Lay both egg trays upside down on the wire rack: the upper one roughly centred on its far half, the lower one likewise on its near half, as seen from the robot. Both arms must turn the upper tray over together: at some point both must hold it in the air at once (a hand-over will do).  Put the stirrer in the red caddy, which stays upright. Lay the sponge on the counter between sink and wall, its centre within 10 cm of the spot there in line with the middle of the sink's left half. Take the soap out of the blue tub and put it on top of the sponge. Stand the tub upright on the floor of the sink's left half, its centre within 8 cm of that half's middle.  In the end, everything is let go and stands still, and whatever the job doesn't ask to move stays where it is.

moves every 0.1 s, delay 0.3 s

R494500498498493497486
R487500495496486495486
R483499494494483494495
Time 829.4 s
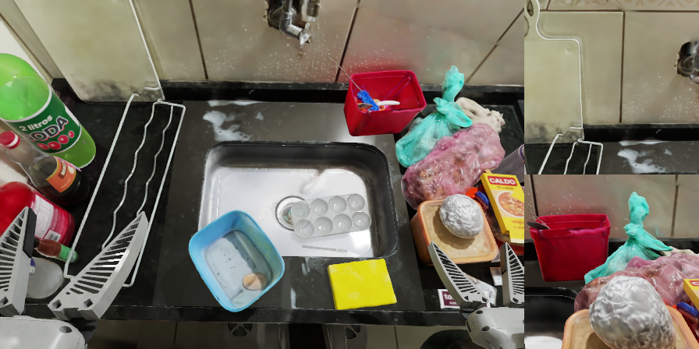C564 R596649286500536593600499501115e574587130 L454590280505535593600499494119e460605138

R483499494494483494500
R483499494495483495500
R483499494495483495500
R483499495495482494500
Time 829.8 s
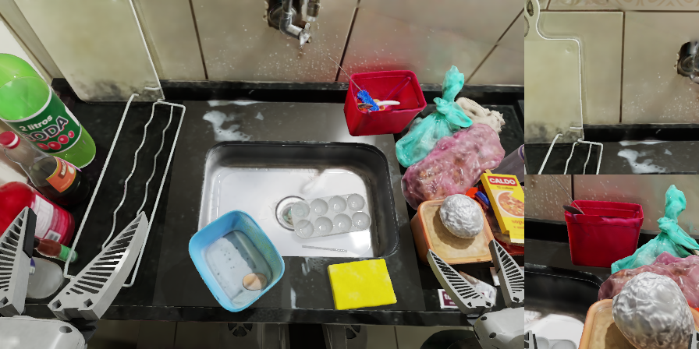C564 R590649284482544588597491524104e583590129 L454590280505535593600499494119e460605138

R482499496495482494500
R483500496495483494500
R484500496496483494500
R485501496496482494500
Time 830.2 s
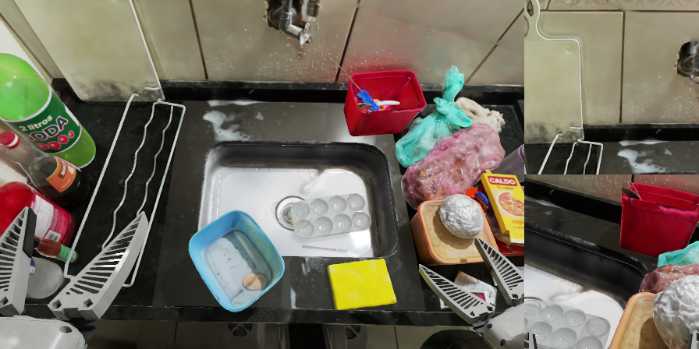C564 R584650281466554577587486548104e599596132 L454590280505535593600499494119e460605138

R486503497495482494500
R487504497495482494500e559509536
R487505498495483494500e557502539
R488507496495482494500
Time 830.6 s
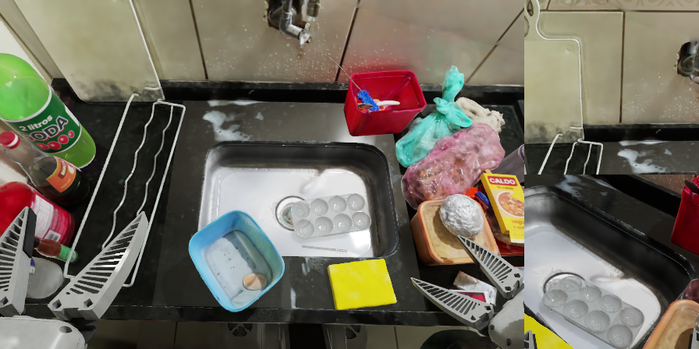C564 R579651279453562562571484569104e619602142 L454590280505535593600499494119e460605138

R489507497495482493500
R491508498495482493500
R491508498495482494500
R492509499495483494500
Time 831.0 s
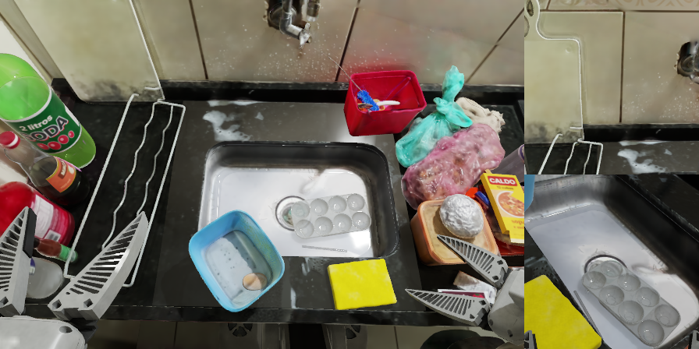C564 R575654277446570547553485583104e636603156 L454590280505535593600499494119e460605138

R493510499495483493500
R493511498495482493500
R493512498495482494500
R494511499496483494500
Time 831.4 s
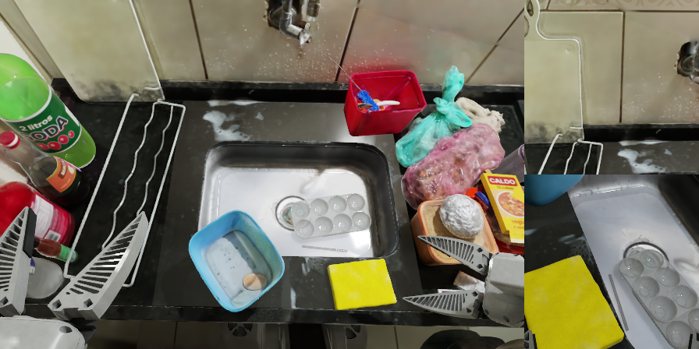C564 R572658276444579525527489596104e651599178 L454590280505535593600499494119e460605138

R495509500497486494500
R496508500497489496500
R498504500498494498500
R498503500499495498500
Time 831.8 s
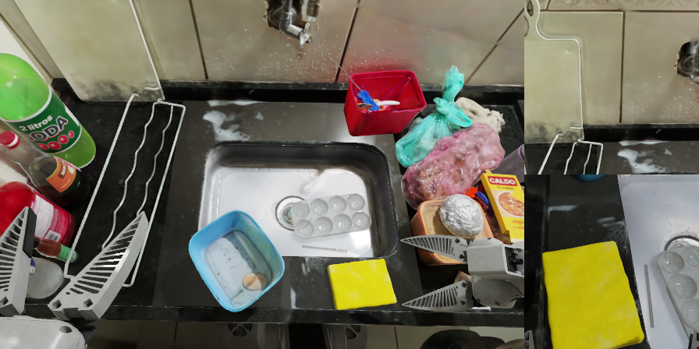C564 R570662275446584509507494600104e656594193 L454590280505535593600499494119e460605138

R498504498498493498500
R498505498498493497500
R498505500498493497500
R497505499498493498500
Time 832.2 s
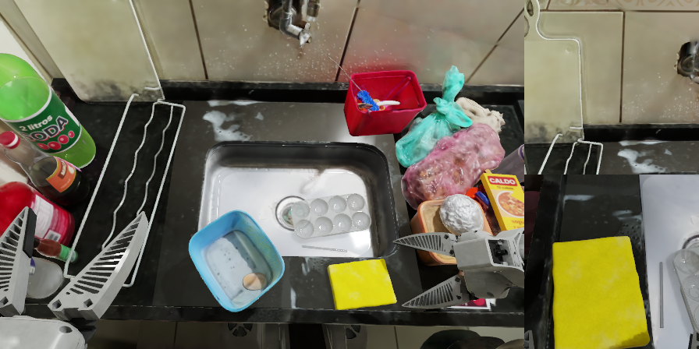C564 R569664275448585502498497600104e658591202 L454590280505535593600499494119e460605138

R498503499499495499500
R498501499
hold
R500498502
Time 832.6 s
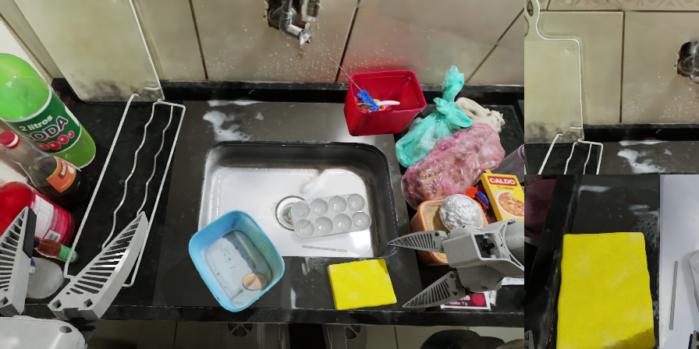C564 R568666274451587495489499599104e658589208 L454590280505535593600499494119e460605138

hold
hold
hold
hold
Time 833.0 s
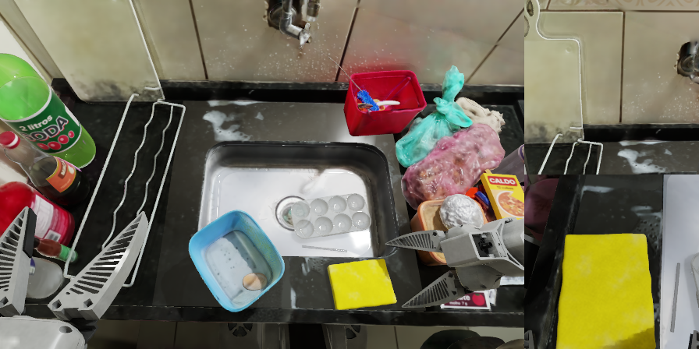C564 R568666274451587495489499599104e658590210 L454590280505535593600499494119e460605138

R496508499
R492515499500499499500
R490512508
R489506517505499500500
R492502517505499500500
R495501515504499500500
R496503510503500500500
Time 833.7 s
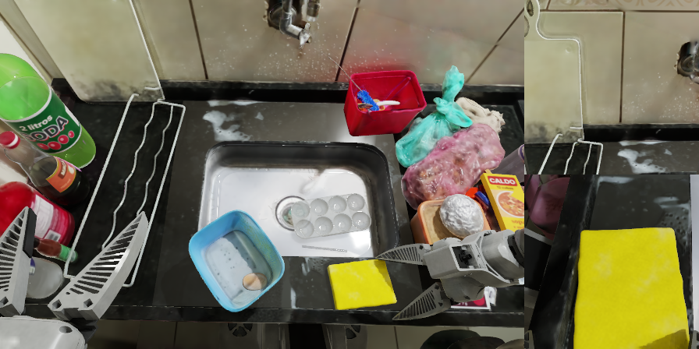C564 R564675270451587491487503599104e658593211 L454590280505535593600499494119e460605138

R500500500500500500500
R500500500
R502497500
R502496501
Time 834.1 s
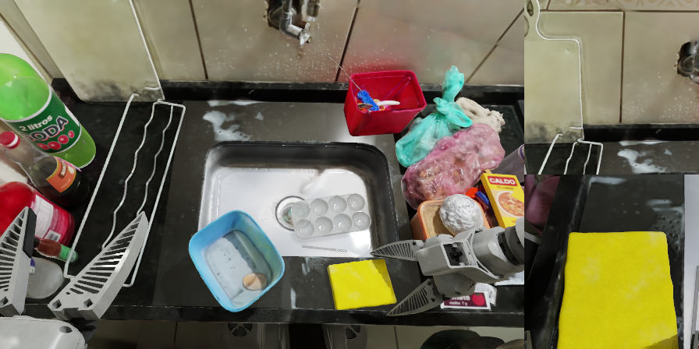C564 R563675272451587492487502599106e657595213 L454590280505535593600499494119e460605138

Re500503499
hold
hold
hold
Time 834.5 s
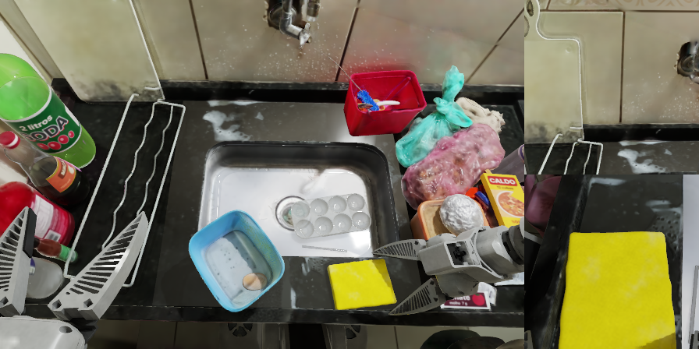C564 R564674272451587492487502599106e657595213 L454590280505535593600499494119e460605138

hold
R500500502
R499500504
R499499505e498512499
R499497507502500500500e496519497
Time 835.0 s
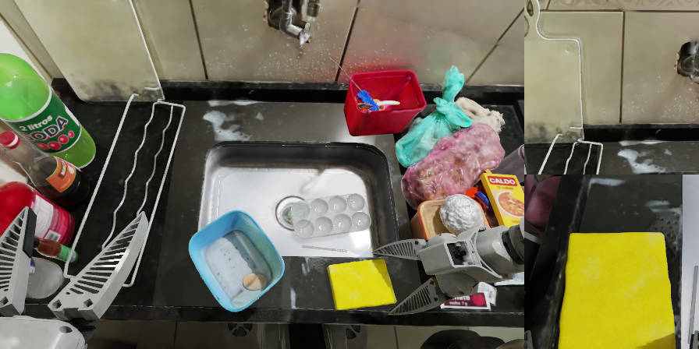C564 R564674272451587492487502599106e657597213 L454590280505535593600499494119e460605138

R496493511504501501500
R498497505
hold
Re498506499
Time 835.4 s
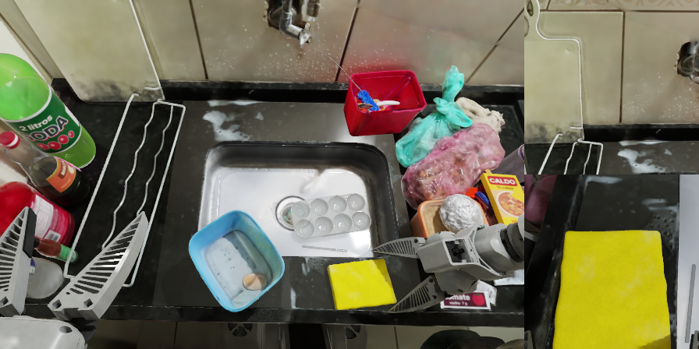C564 R563674274451587494487500599106e656600213 L454590280505535593600499494119e460605138

Re498506499
hold
hold
hold
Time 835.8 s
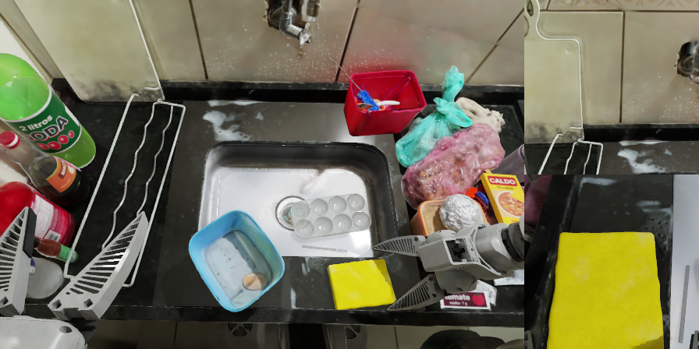C564 R563673274451587494487499599106e656601213 L454590280505535593600499494119e460605138

R499503499
R498505499
R497505501
R497504502e496513500
R498502502e495516499
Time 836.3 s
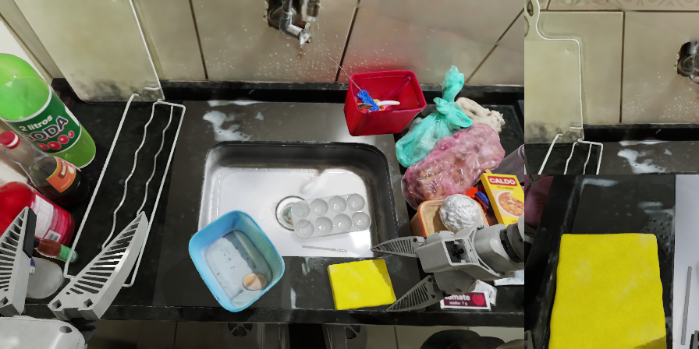C564 R563675274451587494487500599106e656603213 L454590280505535593600499494119e460605138

R496500501
R497502501
R498503501
R498503502
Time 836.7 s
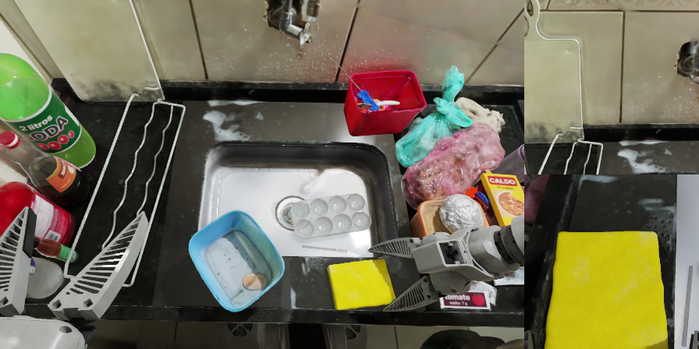C564 R562676274451587494487500599105e655605213 L454590280505535593600499494119e460605138

R497504502
R498503502e497509501
Re497508500
hold
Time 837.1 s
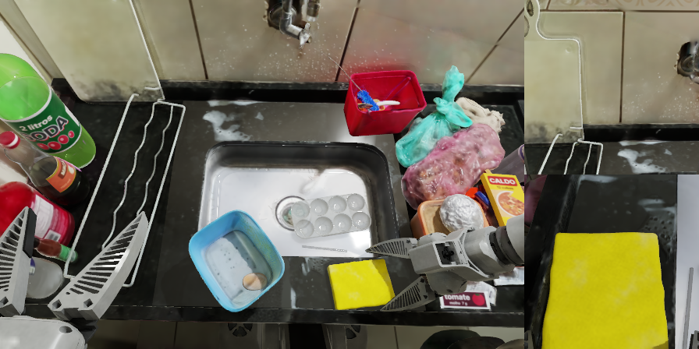C564 R561678274451587494487499599105e654607213 L454590280505535593600499494119e460605138

hold
hold
R500500500500500500469
R500500500500500500469
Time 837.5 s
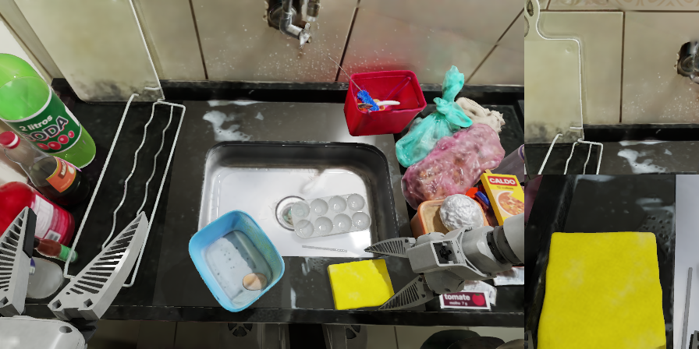C564 R561678275451587494487499599105e654608213 L454590280505535593600499494119e460605138

R500500500500500500488
R500500500500500500494
R500500500500500500494
R500500500500500500494
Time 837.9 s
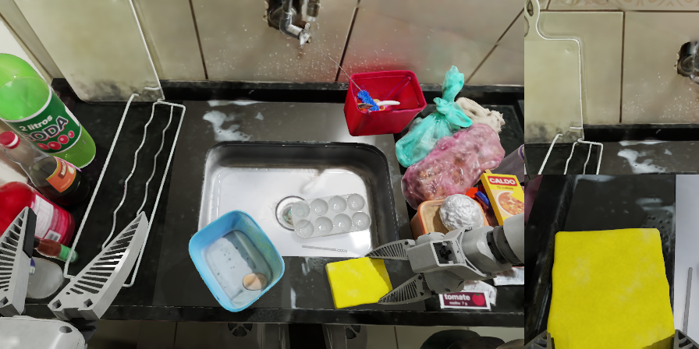C564 R561678275451587494487499599080e654608214 L454590280505535593600499494119e460605138

R500479503500500500504
R500458506
R500470506
R500490504
R500498501
hold
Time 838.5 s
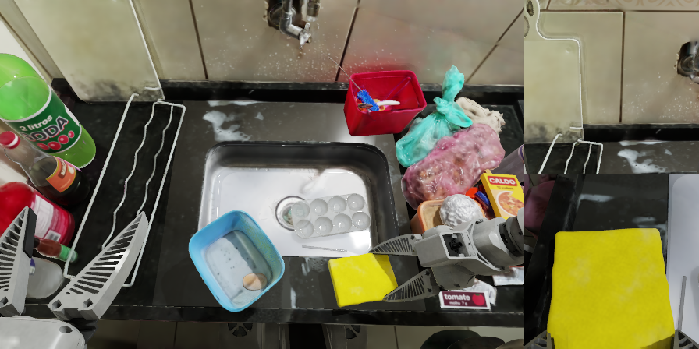C564 R561668276451587494487499599080e654606217 L454590280505535593600499494119e460605138

hold
hold
hold
hold
hold
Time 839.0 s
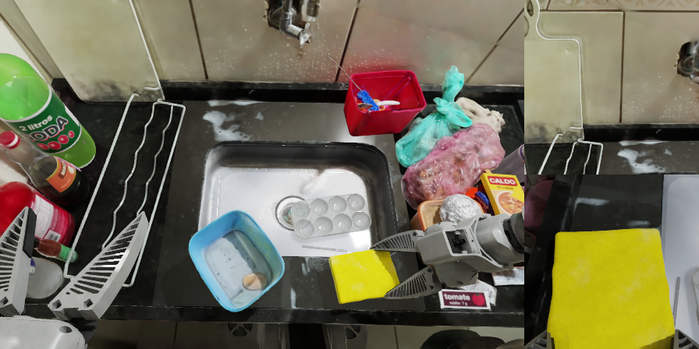C564 R561668276451587494487499599080e654606219 L454590280505535593600499494119e460605138

R494495513500504501500
R489490527500509502500
R488484540502511503500
R491487530502508502500
R490488528502508502500
R487489531501509502500
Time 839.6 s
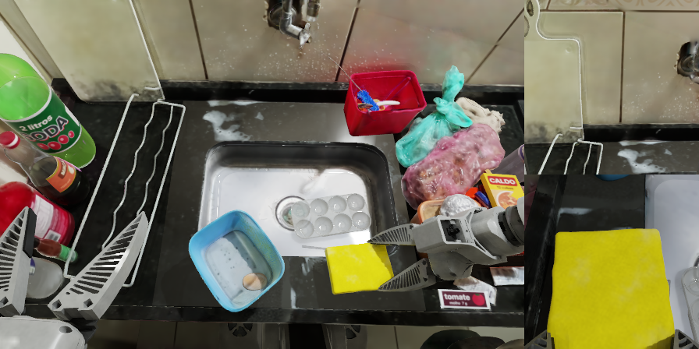C564 R558666283449586498497501600080e652608223 L454590280505535593600499494119e460605138

R485487536502510502500e488506528
R490488530503508502500e494499519
R490490528502507502500
R487494530500508501500
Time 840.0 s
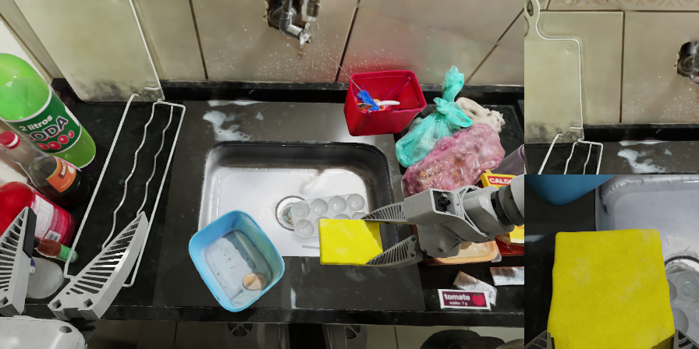C564 R553662296447584506510500599080e648612233 L454590280505535593600499494119e460605138

R483490536501509502500
R488490528502507502500
R487494526502506501500e488502519
R484498530501507501500e483502524
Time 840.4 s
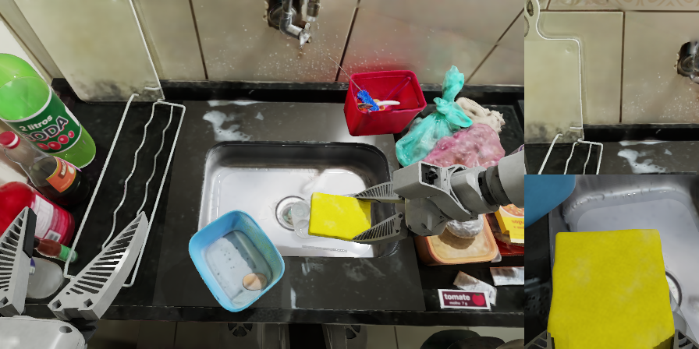C564 R548659307446583511521500598080e643614242 L454590280505535593600499494119e460605138

R482494535501507501500
R487495523501505501500
R486496524501505501500
R483501529501505501500
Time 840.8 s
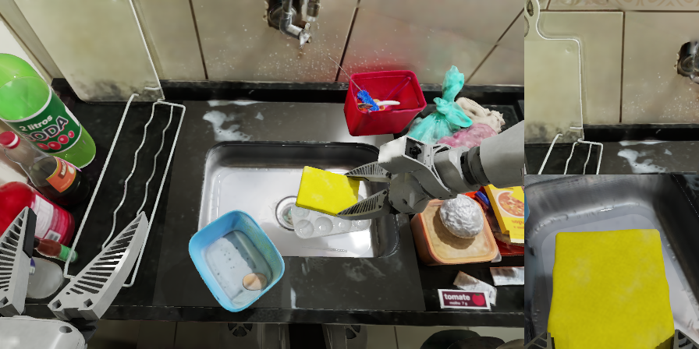C564 R543659317446582516530500596080e637616250 L454590280505535593600499494119e460605138

R480500533501505501500
R485499523501504500500e490490518
R485499523501503500500e488491518
R482502530501504500500
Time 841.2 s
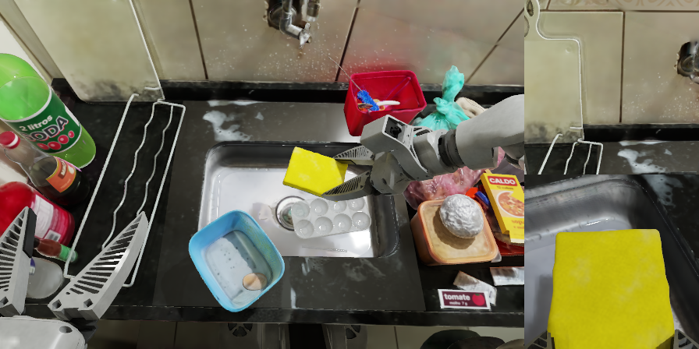C564 R536660327446582520536501593080e630616258 L454590280505535593600499494119e460605138

R477504531501504500500
R484503520
R484503520500502500500e487493513
R481507527e483491516
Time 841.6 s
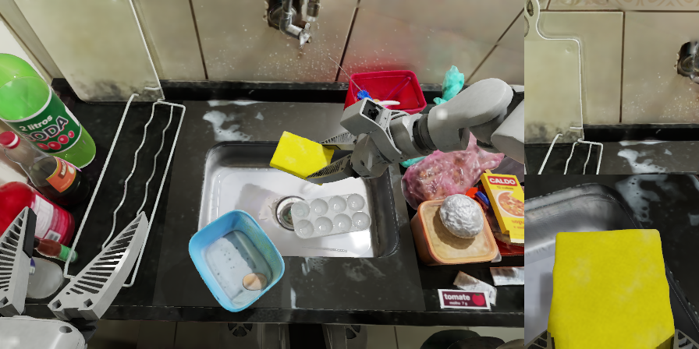C564 R530661337447582523540500592080e624615264 L454590280505535593600499494119e460605138

R478504532501502500500
R484501522
R483504519501502500500
R480508526
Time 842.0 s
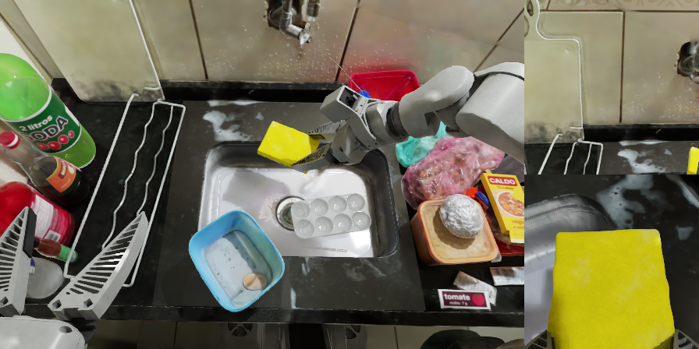C564 R523664347448582524543501590080e616613270 L454590280505535593600499494119e460605138

R476509528501502500500e477488515
R483503520e487487512
R485502522501502500500
R482510526
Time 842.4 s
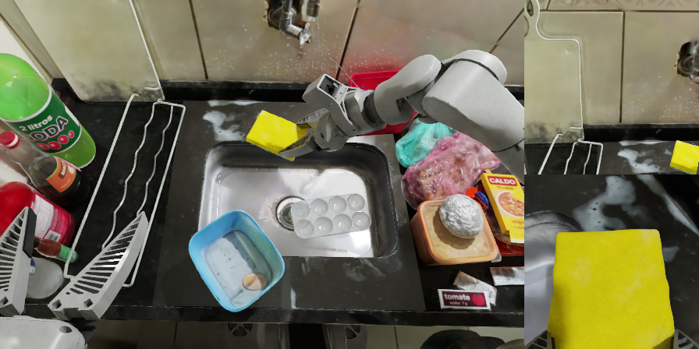C564 R516668356449582525545501589080e608611275 L454590280505535593600499494119e460605138

R479514528501501499500
R485507519
R490510511
R494519510
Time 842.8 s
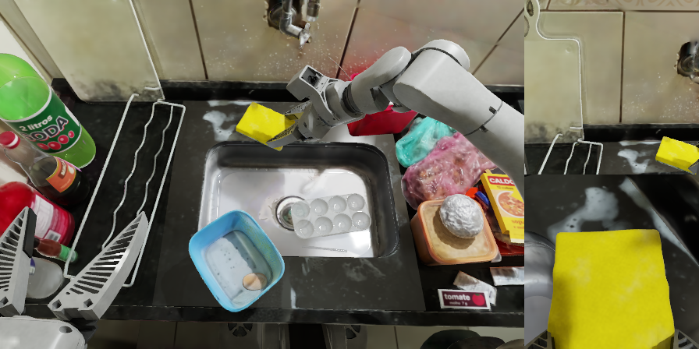C564 R510672365450583527548500588080e600608279 L454590280505535593600499494119e460605138

R496515506
R497505501500500500522
R499502499500500500522
R500502500500500500513
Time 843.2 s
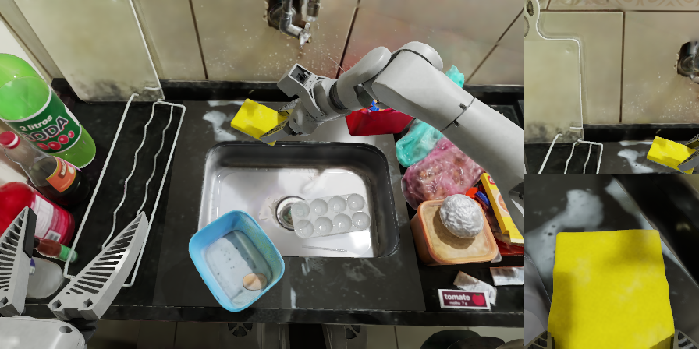C564 R508676369450582527548500588080e596608280 L454590280505535593600499494119e460605138

hold
hold
hold
hold
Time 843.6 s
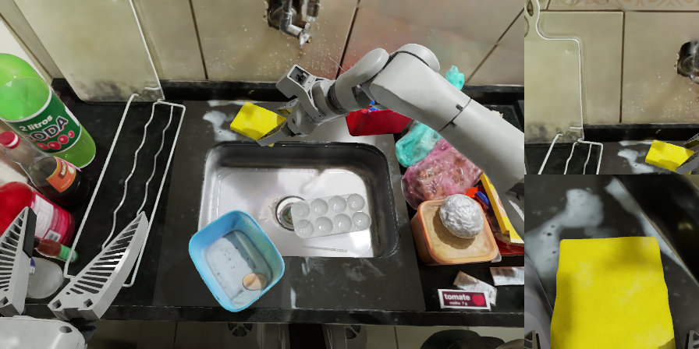C564 R508677369450582527548500588100e597608280 L454590280505535593600499494119e460605138

R508483495
R517465491
R515474496
R507491501e509492502
R502498500e504495502
R502497503
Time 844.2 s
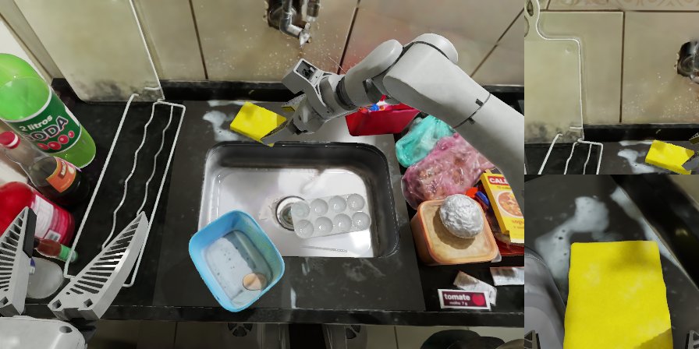C564 R511669366450582527547500588100e600606280 L454590280505535593600499494119e460605138

R501498502
R501498501
hold
hold
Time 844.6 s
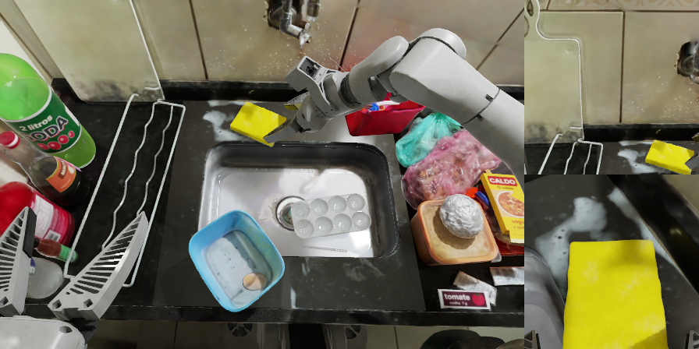C564 R512668366450582527547500588100e601605280 L454590280505535593600499494119e460605138

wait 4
R498499499501499499500e500498501
R495497496503496498500e503494502
R491496489504491496500e507488504
R490494485506487494500e510481506
R491495480507484493500e514475507
R496500473507482492500e518470506
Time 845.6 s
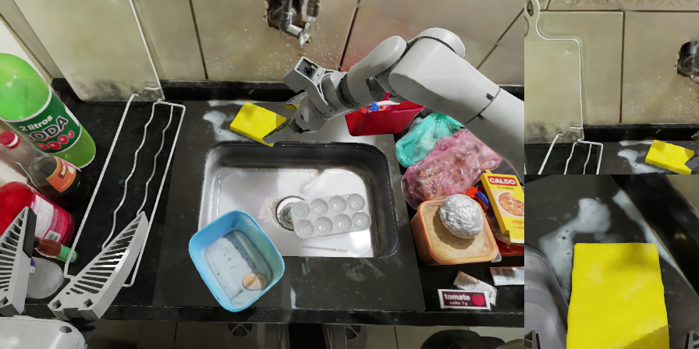C564 R510668363452584526540494592100e604601281 L454590280505535593600499494119e460605138

R505505468506482491500e520467505
R516510464503482490500e522464503
R527514460501484490500e523461501
R535516458499486490500e524461498
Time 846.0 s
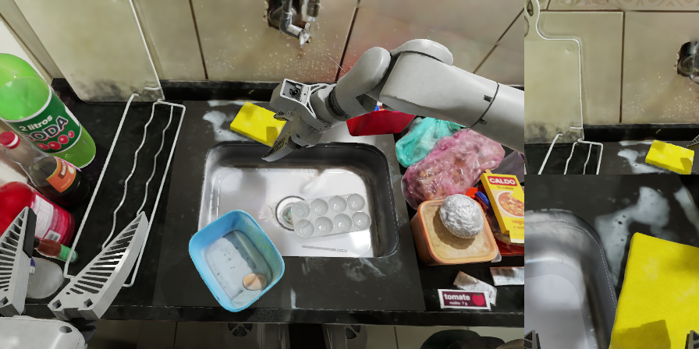C564 R510672349457588520514485598100e611590283 L454590280505535593600499494119e460605138

R541516459497488491500e523463495
R543514459495491493500e522465493
R541510462495494494500e520469491
R535507468495496496500e517474491
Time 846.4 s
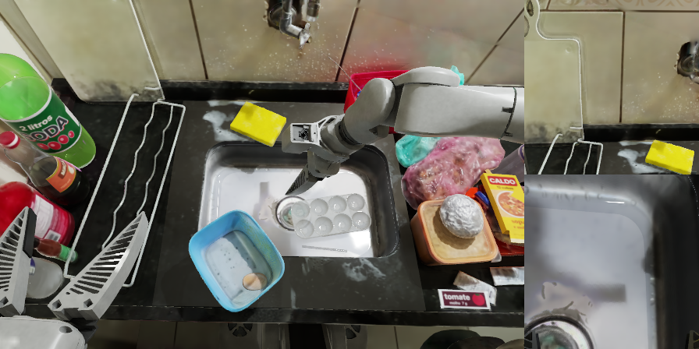C564 R525682329468594508493489599100e620576281 L454590280505535593600499494119e460605138

R527505475496497497500e513481493
R516501486498499499500e508488495
R506500494e503495498
hold
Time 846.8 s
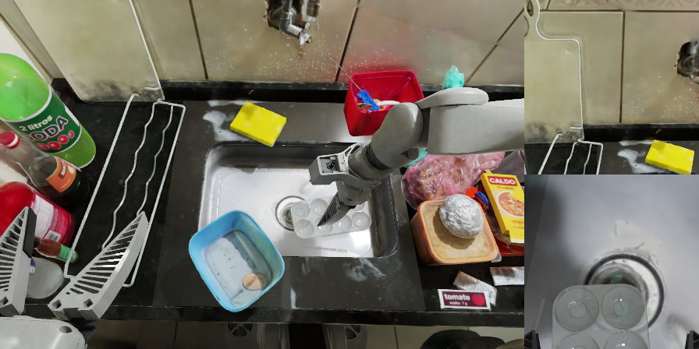C564 R538686317473596501487496599100e625568279 L454590280505535593600499494119e460605138

hold
hold
hold
hold
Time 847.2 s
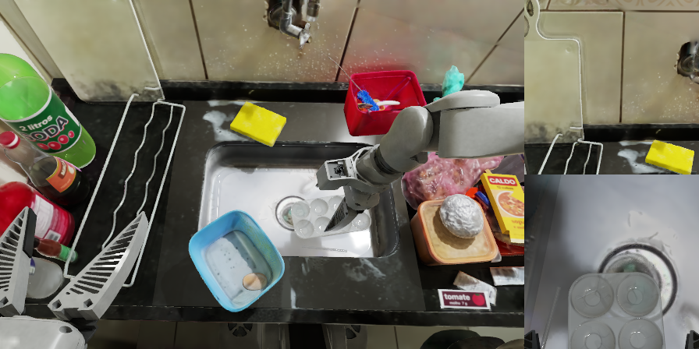C564 R539686316473596500487497599100e626567279 L454590280505535593600499494119e460605138

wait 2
R497514502498498500520
R494529505496496500520
R496524502497496500511
R494525498
R491532497
R493525496
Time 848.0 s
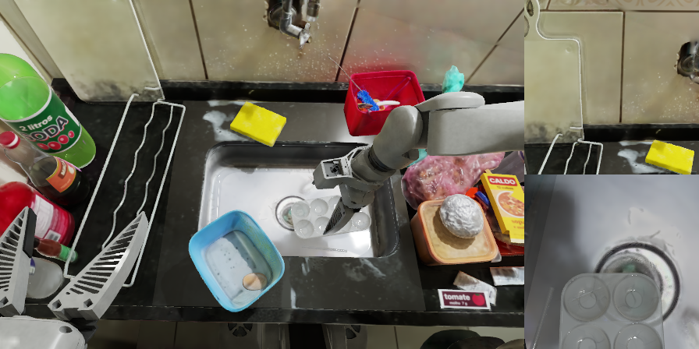C564 R538692318472596496484499599119e623571280 L454590280505535593600499494119e460605138

R493523496
R492527498
R492525497
R494518497
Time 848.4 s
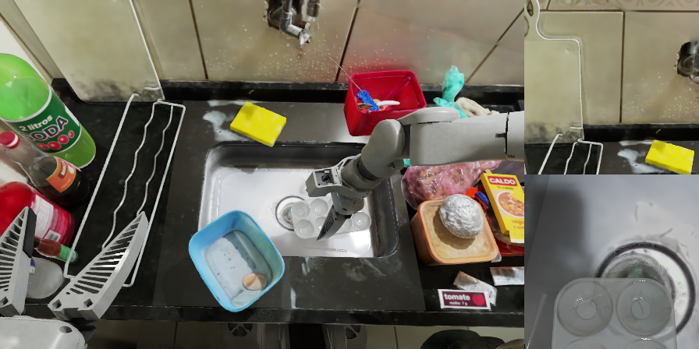C564 R535703317472596496484500599119e619578282 L454590280505535593600499494119e460605138

R497509499500499500476
R498503499500499500476
R499501499500500500491
R499501499500500500491
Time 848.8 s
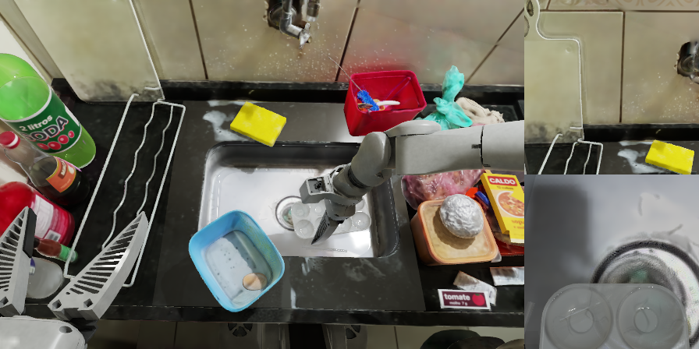C564 R533709317472596495483500599105e617581282 L454590280505535593600499494119e460605138

R499501499500499500491
R499483499
R499466499
R499455503
R500454504
R500472503
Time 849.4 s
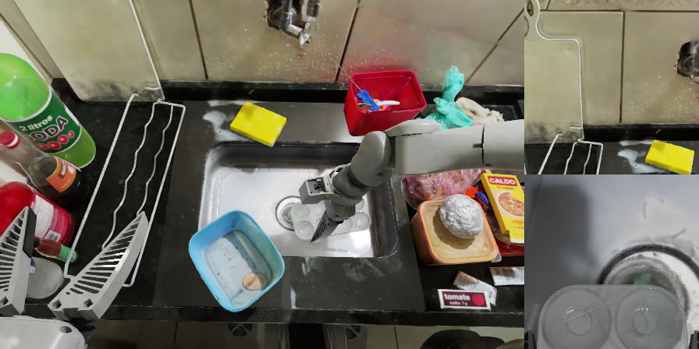C564 R533701316472596495482500598105e618577282 L454590280505535593600499494119e460605138

R499489503
R499497501
R499498500
R499498500
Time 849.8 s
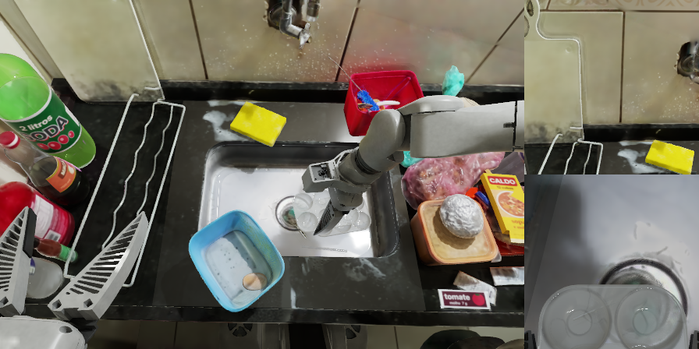C564 R533693317472596495483500598105e620571282 L454590280505535593600499494119e460605138

R499498500
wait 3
L501499501e499500500
L505495502502502498500e495500501
L511488504503505495500e491501503
L512481507505506493500e484500504
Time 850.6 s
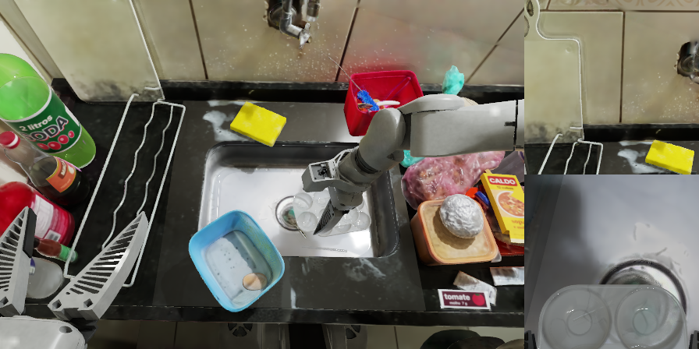C564 R533692317472596495483500598105e620571282 L454590280506535593600499494119e459605139

L515477508506508491500e481501505
L518474509507510488500e478502508
L517471510507511486500e474503510
L516469510507511485500e471502512
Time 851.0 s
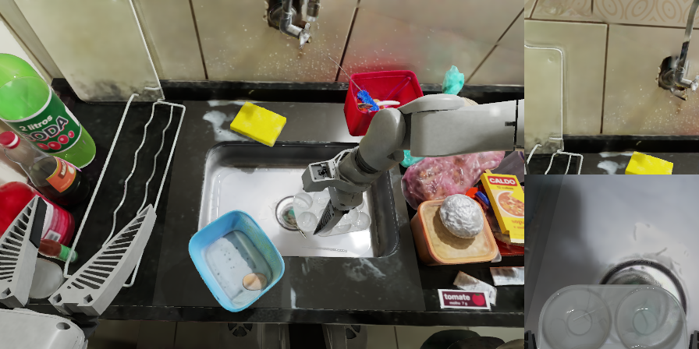C564 R533692317472596495483500598105e620571282 L460584282517530594598489485119e454605140

L514470511506511484500e469502515
L512472513505512482500e467502518
L510476515503512480500e467502521
L507481518501511480500e467501523
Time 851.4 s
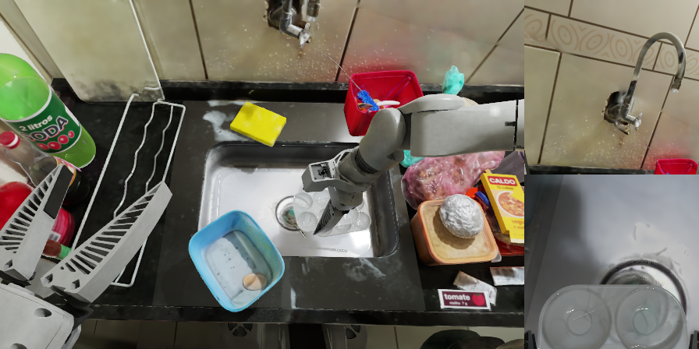C564 R533692316472596495483500598105e620571282 L468572287541514590587466465119e442606146

L505487522499511480500e468501525
L506495525497511480500e469500527
L505504529495510480500e472501528
L506513532493509481500e474500529
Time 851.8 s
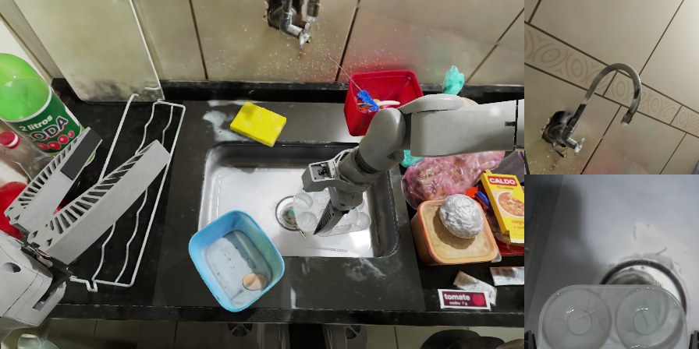C564 R533692316472596495483500598105e620571282 L472566293556501583569445454119e431607155

L507522534491508483500e476500530
L509531535489507485500e478499530
L511539534487506487500e481499529
L513545531487505489500e484499527
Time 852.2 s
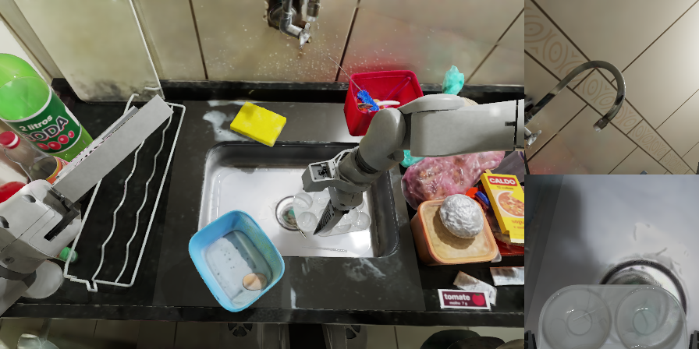C564 R533692316472596495483500598105e620571282 L476573305567493574543423454119e420607166

L515548527487504490500e487499525
L515551523486504492500e489499523
L515551519487503494500e491499522
L513547514488502496500e493499518
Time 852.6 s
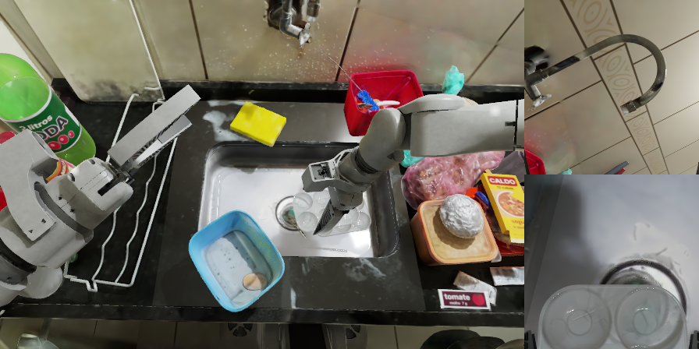C564 R533692316472596495483500598105e620571282 L483594319572496569523407470119e413607179

L511543510490502497500e494499515
L509536507492501498500e495499512
L506526505494500499500e497499508
L503516503496500500500e498499505
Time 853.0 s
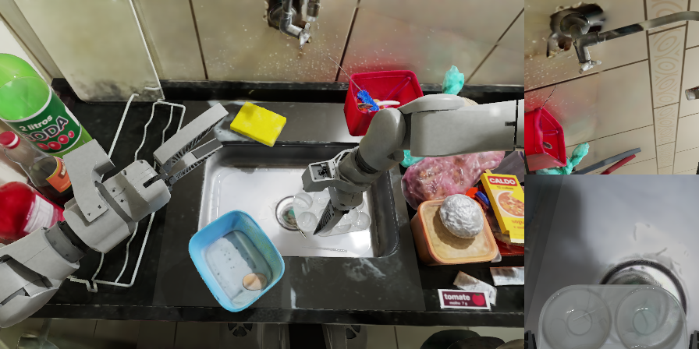C564 R533692316472596495483500598105e620571282 L489612323575502566516403485119e411607185

L500507502e499499503
L499501502
hold
hold
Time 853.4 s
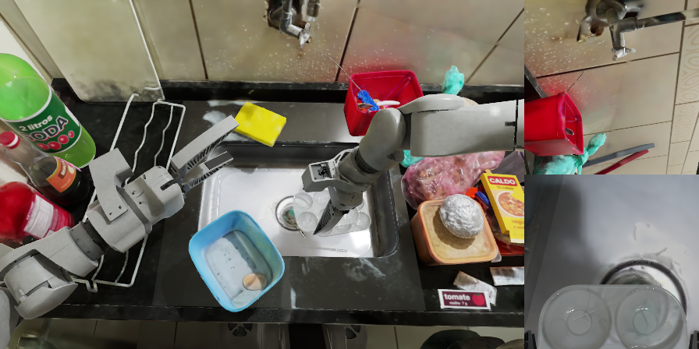C564 R533692316472596495483500598105e620571282 L491619324575506565516402490119e410606188

hold
R501486505495505504490
R502473511490509509490
R503467518489511511490
R504467517489511511490
R503468516489511511490
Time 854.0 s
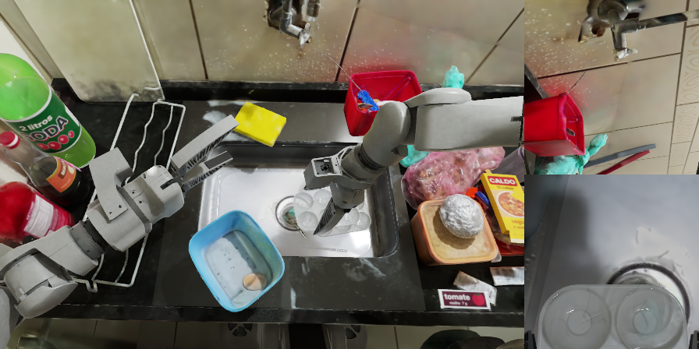C564 R533685318464593488490509599105e623571280 L491619324575506566516402490119e410606188

R503469515488511511490
R501472514488511511490
R500474513488511511490
R497476510488511511490
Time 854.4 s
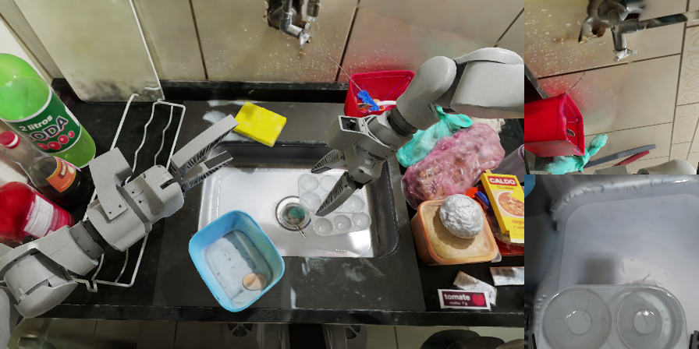C564 R534671324447582480503525597105e627573278 L491619324575506566516402491119e410606188

R496477510488511511490
R494479508488511511490
R492481506488511510490
R490483504487511510490
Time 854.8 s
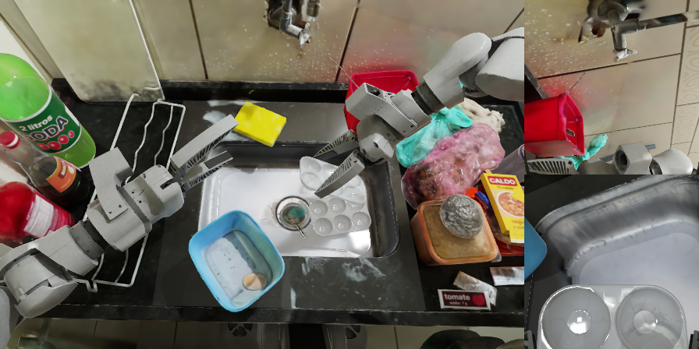C564 R532660328433570477510540591105e628576277 L491619324575506566516402491119e410606188

R488485504487511510490
R487487502487510510490
R486487501488510511490
R486487502488511511490
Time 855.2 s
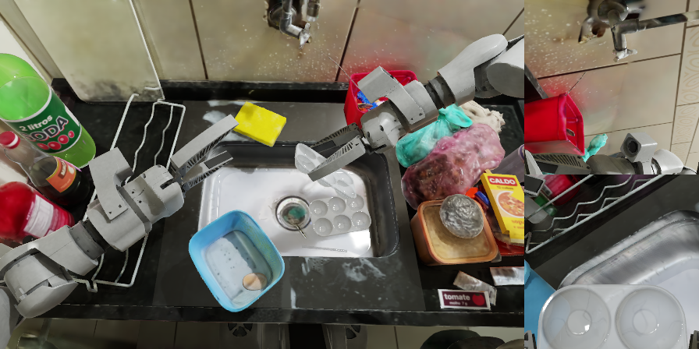C564 R527651330419554478516558580104e628580276 L491619324575506566516402491119e410606188

R486488502487511510490
R486488501487510510490
R485488500487510510490
R485489500487510510490
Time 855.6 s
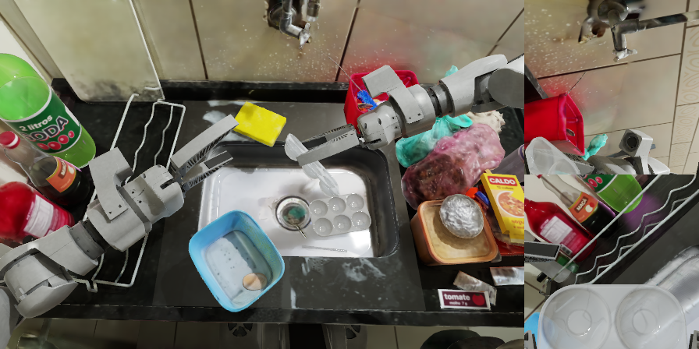C564 R520643332408535483516573566104e630586274 L491619324575506566516402491119e410606188

R486488500487510510490
R486488501487510510490
R485488501488510510490
R485488501488511510490
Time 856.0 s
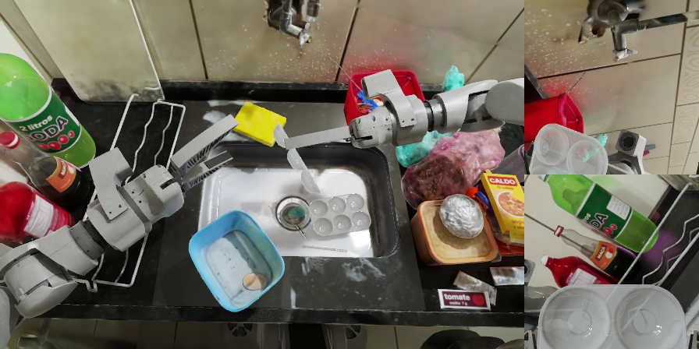C564 R514635333402517493511586550104e632591271 L491619324575506566516402491119e410606188

R485488501487511510490
R486488501487510511490
R485488501488510511490
R484488502488511510490
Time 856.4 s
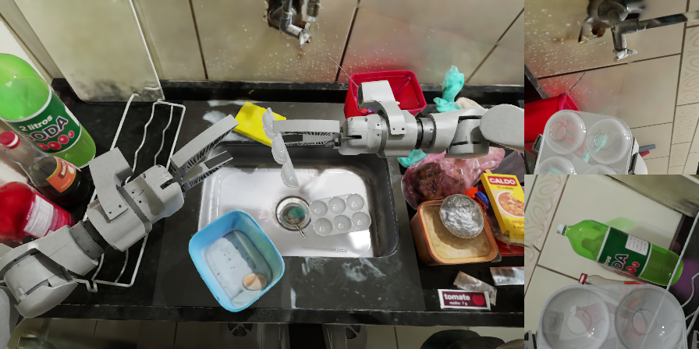C564 R507628334400501506503595532104e636596266 L491619324575506566516402491119e410606188

R484487501488511510490
R482491499491507507490
R480497498495504504490
R481497499497502502490
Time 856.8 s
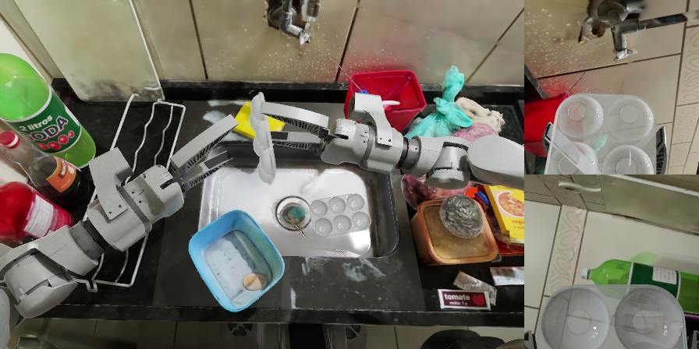C564 R501621336403487522491598516104e638600261 L491619324575506566516402491119e410606188

R487499498
R489500498
R489501499
R490501499
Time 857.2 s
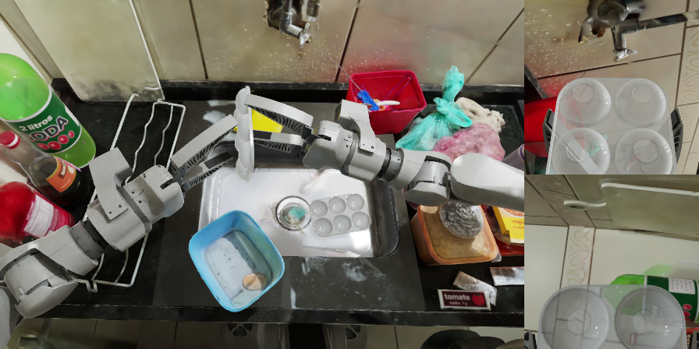C564 R494619336405485527487599512104e636603261 L491619324575506566516402491119e410606188

R492501499499501500490
R493501499
R494501499
R494501499
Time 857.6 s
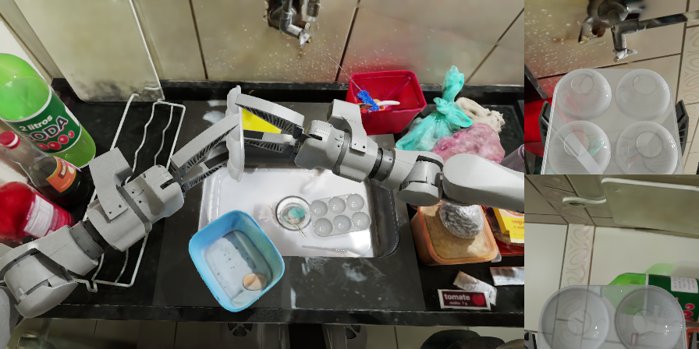C564 R491618336405485527487599511104e635603262 L491619324575506566516402491119e410606188

R494501499
R495501500
R497502500
R498502500
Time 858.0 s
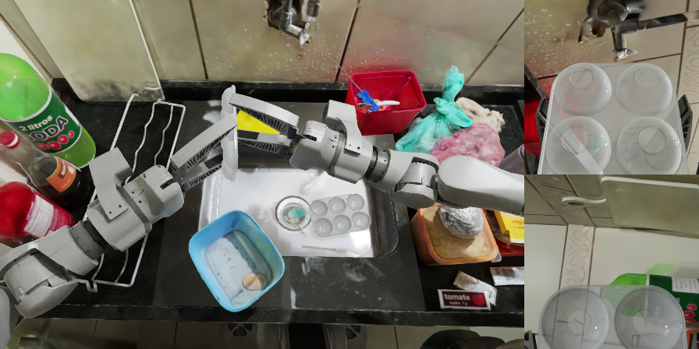C564 R489618335405485527487599511104e635604263 L491619324575506566516402491119e410606188

R499503501
R499503500
R500502500
R500502501
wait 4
L500500500500500500480
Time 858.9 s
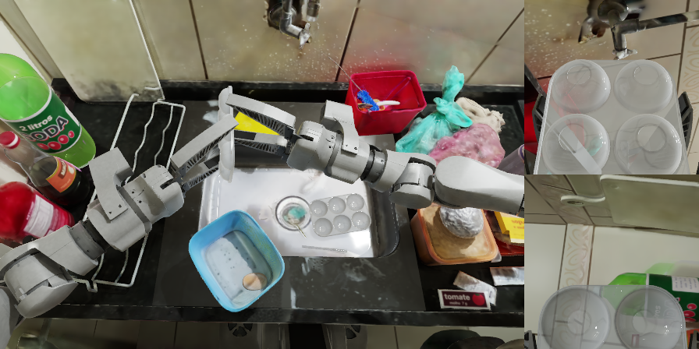C564 R488618335405485527487599511104e634604263 L491619324575506566516402491119e410606188

L500500500500500500480
L500499499501500500491
L501499499501500500492
L501499500500500500492
hold
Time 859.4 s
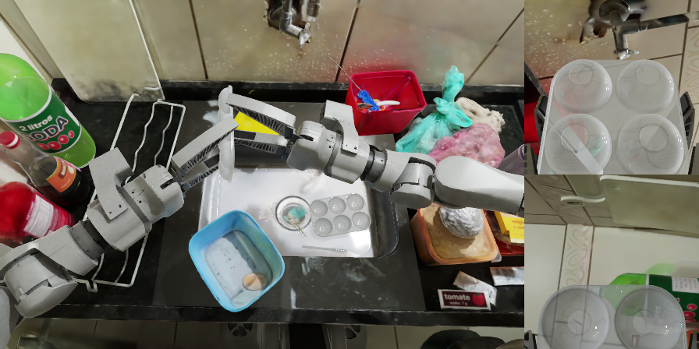C564 R488618335405485527487599511104e634604263 L491620324575506566516402491108e410606188

hold
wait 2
R500501499500500500517
R500501499500500500517
R499501499500500500512
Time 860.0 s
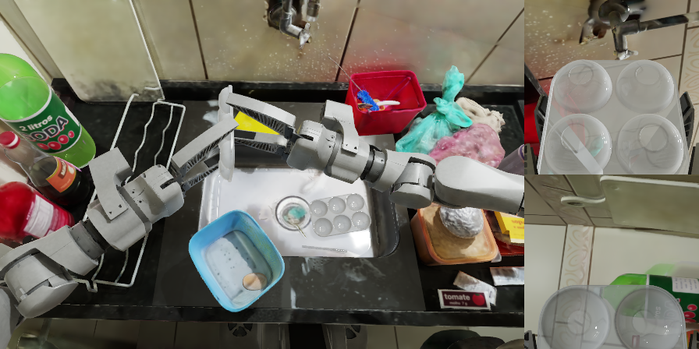C564 R488618335405485528487599511104e634604263 L491620325575506566516402491108e410606188

hold
hold
hold
hold
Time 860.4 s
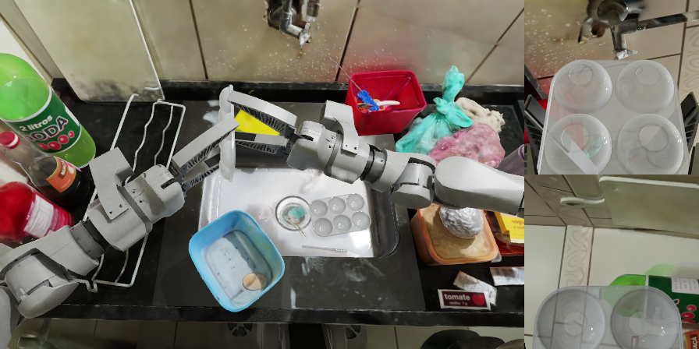C564 R488618335405485528487599511119e635604262 L491619324575506566516402490108e410606188

R515502500
R530504502
R538506504501500500500
R526503505
R525508501503497495500
R530513496507495491500
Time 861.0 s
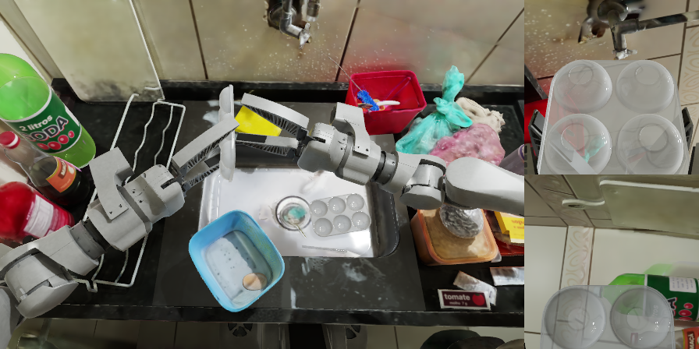C564 R497620335405484527487598512119e638602260 L491619324575506566516402491108e410606188

R526509500506497493500
R521510498507496492500
R521514493510493488500
R524515494511492487500
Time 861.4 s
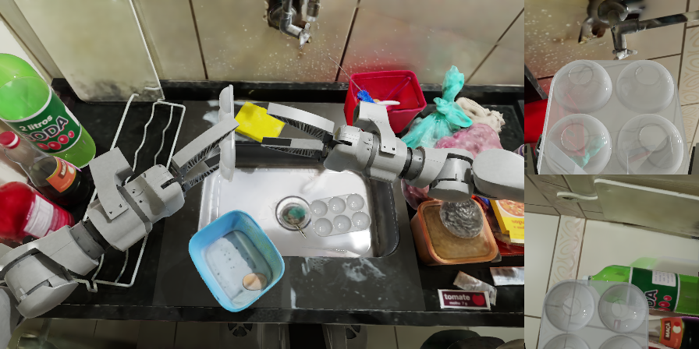C564 R507625333402493520497598519119e642598258 L491619324575506566516402491108e410606188

R524514494511493487500
R524515494511493487500
R524515494511493487500
R524515494511493487500
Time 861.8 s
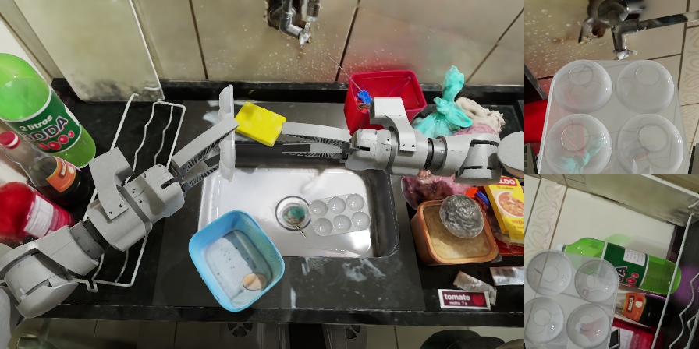C564 R515632329401510509512593534119e644593257 L491619324575506566516402491108e410606188

R524514493511492487500
R523514492511492487500
R523514493511493487500
R523514492511493487500
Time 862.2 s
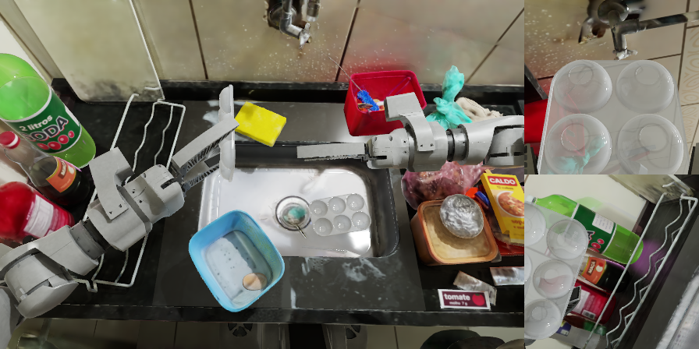C564 R523639326404526502524584549119e646588257 L491619324575506566516402491108e410606188

R523515492511493486500
R523515492511492486500
R523514492511492487500
R522514493511492487500
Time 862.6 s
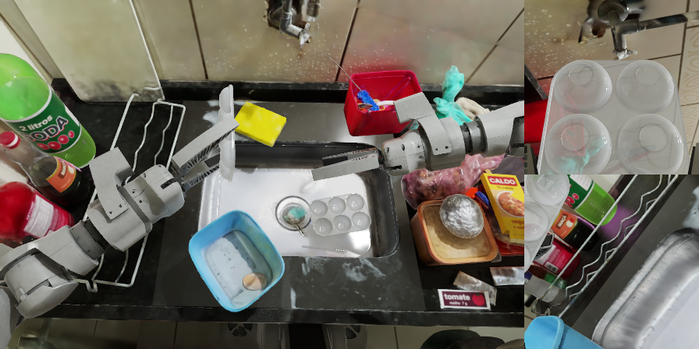C564 R532647322411545497533569564119e647584256 L491619324575506566516402491108e410606188

R522516493511492487500
R520516494511492488500
R518517494510491488500
R515518496510490488500
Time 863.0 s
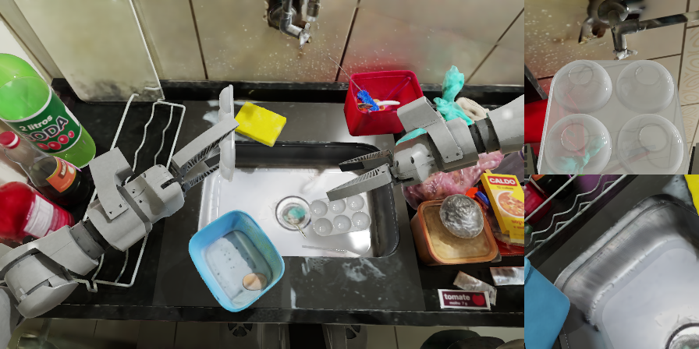C564 R542655318424565496536548580119e649579254 L491619324575506566516402491108e410606188

R512518498510489488500
R508519499509487489500
R506520500508486490500
R503520501507485491500
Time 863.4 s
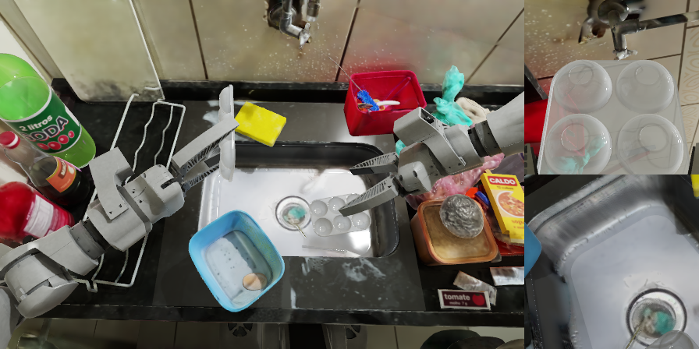C564 R548662317436576496532532589119e649577255 L491619324575506566516402491108e410606188

R501520503508485491500
R501521504508485490500
R501521503507485490500
R500511501504492495500
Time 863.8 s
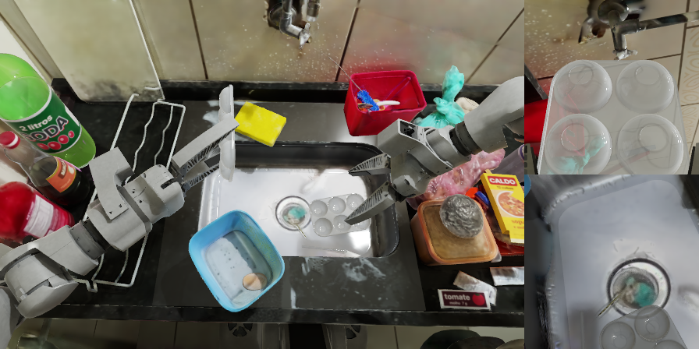C564 R551672317449586494516517597119e645576261 L491619324575506566516402491108e410606188

R499509501503493496500
R502513503505491494500
R501513502505491494500
R500507500502495497500
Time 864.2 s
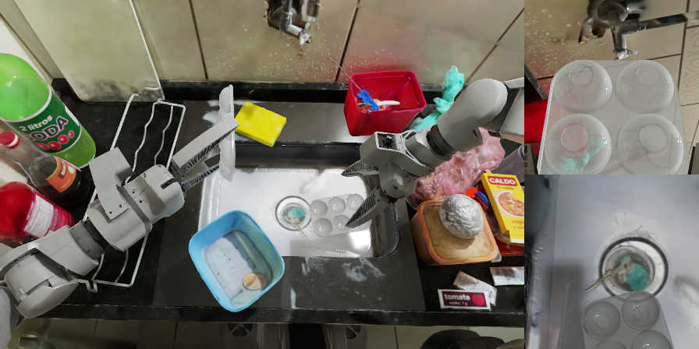C564 R551678318459591493502508600119e641575266 L491619324575506566516402491107e410606188

R500505501502496498500
R502507502502495497500
R501507500502495497500
R501505500502496497500
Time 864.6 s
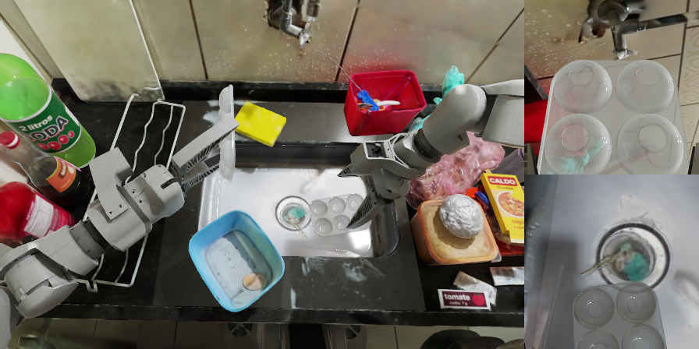C564 R552682319465594494493503600119e638575269 L491619324575506566516402491107e410606188

R501505500502497497500
R501505502502497497500
R502505501502497498500
R502504501501497498500
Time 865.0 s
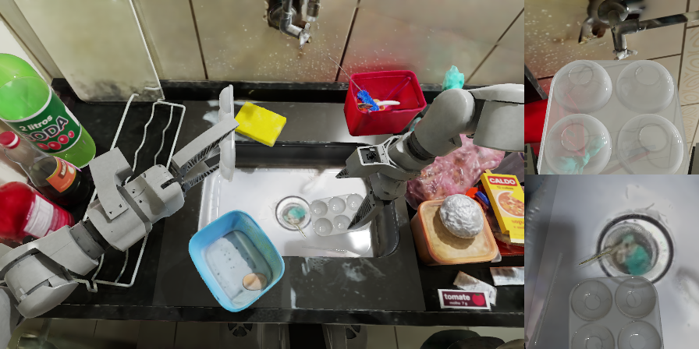C564 R552685319470595495486501599119e636575271 L491619324575506566516402491107e410606188

R501502500
hold
hold
hold
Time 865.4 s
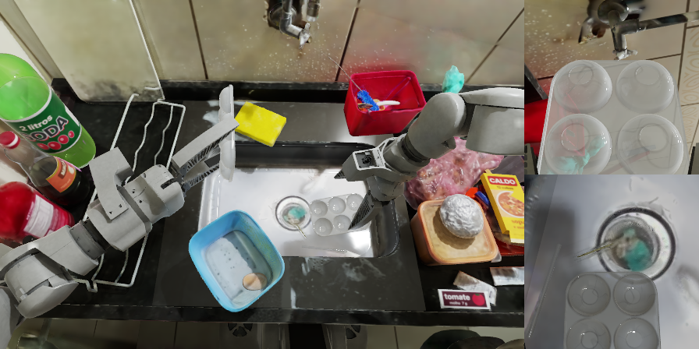C564 R552686320472596496483499599119e635575272 L491619324575506566516402491107e410606188

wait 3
L503505501501502502490e499501504
L510517503501504508490e497502515
L516532508501507516490e495502527
L514547515502510525490e492500540
L502556523503510532490e491495549
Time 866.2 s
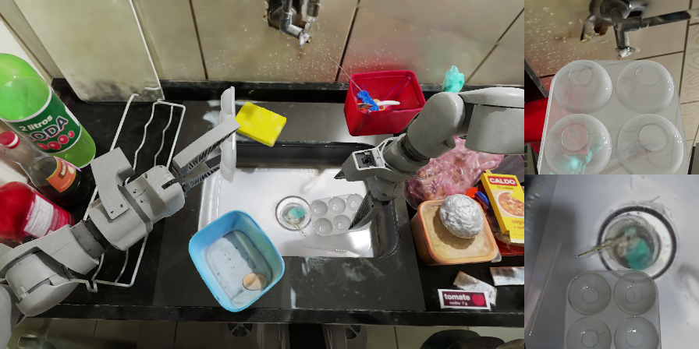C564 R552686320472596496483500599119e635575272 L493623325576509564520403490107e409606192

L482559531503509538490e491487553
L456557540503506542490e492480552
L427545548505503544490e493473548
L405527551505499544490e494468541
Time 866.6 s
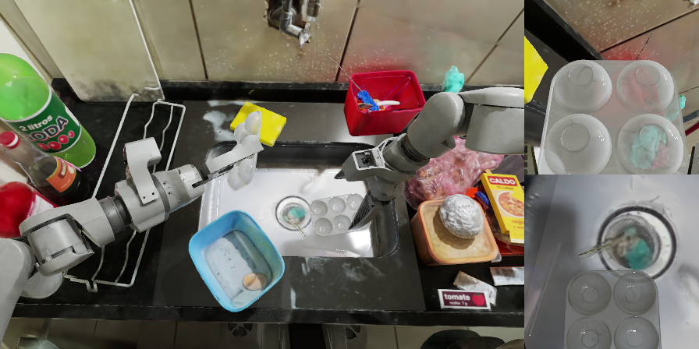C564 R552686320472596496483500599119e635575272 L494649331574542553558420484107e407604208

L393509548504496541490e496467533
L395492541504494535490e497470524
L412483531504494526490e498475516
L445484519503496516490e499484509
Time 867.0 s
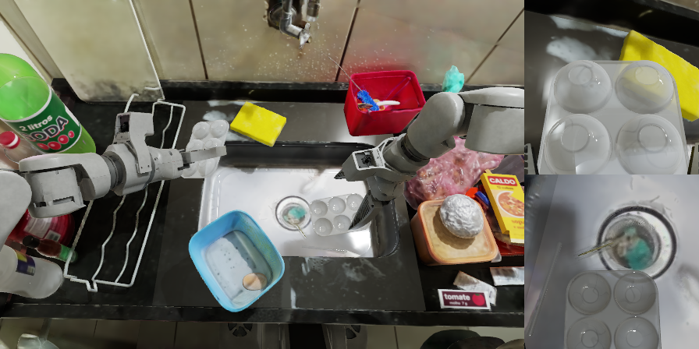C564 R552686320472596496483500599119e635575272 L460667349536575555593469481107e405594224

L477491508501498507490e500493504
L494497503
L499499501
hold
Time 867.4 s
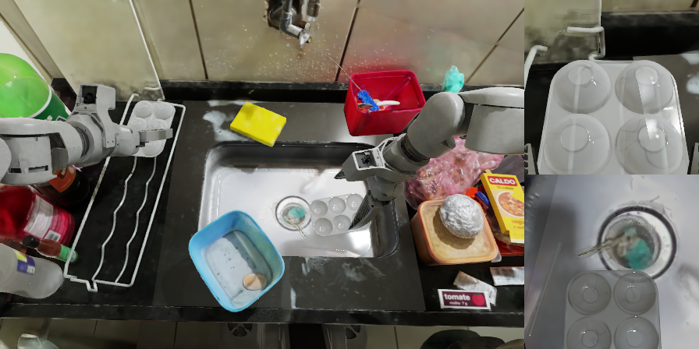C564 R552686320472596496483500599119e635575272 L436663358513579560599495486107e404587229

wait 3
R499505500 L500502500
R497511500 L501505500
R496515499 L501506500
R495516498 L501506501
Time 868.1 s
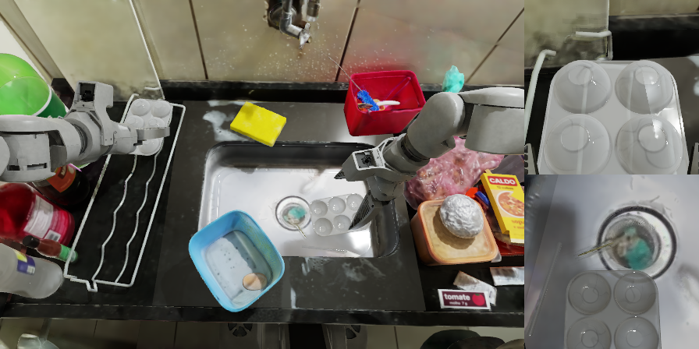C564 R552687320472596496483500599119e635575272 L435662358512579560599495486107e404587229

R495516498 L501505502
R497512498 L502504502
R497512498 L502504502
R496514499 L501504502
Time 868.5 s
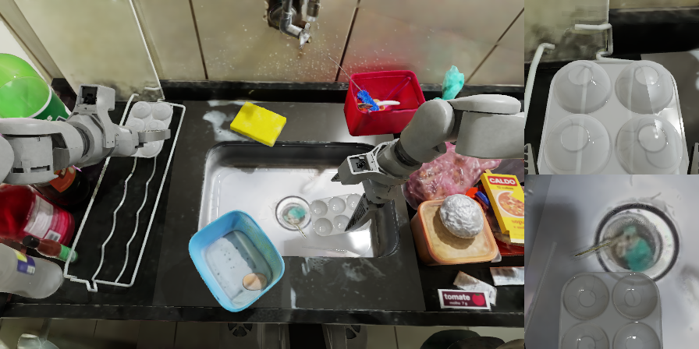C564 R550692320472596496483500599119e633578273 L435665358512580559599495486107e404588229

R495516498499500501500 L501505501
R495516498 L502505501
R496516498 L502506502
R497512498 L501504502
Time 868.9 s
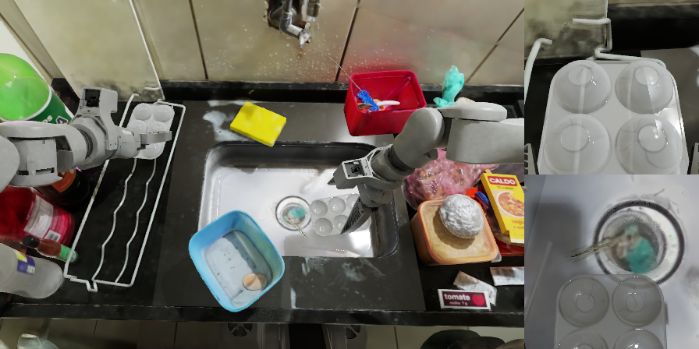C564 R549698319472596495483500599119e631581274 L436667358512580559599495486107e404589229

R497512498 L501503502
R496514499 L501505502
R495516498 L501507501
R495516497499499500500 L501506501
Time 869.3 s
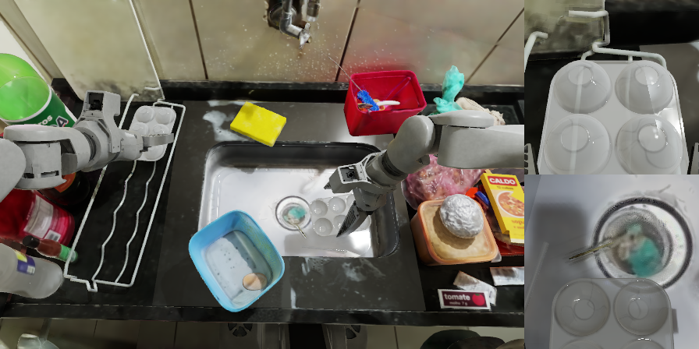C564 R548702319472596495483500599119e630584275 L436669358512580559599495486106e405589229

R496512498 L501505501
R497511497 L501507502
R496513497 L501510502
R497509498500500500476 L500507502501500499514
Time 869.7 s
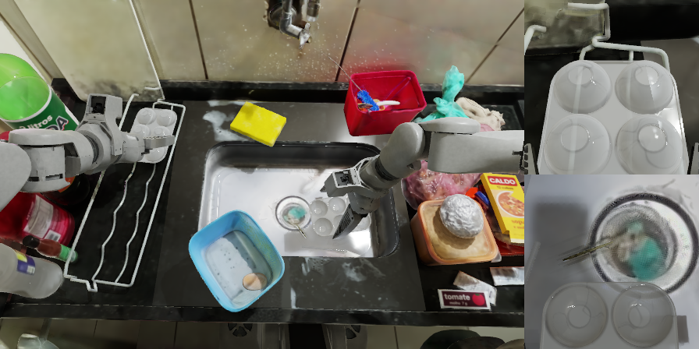C564 R546708319472596494482501598119e627587275 L436672357512580559599495486106e405591229

R499504499500500500476 L500502501501500499511
R500501499500500500491 L499500501500500500507
R499501499500500500492 L499499502
R499501499500500500492 L498499502
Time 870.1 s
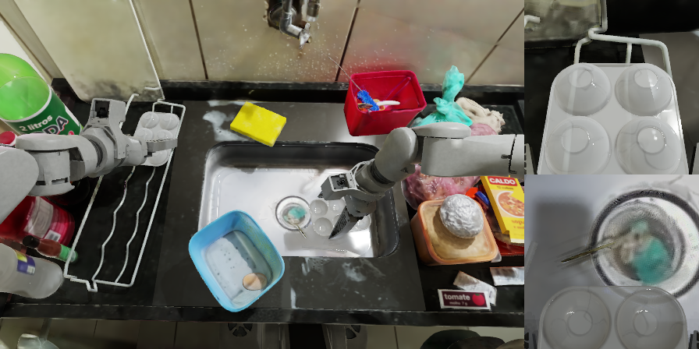C564 R545710319472596494482501598104e626588276 L437674357513579559599494486115e405591229

hold
R500484499 L498481497500500500505
R500466499 L498462494500500500505
R500456502 L499456492e497485494
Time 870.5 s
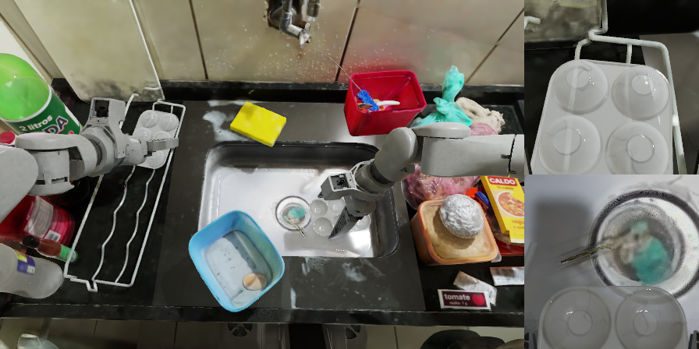C564 R545709318472596494482501598104e627586276 L436672358513579560599494486116e405590229

R499453504 L499457491
R499470504 L500474495
R499488504 L500492499
R499497501 L502500499
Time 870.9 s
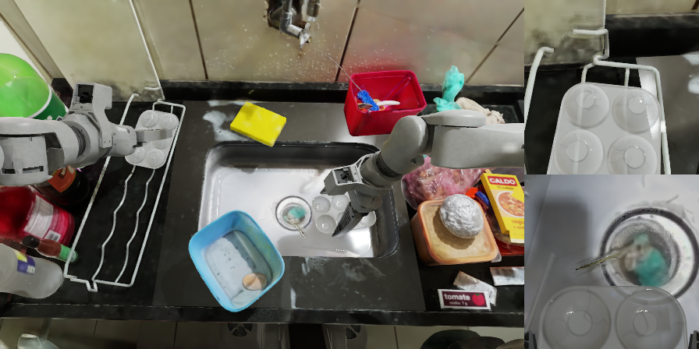C564 R545695318472596494481501598104e629581276 L436656355513579560599494486119e404586228

R499497500 L502500499
R499497500 L502500499
R499498500 L502500499
R499498500 L502500499
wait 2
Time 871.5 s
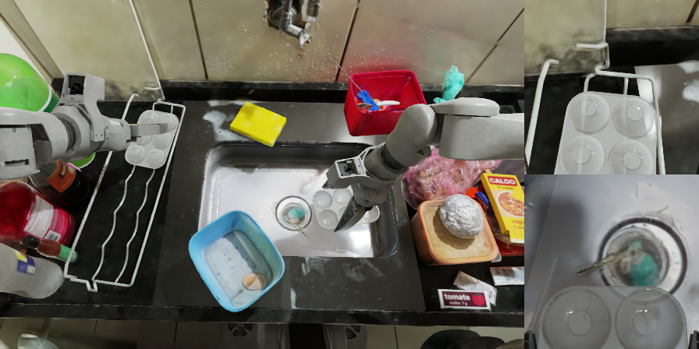C564 R545693318472596494482501598104e630579275 L435655355513579560599495486119e404584227

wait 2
L510502498500501497500e500503498
L537508492500503490500e500511495
L571512482499505479500e501520489
L595510471497506469500e502528483
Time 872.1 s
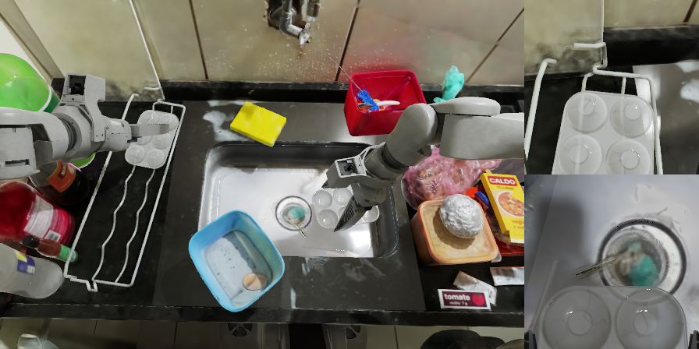C564 R545693318472596494482501598104e630578275 L439655354516579559598491485119e404587226

L603499463497505462500e503533475
L597482459497503457500e505535466
L580467457496499455500e507532458
L555454463497495457500e508527452
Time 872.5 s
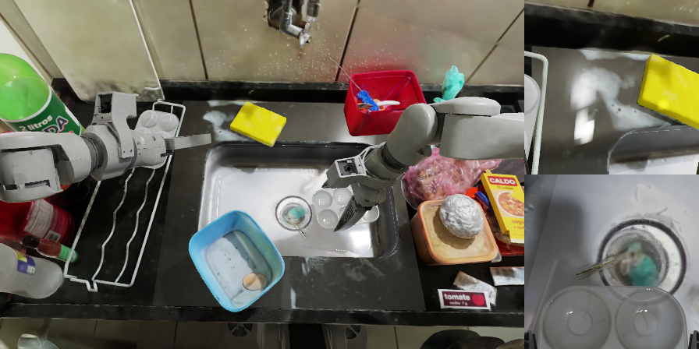C564 R545693318472596494482501598104e630578275 L472654344549568555586455478119e404594219

L528449470497491460500e510520449
L504451478497489464500e511513450
L487460486497489471500e510507456
L481471492498490479500e508502465
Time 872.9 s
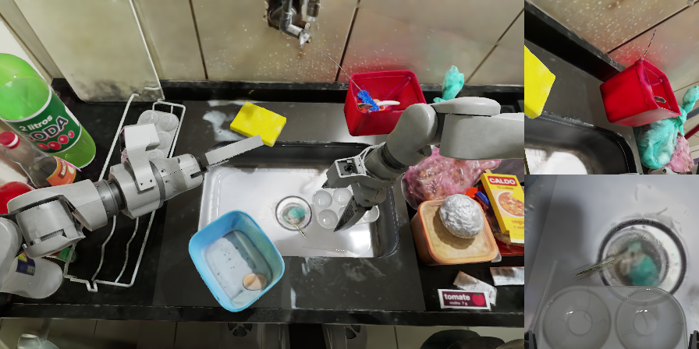C564 R545693318472596494482501598104e630578275 L497633328578528556544412483119e407604204

L484484496499493488500e506500477
L492496499499496495500e503500490
L496499501
L497499501
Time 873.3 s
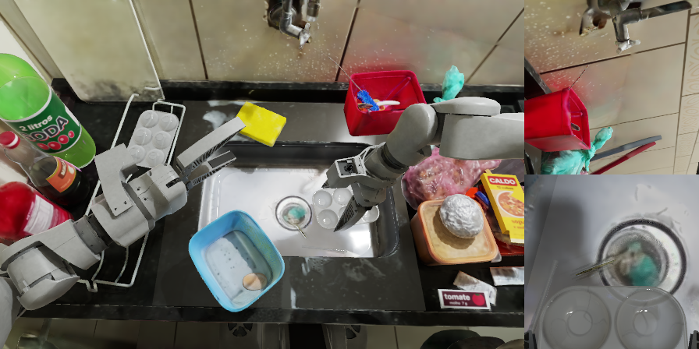C564 R545693318472596494482501598104e630578275 L492620324576506565516402490119e409606190

L497498502
L497498502
L497499502
L498499501
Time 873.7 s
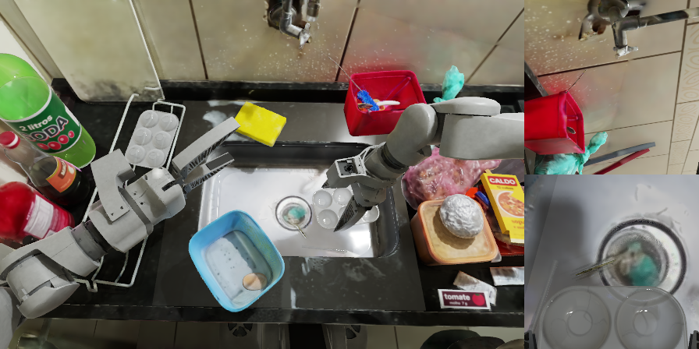C564 R545693318472596494482501598104e630578275 L491620324576505565515402490119e410606188

hold
hold
hold
hold
R495486505495505505490
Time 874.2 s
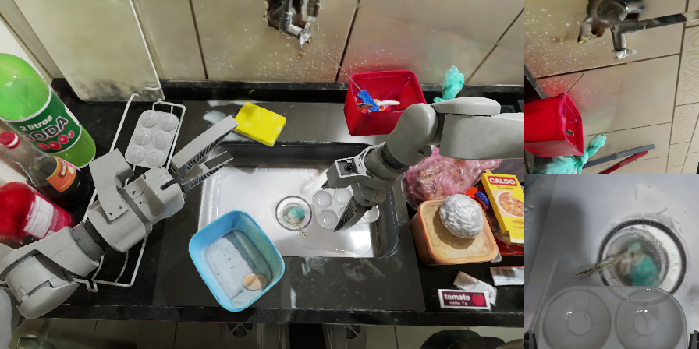C564 R545692318470595493483502599104e630578275 L491619324575505566515402490119e410606188

R491472509490509509490
R492468514488511511490
R492469512488511511490
R492470512488510510490
R491470511488510510490
R489471511488510511490
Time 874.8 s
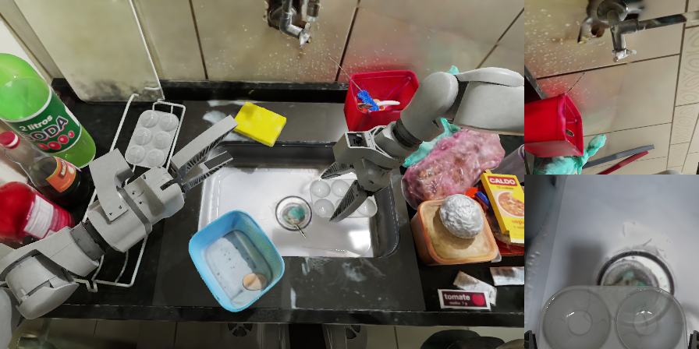C564 R541680322456588484495515599104e630579275 L491619324575505566515402490119e410606188

R489473509488510511490
R489476508488511510490
R488478507488511510490
R488480506488510510490
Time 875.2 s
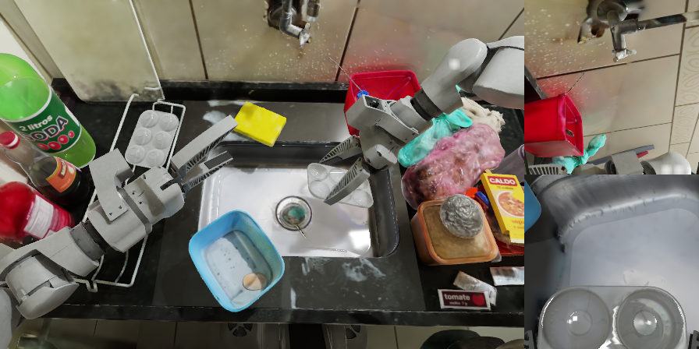C564 R536666326440576477505533594104e629580276 L491619324575505566515402490119e410606188

R487481505488510510490
R486483503487510510490
R486485502487510511490
R485486502487510511490
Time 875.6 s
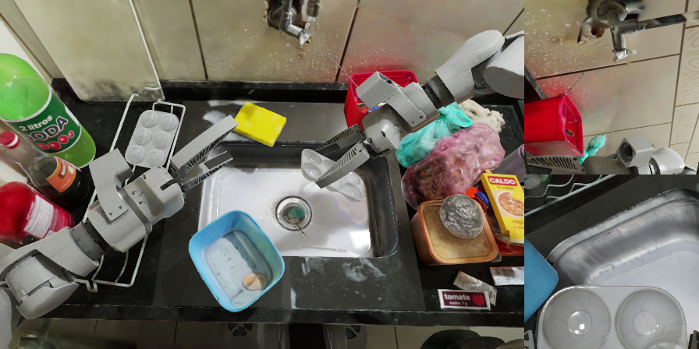C564 R531655330425561476512549586104e628584276 L491619324575505566515402490119e410606188

R485487501487511510490
R485488501487511510490
R486489501487510510490
R486489501487510510490
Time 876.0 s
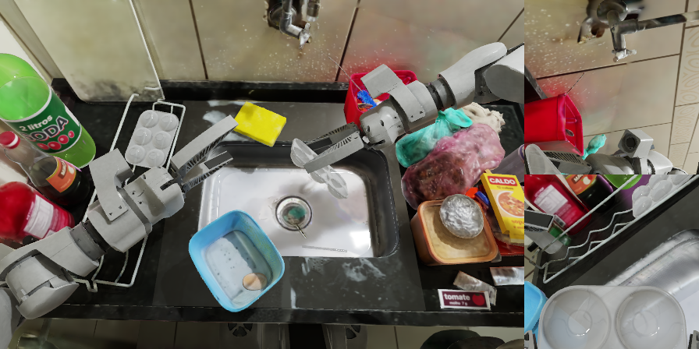C564 R523645331411541479514568572104e628589275 L491619324575505566515402490119e410606188

R486488502488510510490
R486489501488510510490
R486489501487510510490
R486489500487510509490
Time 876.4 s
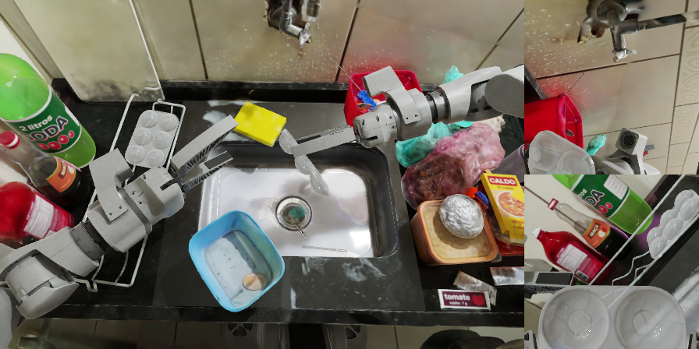C564 R517639333404525486512580559104e629594272 L491619324575505566515402490119e410606188

R486489500487510509490
R486488500487510510490
R485489501487511511490
R485489501488511510490
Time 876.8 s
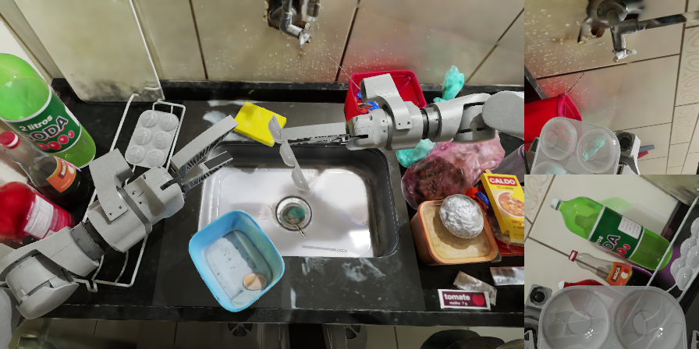C564 R511631334400508498506591542104e633599267 L491619324575505566515402490119e410606188

R485489501488510510490
R485487502487510510490
R484488501487510510490
R481492499491507507490
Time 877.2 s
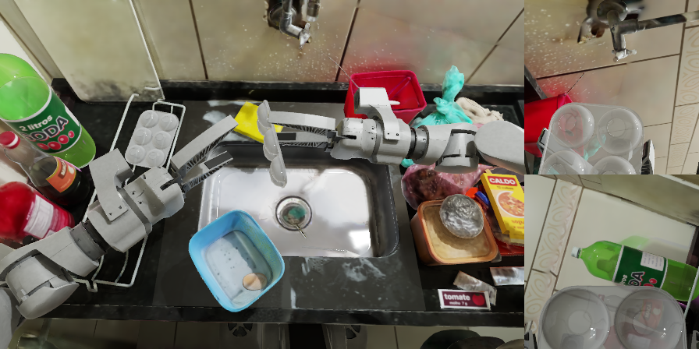C564 R503623336402490515494597523104e636605261 L491619324575505566515402490119e410606188

R480497498495504504490
R482497499497503502490
R487499499
R489500498
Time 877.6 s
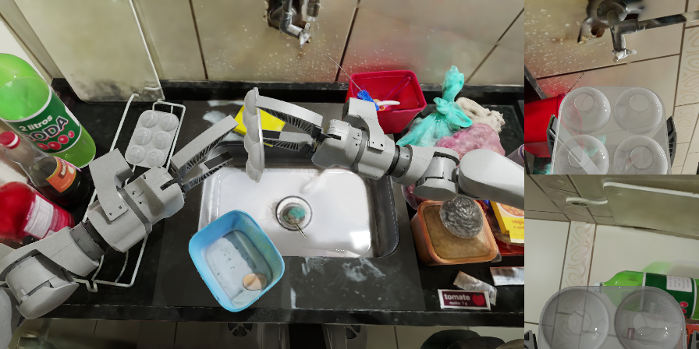C564 R497619336405484525487598513104e637608258 L491619324575505566515402490119e410606188

R489500499
R490500499
R492501499
R493501499
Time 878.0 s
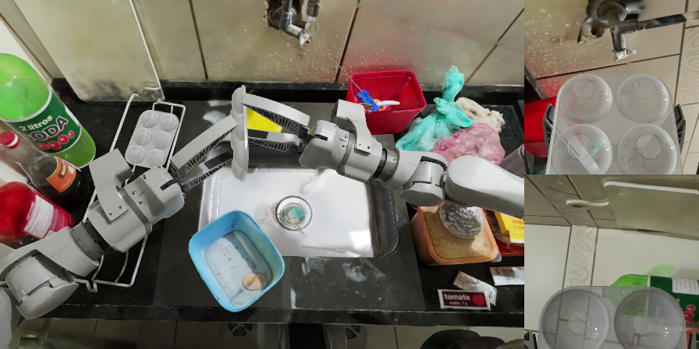C564 R493619336405483526486598512103e635609258 L491619324575505566515402490119e410606188

R494501500
R494501500
R494501500
R495501500
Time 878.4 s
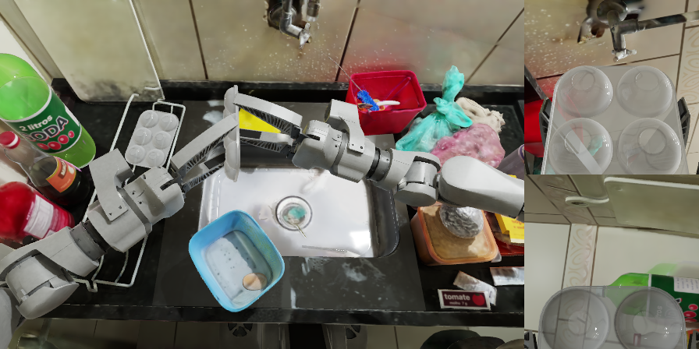C564 R490618335405483526486598512103e634610259 L491619324575505566515402490119e410606188

R497502500
R498502500
R499502500
R500502500
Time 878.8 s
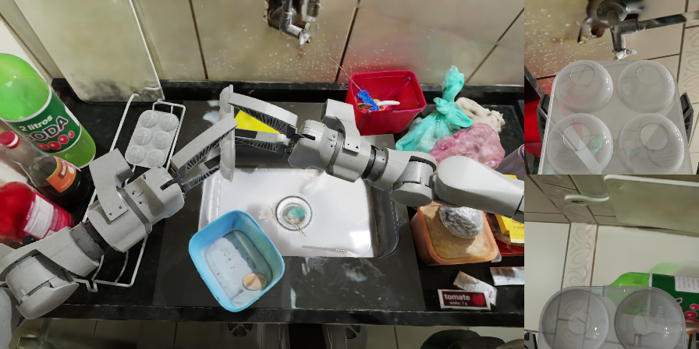C564 R488618335405483526486598512103e633610260 L491619324575505566515402490119e410606188

R500502500
R500503501
R500502501
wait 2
L500500500500500500480
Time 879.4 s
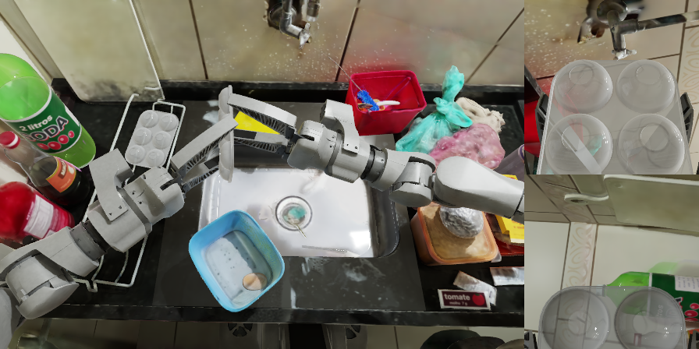C564 R488618335405483526486598512103e633610260 L491619324575505566515402490119e410606188

L500500500500500500480
L500500500500500500491
L500500500500500500492
L500500500500500500492
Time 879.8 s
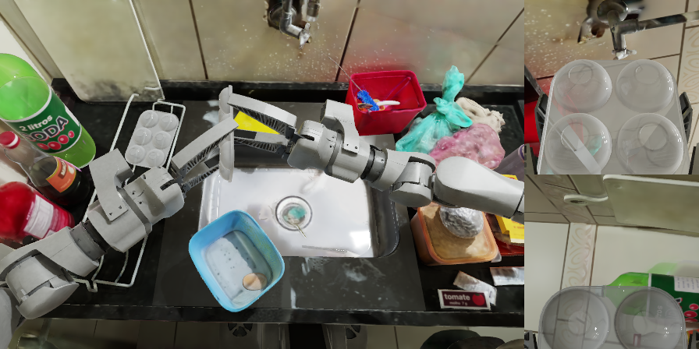C564 R488618335405483527486598512103e633610260 L491619324575505566515402490108e410606188

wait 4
R500500500500500501518
R500500500500500501518
R500500499500500500513
hold
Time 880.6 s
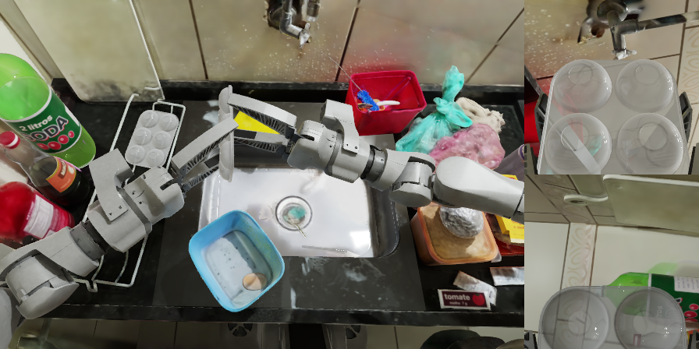C564 R488618336405483527486598512113e633610260 L491619324575505566515402490108e410606188

hold
hold
hold
R515502502
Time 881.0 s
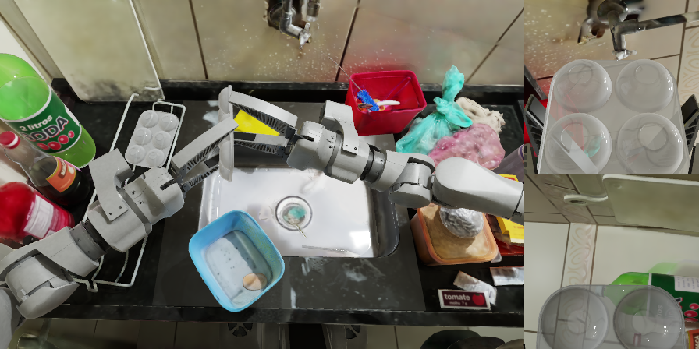C564 R489618335405483527486598512119e634610259 L491619324575505566515402490108e410606188

R530504503
R536507503
R523506501
R521511496503496495500
R527516490505493492500
R523512495504495493500
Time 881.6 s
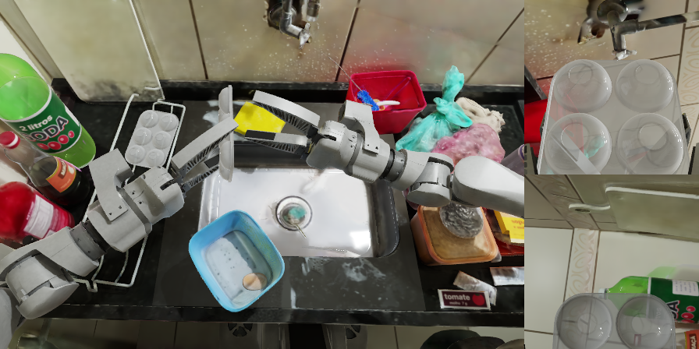C564 R499619337405483527486598512119e638608257 L491619324575505566515402490108e410606188

R518513492505494491500
R518517486508491488500
R520518486509490487500
R519517487508490487500
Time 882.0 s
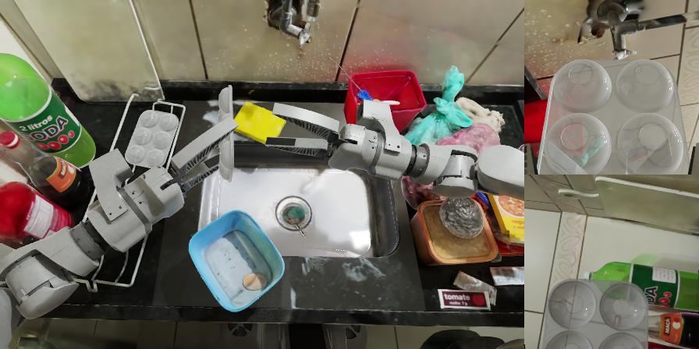C564 R507625332402493517496598518119e640603256 L491619324575505566515402490108e410606188

R519517487508490487460
R520518486509490487460
R520518486509490487460
R519517486508491487460
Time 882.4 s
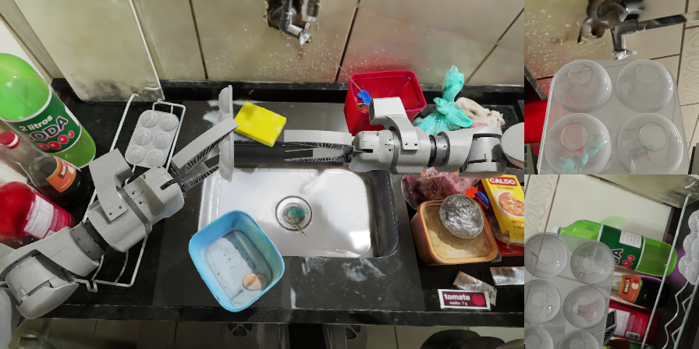C564 R515633326401511503511595531099e642598258 L491619324575505566515402490108e410606188

R519517486508491487460
R519518484509490487482
R519517484508489488500
R519517484508490487500
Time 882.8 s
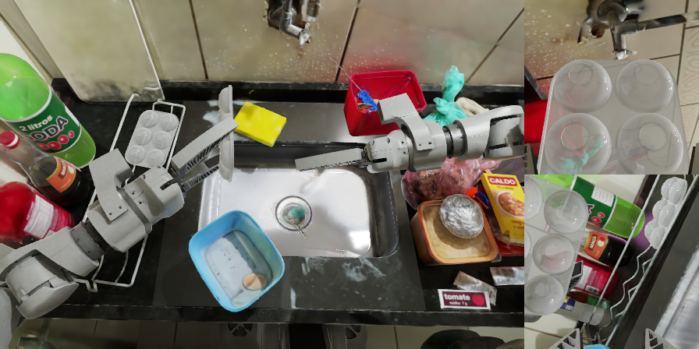C564 R524642319406533491525585546024e642592260 L491619324575505566515402490108e410606188

R518518485508490487500
R520518485509490487500
R519518485508490487500
R518518485508490487500
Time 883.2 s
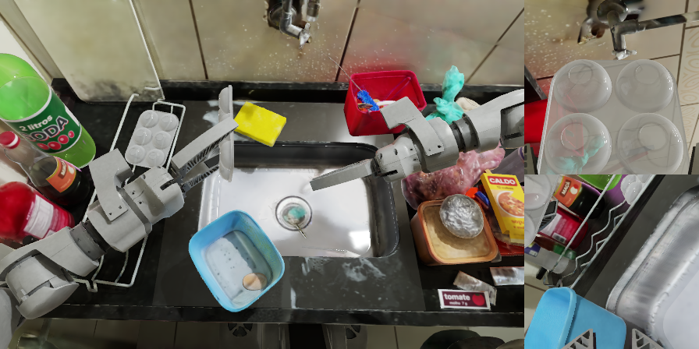C564 R531650313416551483532573560023e643587261 L491619324575505566515402490108e410606188

R515520487509489487500
R512521488509489487500
R509522490508488487500
R507523491507488487500
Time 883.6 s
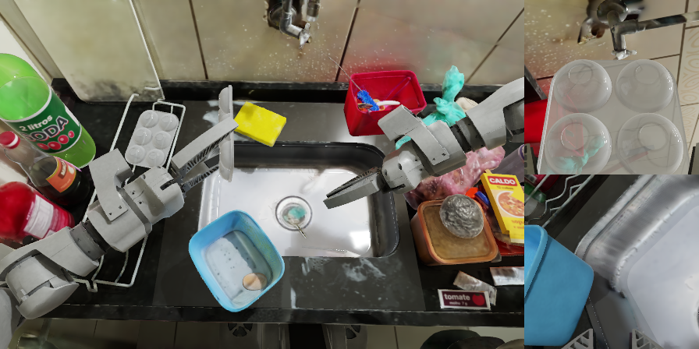C564 R538658308430568479535558573023e642583263 L491619324575505566515402490108e410606188

R502524493507487488500
R499526494508487488500
R496526495508487489500
R495527496507486489500
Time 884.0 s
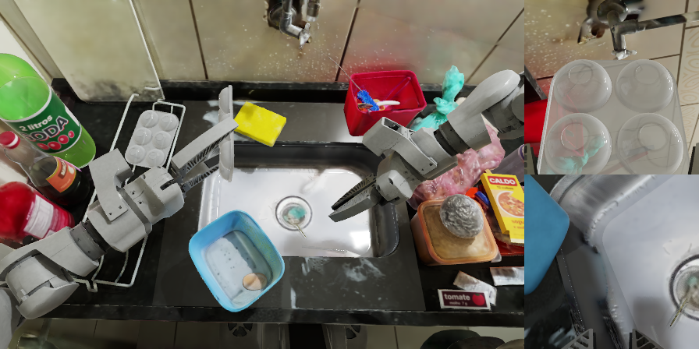C564 R540667305445580477531546583023e638581268 L491619324575505566515402490108e410606188

R495526498506487489500
R495522499506490491500
R496517499505492492500
R499510498502495495500
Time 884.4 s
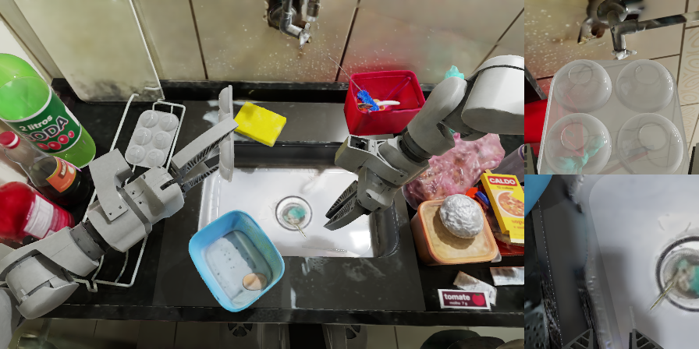C564 R538678305465591478520531593023e629580276 L491619324575505566515402490108e410606188

R500509499502496496500
R501510500502496496500
R500510499502495496500e489494506
R500508499502496497500e490493506
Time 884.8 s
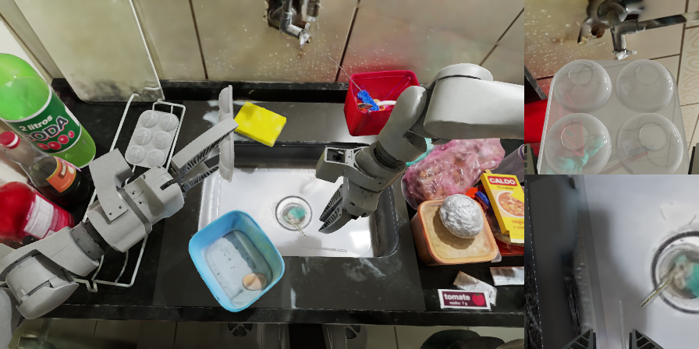C564 R537682304472594479516526595023e623579279 L491619324575505566515402490108e410606188

R497504501502497498500
R498505500501498498500
R500506499501498497500
R501507500502497497500
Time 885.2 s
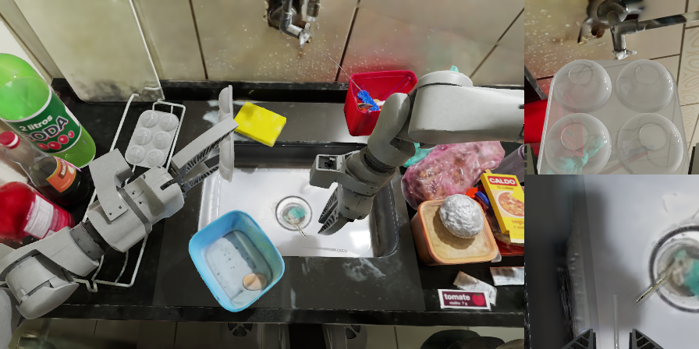C564 R537685304477595480511523597023e620578281 L491619324575505566515402490108e410606188

R502506500501498498500
R502504499
R502503499
R502503498e498496501
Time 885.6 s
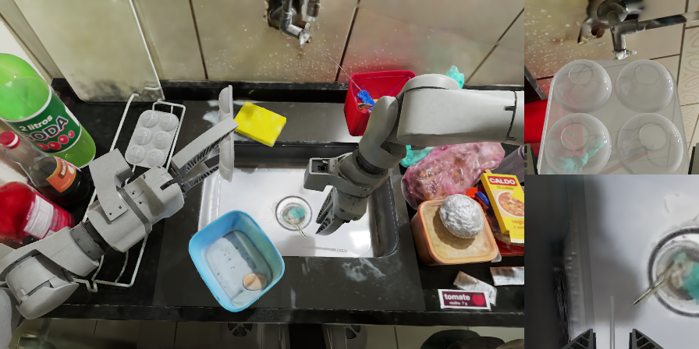C564 R536687304480596481509521597023e618578283 L491619324575505566515402490108e410606188

R502502499e498496501
hold
hold
hold
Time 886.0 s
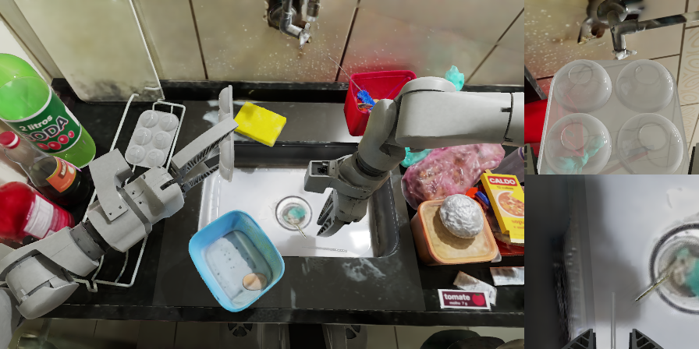C564 R537688304481596481509521597023e617578283 L491619324575505566515402490108e410606188

hold
L499504498500501503490e499497499
L493517492500501511490e498490493
L484535483500500522490e497481484
L474551474499501532490e497473477
L461562468497502538490e497466476
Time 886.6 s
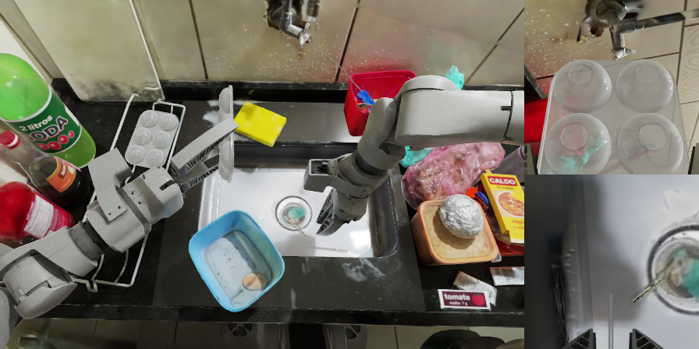C564 R537687304481596481509521597023e617577283 L488623323574512566526404488108e409602185

L446565465496502543490e498461476
L431562463495503545490e499457478
L422550464494503545490e500456482
L419535467493502542490e500458487
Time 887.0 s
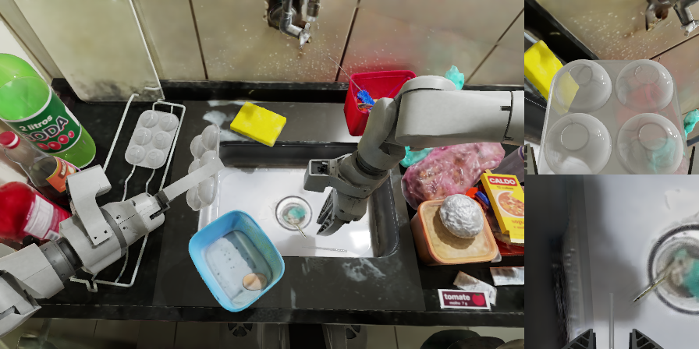C564 R537688304481596481509521597023e617577283 L471642314560546566569429487107e408592177

L426520473494502536490e501463491
L441510480496502528490e501471495
L465505487497502517490e501482498
L487503493498501506490e500493500
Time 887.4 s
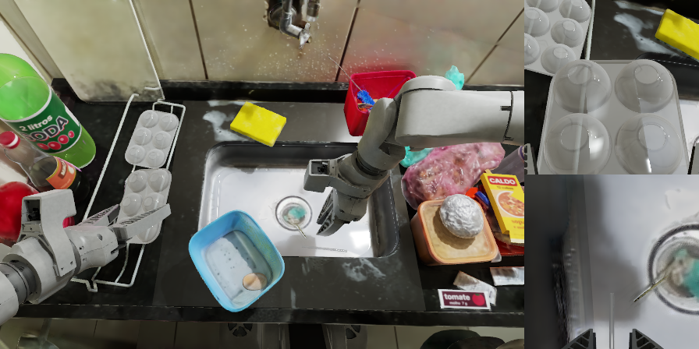C564 R537688304481596481509521597023e617577283 L437655303523575562597481487107e408577171

L497502498
hold
hold
hold
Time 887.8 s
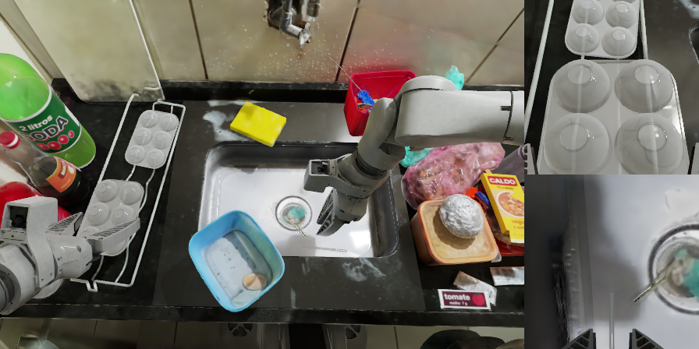C564 R537688304481596481509521597023e617577283 L429656300513579560599494486107e409571170

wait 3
R498506498500499497500 L499504500
R496511497500499495500 L499508500
R495512495500499495500 L500507502
R496512495499499496500 L500506502
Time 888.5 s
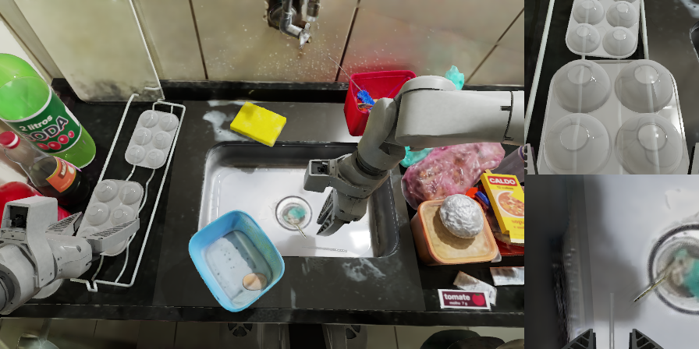C564 R536688304482596481509521597023e615578283 L429657300513579559599495486107e409571170

R495513495499499497500 L499507502
R497513496500499497500 L499506502
R499514496e490500502 L499506502
R499515496e493499502 L499507502
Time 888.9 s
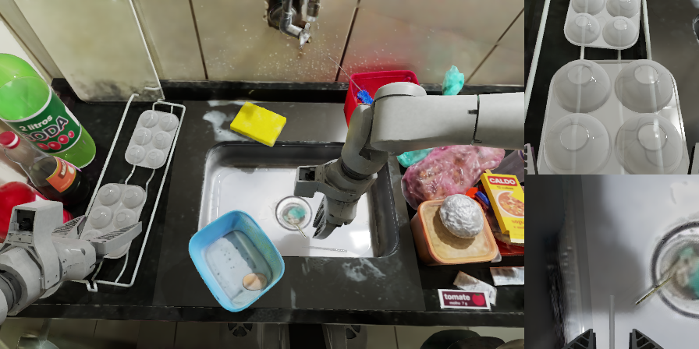C564 R534693303487597480509521597023e609579285 L429661300513580559599495486107e408572170

R496510500 L499506502
R498510499 L499506502
R499512497 L499506502
R499512497 L499505502
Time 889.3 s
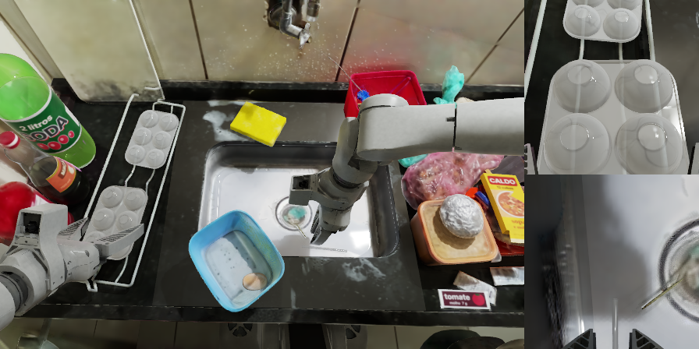C564 R534699302489597480509521597023e606581286 L428665300513580559599495486107e408573171

R499510498 L499503502
R500509498 L500503501
R500509499 L500503501
R500509499 L500503502500500501490
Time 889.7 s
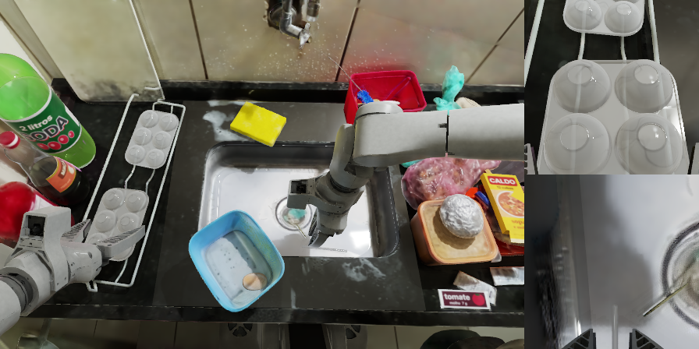C564 R533702301489597480509521597023e605583286 L428667300513579559599495486107e408573171

R500508499 L499503502
R500507499e496500501 L499503502
R500506500e496500501 L499502502
R498503501 L500502502
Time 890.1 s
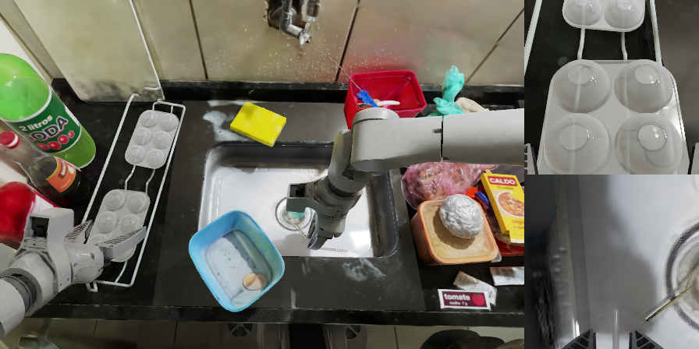C564 R533705300489597480509521597023e605585286 L428669300512580559599495486107e408574172

R499503501 L500503502
R499504500 L499503502
R499504500 L500502502
R500504500 L500503502
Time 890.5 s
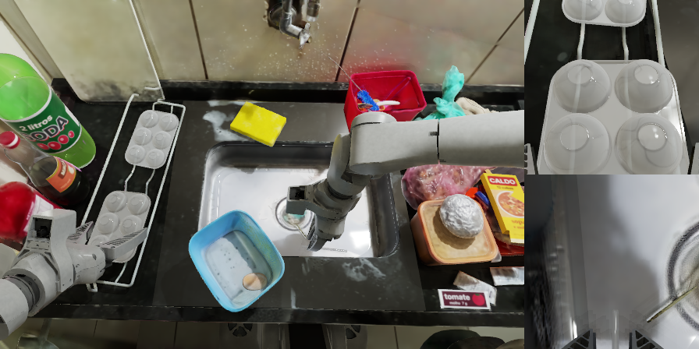C564 R533707300489597480509521597023e604585286 L428670300512580559599496486107e408574172

R500504500 L500502502
R500504500 L500501502
R500505500 L500502502
R501505500 L500503502
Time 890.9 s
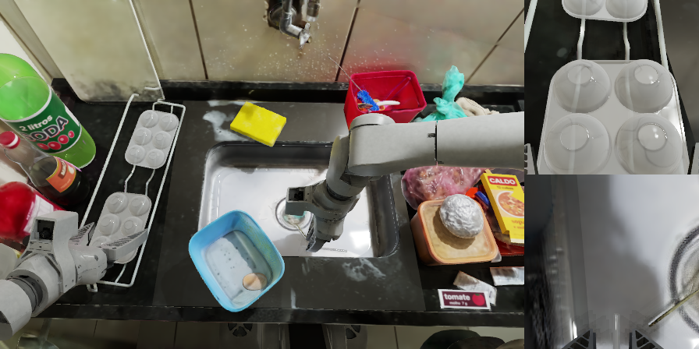C564 R533708299489597480509521597023e604586286 L428672300512580559599496486107e407574172

R501505500 L500503502
R500504500 L500502503
R500503501 L500501503
R500502501 L500499502
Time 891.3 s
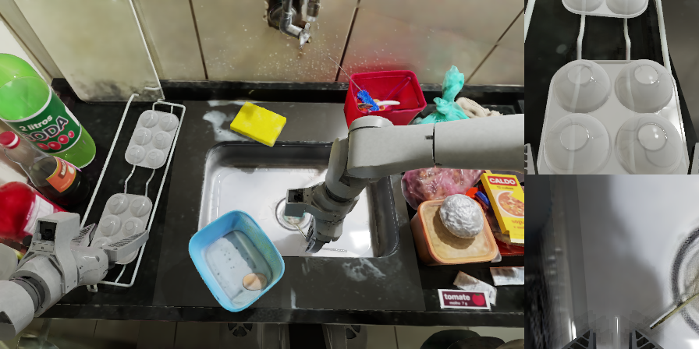C564 R532709299489597480509521597023e604586286 L428674300512580559599496486107e407575173

L500498502
L500498503
L500498503
L500498502
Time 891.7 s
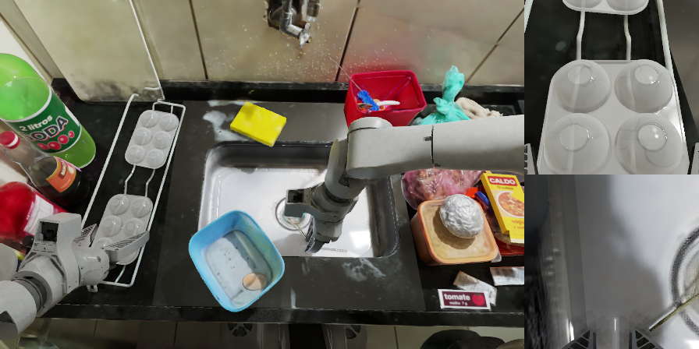C564 R532709299489597480509521597023e604587286 L428674300512580559599496486107e407575173

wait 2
R501501500 L500499501501500500514
R501502500 L500500500501500500510
R500502500 L501501499500500500507
R500502500
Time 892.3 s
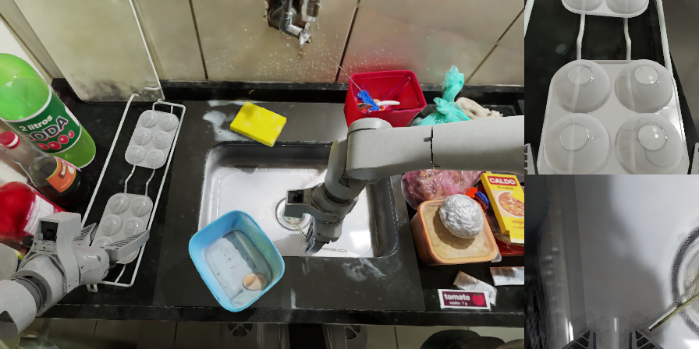C564 R533710299489597480509521597023e604587286 L428674301512579560599496486113e407575173

R500502500
R500502500
R500503500
R500503501
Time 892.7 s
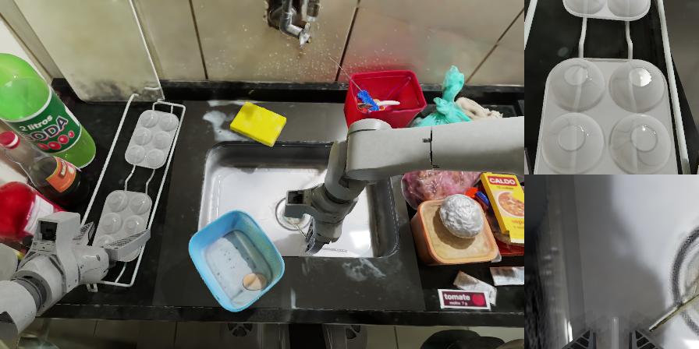C564 R533711299489597480509521597023e603588286 L428674301512579560599496486116e407575172

R501502501
R500500500 L500500500
hold
R500499500
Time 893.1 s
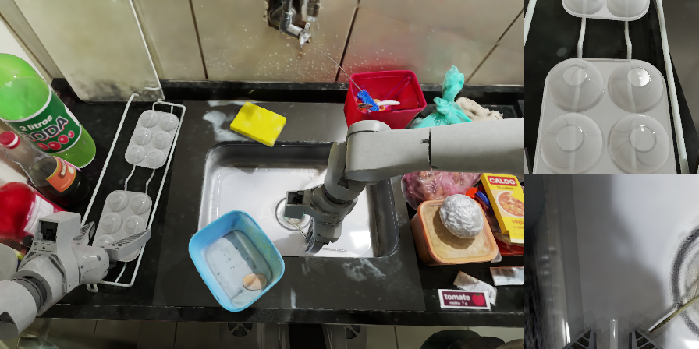C564 R533711299489597480509521597022e603588285 L428674301512579560599496486116e407575172

R500498500
R501497500
R501498500
R501499501500500500488
R500500501500500500488
R500500501500500500486
R500500500500500500492
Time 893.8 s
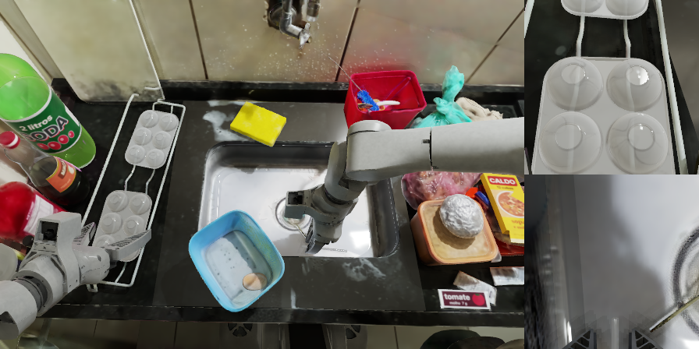C564 R533711299489597480509521597012e603588286 L428674301512579560599496486116e407575173

hold
hold
hold
R502482503 L502481499
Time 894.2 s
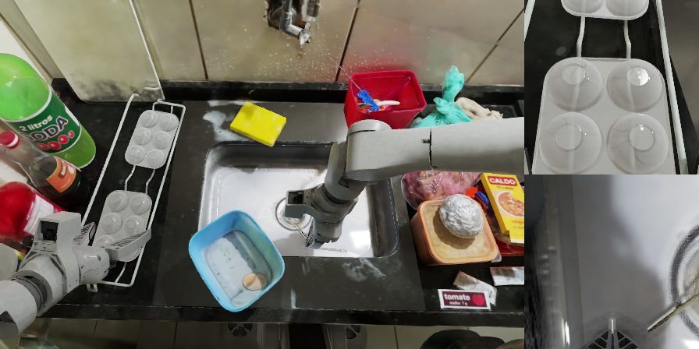C564 R533711299489597480509521597000e604586286 L428674301512579560599496486116e408574172

R504465506 L504462498
R504456511 L507458495
R503454512 L507458494
R501471508 L504477495
R500489504 L502497497
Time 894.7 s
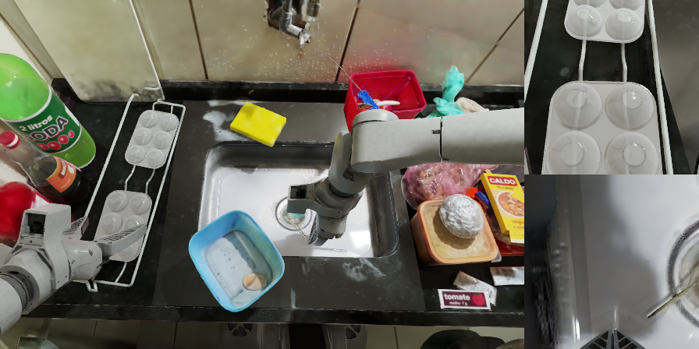C564 R534699301490597480509521597000e605581286 L429658300512579560599496486116e408572170

R499497500 L502501499
R499498499 L502501499
R499498499 L502501499
R499498500 L501501499
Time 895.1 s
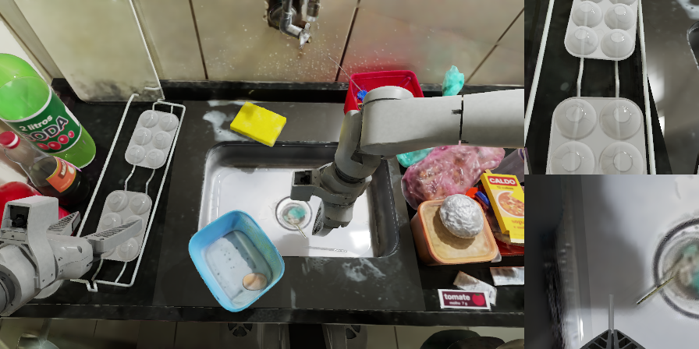C564 R535694303490597480509521597000e607576287 L430654300512579560599496486116e409571169

R499498500
hold
hold
hold
hold
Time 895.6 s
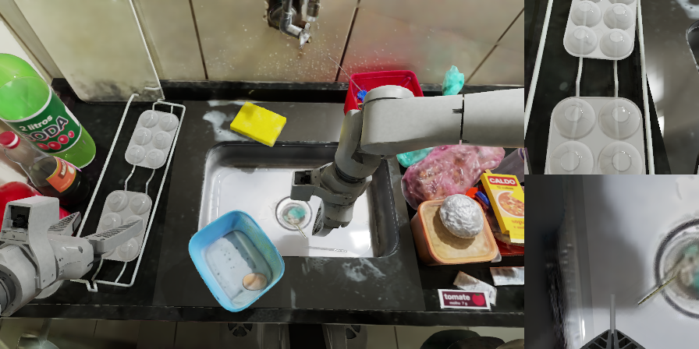C564 R535694302490597480509521597000e607576287 L430654300512579560599496486116e409571169

R499502500500500500516
R499504500501500500516
R499506499501500500513
R499506496
R500506497500499500500
R499506497
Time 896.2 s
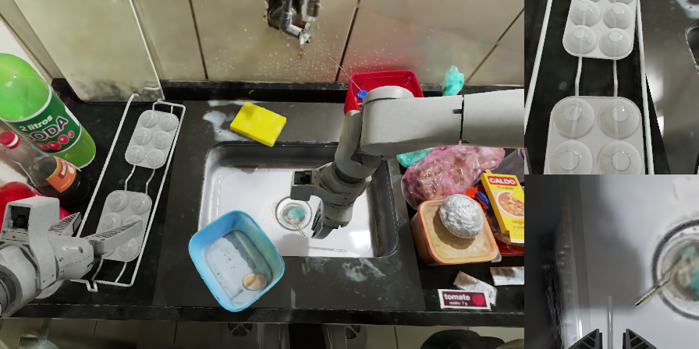C564 R534694303490598481509520598015e607577287 L430655300512579560599496486116e409571169

R499507498
R500507498501499500500
R500507499e498498501
R500507498501499499500e497498501
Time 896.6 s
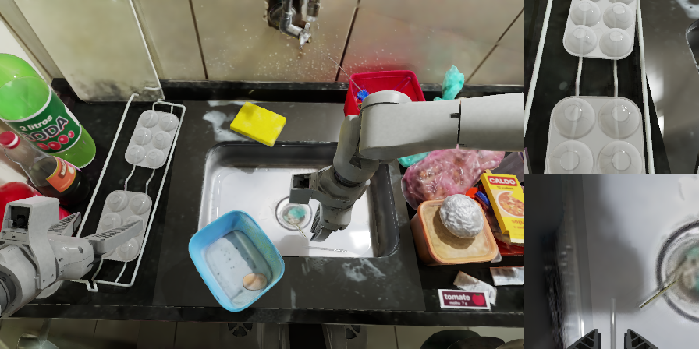C564 R534696302489598481508520598016e606578287 L430655300512579560599496486116e409571169

R499506500
R500506499501499500500
R500507498
R500507497
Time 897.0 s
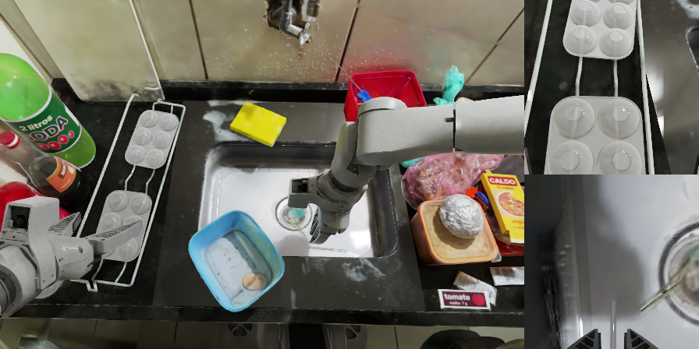C564 R534698301490598483507518598016e606578287 L430655300512579560599496486116e409571169

R501508498501499499500
R501508498
R501508497
R502508497
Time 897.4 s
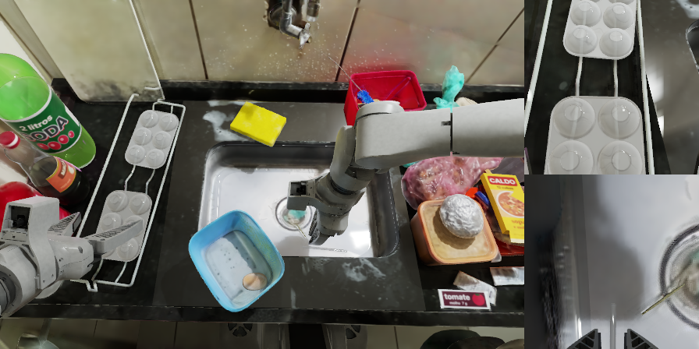C564 R533700301490598484507517598016e605579287 L430655300512579560599496486116e409571169

R502508498
R501507499501499500500
R501507499
R501507498
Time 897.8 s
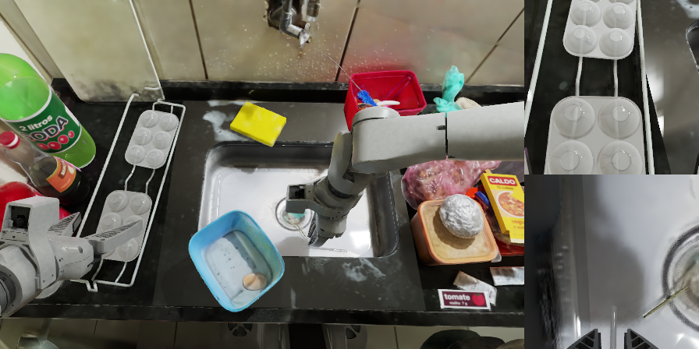C564 R533702300491598484507517598016e605580287 L430655300512579560599496486116e409571169

R501508498
R501507499
R501507500
R501508500
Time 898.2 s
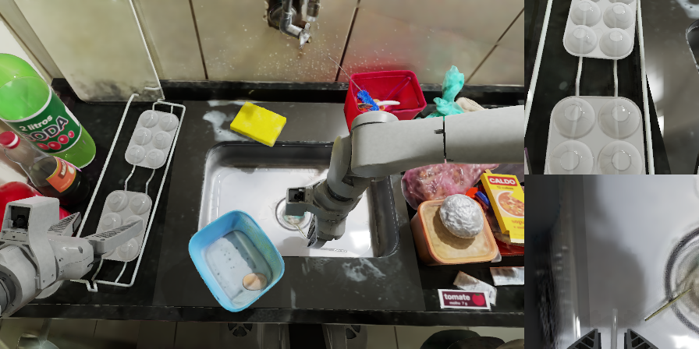C564 R533704300490598484506516598016e605581286 L430655300512579560599496486116e409571169

R501508499
R502507499
R502507500
R501508500
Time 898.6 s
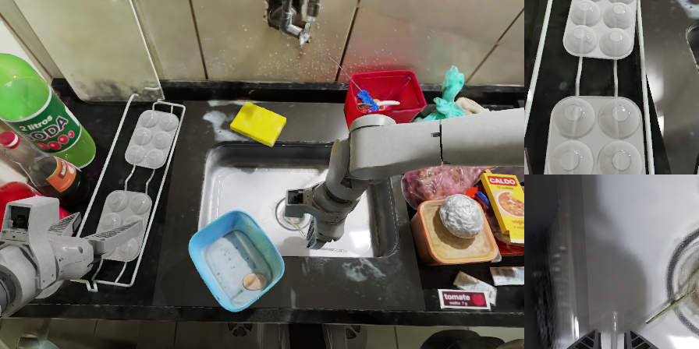C564 R533705300490598484506516598016e605582286 L430655300512579560599496486116e409571169

R501508499
R501507499
R501507499
R501508499
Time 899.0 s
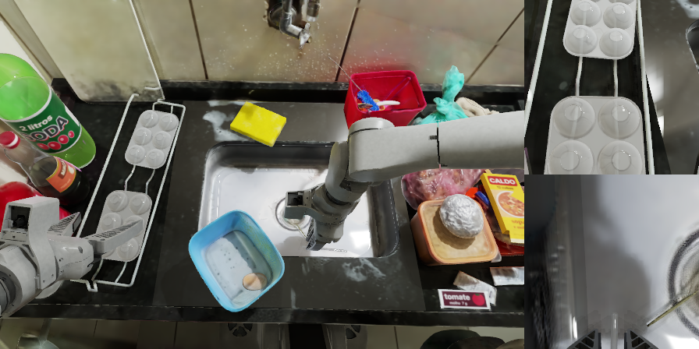C564 R533707299490598484506516598016e604584286 L430655300512579560599496486116e409571169

R501508499
R501507500
R501505500
R501504500
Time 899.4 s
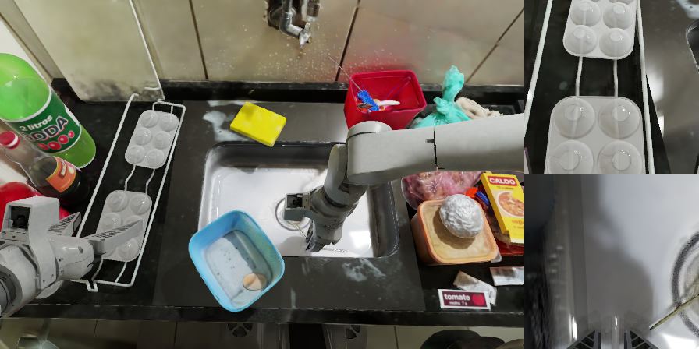C564 R532709299490598484506516598016e604585286 L430655300512579560599496486116e409571169

R502503500
R502503500
R502503500
R502503500
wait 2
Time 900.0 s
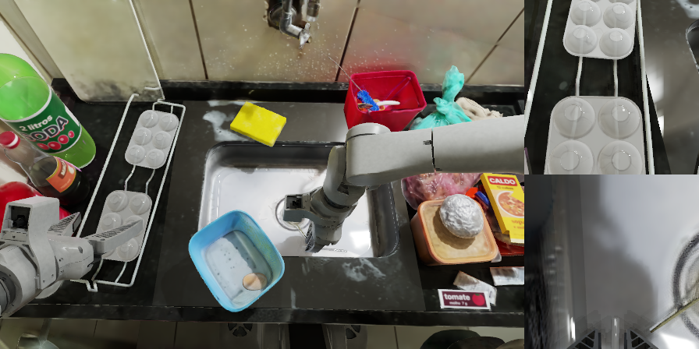C564 R532710299491598484506516598016e604585286 L430655300512579560599496486116e409571169

hold
hold
hold
R500501500
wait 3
R499507499
R499508499
R499506498
R499509497e498506499
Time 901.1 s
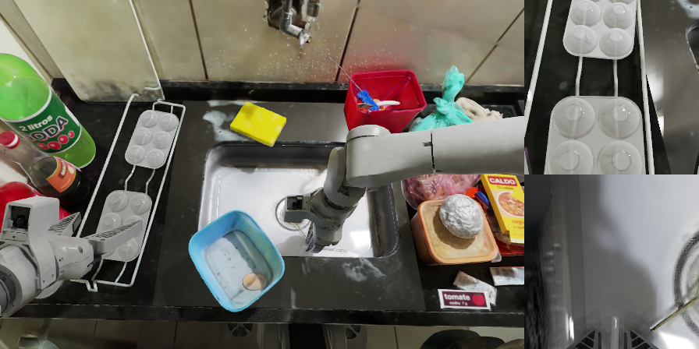C564 R533711299491598485506516599016e604586286 L430655300512579560599496486116e409571169

R499508497500500500495e498505499
R499507496500500500495e498505499
R499505496
R500502494
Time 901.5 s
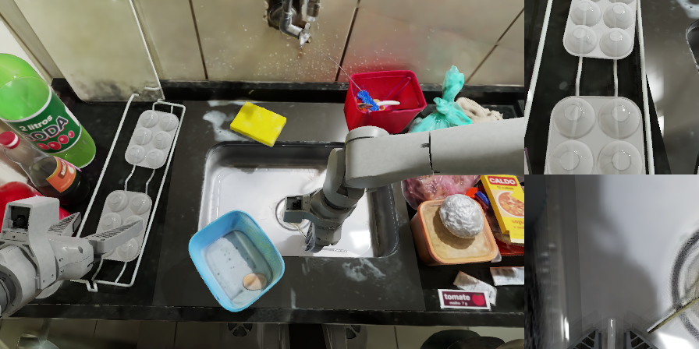C564 R533712300491599485506515599013e603586286 L430655300512579560599496486116e409571169

R500502494
R500500494
R500496495e501498500
R500496495
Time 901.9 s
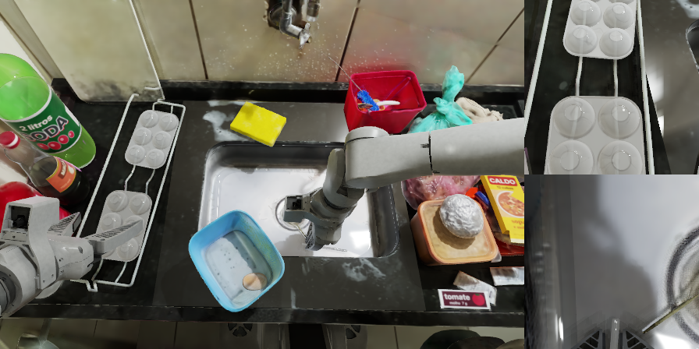C564 R533712300491599486506514599010e604586286 L430655300512579560599496486116e409571169

R500497497
R499497499
R499497499
R499503498499500500490
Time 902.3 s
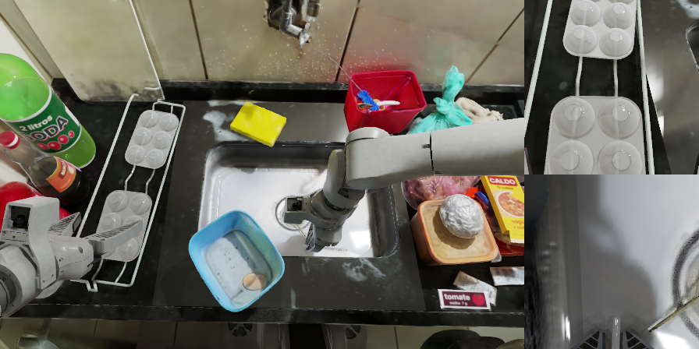C564 R533711299491599485506515599010e604586286 L430655300512579560599496486116e409571169

R499504498499500500490
R499503498
R499502498
R499502498
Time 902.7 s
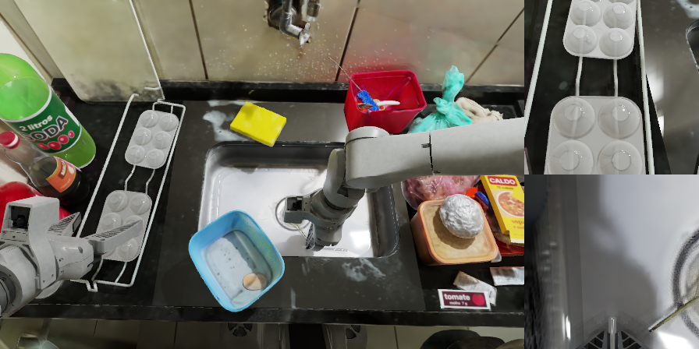C564 R533711299491598485506516599003e604586286 L430655300512579560599496486116e409571169

R500499499
R500497499
R500497499
R500500499
R500502499
R500503499
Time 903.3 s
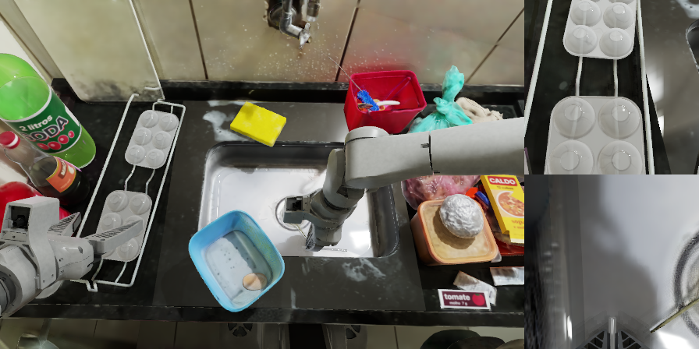C564 R533711299491598485506516599003e603586286 L430655300512579560599496486116e409571169

R500500500
R500500500
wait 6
R502483503
R503466505
R503456508
R504455509
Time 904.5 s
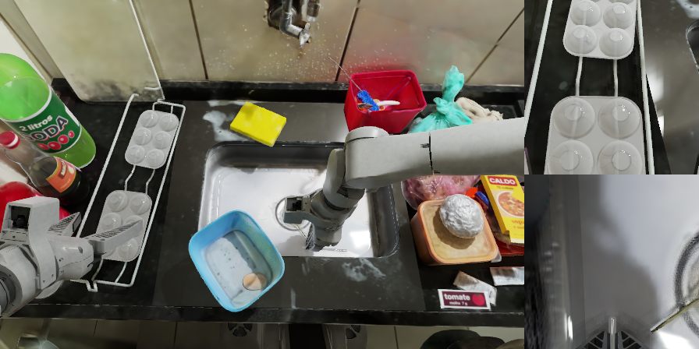C564 R533708299491598484505516599003e605583286 L430655300512579560599496486116e409571169

R502472507
R500489504
R499497499
R499498498
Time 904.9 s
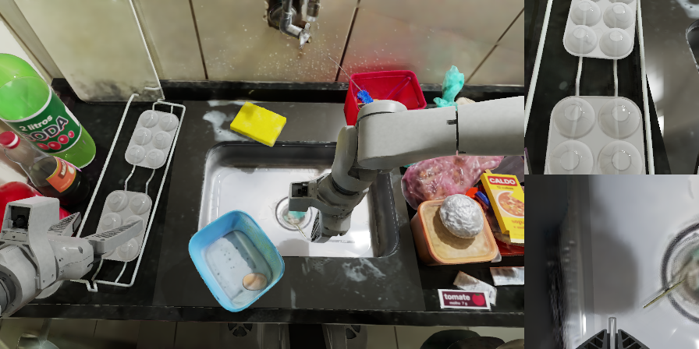C564 R535695302491598485505516599003e606576287 L430655300512579560599496486116e409571169

R499498499
R499498500
hold
hold
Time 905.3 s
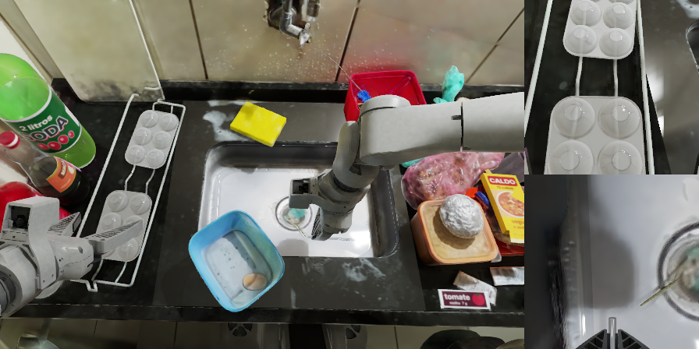C564 R535695301491598484506516599003e607575287 L430655300512579560599496486116e409571169

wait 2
R496479513503505503498
R492459526506511505498
R493451534507513505498
R494451533507513505498
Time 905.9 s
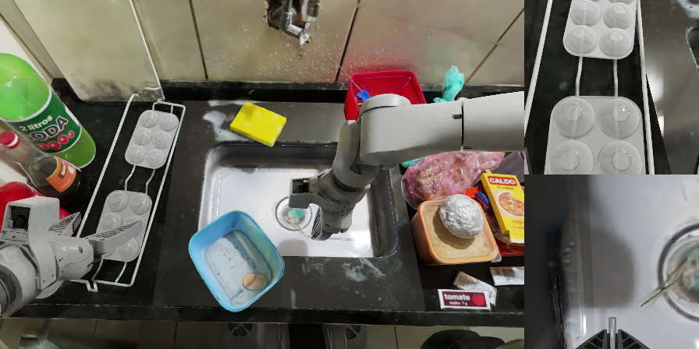C564 R532689304487598487510514599003e609572286 L430655300512579560599496486116e409571169

R496451534507513506498e515470494
R498452535507514506498e515468492
R502451541509515507498
R507453542509515507498
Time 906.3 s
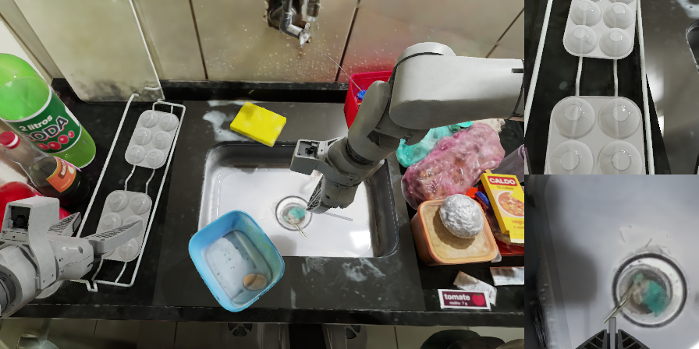C564 R530669317478598499528507596003e615564284 L430655300512579560599496486116e409571169

R515457542509516507498
R519459544509516508498
R521469537507513507498
R521477530506511505498e521493485
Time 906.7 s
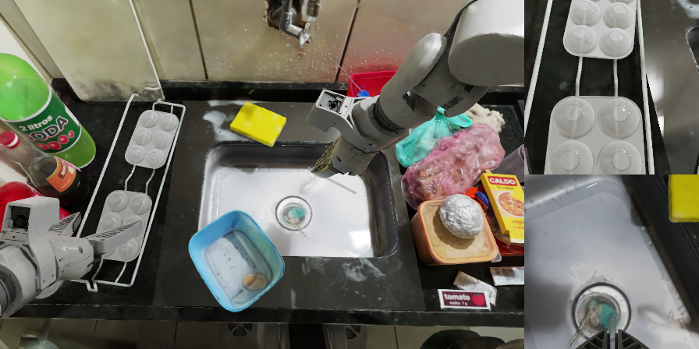C564 R533653331472595515546500589003e622557279 L430655300512579560599496486116e409571169

R520480527505511505498e518494486
R514486519504507503498
R516489518504507503498
R521489522504509504498
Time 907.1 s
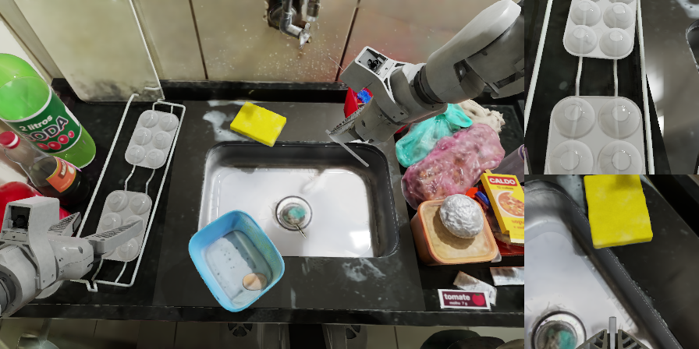C564 R541642344468590528561497579003e631555273 L430655300512579560599496486116e409571169

R525487526505510505498
R518491517503507503498
R518492517503507503498
R522489522504509504498
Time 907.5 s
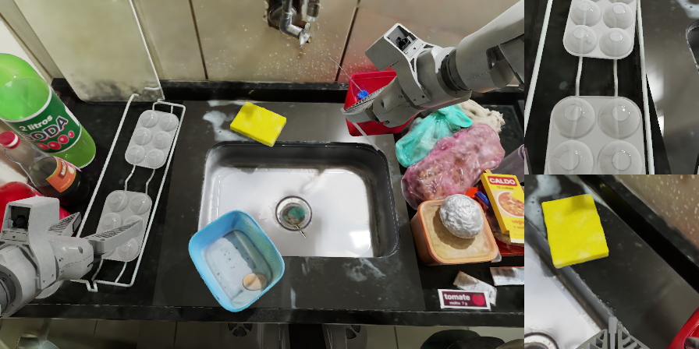C564 R549636352467587538569495572003e636555269 L430655300512579560599496486116e409571169

R525487525505510505498
R517492517503507503498
R518492517503507503498
R522489522504509504498
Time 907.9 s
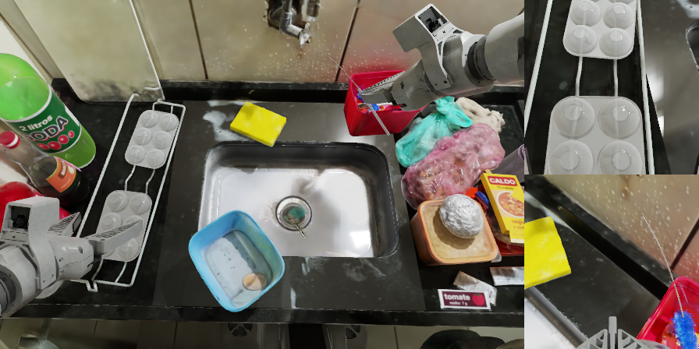C564 R557631360467582546577495563003e641557265 L430655300512579560599496486116e409571169

R526487526505510504498
R518492518503507503498
R518493518503507503498
R523491523504509504498
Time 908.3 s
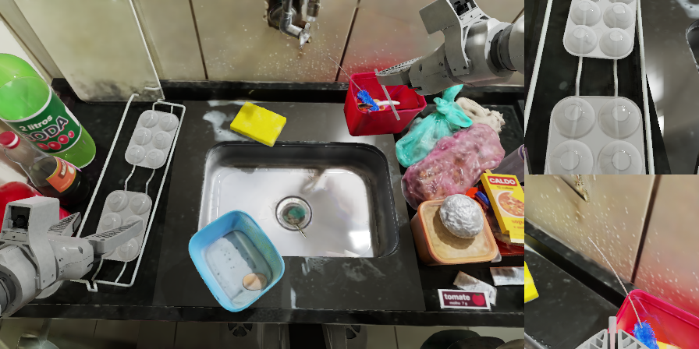C564 R565626368469578554584495554003e644558261 L430655300512579560599496486116e409571169

R526490526505510505498
R518495517503507503498
R512512515502505502498
R509526518502505502498
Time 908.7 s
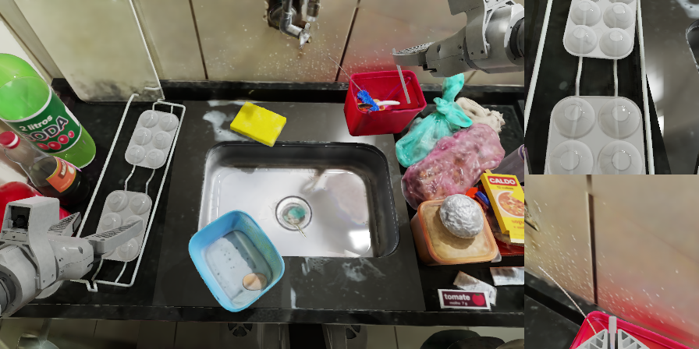C564 R574621377472573563590497544003e646561259 L430655300512579560599496486116e409571169

R512534520502505502498
R508524512501503501498
R503527504
R501535503
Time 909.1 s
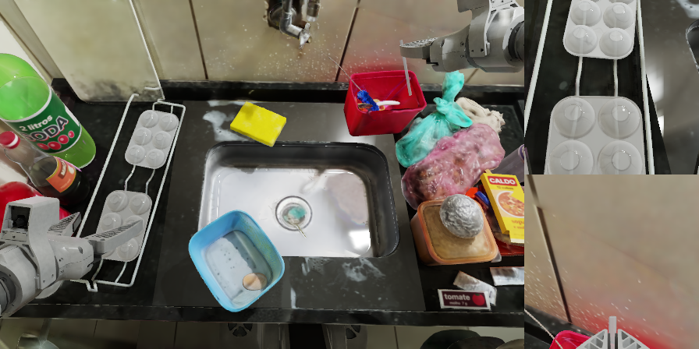C564 R577628384474569567593498538003e647564259 L430655300512579560599496486116e409571169

R501531501
R500531500
R500535500
R501529498
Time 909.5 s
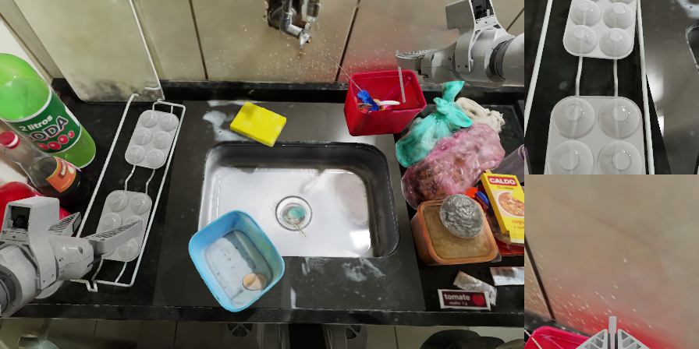C564 R578638385474569567593499537003e647569259 L430655300512579560599496486116e409571169

R500528498
R500533500
R500532498
R500524498
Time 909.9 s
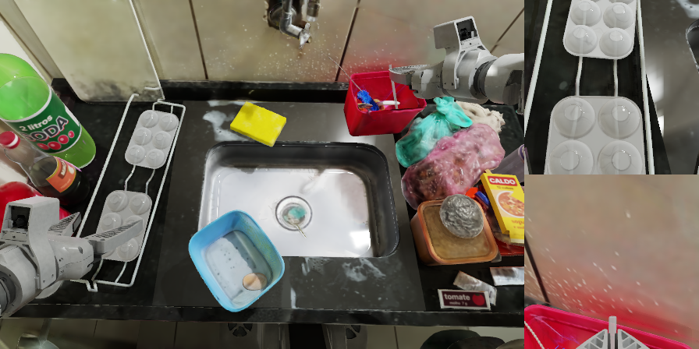C564 R578648386474569568593499537003e646573259 L430655300512579560599496486116e409571169

R500513499500500500515
R501507499500500500515
R501504499500500500512
R501504499
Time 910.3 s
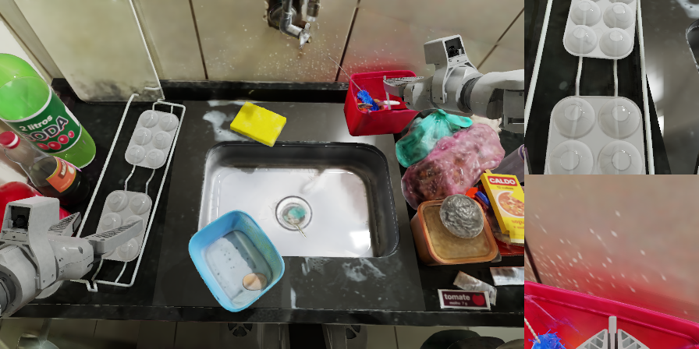C564 R578656385474569567593499537010e646576260 L430655300512579560599496486116e409571169

R501504499
R501504499
R501502500
R502478497
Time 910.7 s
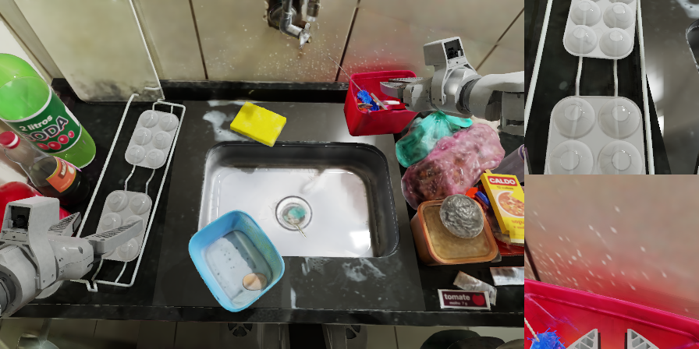C564 R578656385474569567593499537016e646576259 L430655300512579560599496486116e409571169

R503455494
R503445488498498498500
R503448482495496497500
R501462476491493495526
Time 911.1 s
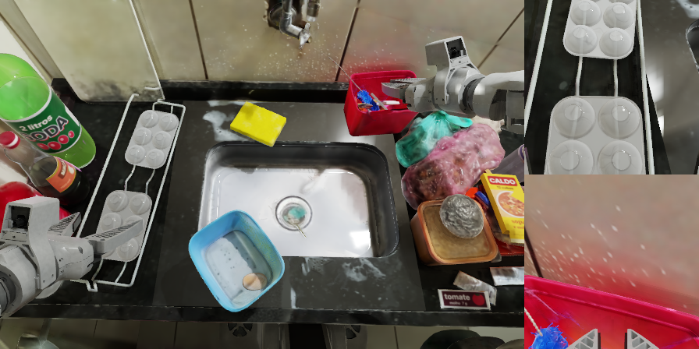C564 R579648382474571566593499537016e647572259 L430655300512579560599496486116e409571169

R500475472489490493526
R499486483494493495513
R498487485495494496500
R498489480492493496500
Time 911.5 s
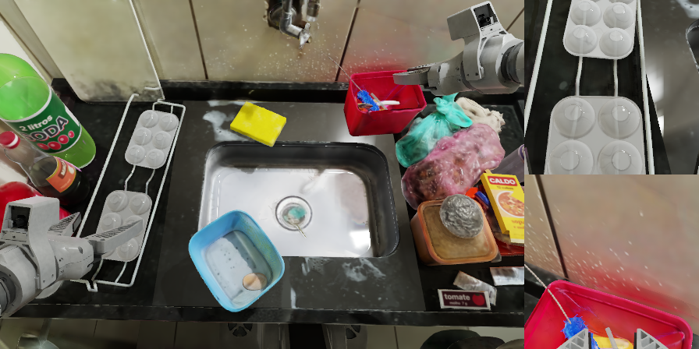C564 R579637373473580554589498546040e646564259 L430655300512579560599496486116e409571169

R500488482493494495500
R500491491497497497500
R499492493497497498500
R499492491496496498500
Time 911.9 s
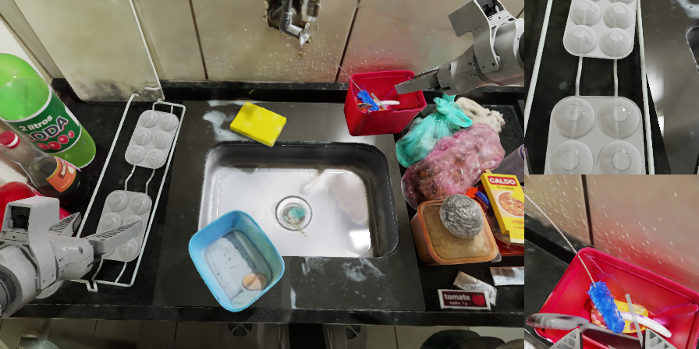C564 R579634365474586544585499553041e644558262 L430655300512579560599496486116e409571169

R499492492497496497500
R499493493497497498500e494485503
R498494494498498498500e494485501
R499492498499498498500
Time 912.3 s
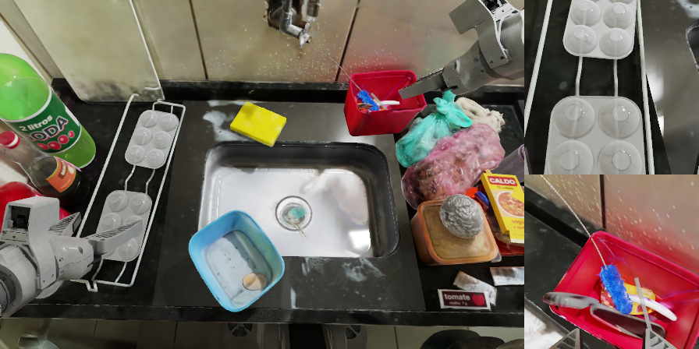C564 R579633361474589537582500558041e641554264 L430655300512579560599496486116e409571169

R498494496
R501497495498498499500
R500497494498498498500
R500497497e496487500
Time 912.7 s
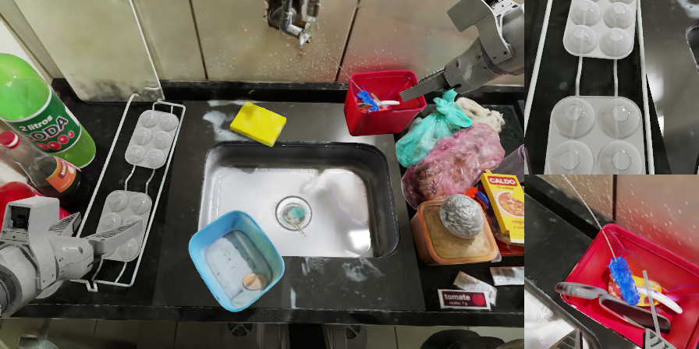C564 R578631359475591534580499560041e639550264 L430655300512579560599496486116e409571169

R499497499e498489498
R497493502
R497496500
R497498500
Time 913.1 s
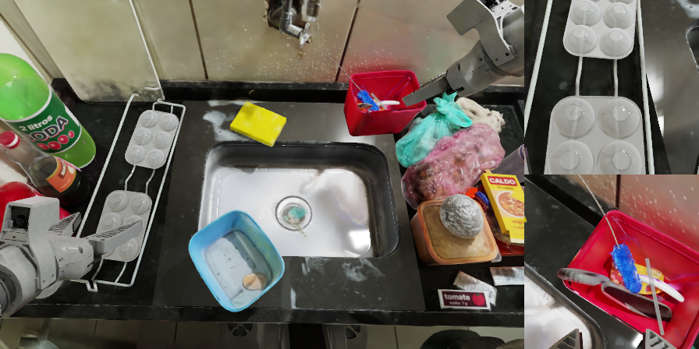C564 R579631358477592532579499561041e639548264 L430655300512579560599496486116e409571169

R498498499
R498498500
R499499500
hold
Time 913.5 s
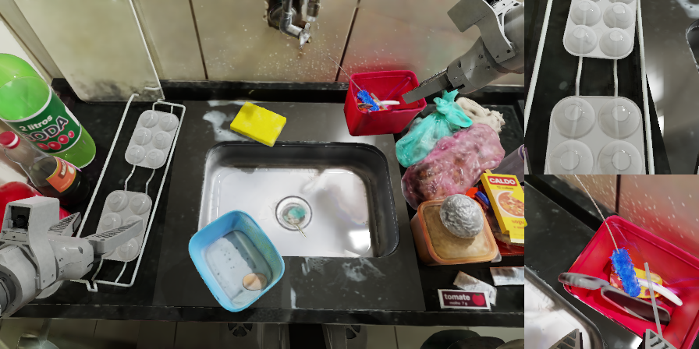C564 R579630358476592532579499561041e638547264 L430655300512579560599496486116e409571169

hold
R493499500500499501500e499499501
R475497499502496502500e497497502
R451494496504493504500e494495503
R430492489506491506500e492493505
R414490480506490507500e490490506
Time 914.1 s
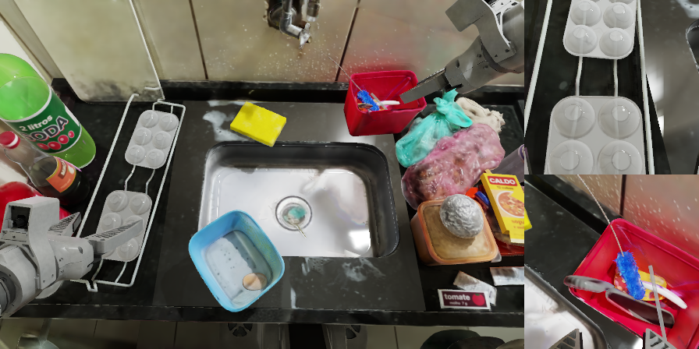C564 R571629357472590533577500564041e637546265 L430655300512579560599496486116e409571169

R405490468506490508500e487488507
R402491455505491509500e485487507
R407495443502493510500e484486507
R419500434499496509500e482485507
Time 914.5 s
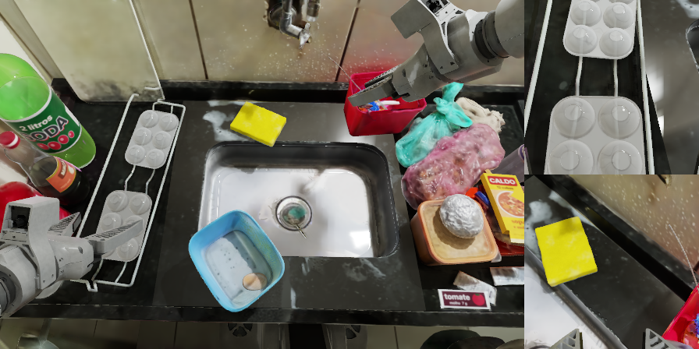C564 R540626350460584536569502572041e634543267 L430655300512579560599496486116e409571169

R437508428497500506500e481485506
R456516427495503503500e481485506
R476524429493505499500e481486505
R495529435493507496500e482488504
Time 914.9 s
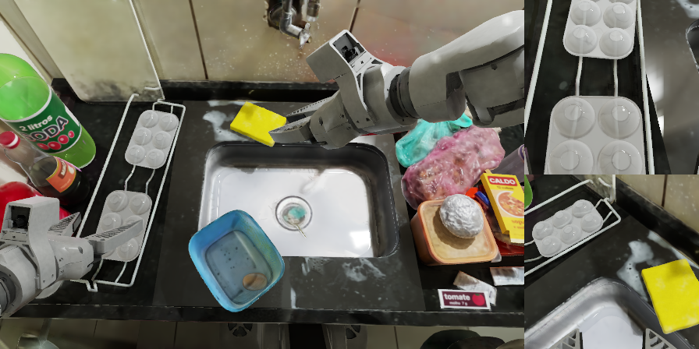C564 R503625321447578533565513574041e626537270 L430655300512579560599496486116e409571169

R510530442494508494500e484489503
R520529451494508493500e486490502
R524526461495507492500e488492501
R523520472497506493500e490494501
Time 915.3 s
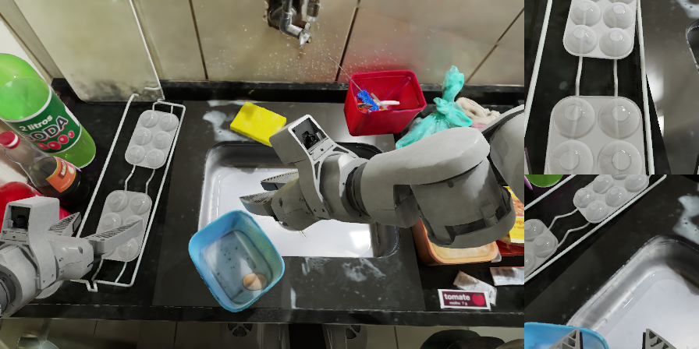C564 R501637296455584530574517565041e620532272 L430655300512579560599496486116e409571169

R515511484499503496500e494496501
R507504494e498498500
R503502499
R502501500
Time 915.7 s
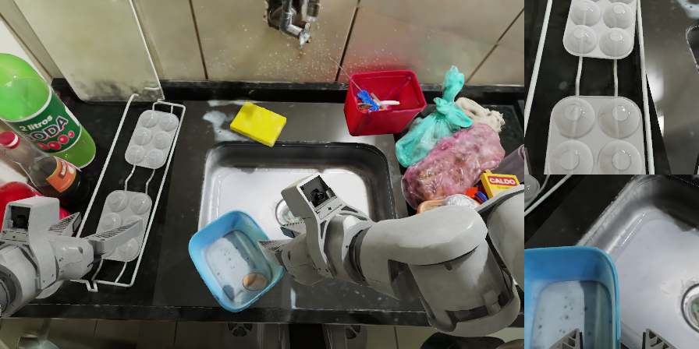C564 R508643286463588529579514559041e617530272 L430655300512579560599496486116e409571169

R502501500
R502501501
R502501501
R502501500
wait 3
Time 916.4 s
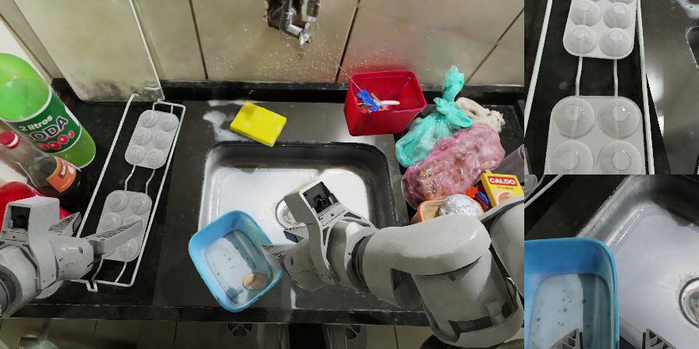C564 R509643286463588529580514559041e616530272 L430655300512579560599496486116e409571169

hold
R495514504
R490527508500501499500
R491522504
R491521503e488519514
R491523506e488521514
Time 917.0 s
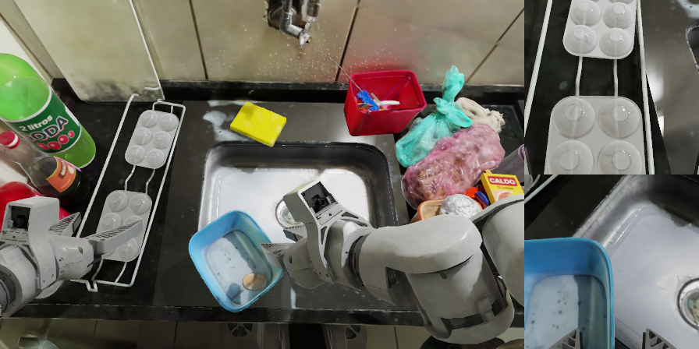C564 R507649288464589530580513558041e613533275 L430655300512579560599496486116e409571169

R493520503
R494514501
R493512502
R495508501499500500460
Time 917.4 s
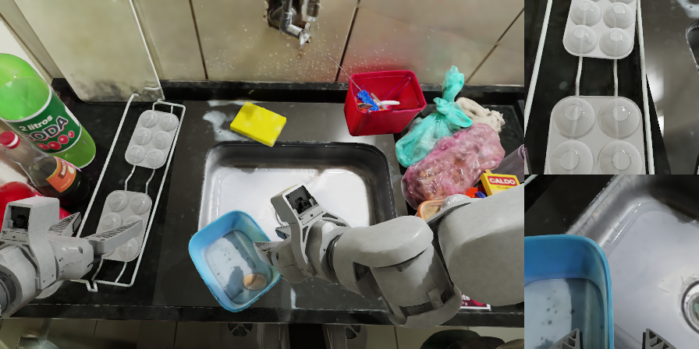C564 R505656290465589530581513558041e609538279 L430655300512579560599496486116e409571169

R497503500499500500460
R498501498500500501481
R499501498
R500501498
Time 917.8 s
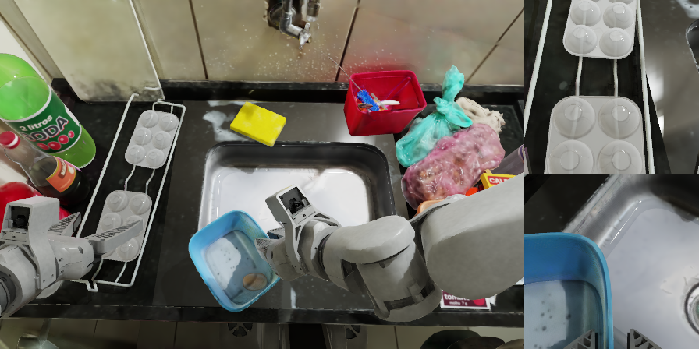C564 R503659291465589530581513558005e607540281 L430655300512579560599496486116e409571169

hold
R500488499
R500475499
R498480501
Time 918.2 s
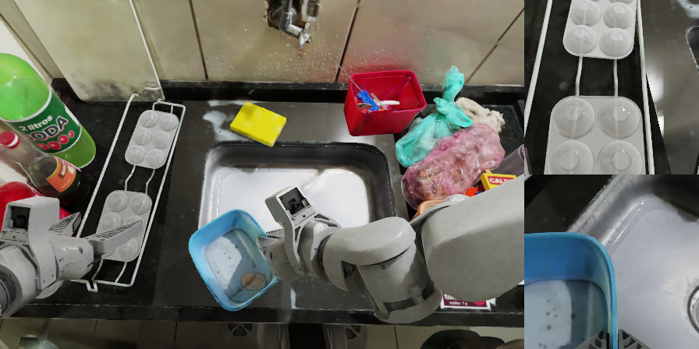C564 R503659291464588530581513558004e607540281 L430655300512579560599496486116e409571169

R497491502
R498497500
R497497499
R497498500
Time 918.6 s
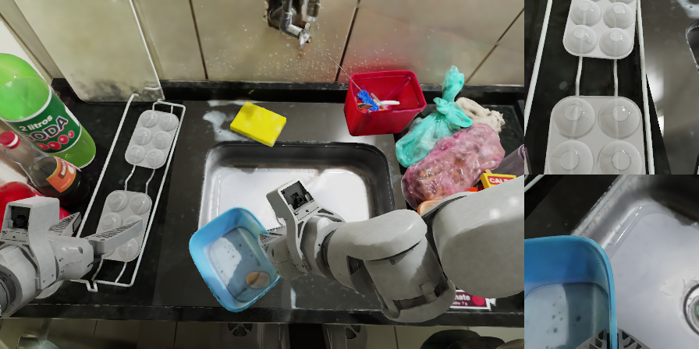C564 R504653291465589530581513557004e609537279 L430655300512579560599496486116e409571169

R497498500
R497498500
R497498500
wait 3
R499499515500495500497
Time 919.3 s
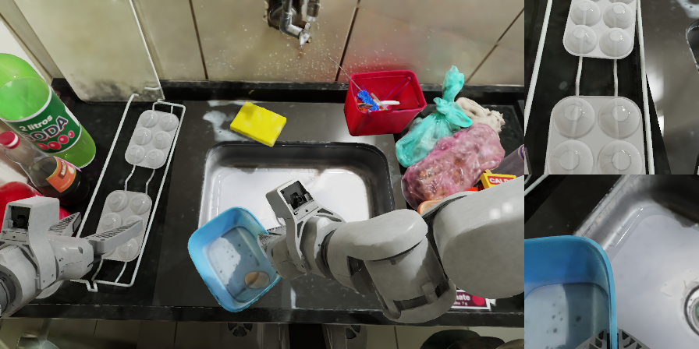C564 R503653291464589530581513558004e609537279 L430655300512579560599496486116e409571169

R499499529500491500497
R502499540500491499497
R502499539500491499497
R503499539500491500497
R503500538500490500497
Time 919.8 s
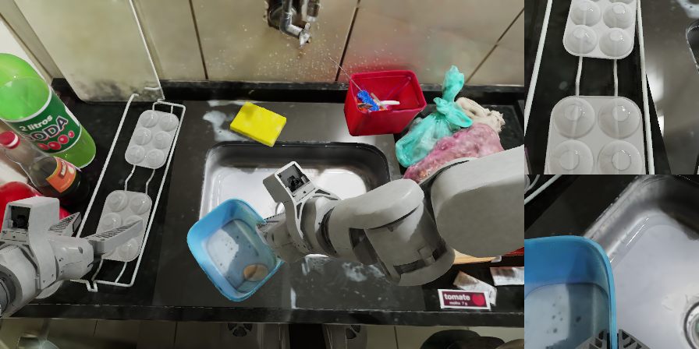C564 R502652301461589524573514567004e612537278 L430655300512579560599496486116e409571169

R503501538500491499497
R502502537500491499497
R502503535499490499497
R503512533499491499497
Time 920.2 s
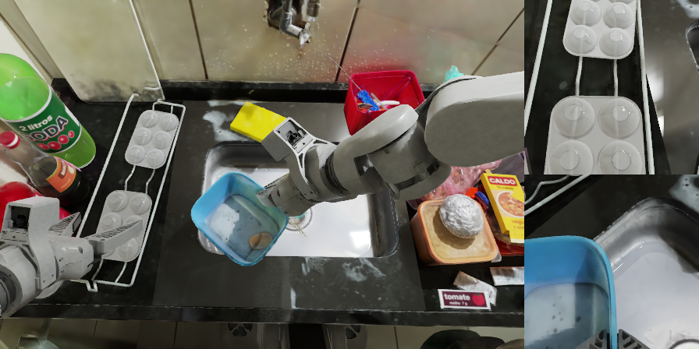C564 R502651315458588520563513576004e612539279 L430655300512579560599496486116e409571169

R503519532500492499497
R502522528499493499497
R502529518499496500497
R502537510
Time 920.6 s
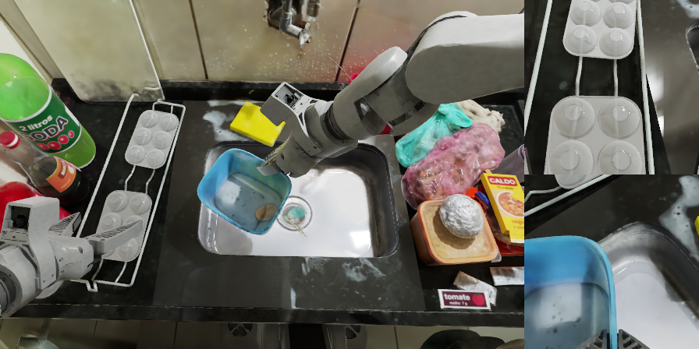C564 R502653329455588514551513585004e608544282 L430655300512579560599496486116e409571169

R501540506499499500497
R500539504
R500540502
R500537500
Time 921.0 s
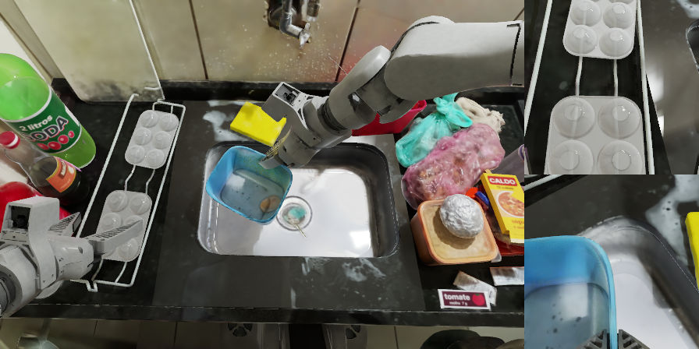C564 R503665336455589511548513587004e604552285 L430655300512579560599496486116e409571169

R501525499
R501521499
R501521501
R501521500
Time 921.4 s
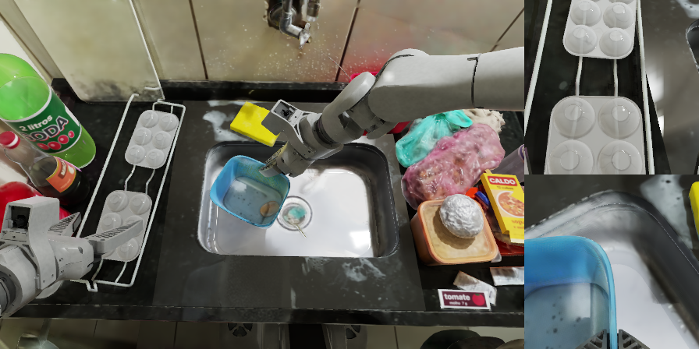C564 R503678336455589511547513587004e602561287 L430655300512579560599496486116e409571169

R501517500
R501514500
R501512500
R501509499
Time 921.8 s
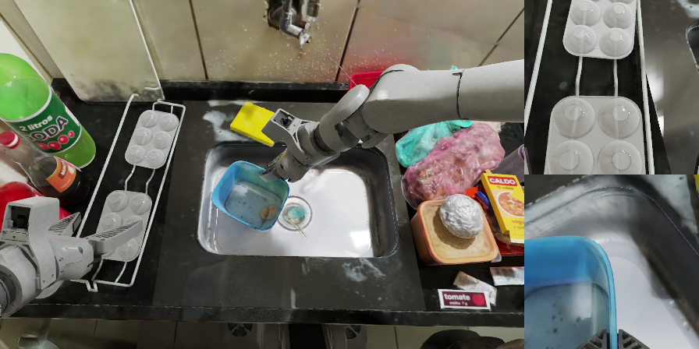C564 R503685337455589511548513587004e601565288 L430655300512579560599496486116e409571169

R501507499
R501507499
R502508500
R502509500
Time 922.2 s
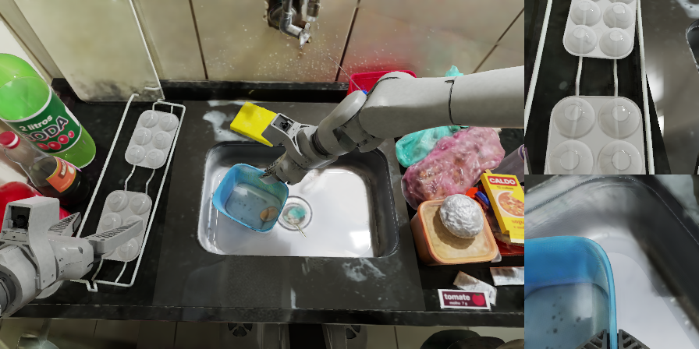C564 R503687337455589511548514587004e601567288 L430655300512579560599496486116e409571169

R503510499
R503508498
R503506498500500499537
R503505498500500499537
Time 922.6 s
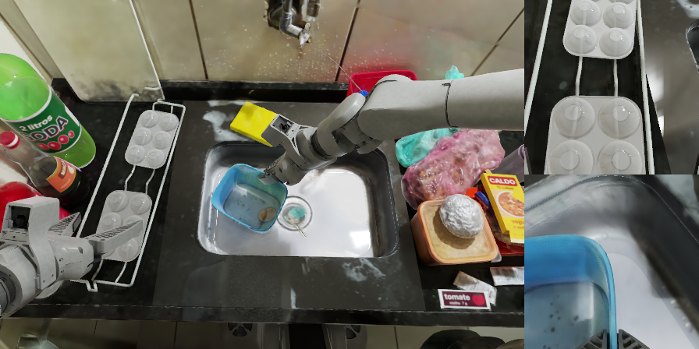C564 R502689338454588511548514587004e600568288 L430655300512579560599496486116e409571169

R504504499500500499524
R504504499
R503504498
R502503499
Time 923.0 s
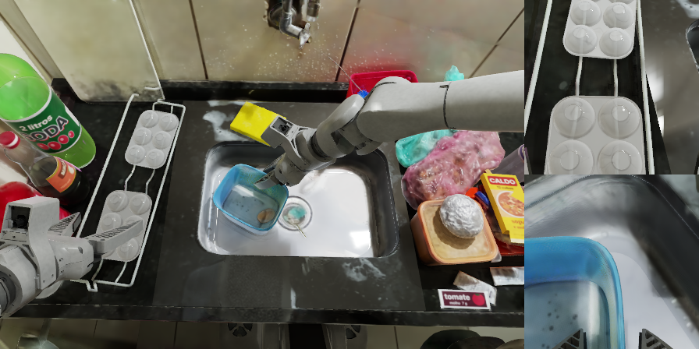C564 R502689338454588511548513587038e600569288 L430655300512579560599496486116e409571169

R501502499
hold
hold
hold
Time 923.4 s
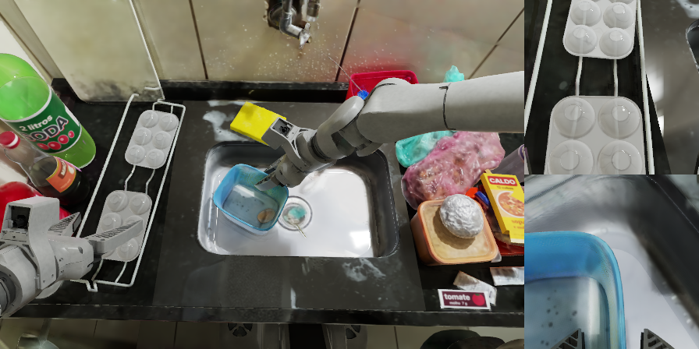C564 R503690337455589511548513587038e601567288 L430655300512579560599496486116e409571169

hold
R510482498
R519464496
R516467492500500494500
R508479485501501488500
R498489478501500485521
R495494476501499484521
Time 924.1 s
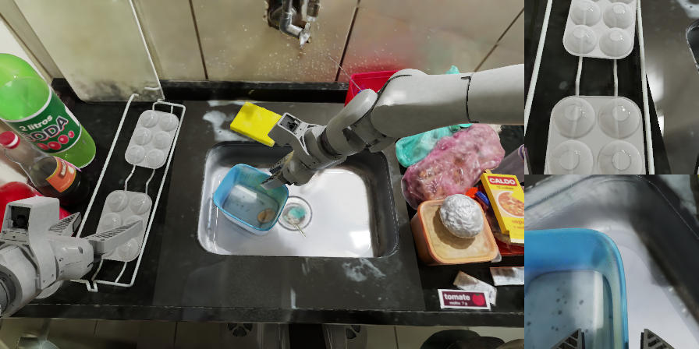C564 R509682335458590511548512587038e601561287 L430655299512579560599496486116e409571169

R494497479501499485510
R494497482501499487500
R495498486501499489500
R495498492500499494500
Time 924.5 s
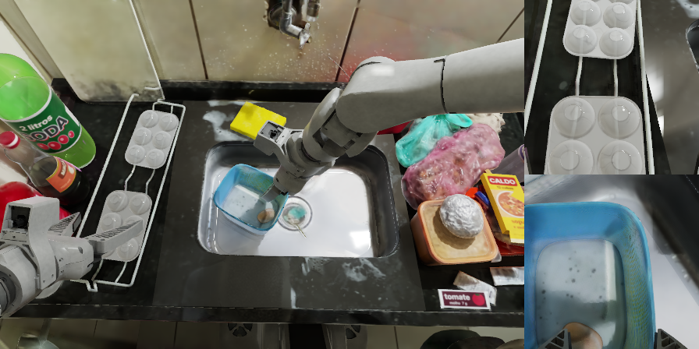C564 R508680325481598511551500586058e588554287 L430655299512579560599496486116e409571169

R496498493500500496500
R496497492500500495500
R496497492500500495500
R496497493500500496500e490506499
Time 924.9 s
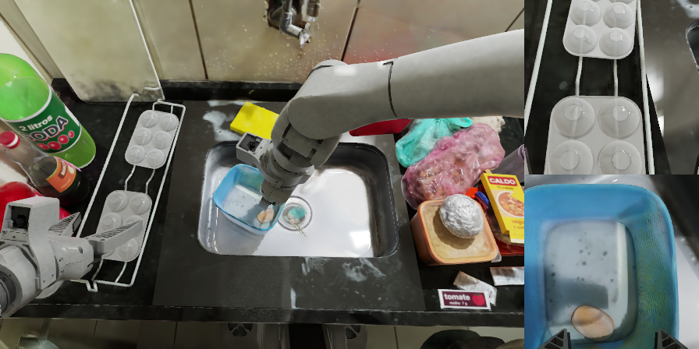C564 R507680321491599511550495586058e578553287 L430655299512579560599496486116e409571169

R496498494500500497500e493508500
R498500492500500497500
R497500492500500497500
R496499493499500497500
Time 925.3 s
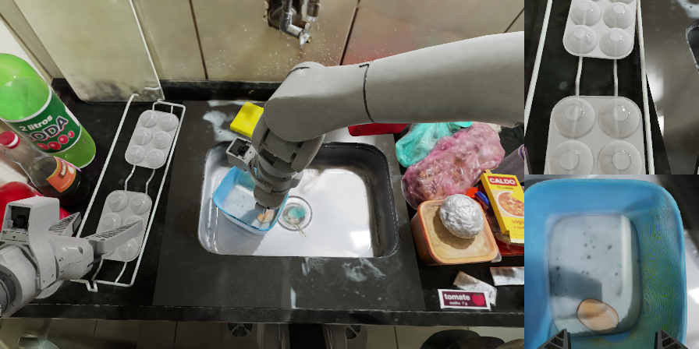C564 R506680319497599512550491586058e573554286 L430655299512579560599496486116e409571169

R497498497e497508501
R498499498e502507502
hold
hold
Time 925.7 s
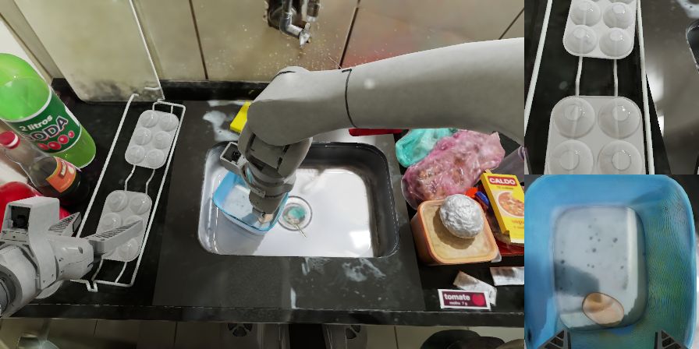C564 R505680317501599512550490586058e571556286 L430655299512579560599496486116e409571169

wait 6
R499514502494499501500
R498528504488498501500
R499537499491499500500
R500540495496500500500
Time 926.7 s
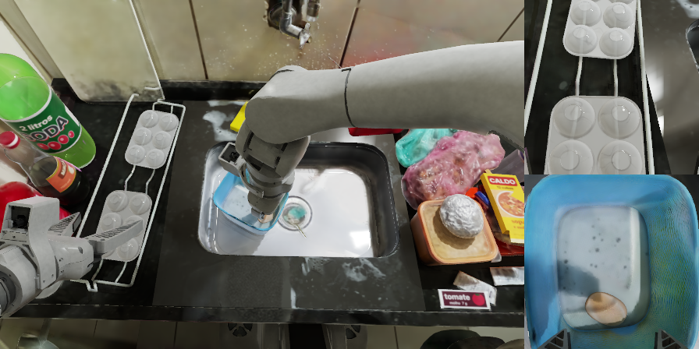C564 R505683319499600506548495587058e569562286 L430655299512579560599496486116e409571169

R500539495
R499538497
R498534496e494533494
R498530496e494531494
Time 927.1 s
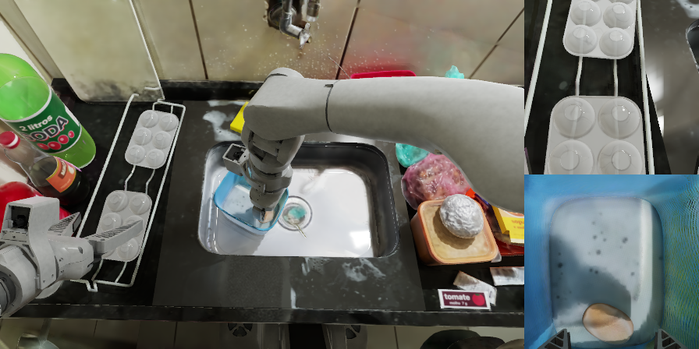C564 R505695319499600501548500588058e566574285 L430655299512579560599496486116e409571169

R500524494
R500517496
R500509498499500500472
R500504498499500500472
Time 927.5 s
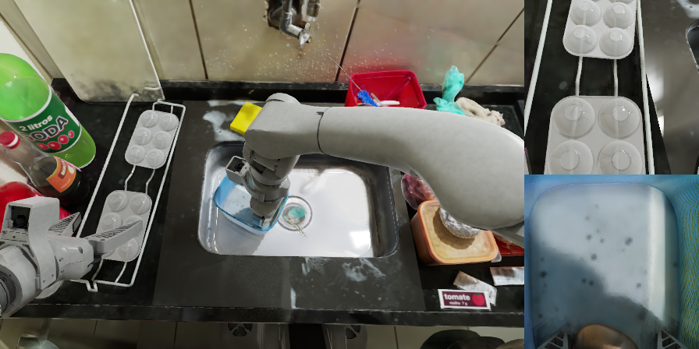C564 R505707319499600501548500588058e565584284 L430655299512579560599496486116e409571169

R500502499500500499482
R501502499500499499482
R501502498500499500482
R502481498
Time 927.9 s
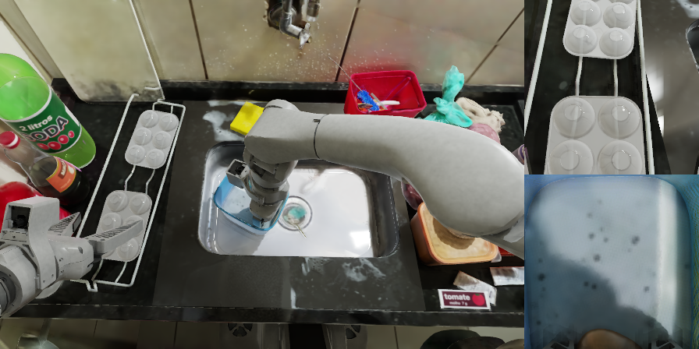C564 R504708319499600500548500588050e564585283 L430655299512579560599496486116e409571169

R502459498
R501447503
R502446504
R501446503
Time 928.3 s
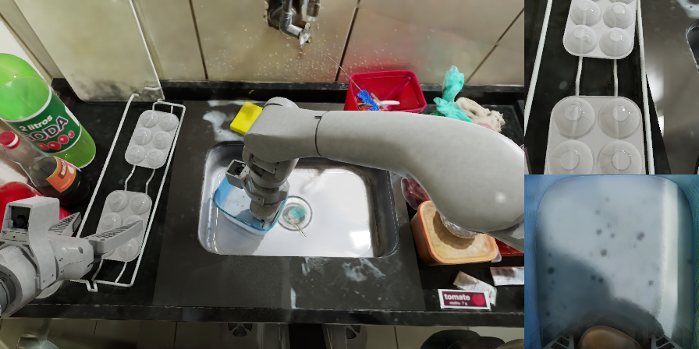C564 R504701317499600500548501588050e565580284 L430655299512579560599496486116e409571169

R501446503
R501468503
R501489503
hold
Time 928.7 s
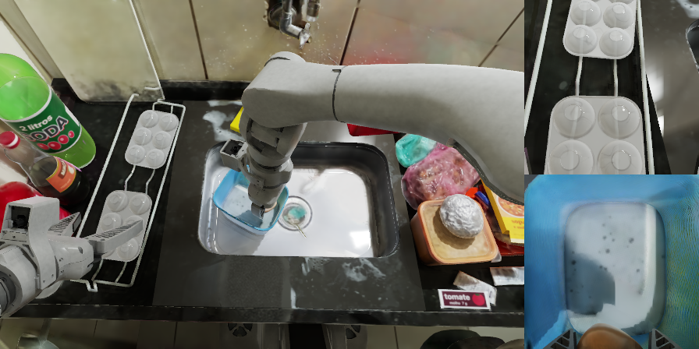C564 R505679318499600500548501588050e568568286 L430655299512579560599496486116e409571169

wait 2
R498487512504503506490
R497474525509505511490
R498469536512507514490
R497472536511507514490
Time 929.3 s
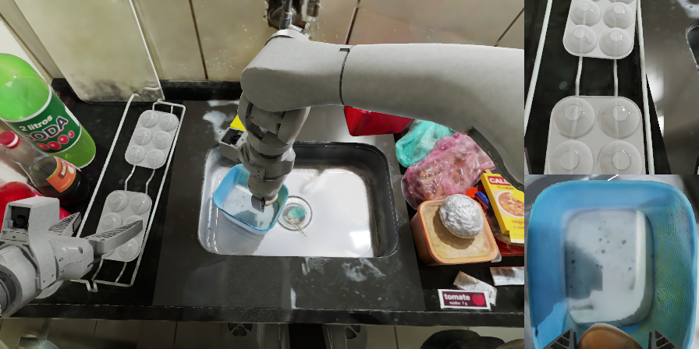C564 R504676320496600502549500587050e573562286 L430655299512579560599496486116e409571169

R497478535511507514490
R496482535512507514490
R496488535511507514490
R496493536511506515490
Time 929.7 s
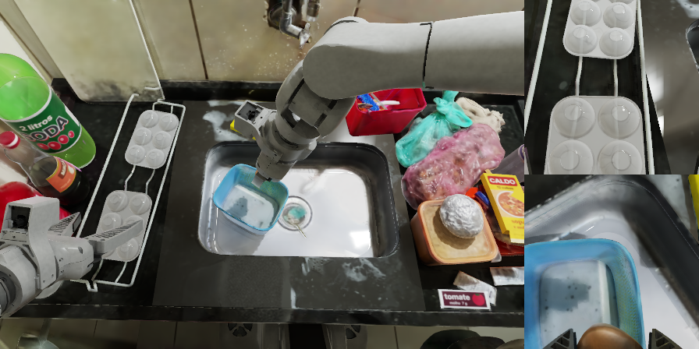C564 R503664336477595522558495581049e592556287 L430655299512579560599496486116e409571169

R497500535511506514490
R498504533510507514490e527520496
R497505533510507514490
R497504534510507514490
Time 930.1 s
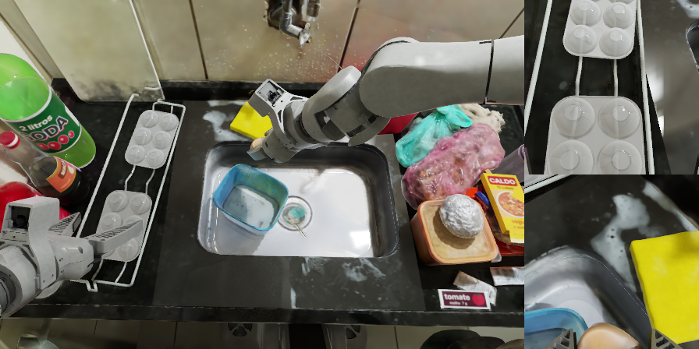C564 R501661349463584539564494576049e605560286 L430655299512579560599496486116e409571169

R497506532510507514490
R498507532510507514490
R498514530508506512490
R500521530507505510490
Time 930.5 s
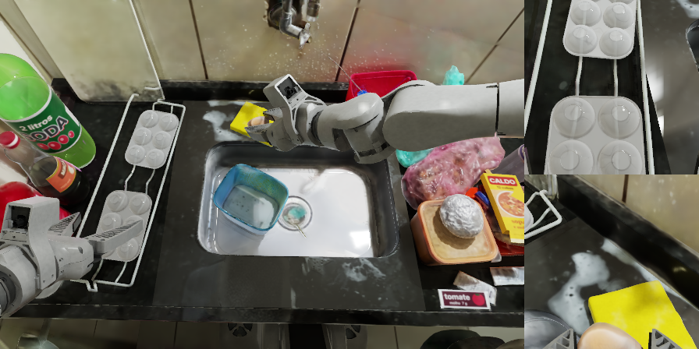C564 R499660364452568556572495569049e612570285 L430655299512579560599496486116e409571169

R500519518504503506490
R500523506
R499525504
R500519501499500500522
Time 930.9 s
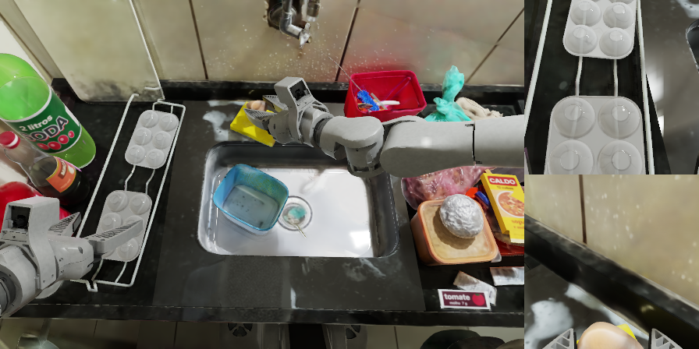C564 R499665376447554566577498563049e614583283 L430655299512579560599496486116e409571169

R499509498500500500522
R499503498500500500517
R500503498
R501503499
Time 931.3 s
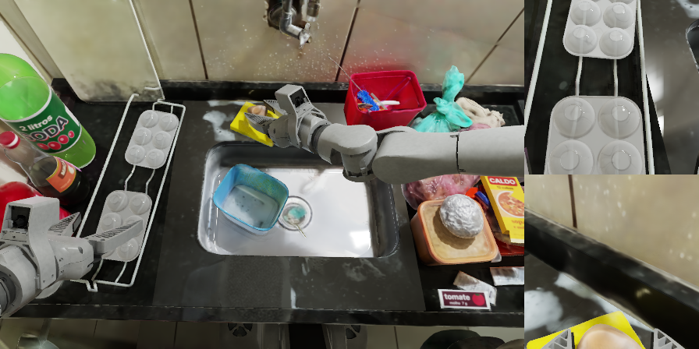C564 R499670377447553566578499563068e612587283 L430655299512579560599496486116e409571169

R501503499
R501502499
R504483495
R507465492
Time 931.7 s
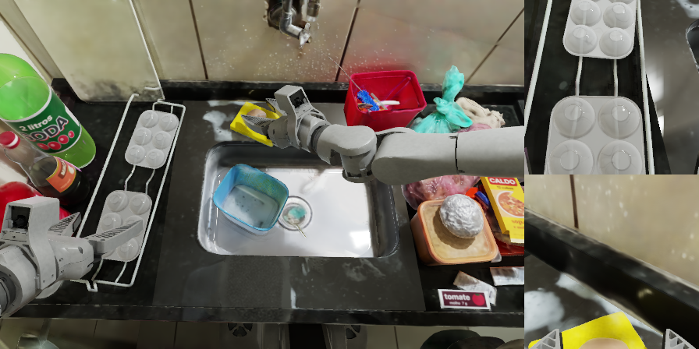C564 R499671377447554566578499563069e613586283 L430655299512579560599496486116e409571169

R512457490
R515456487
R520462481501500500540
R524468477501500500540
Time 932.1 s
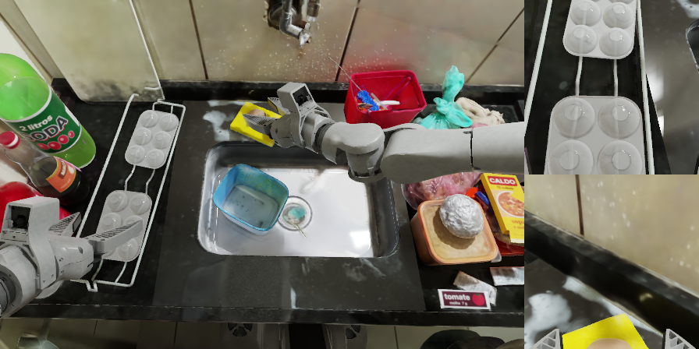C564 R501662373447554565577499563069e618581282 L430655299512579560599496486116e409571169

R521479481500500500532
R514485489501500500515
R510490493501500500507
R507492494
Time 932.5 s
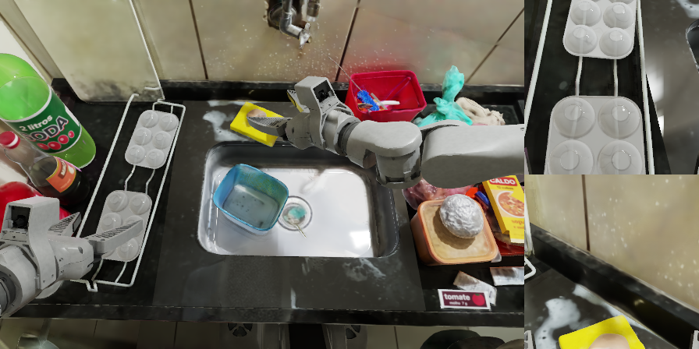C564 R509649363447554565577499564116e628572277 L430655299512579560599496486116e409571169

R506493496e505492496
R505494497e504492497
R503493498
R504495498
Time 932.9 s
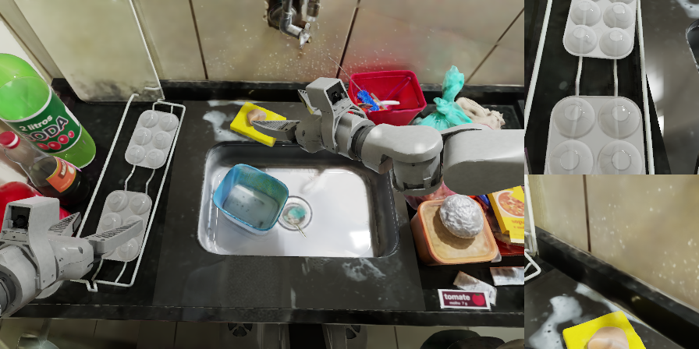C564 R511647360447554565577499564119e631570275 L430655299512579560599496486116e409571169

R504495498
R504495498
R504496498
R503498500
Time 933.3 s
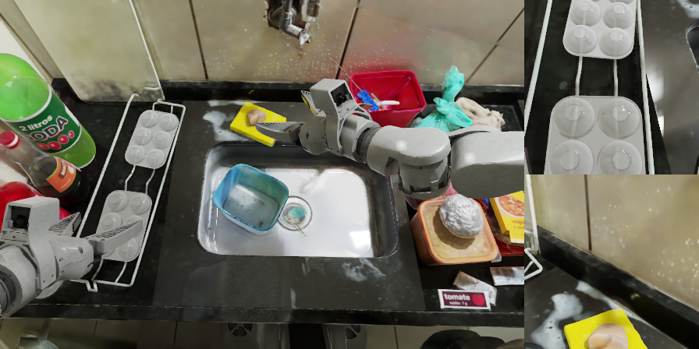C564 R512646359447554565577499564119e633568274 L430655299512579560599496486116e409571169

R501499501
hold
hold
hold
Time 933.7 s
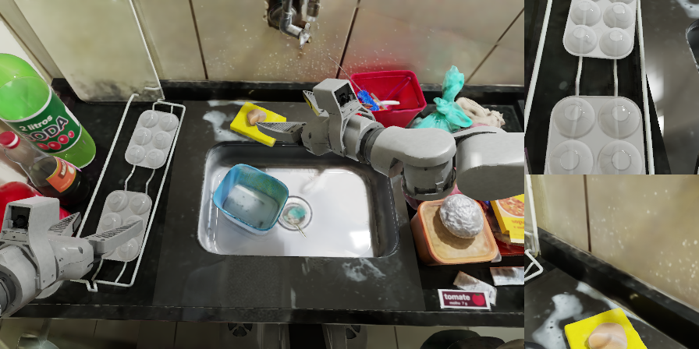C564 R513645359447554565577499564119e633568273 L430655299512579560599496486116e409571169

hold
hold
hold
hold
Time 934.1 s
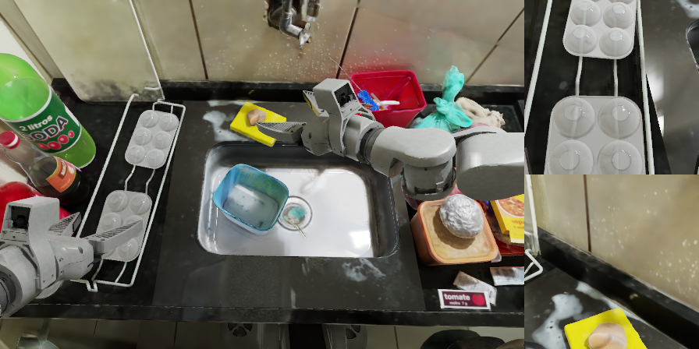C564 R513645359447554565577499564119e633568273 L430655299512579560599496486116e409571169

hold
hold
hold
hold
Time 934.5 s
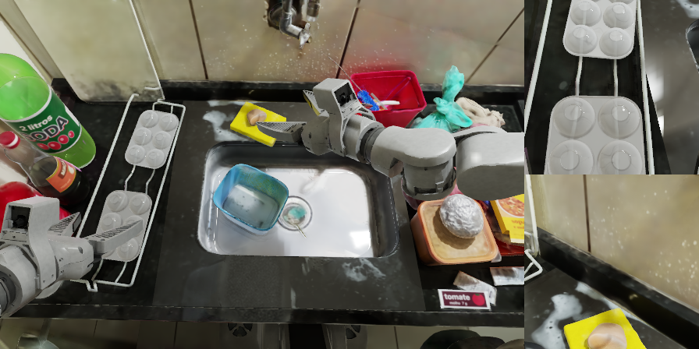C564 R513645359447554565577499564119e633568273 L430655299512579560599496486116e409571169

hold
hold
hold
hold
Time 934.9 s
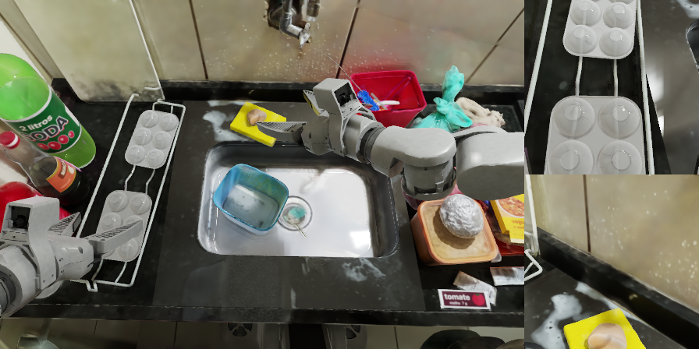C564 R513645359447554566577499564119e633568273 L430655299512579560599496486116e409571169

done
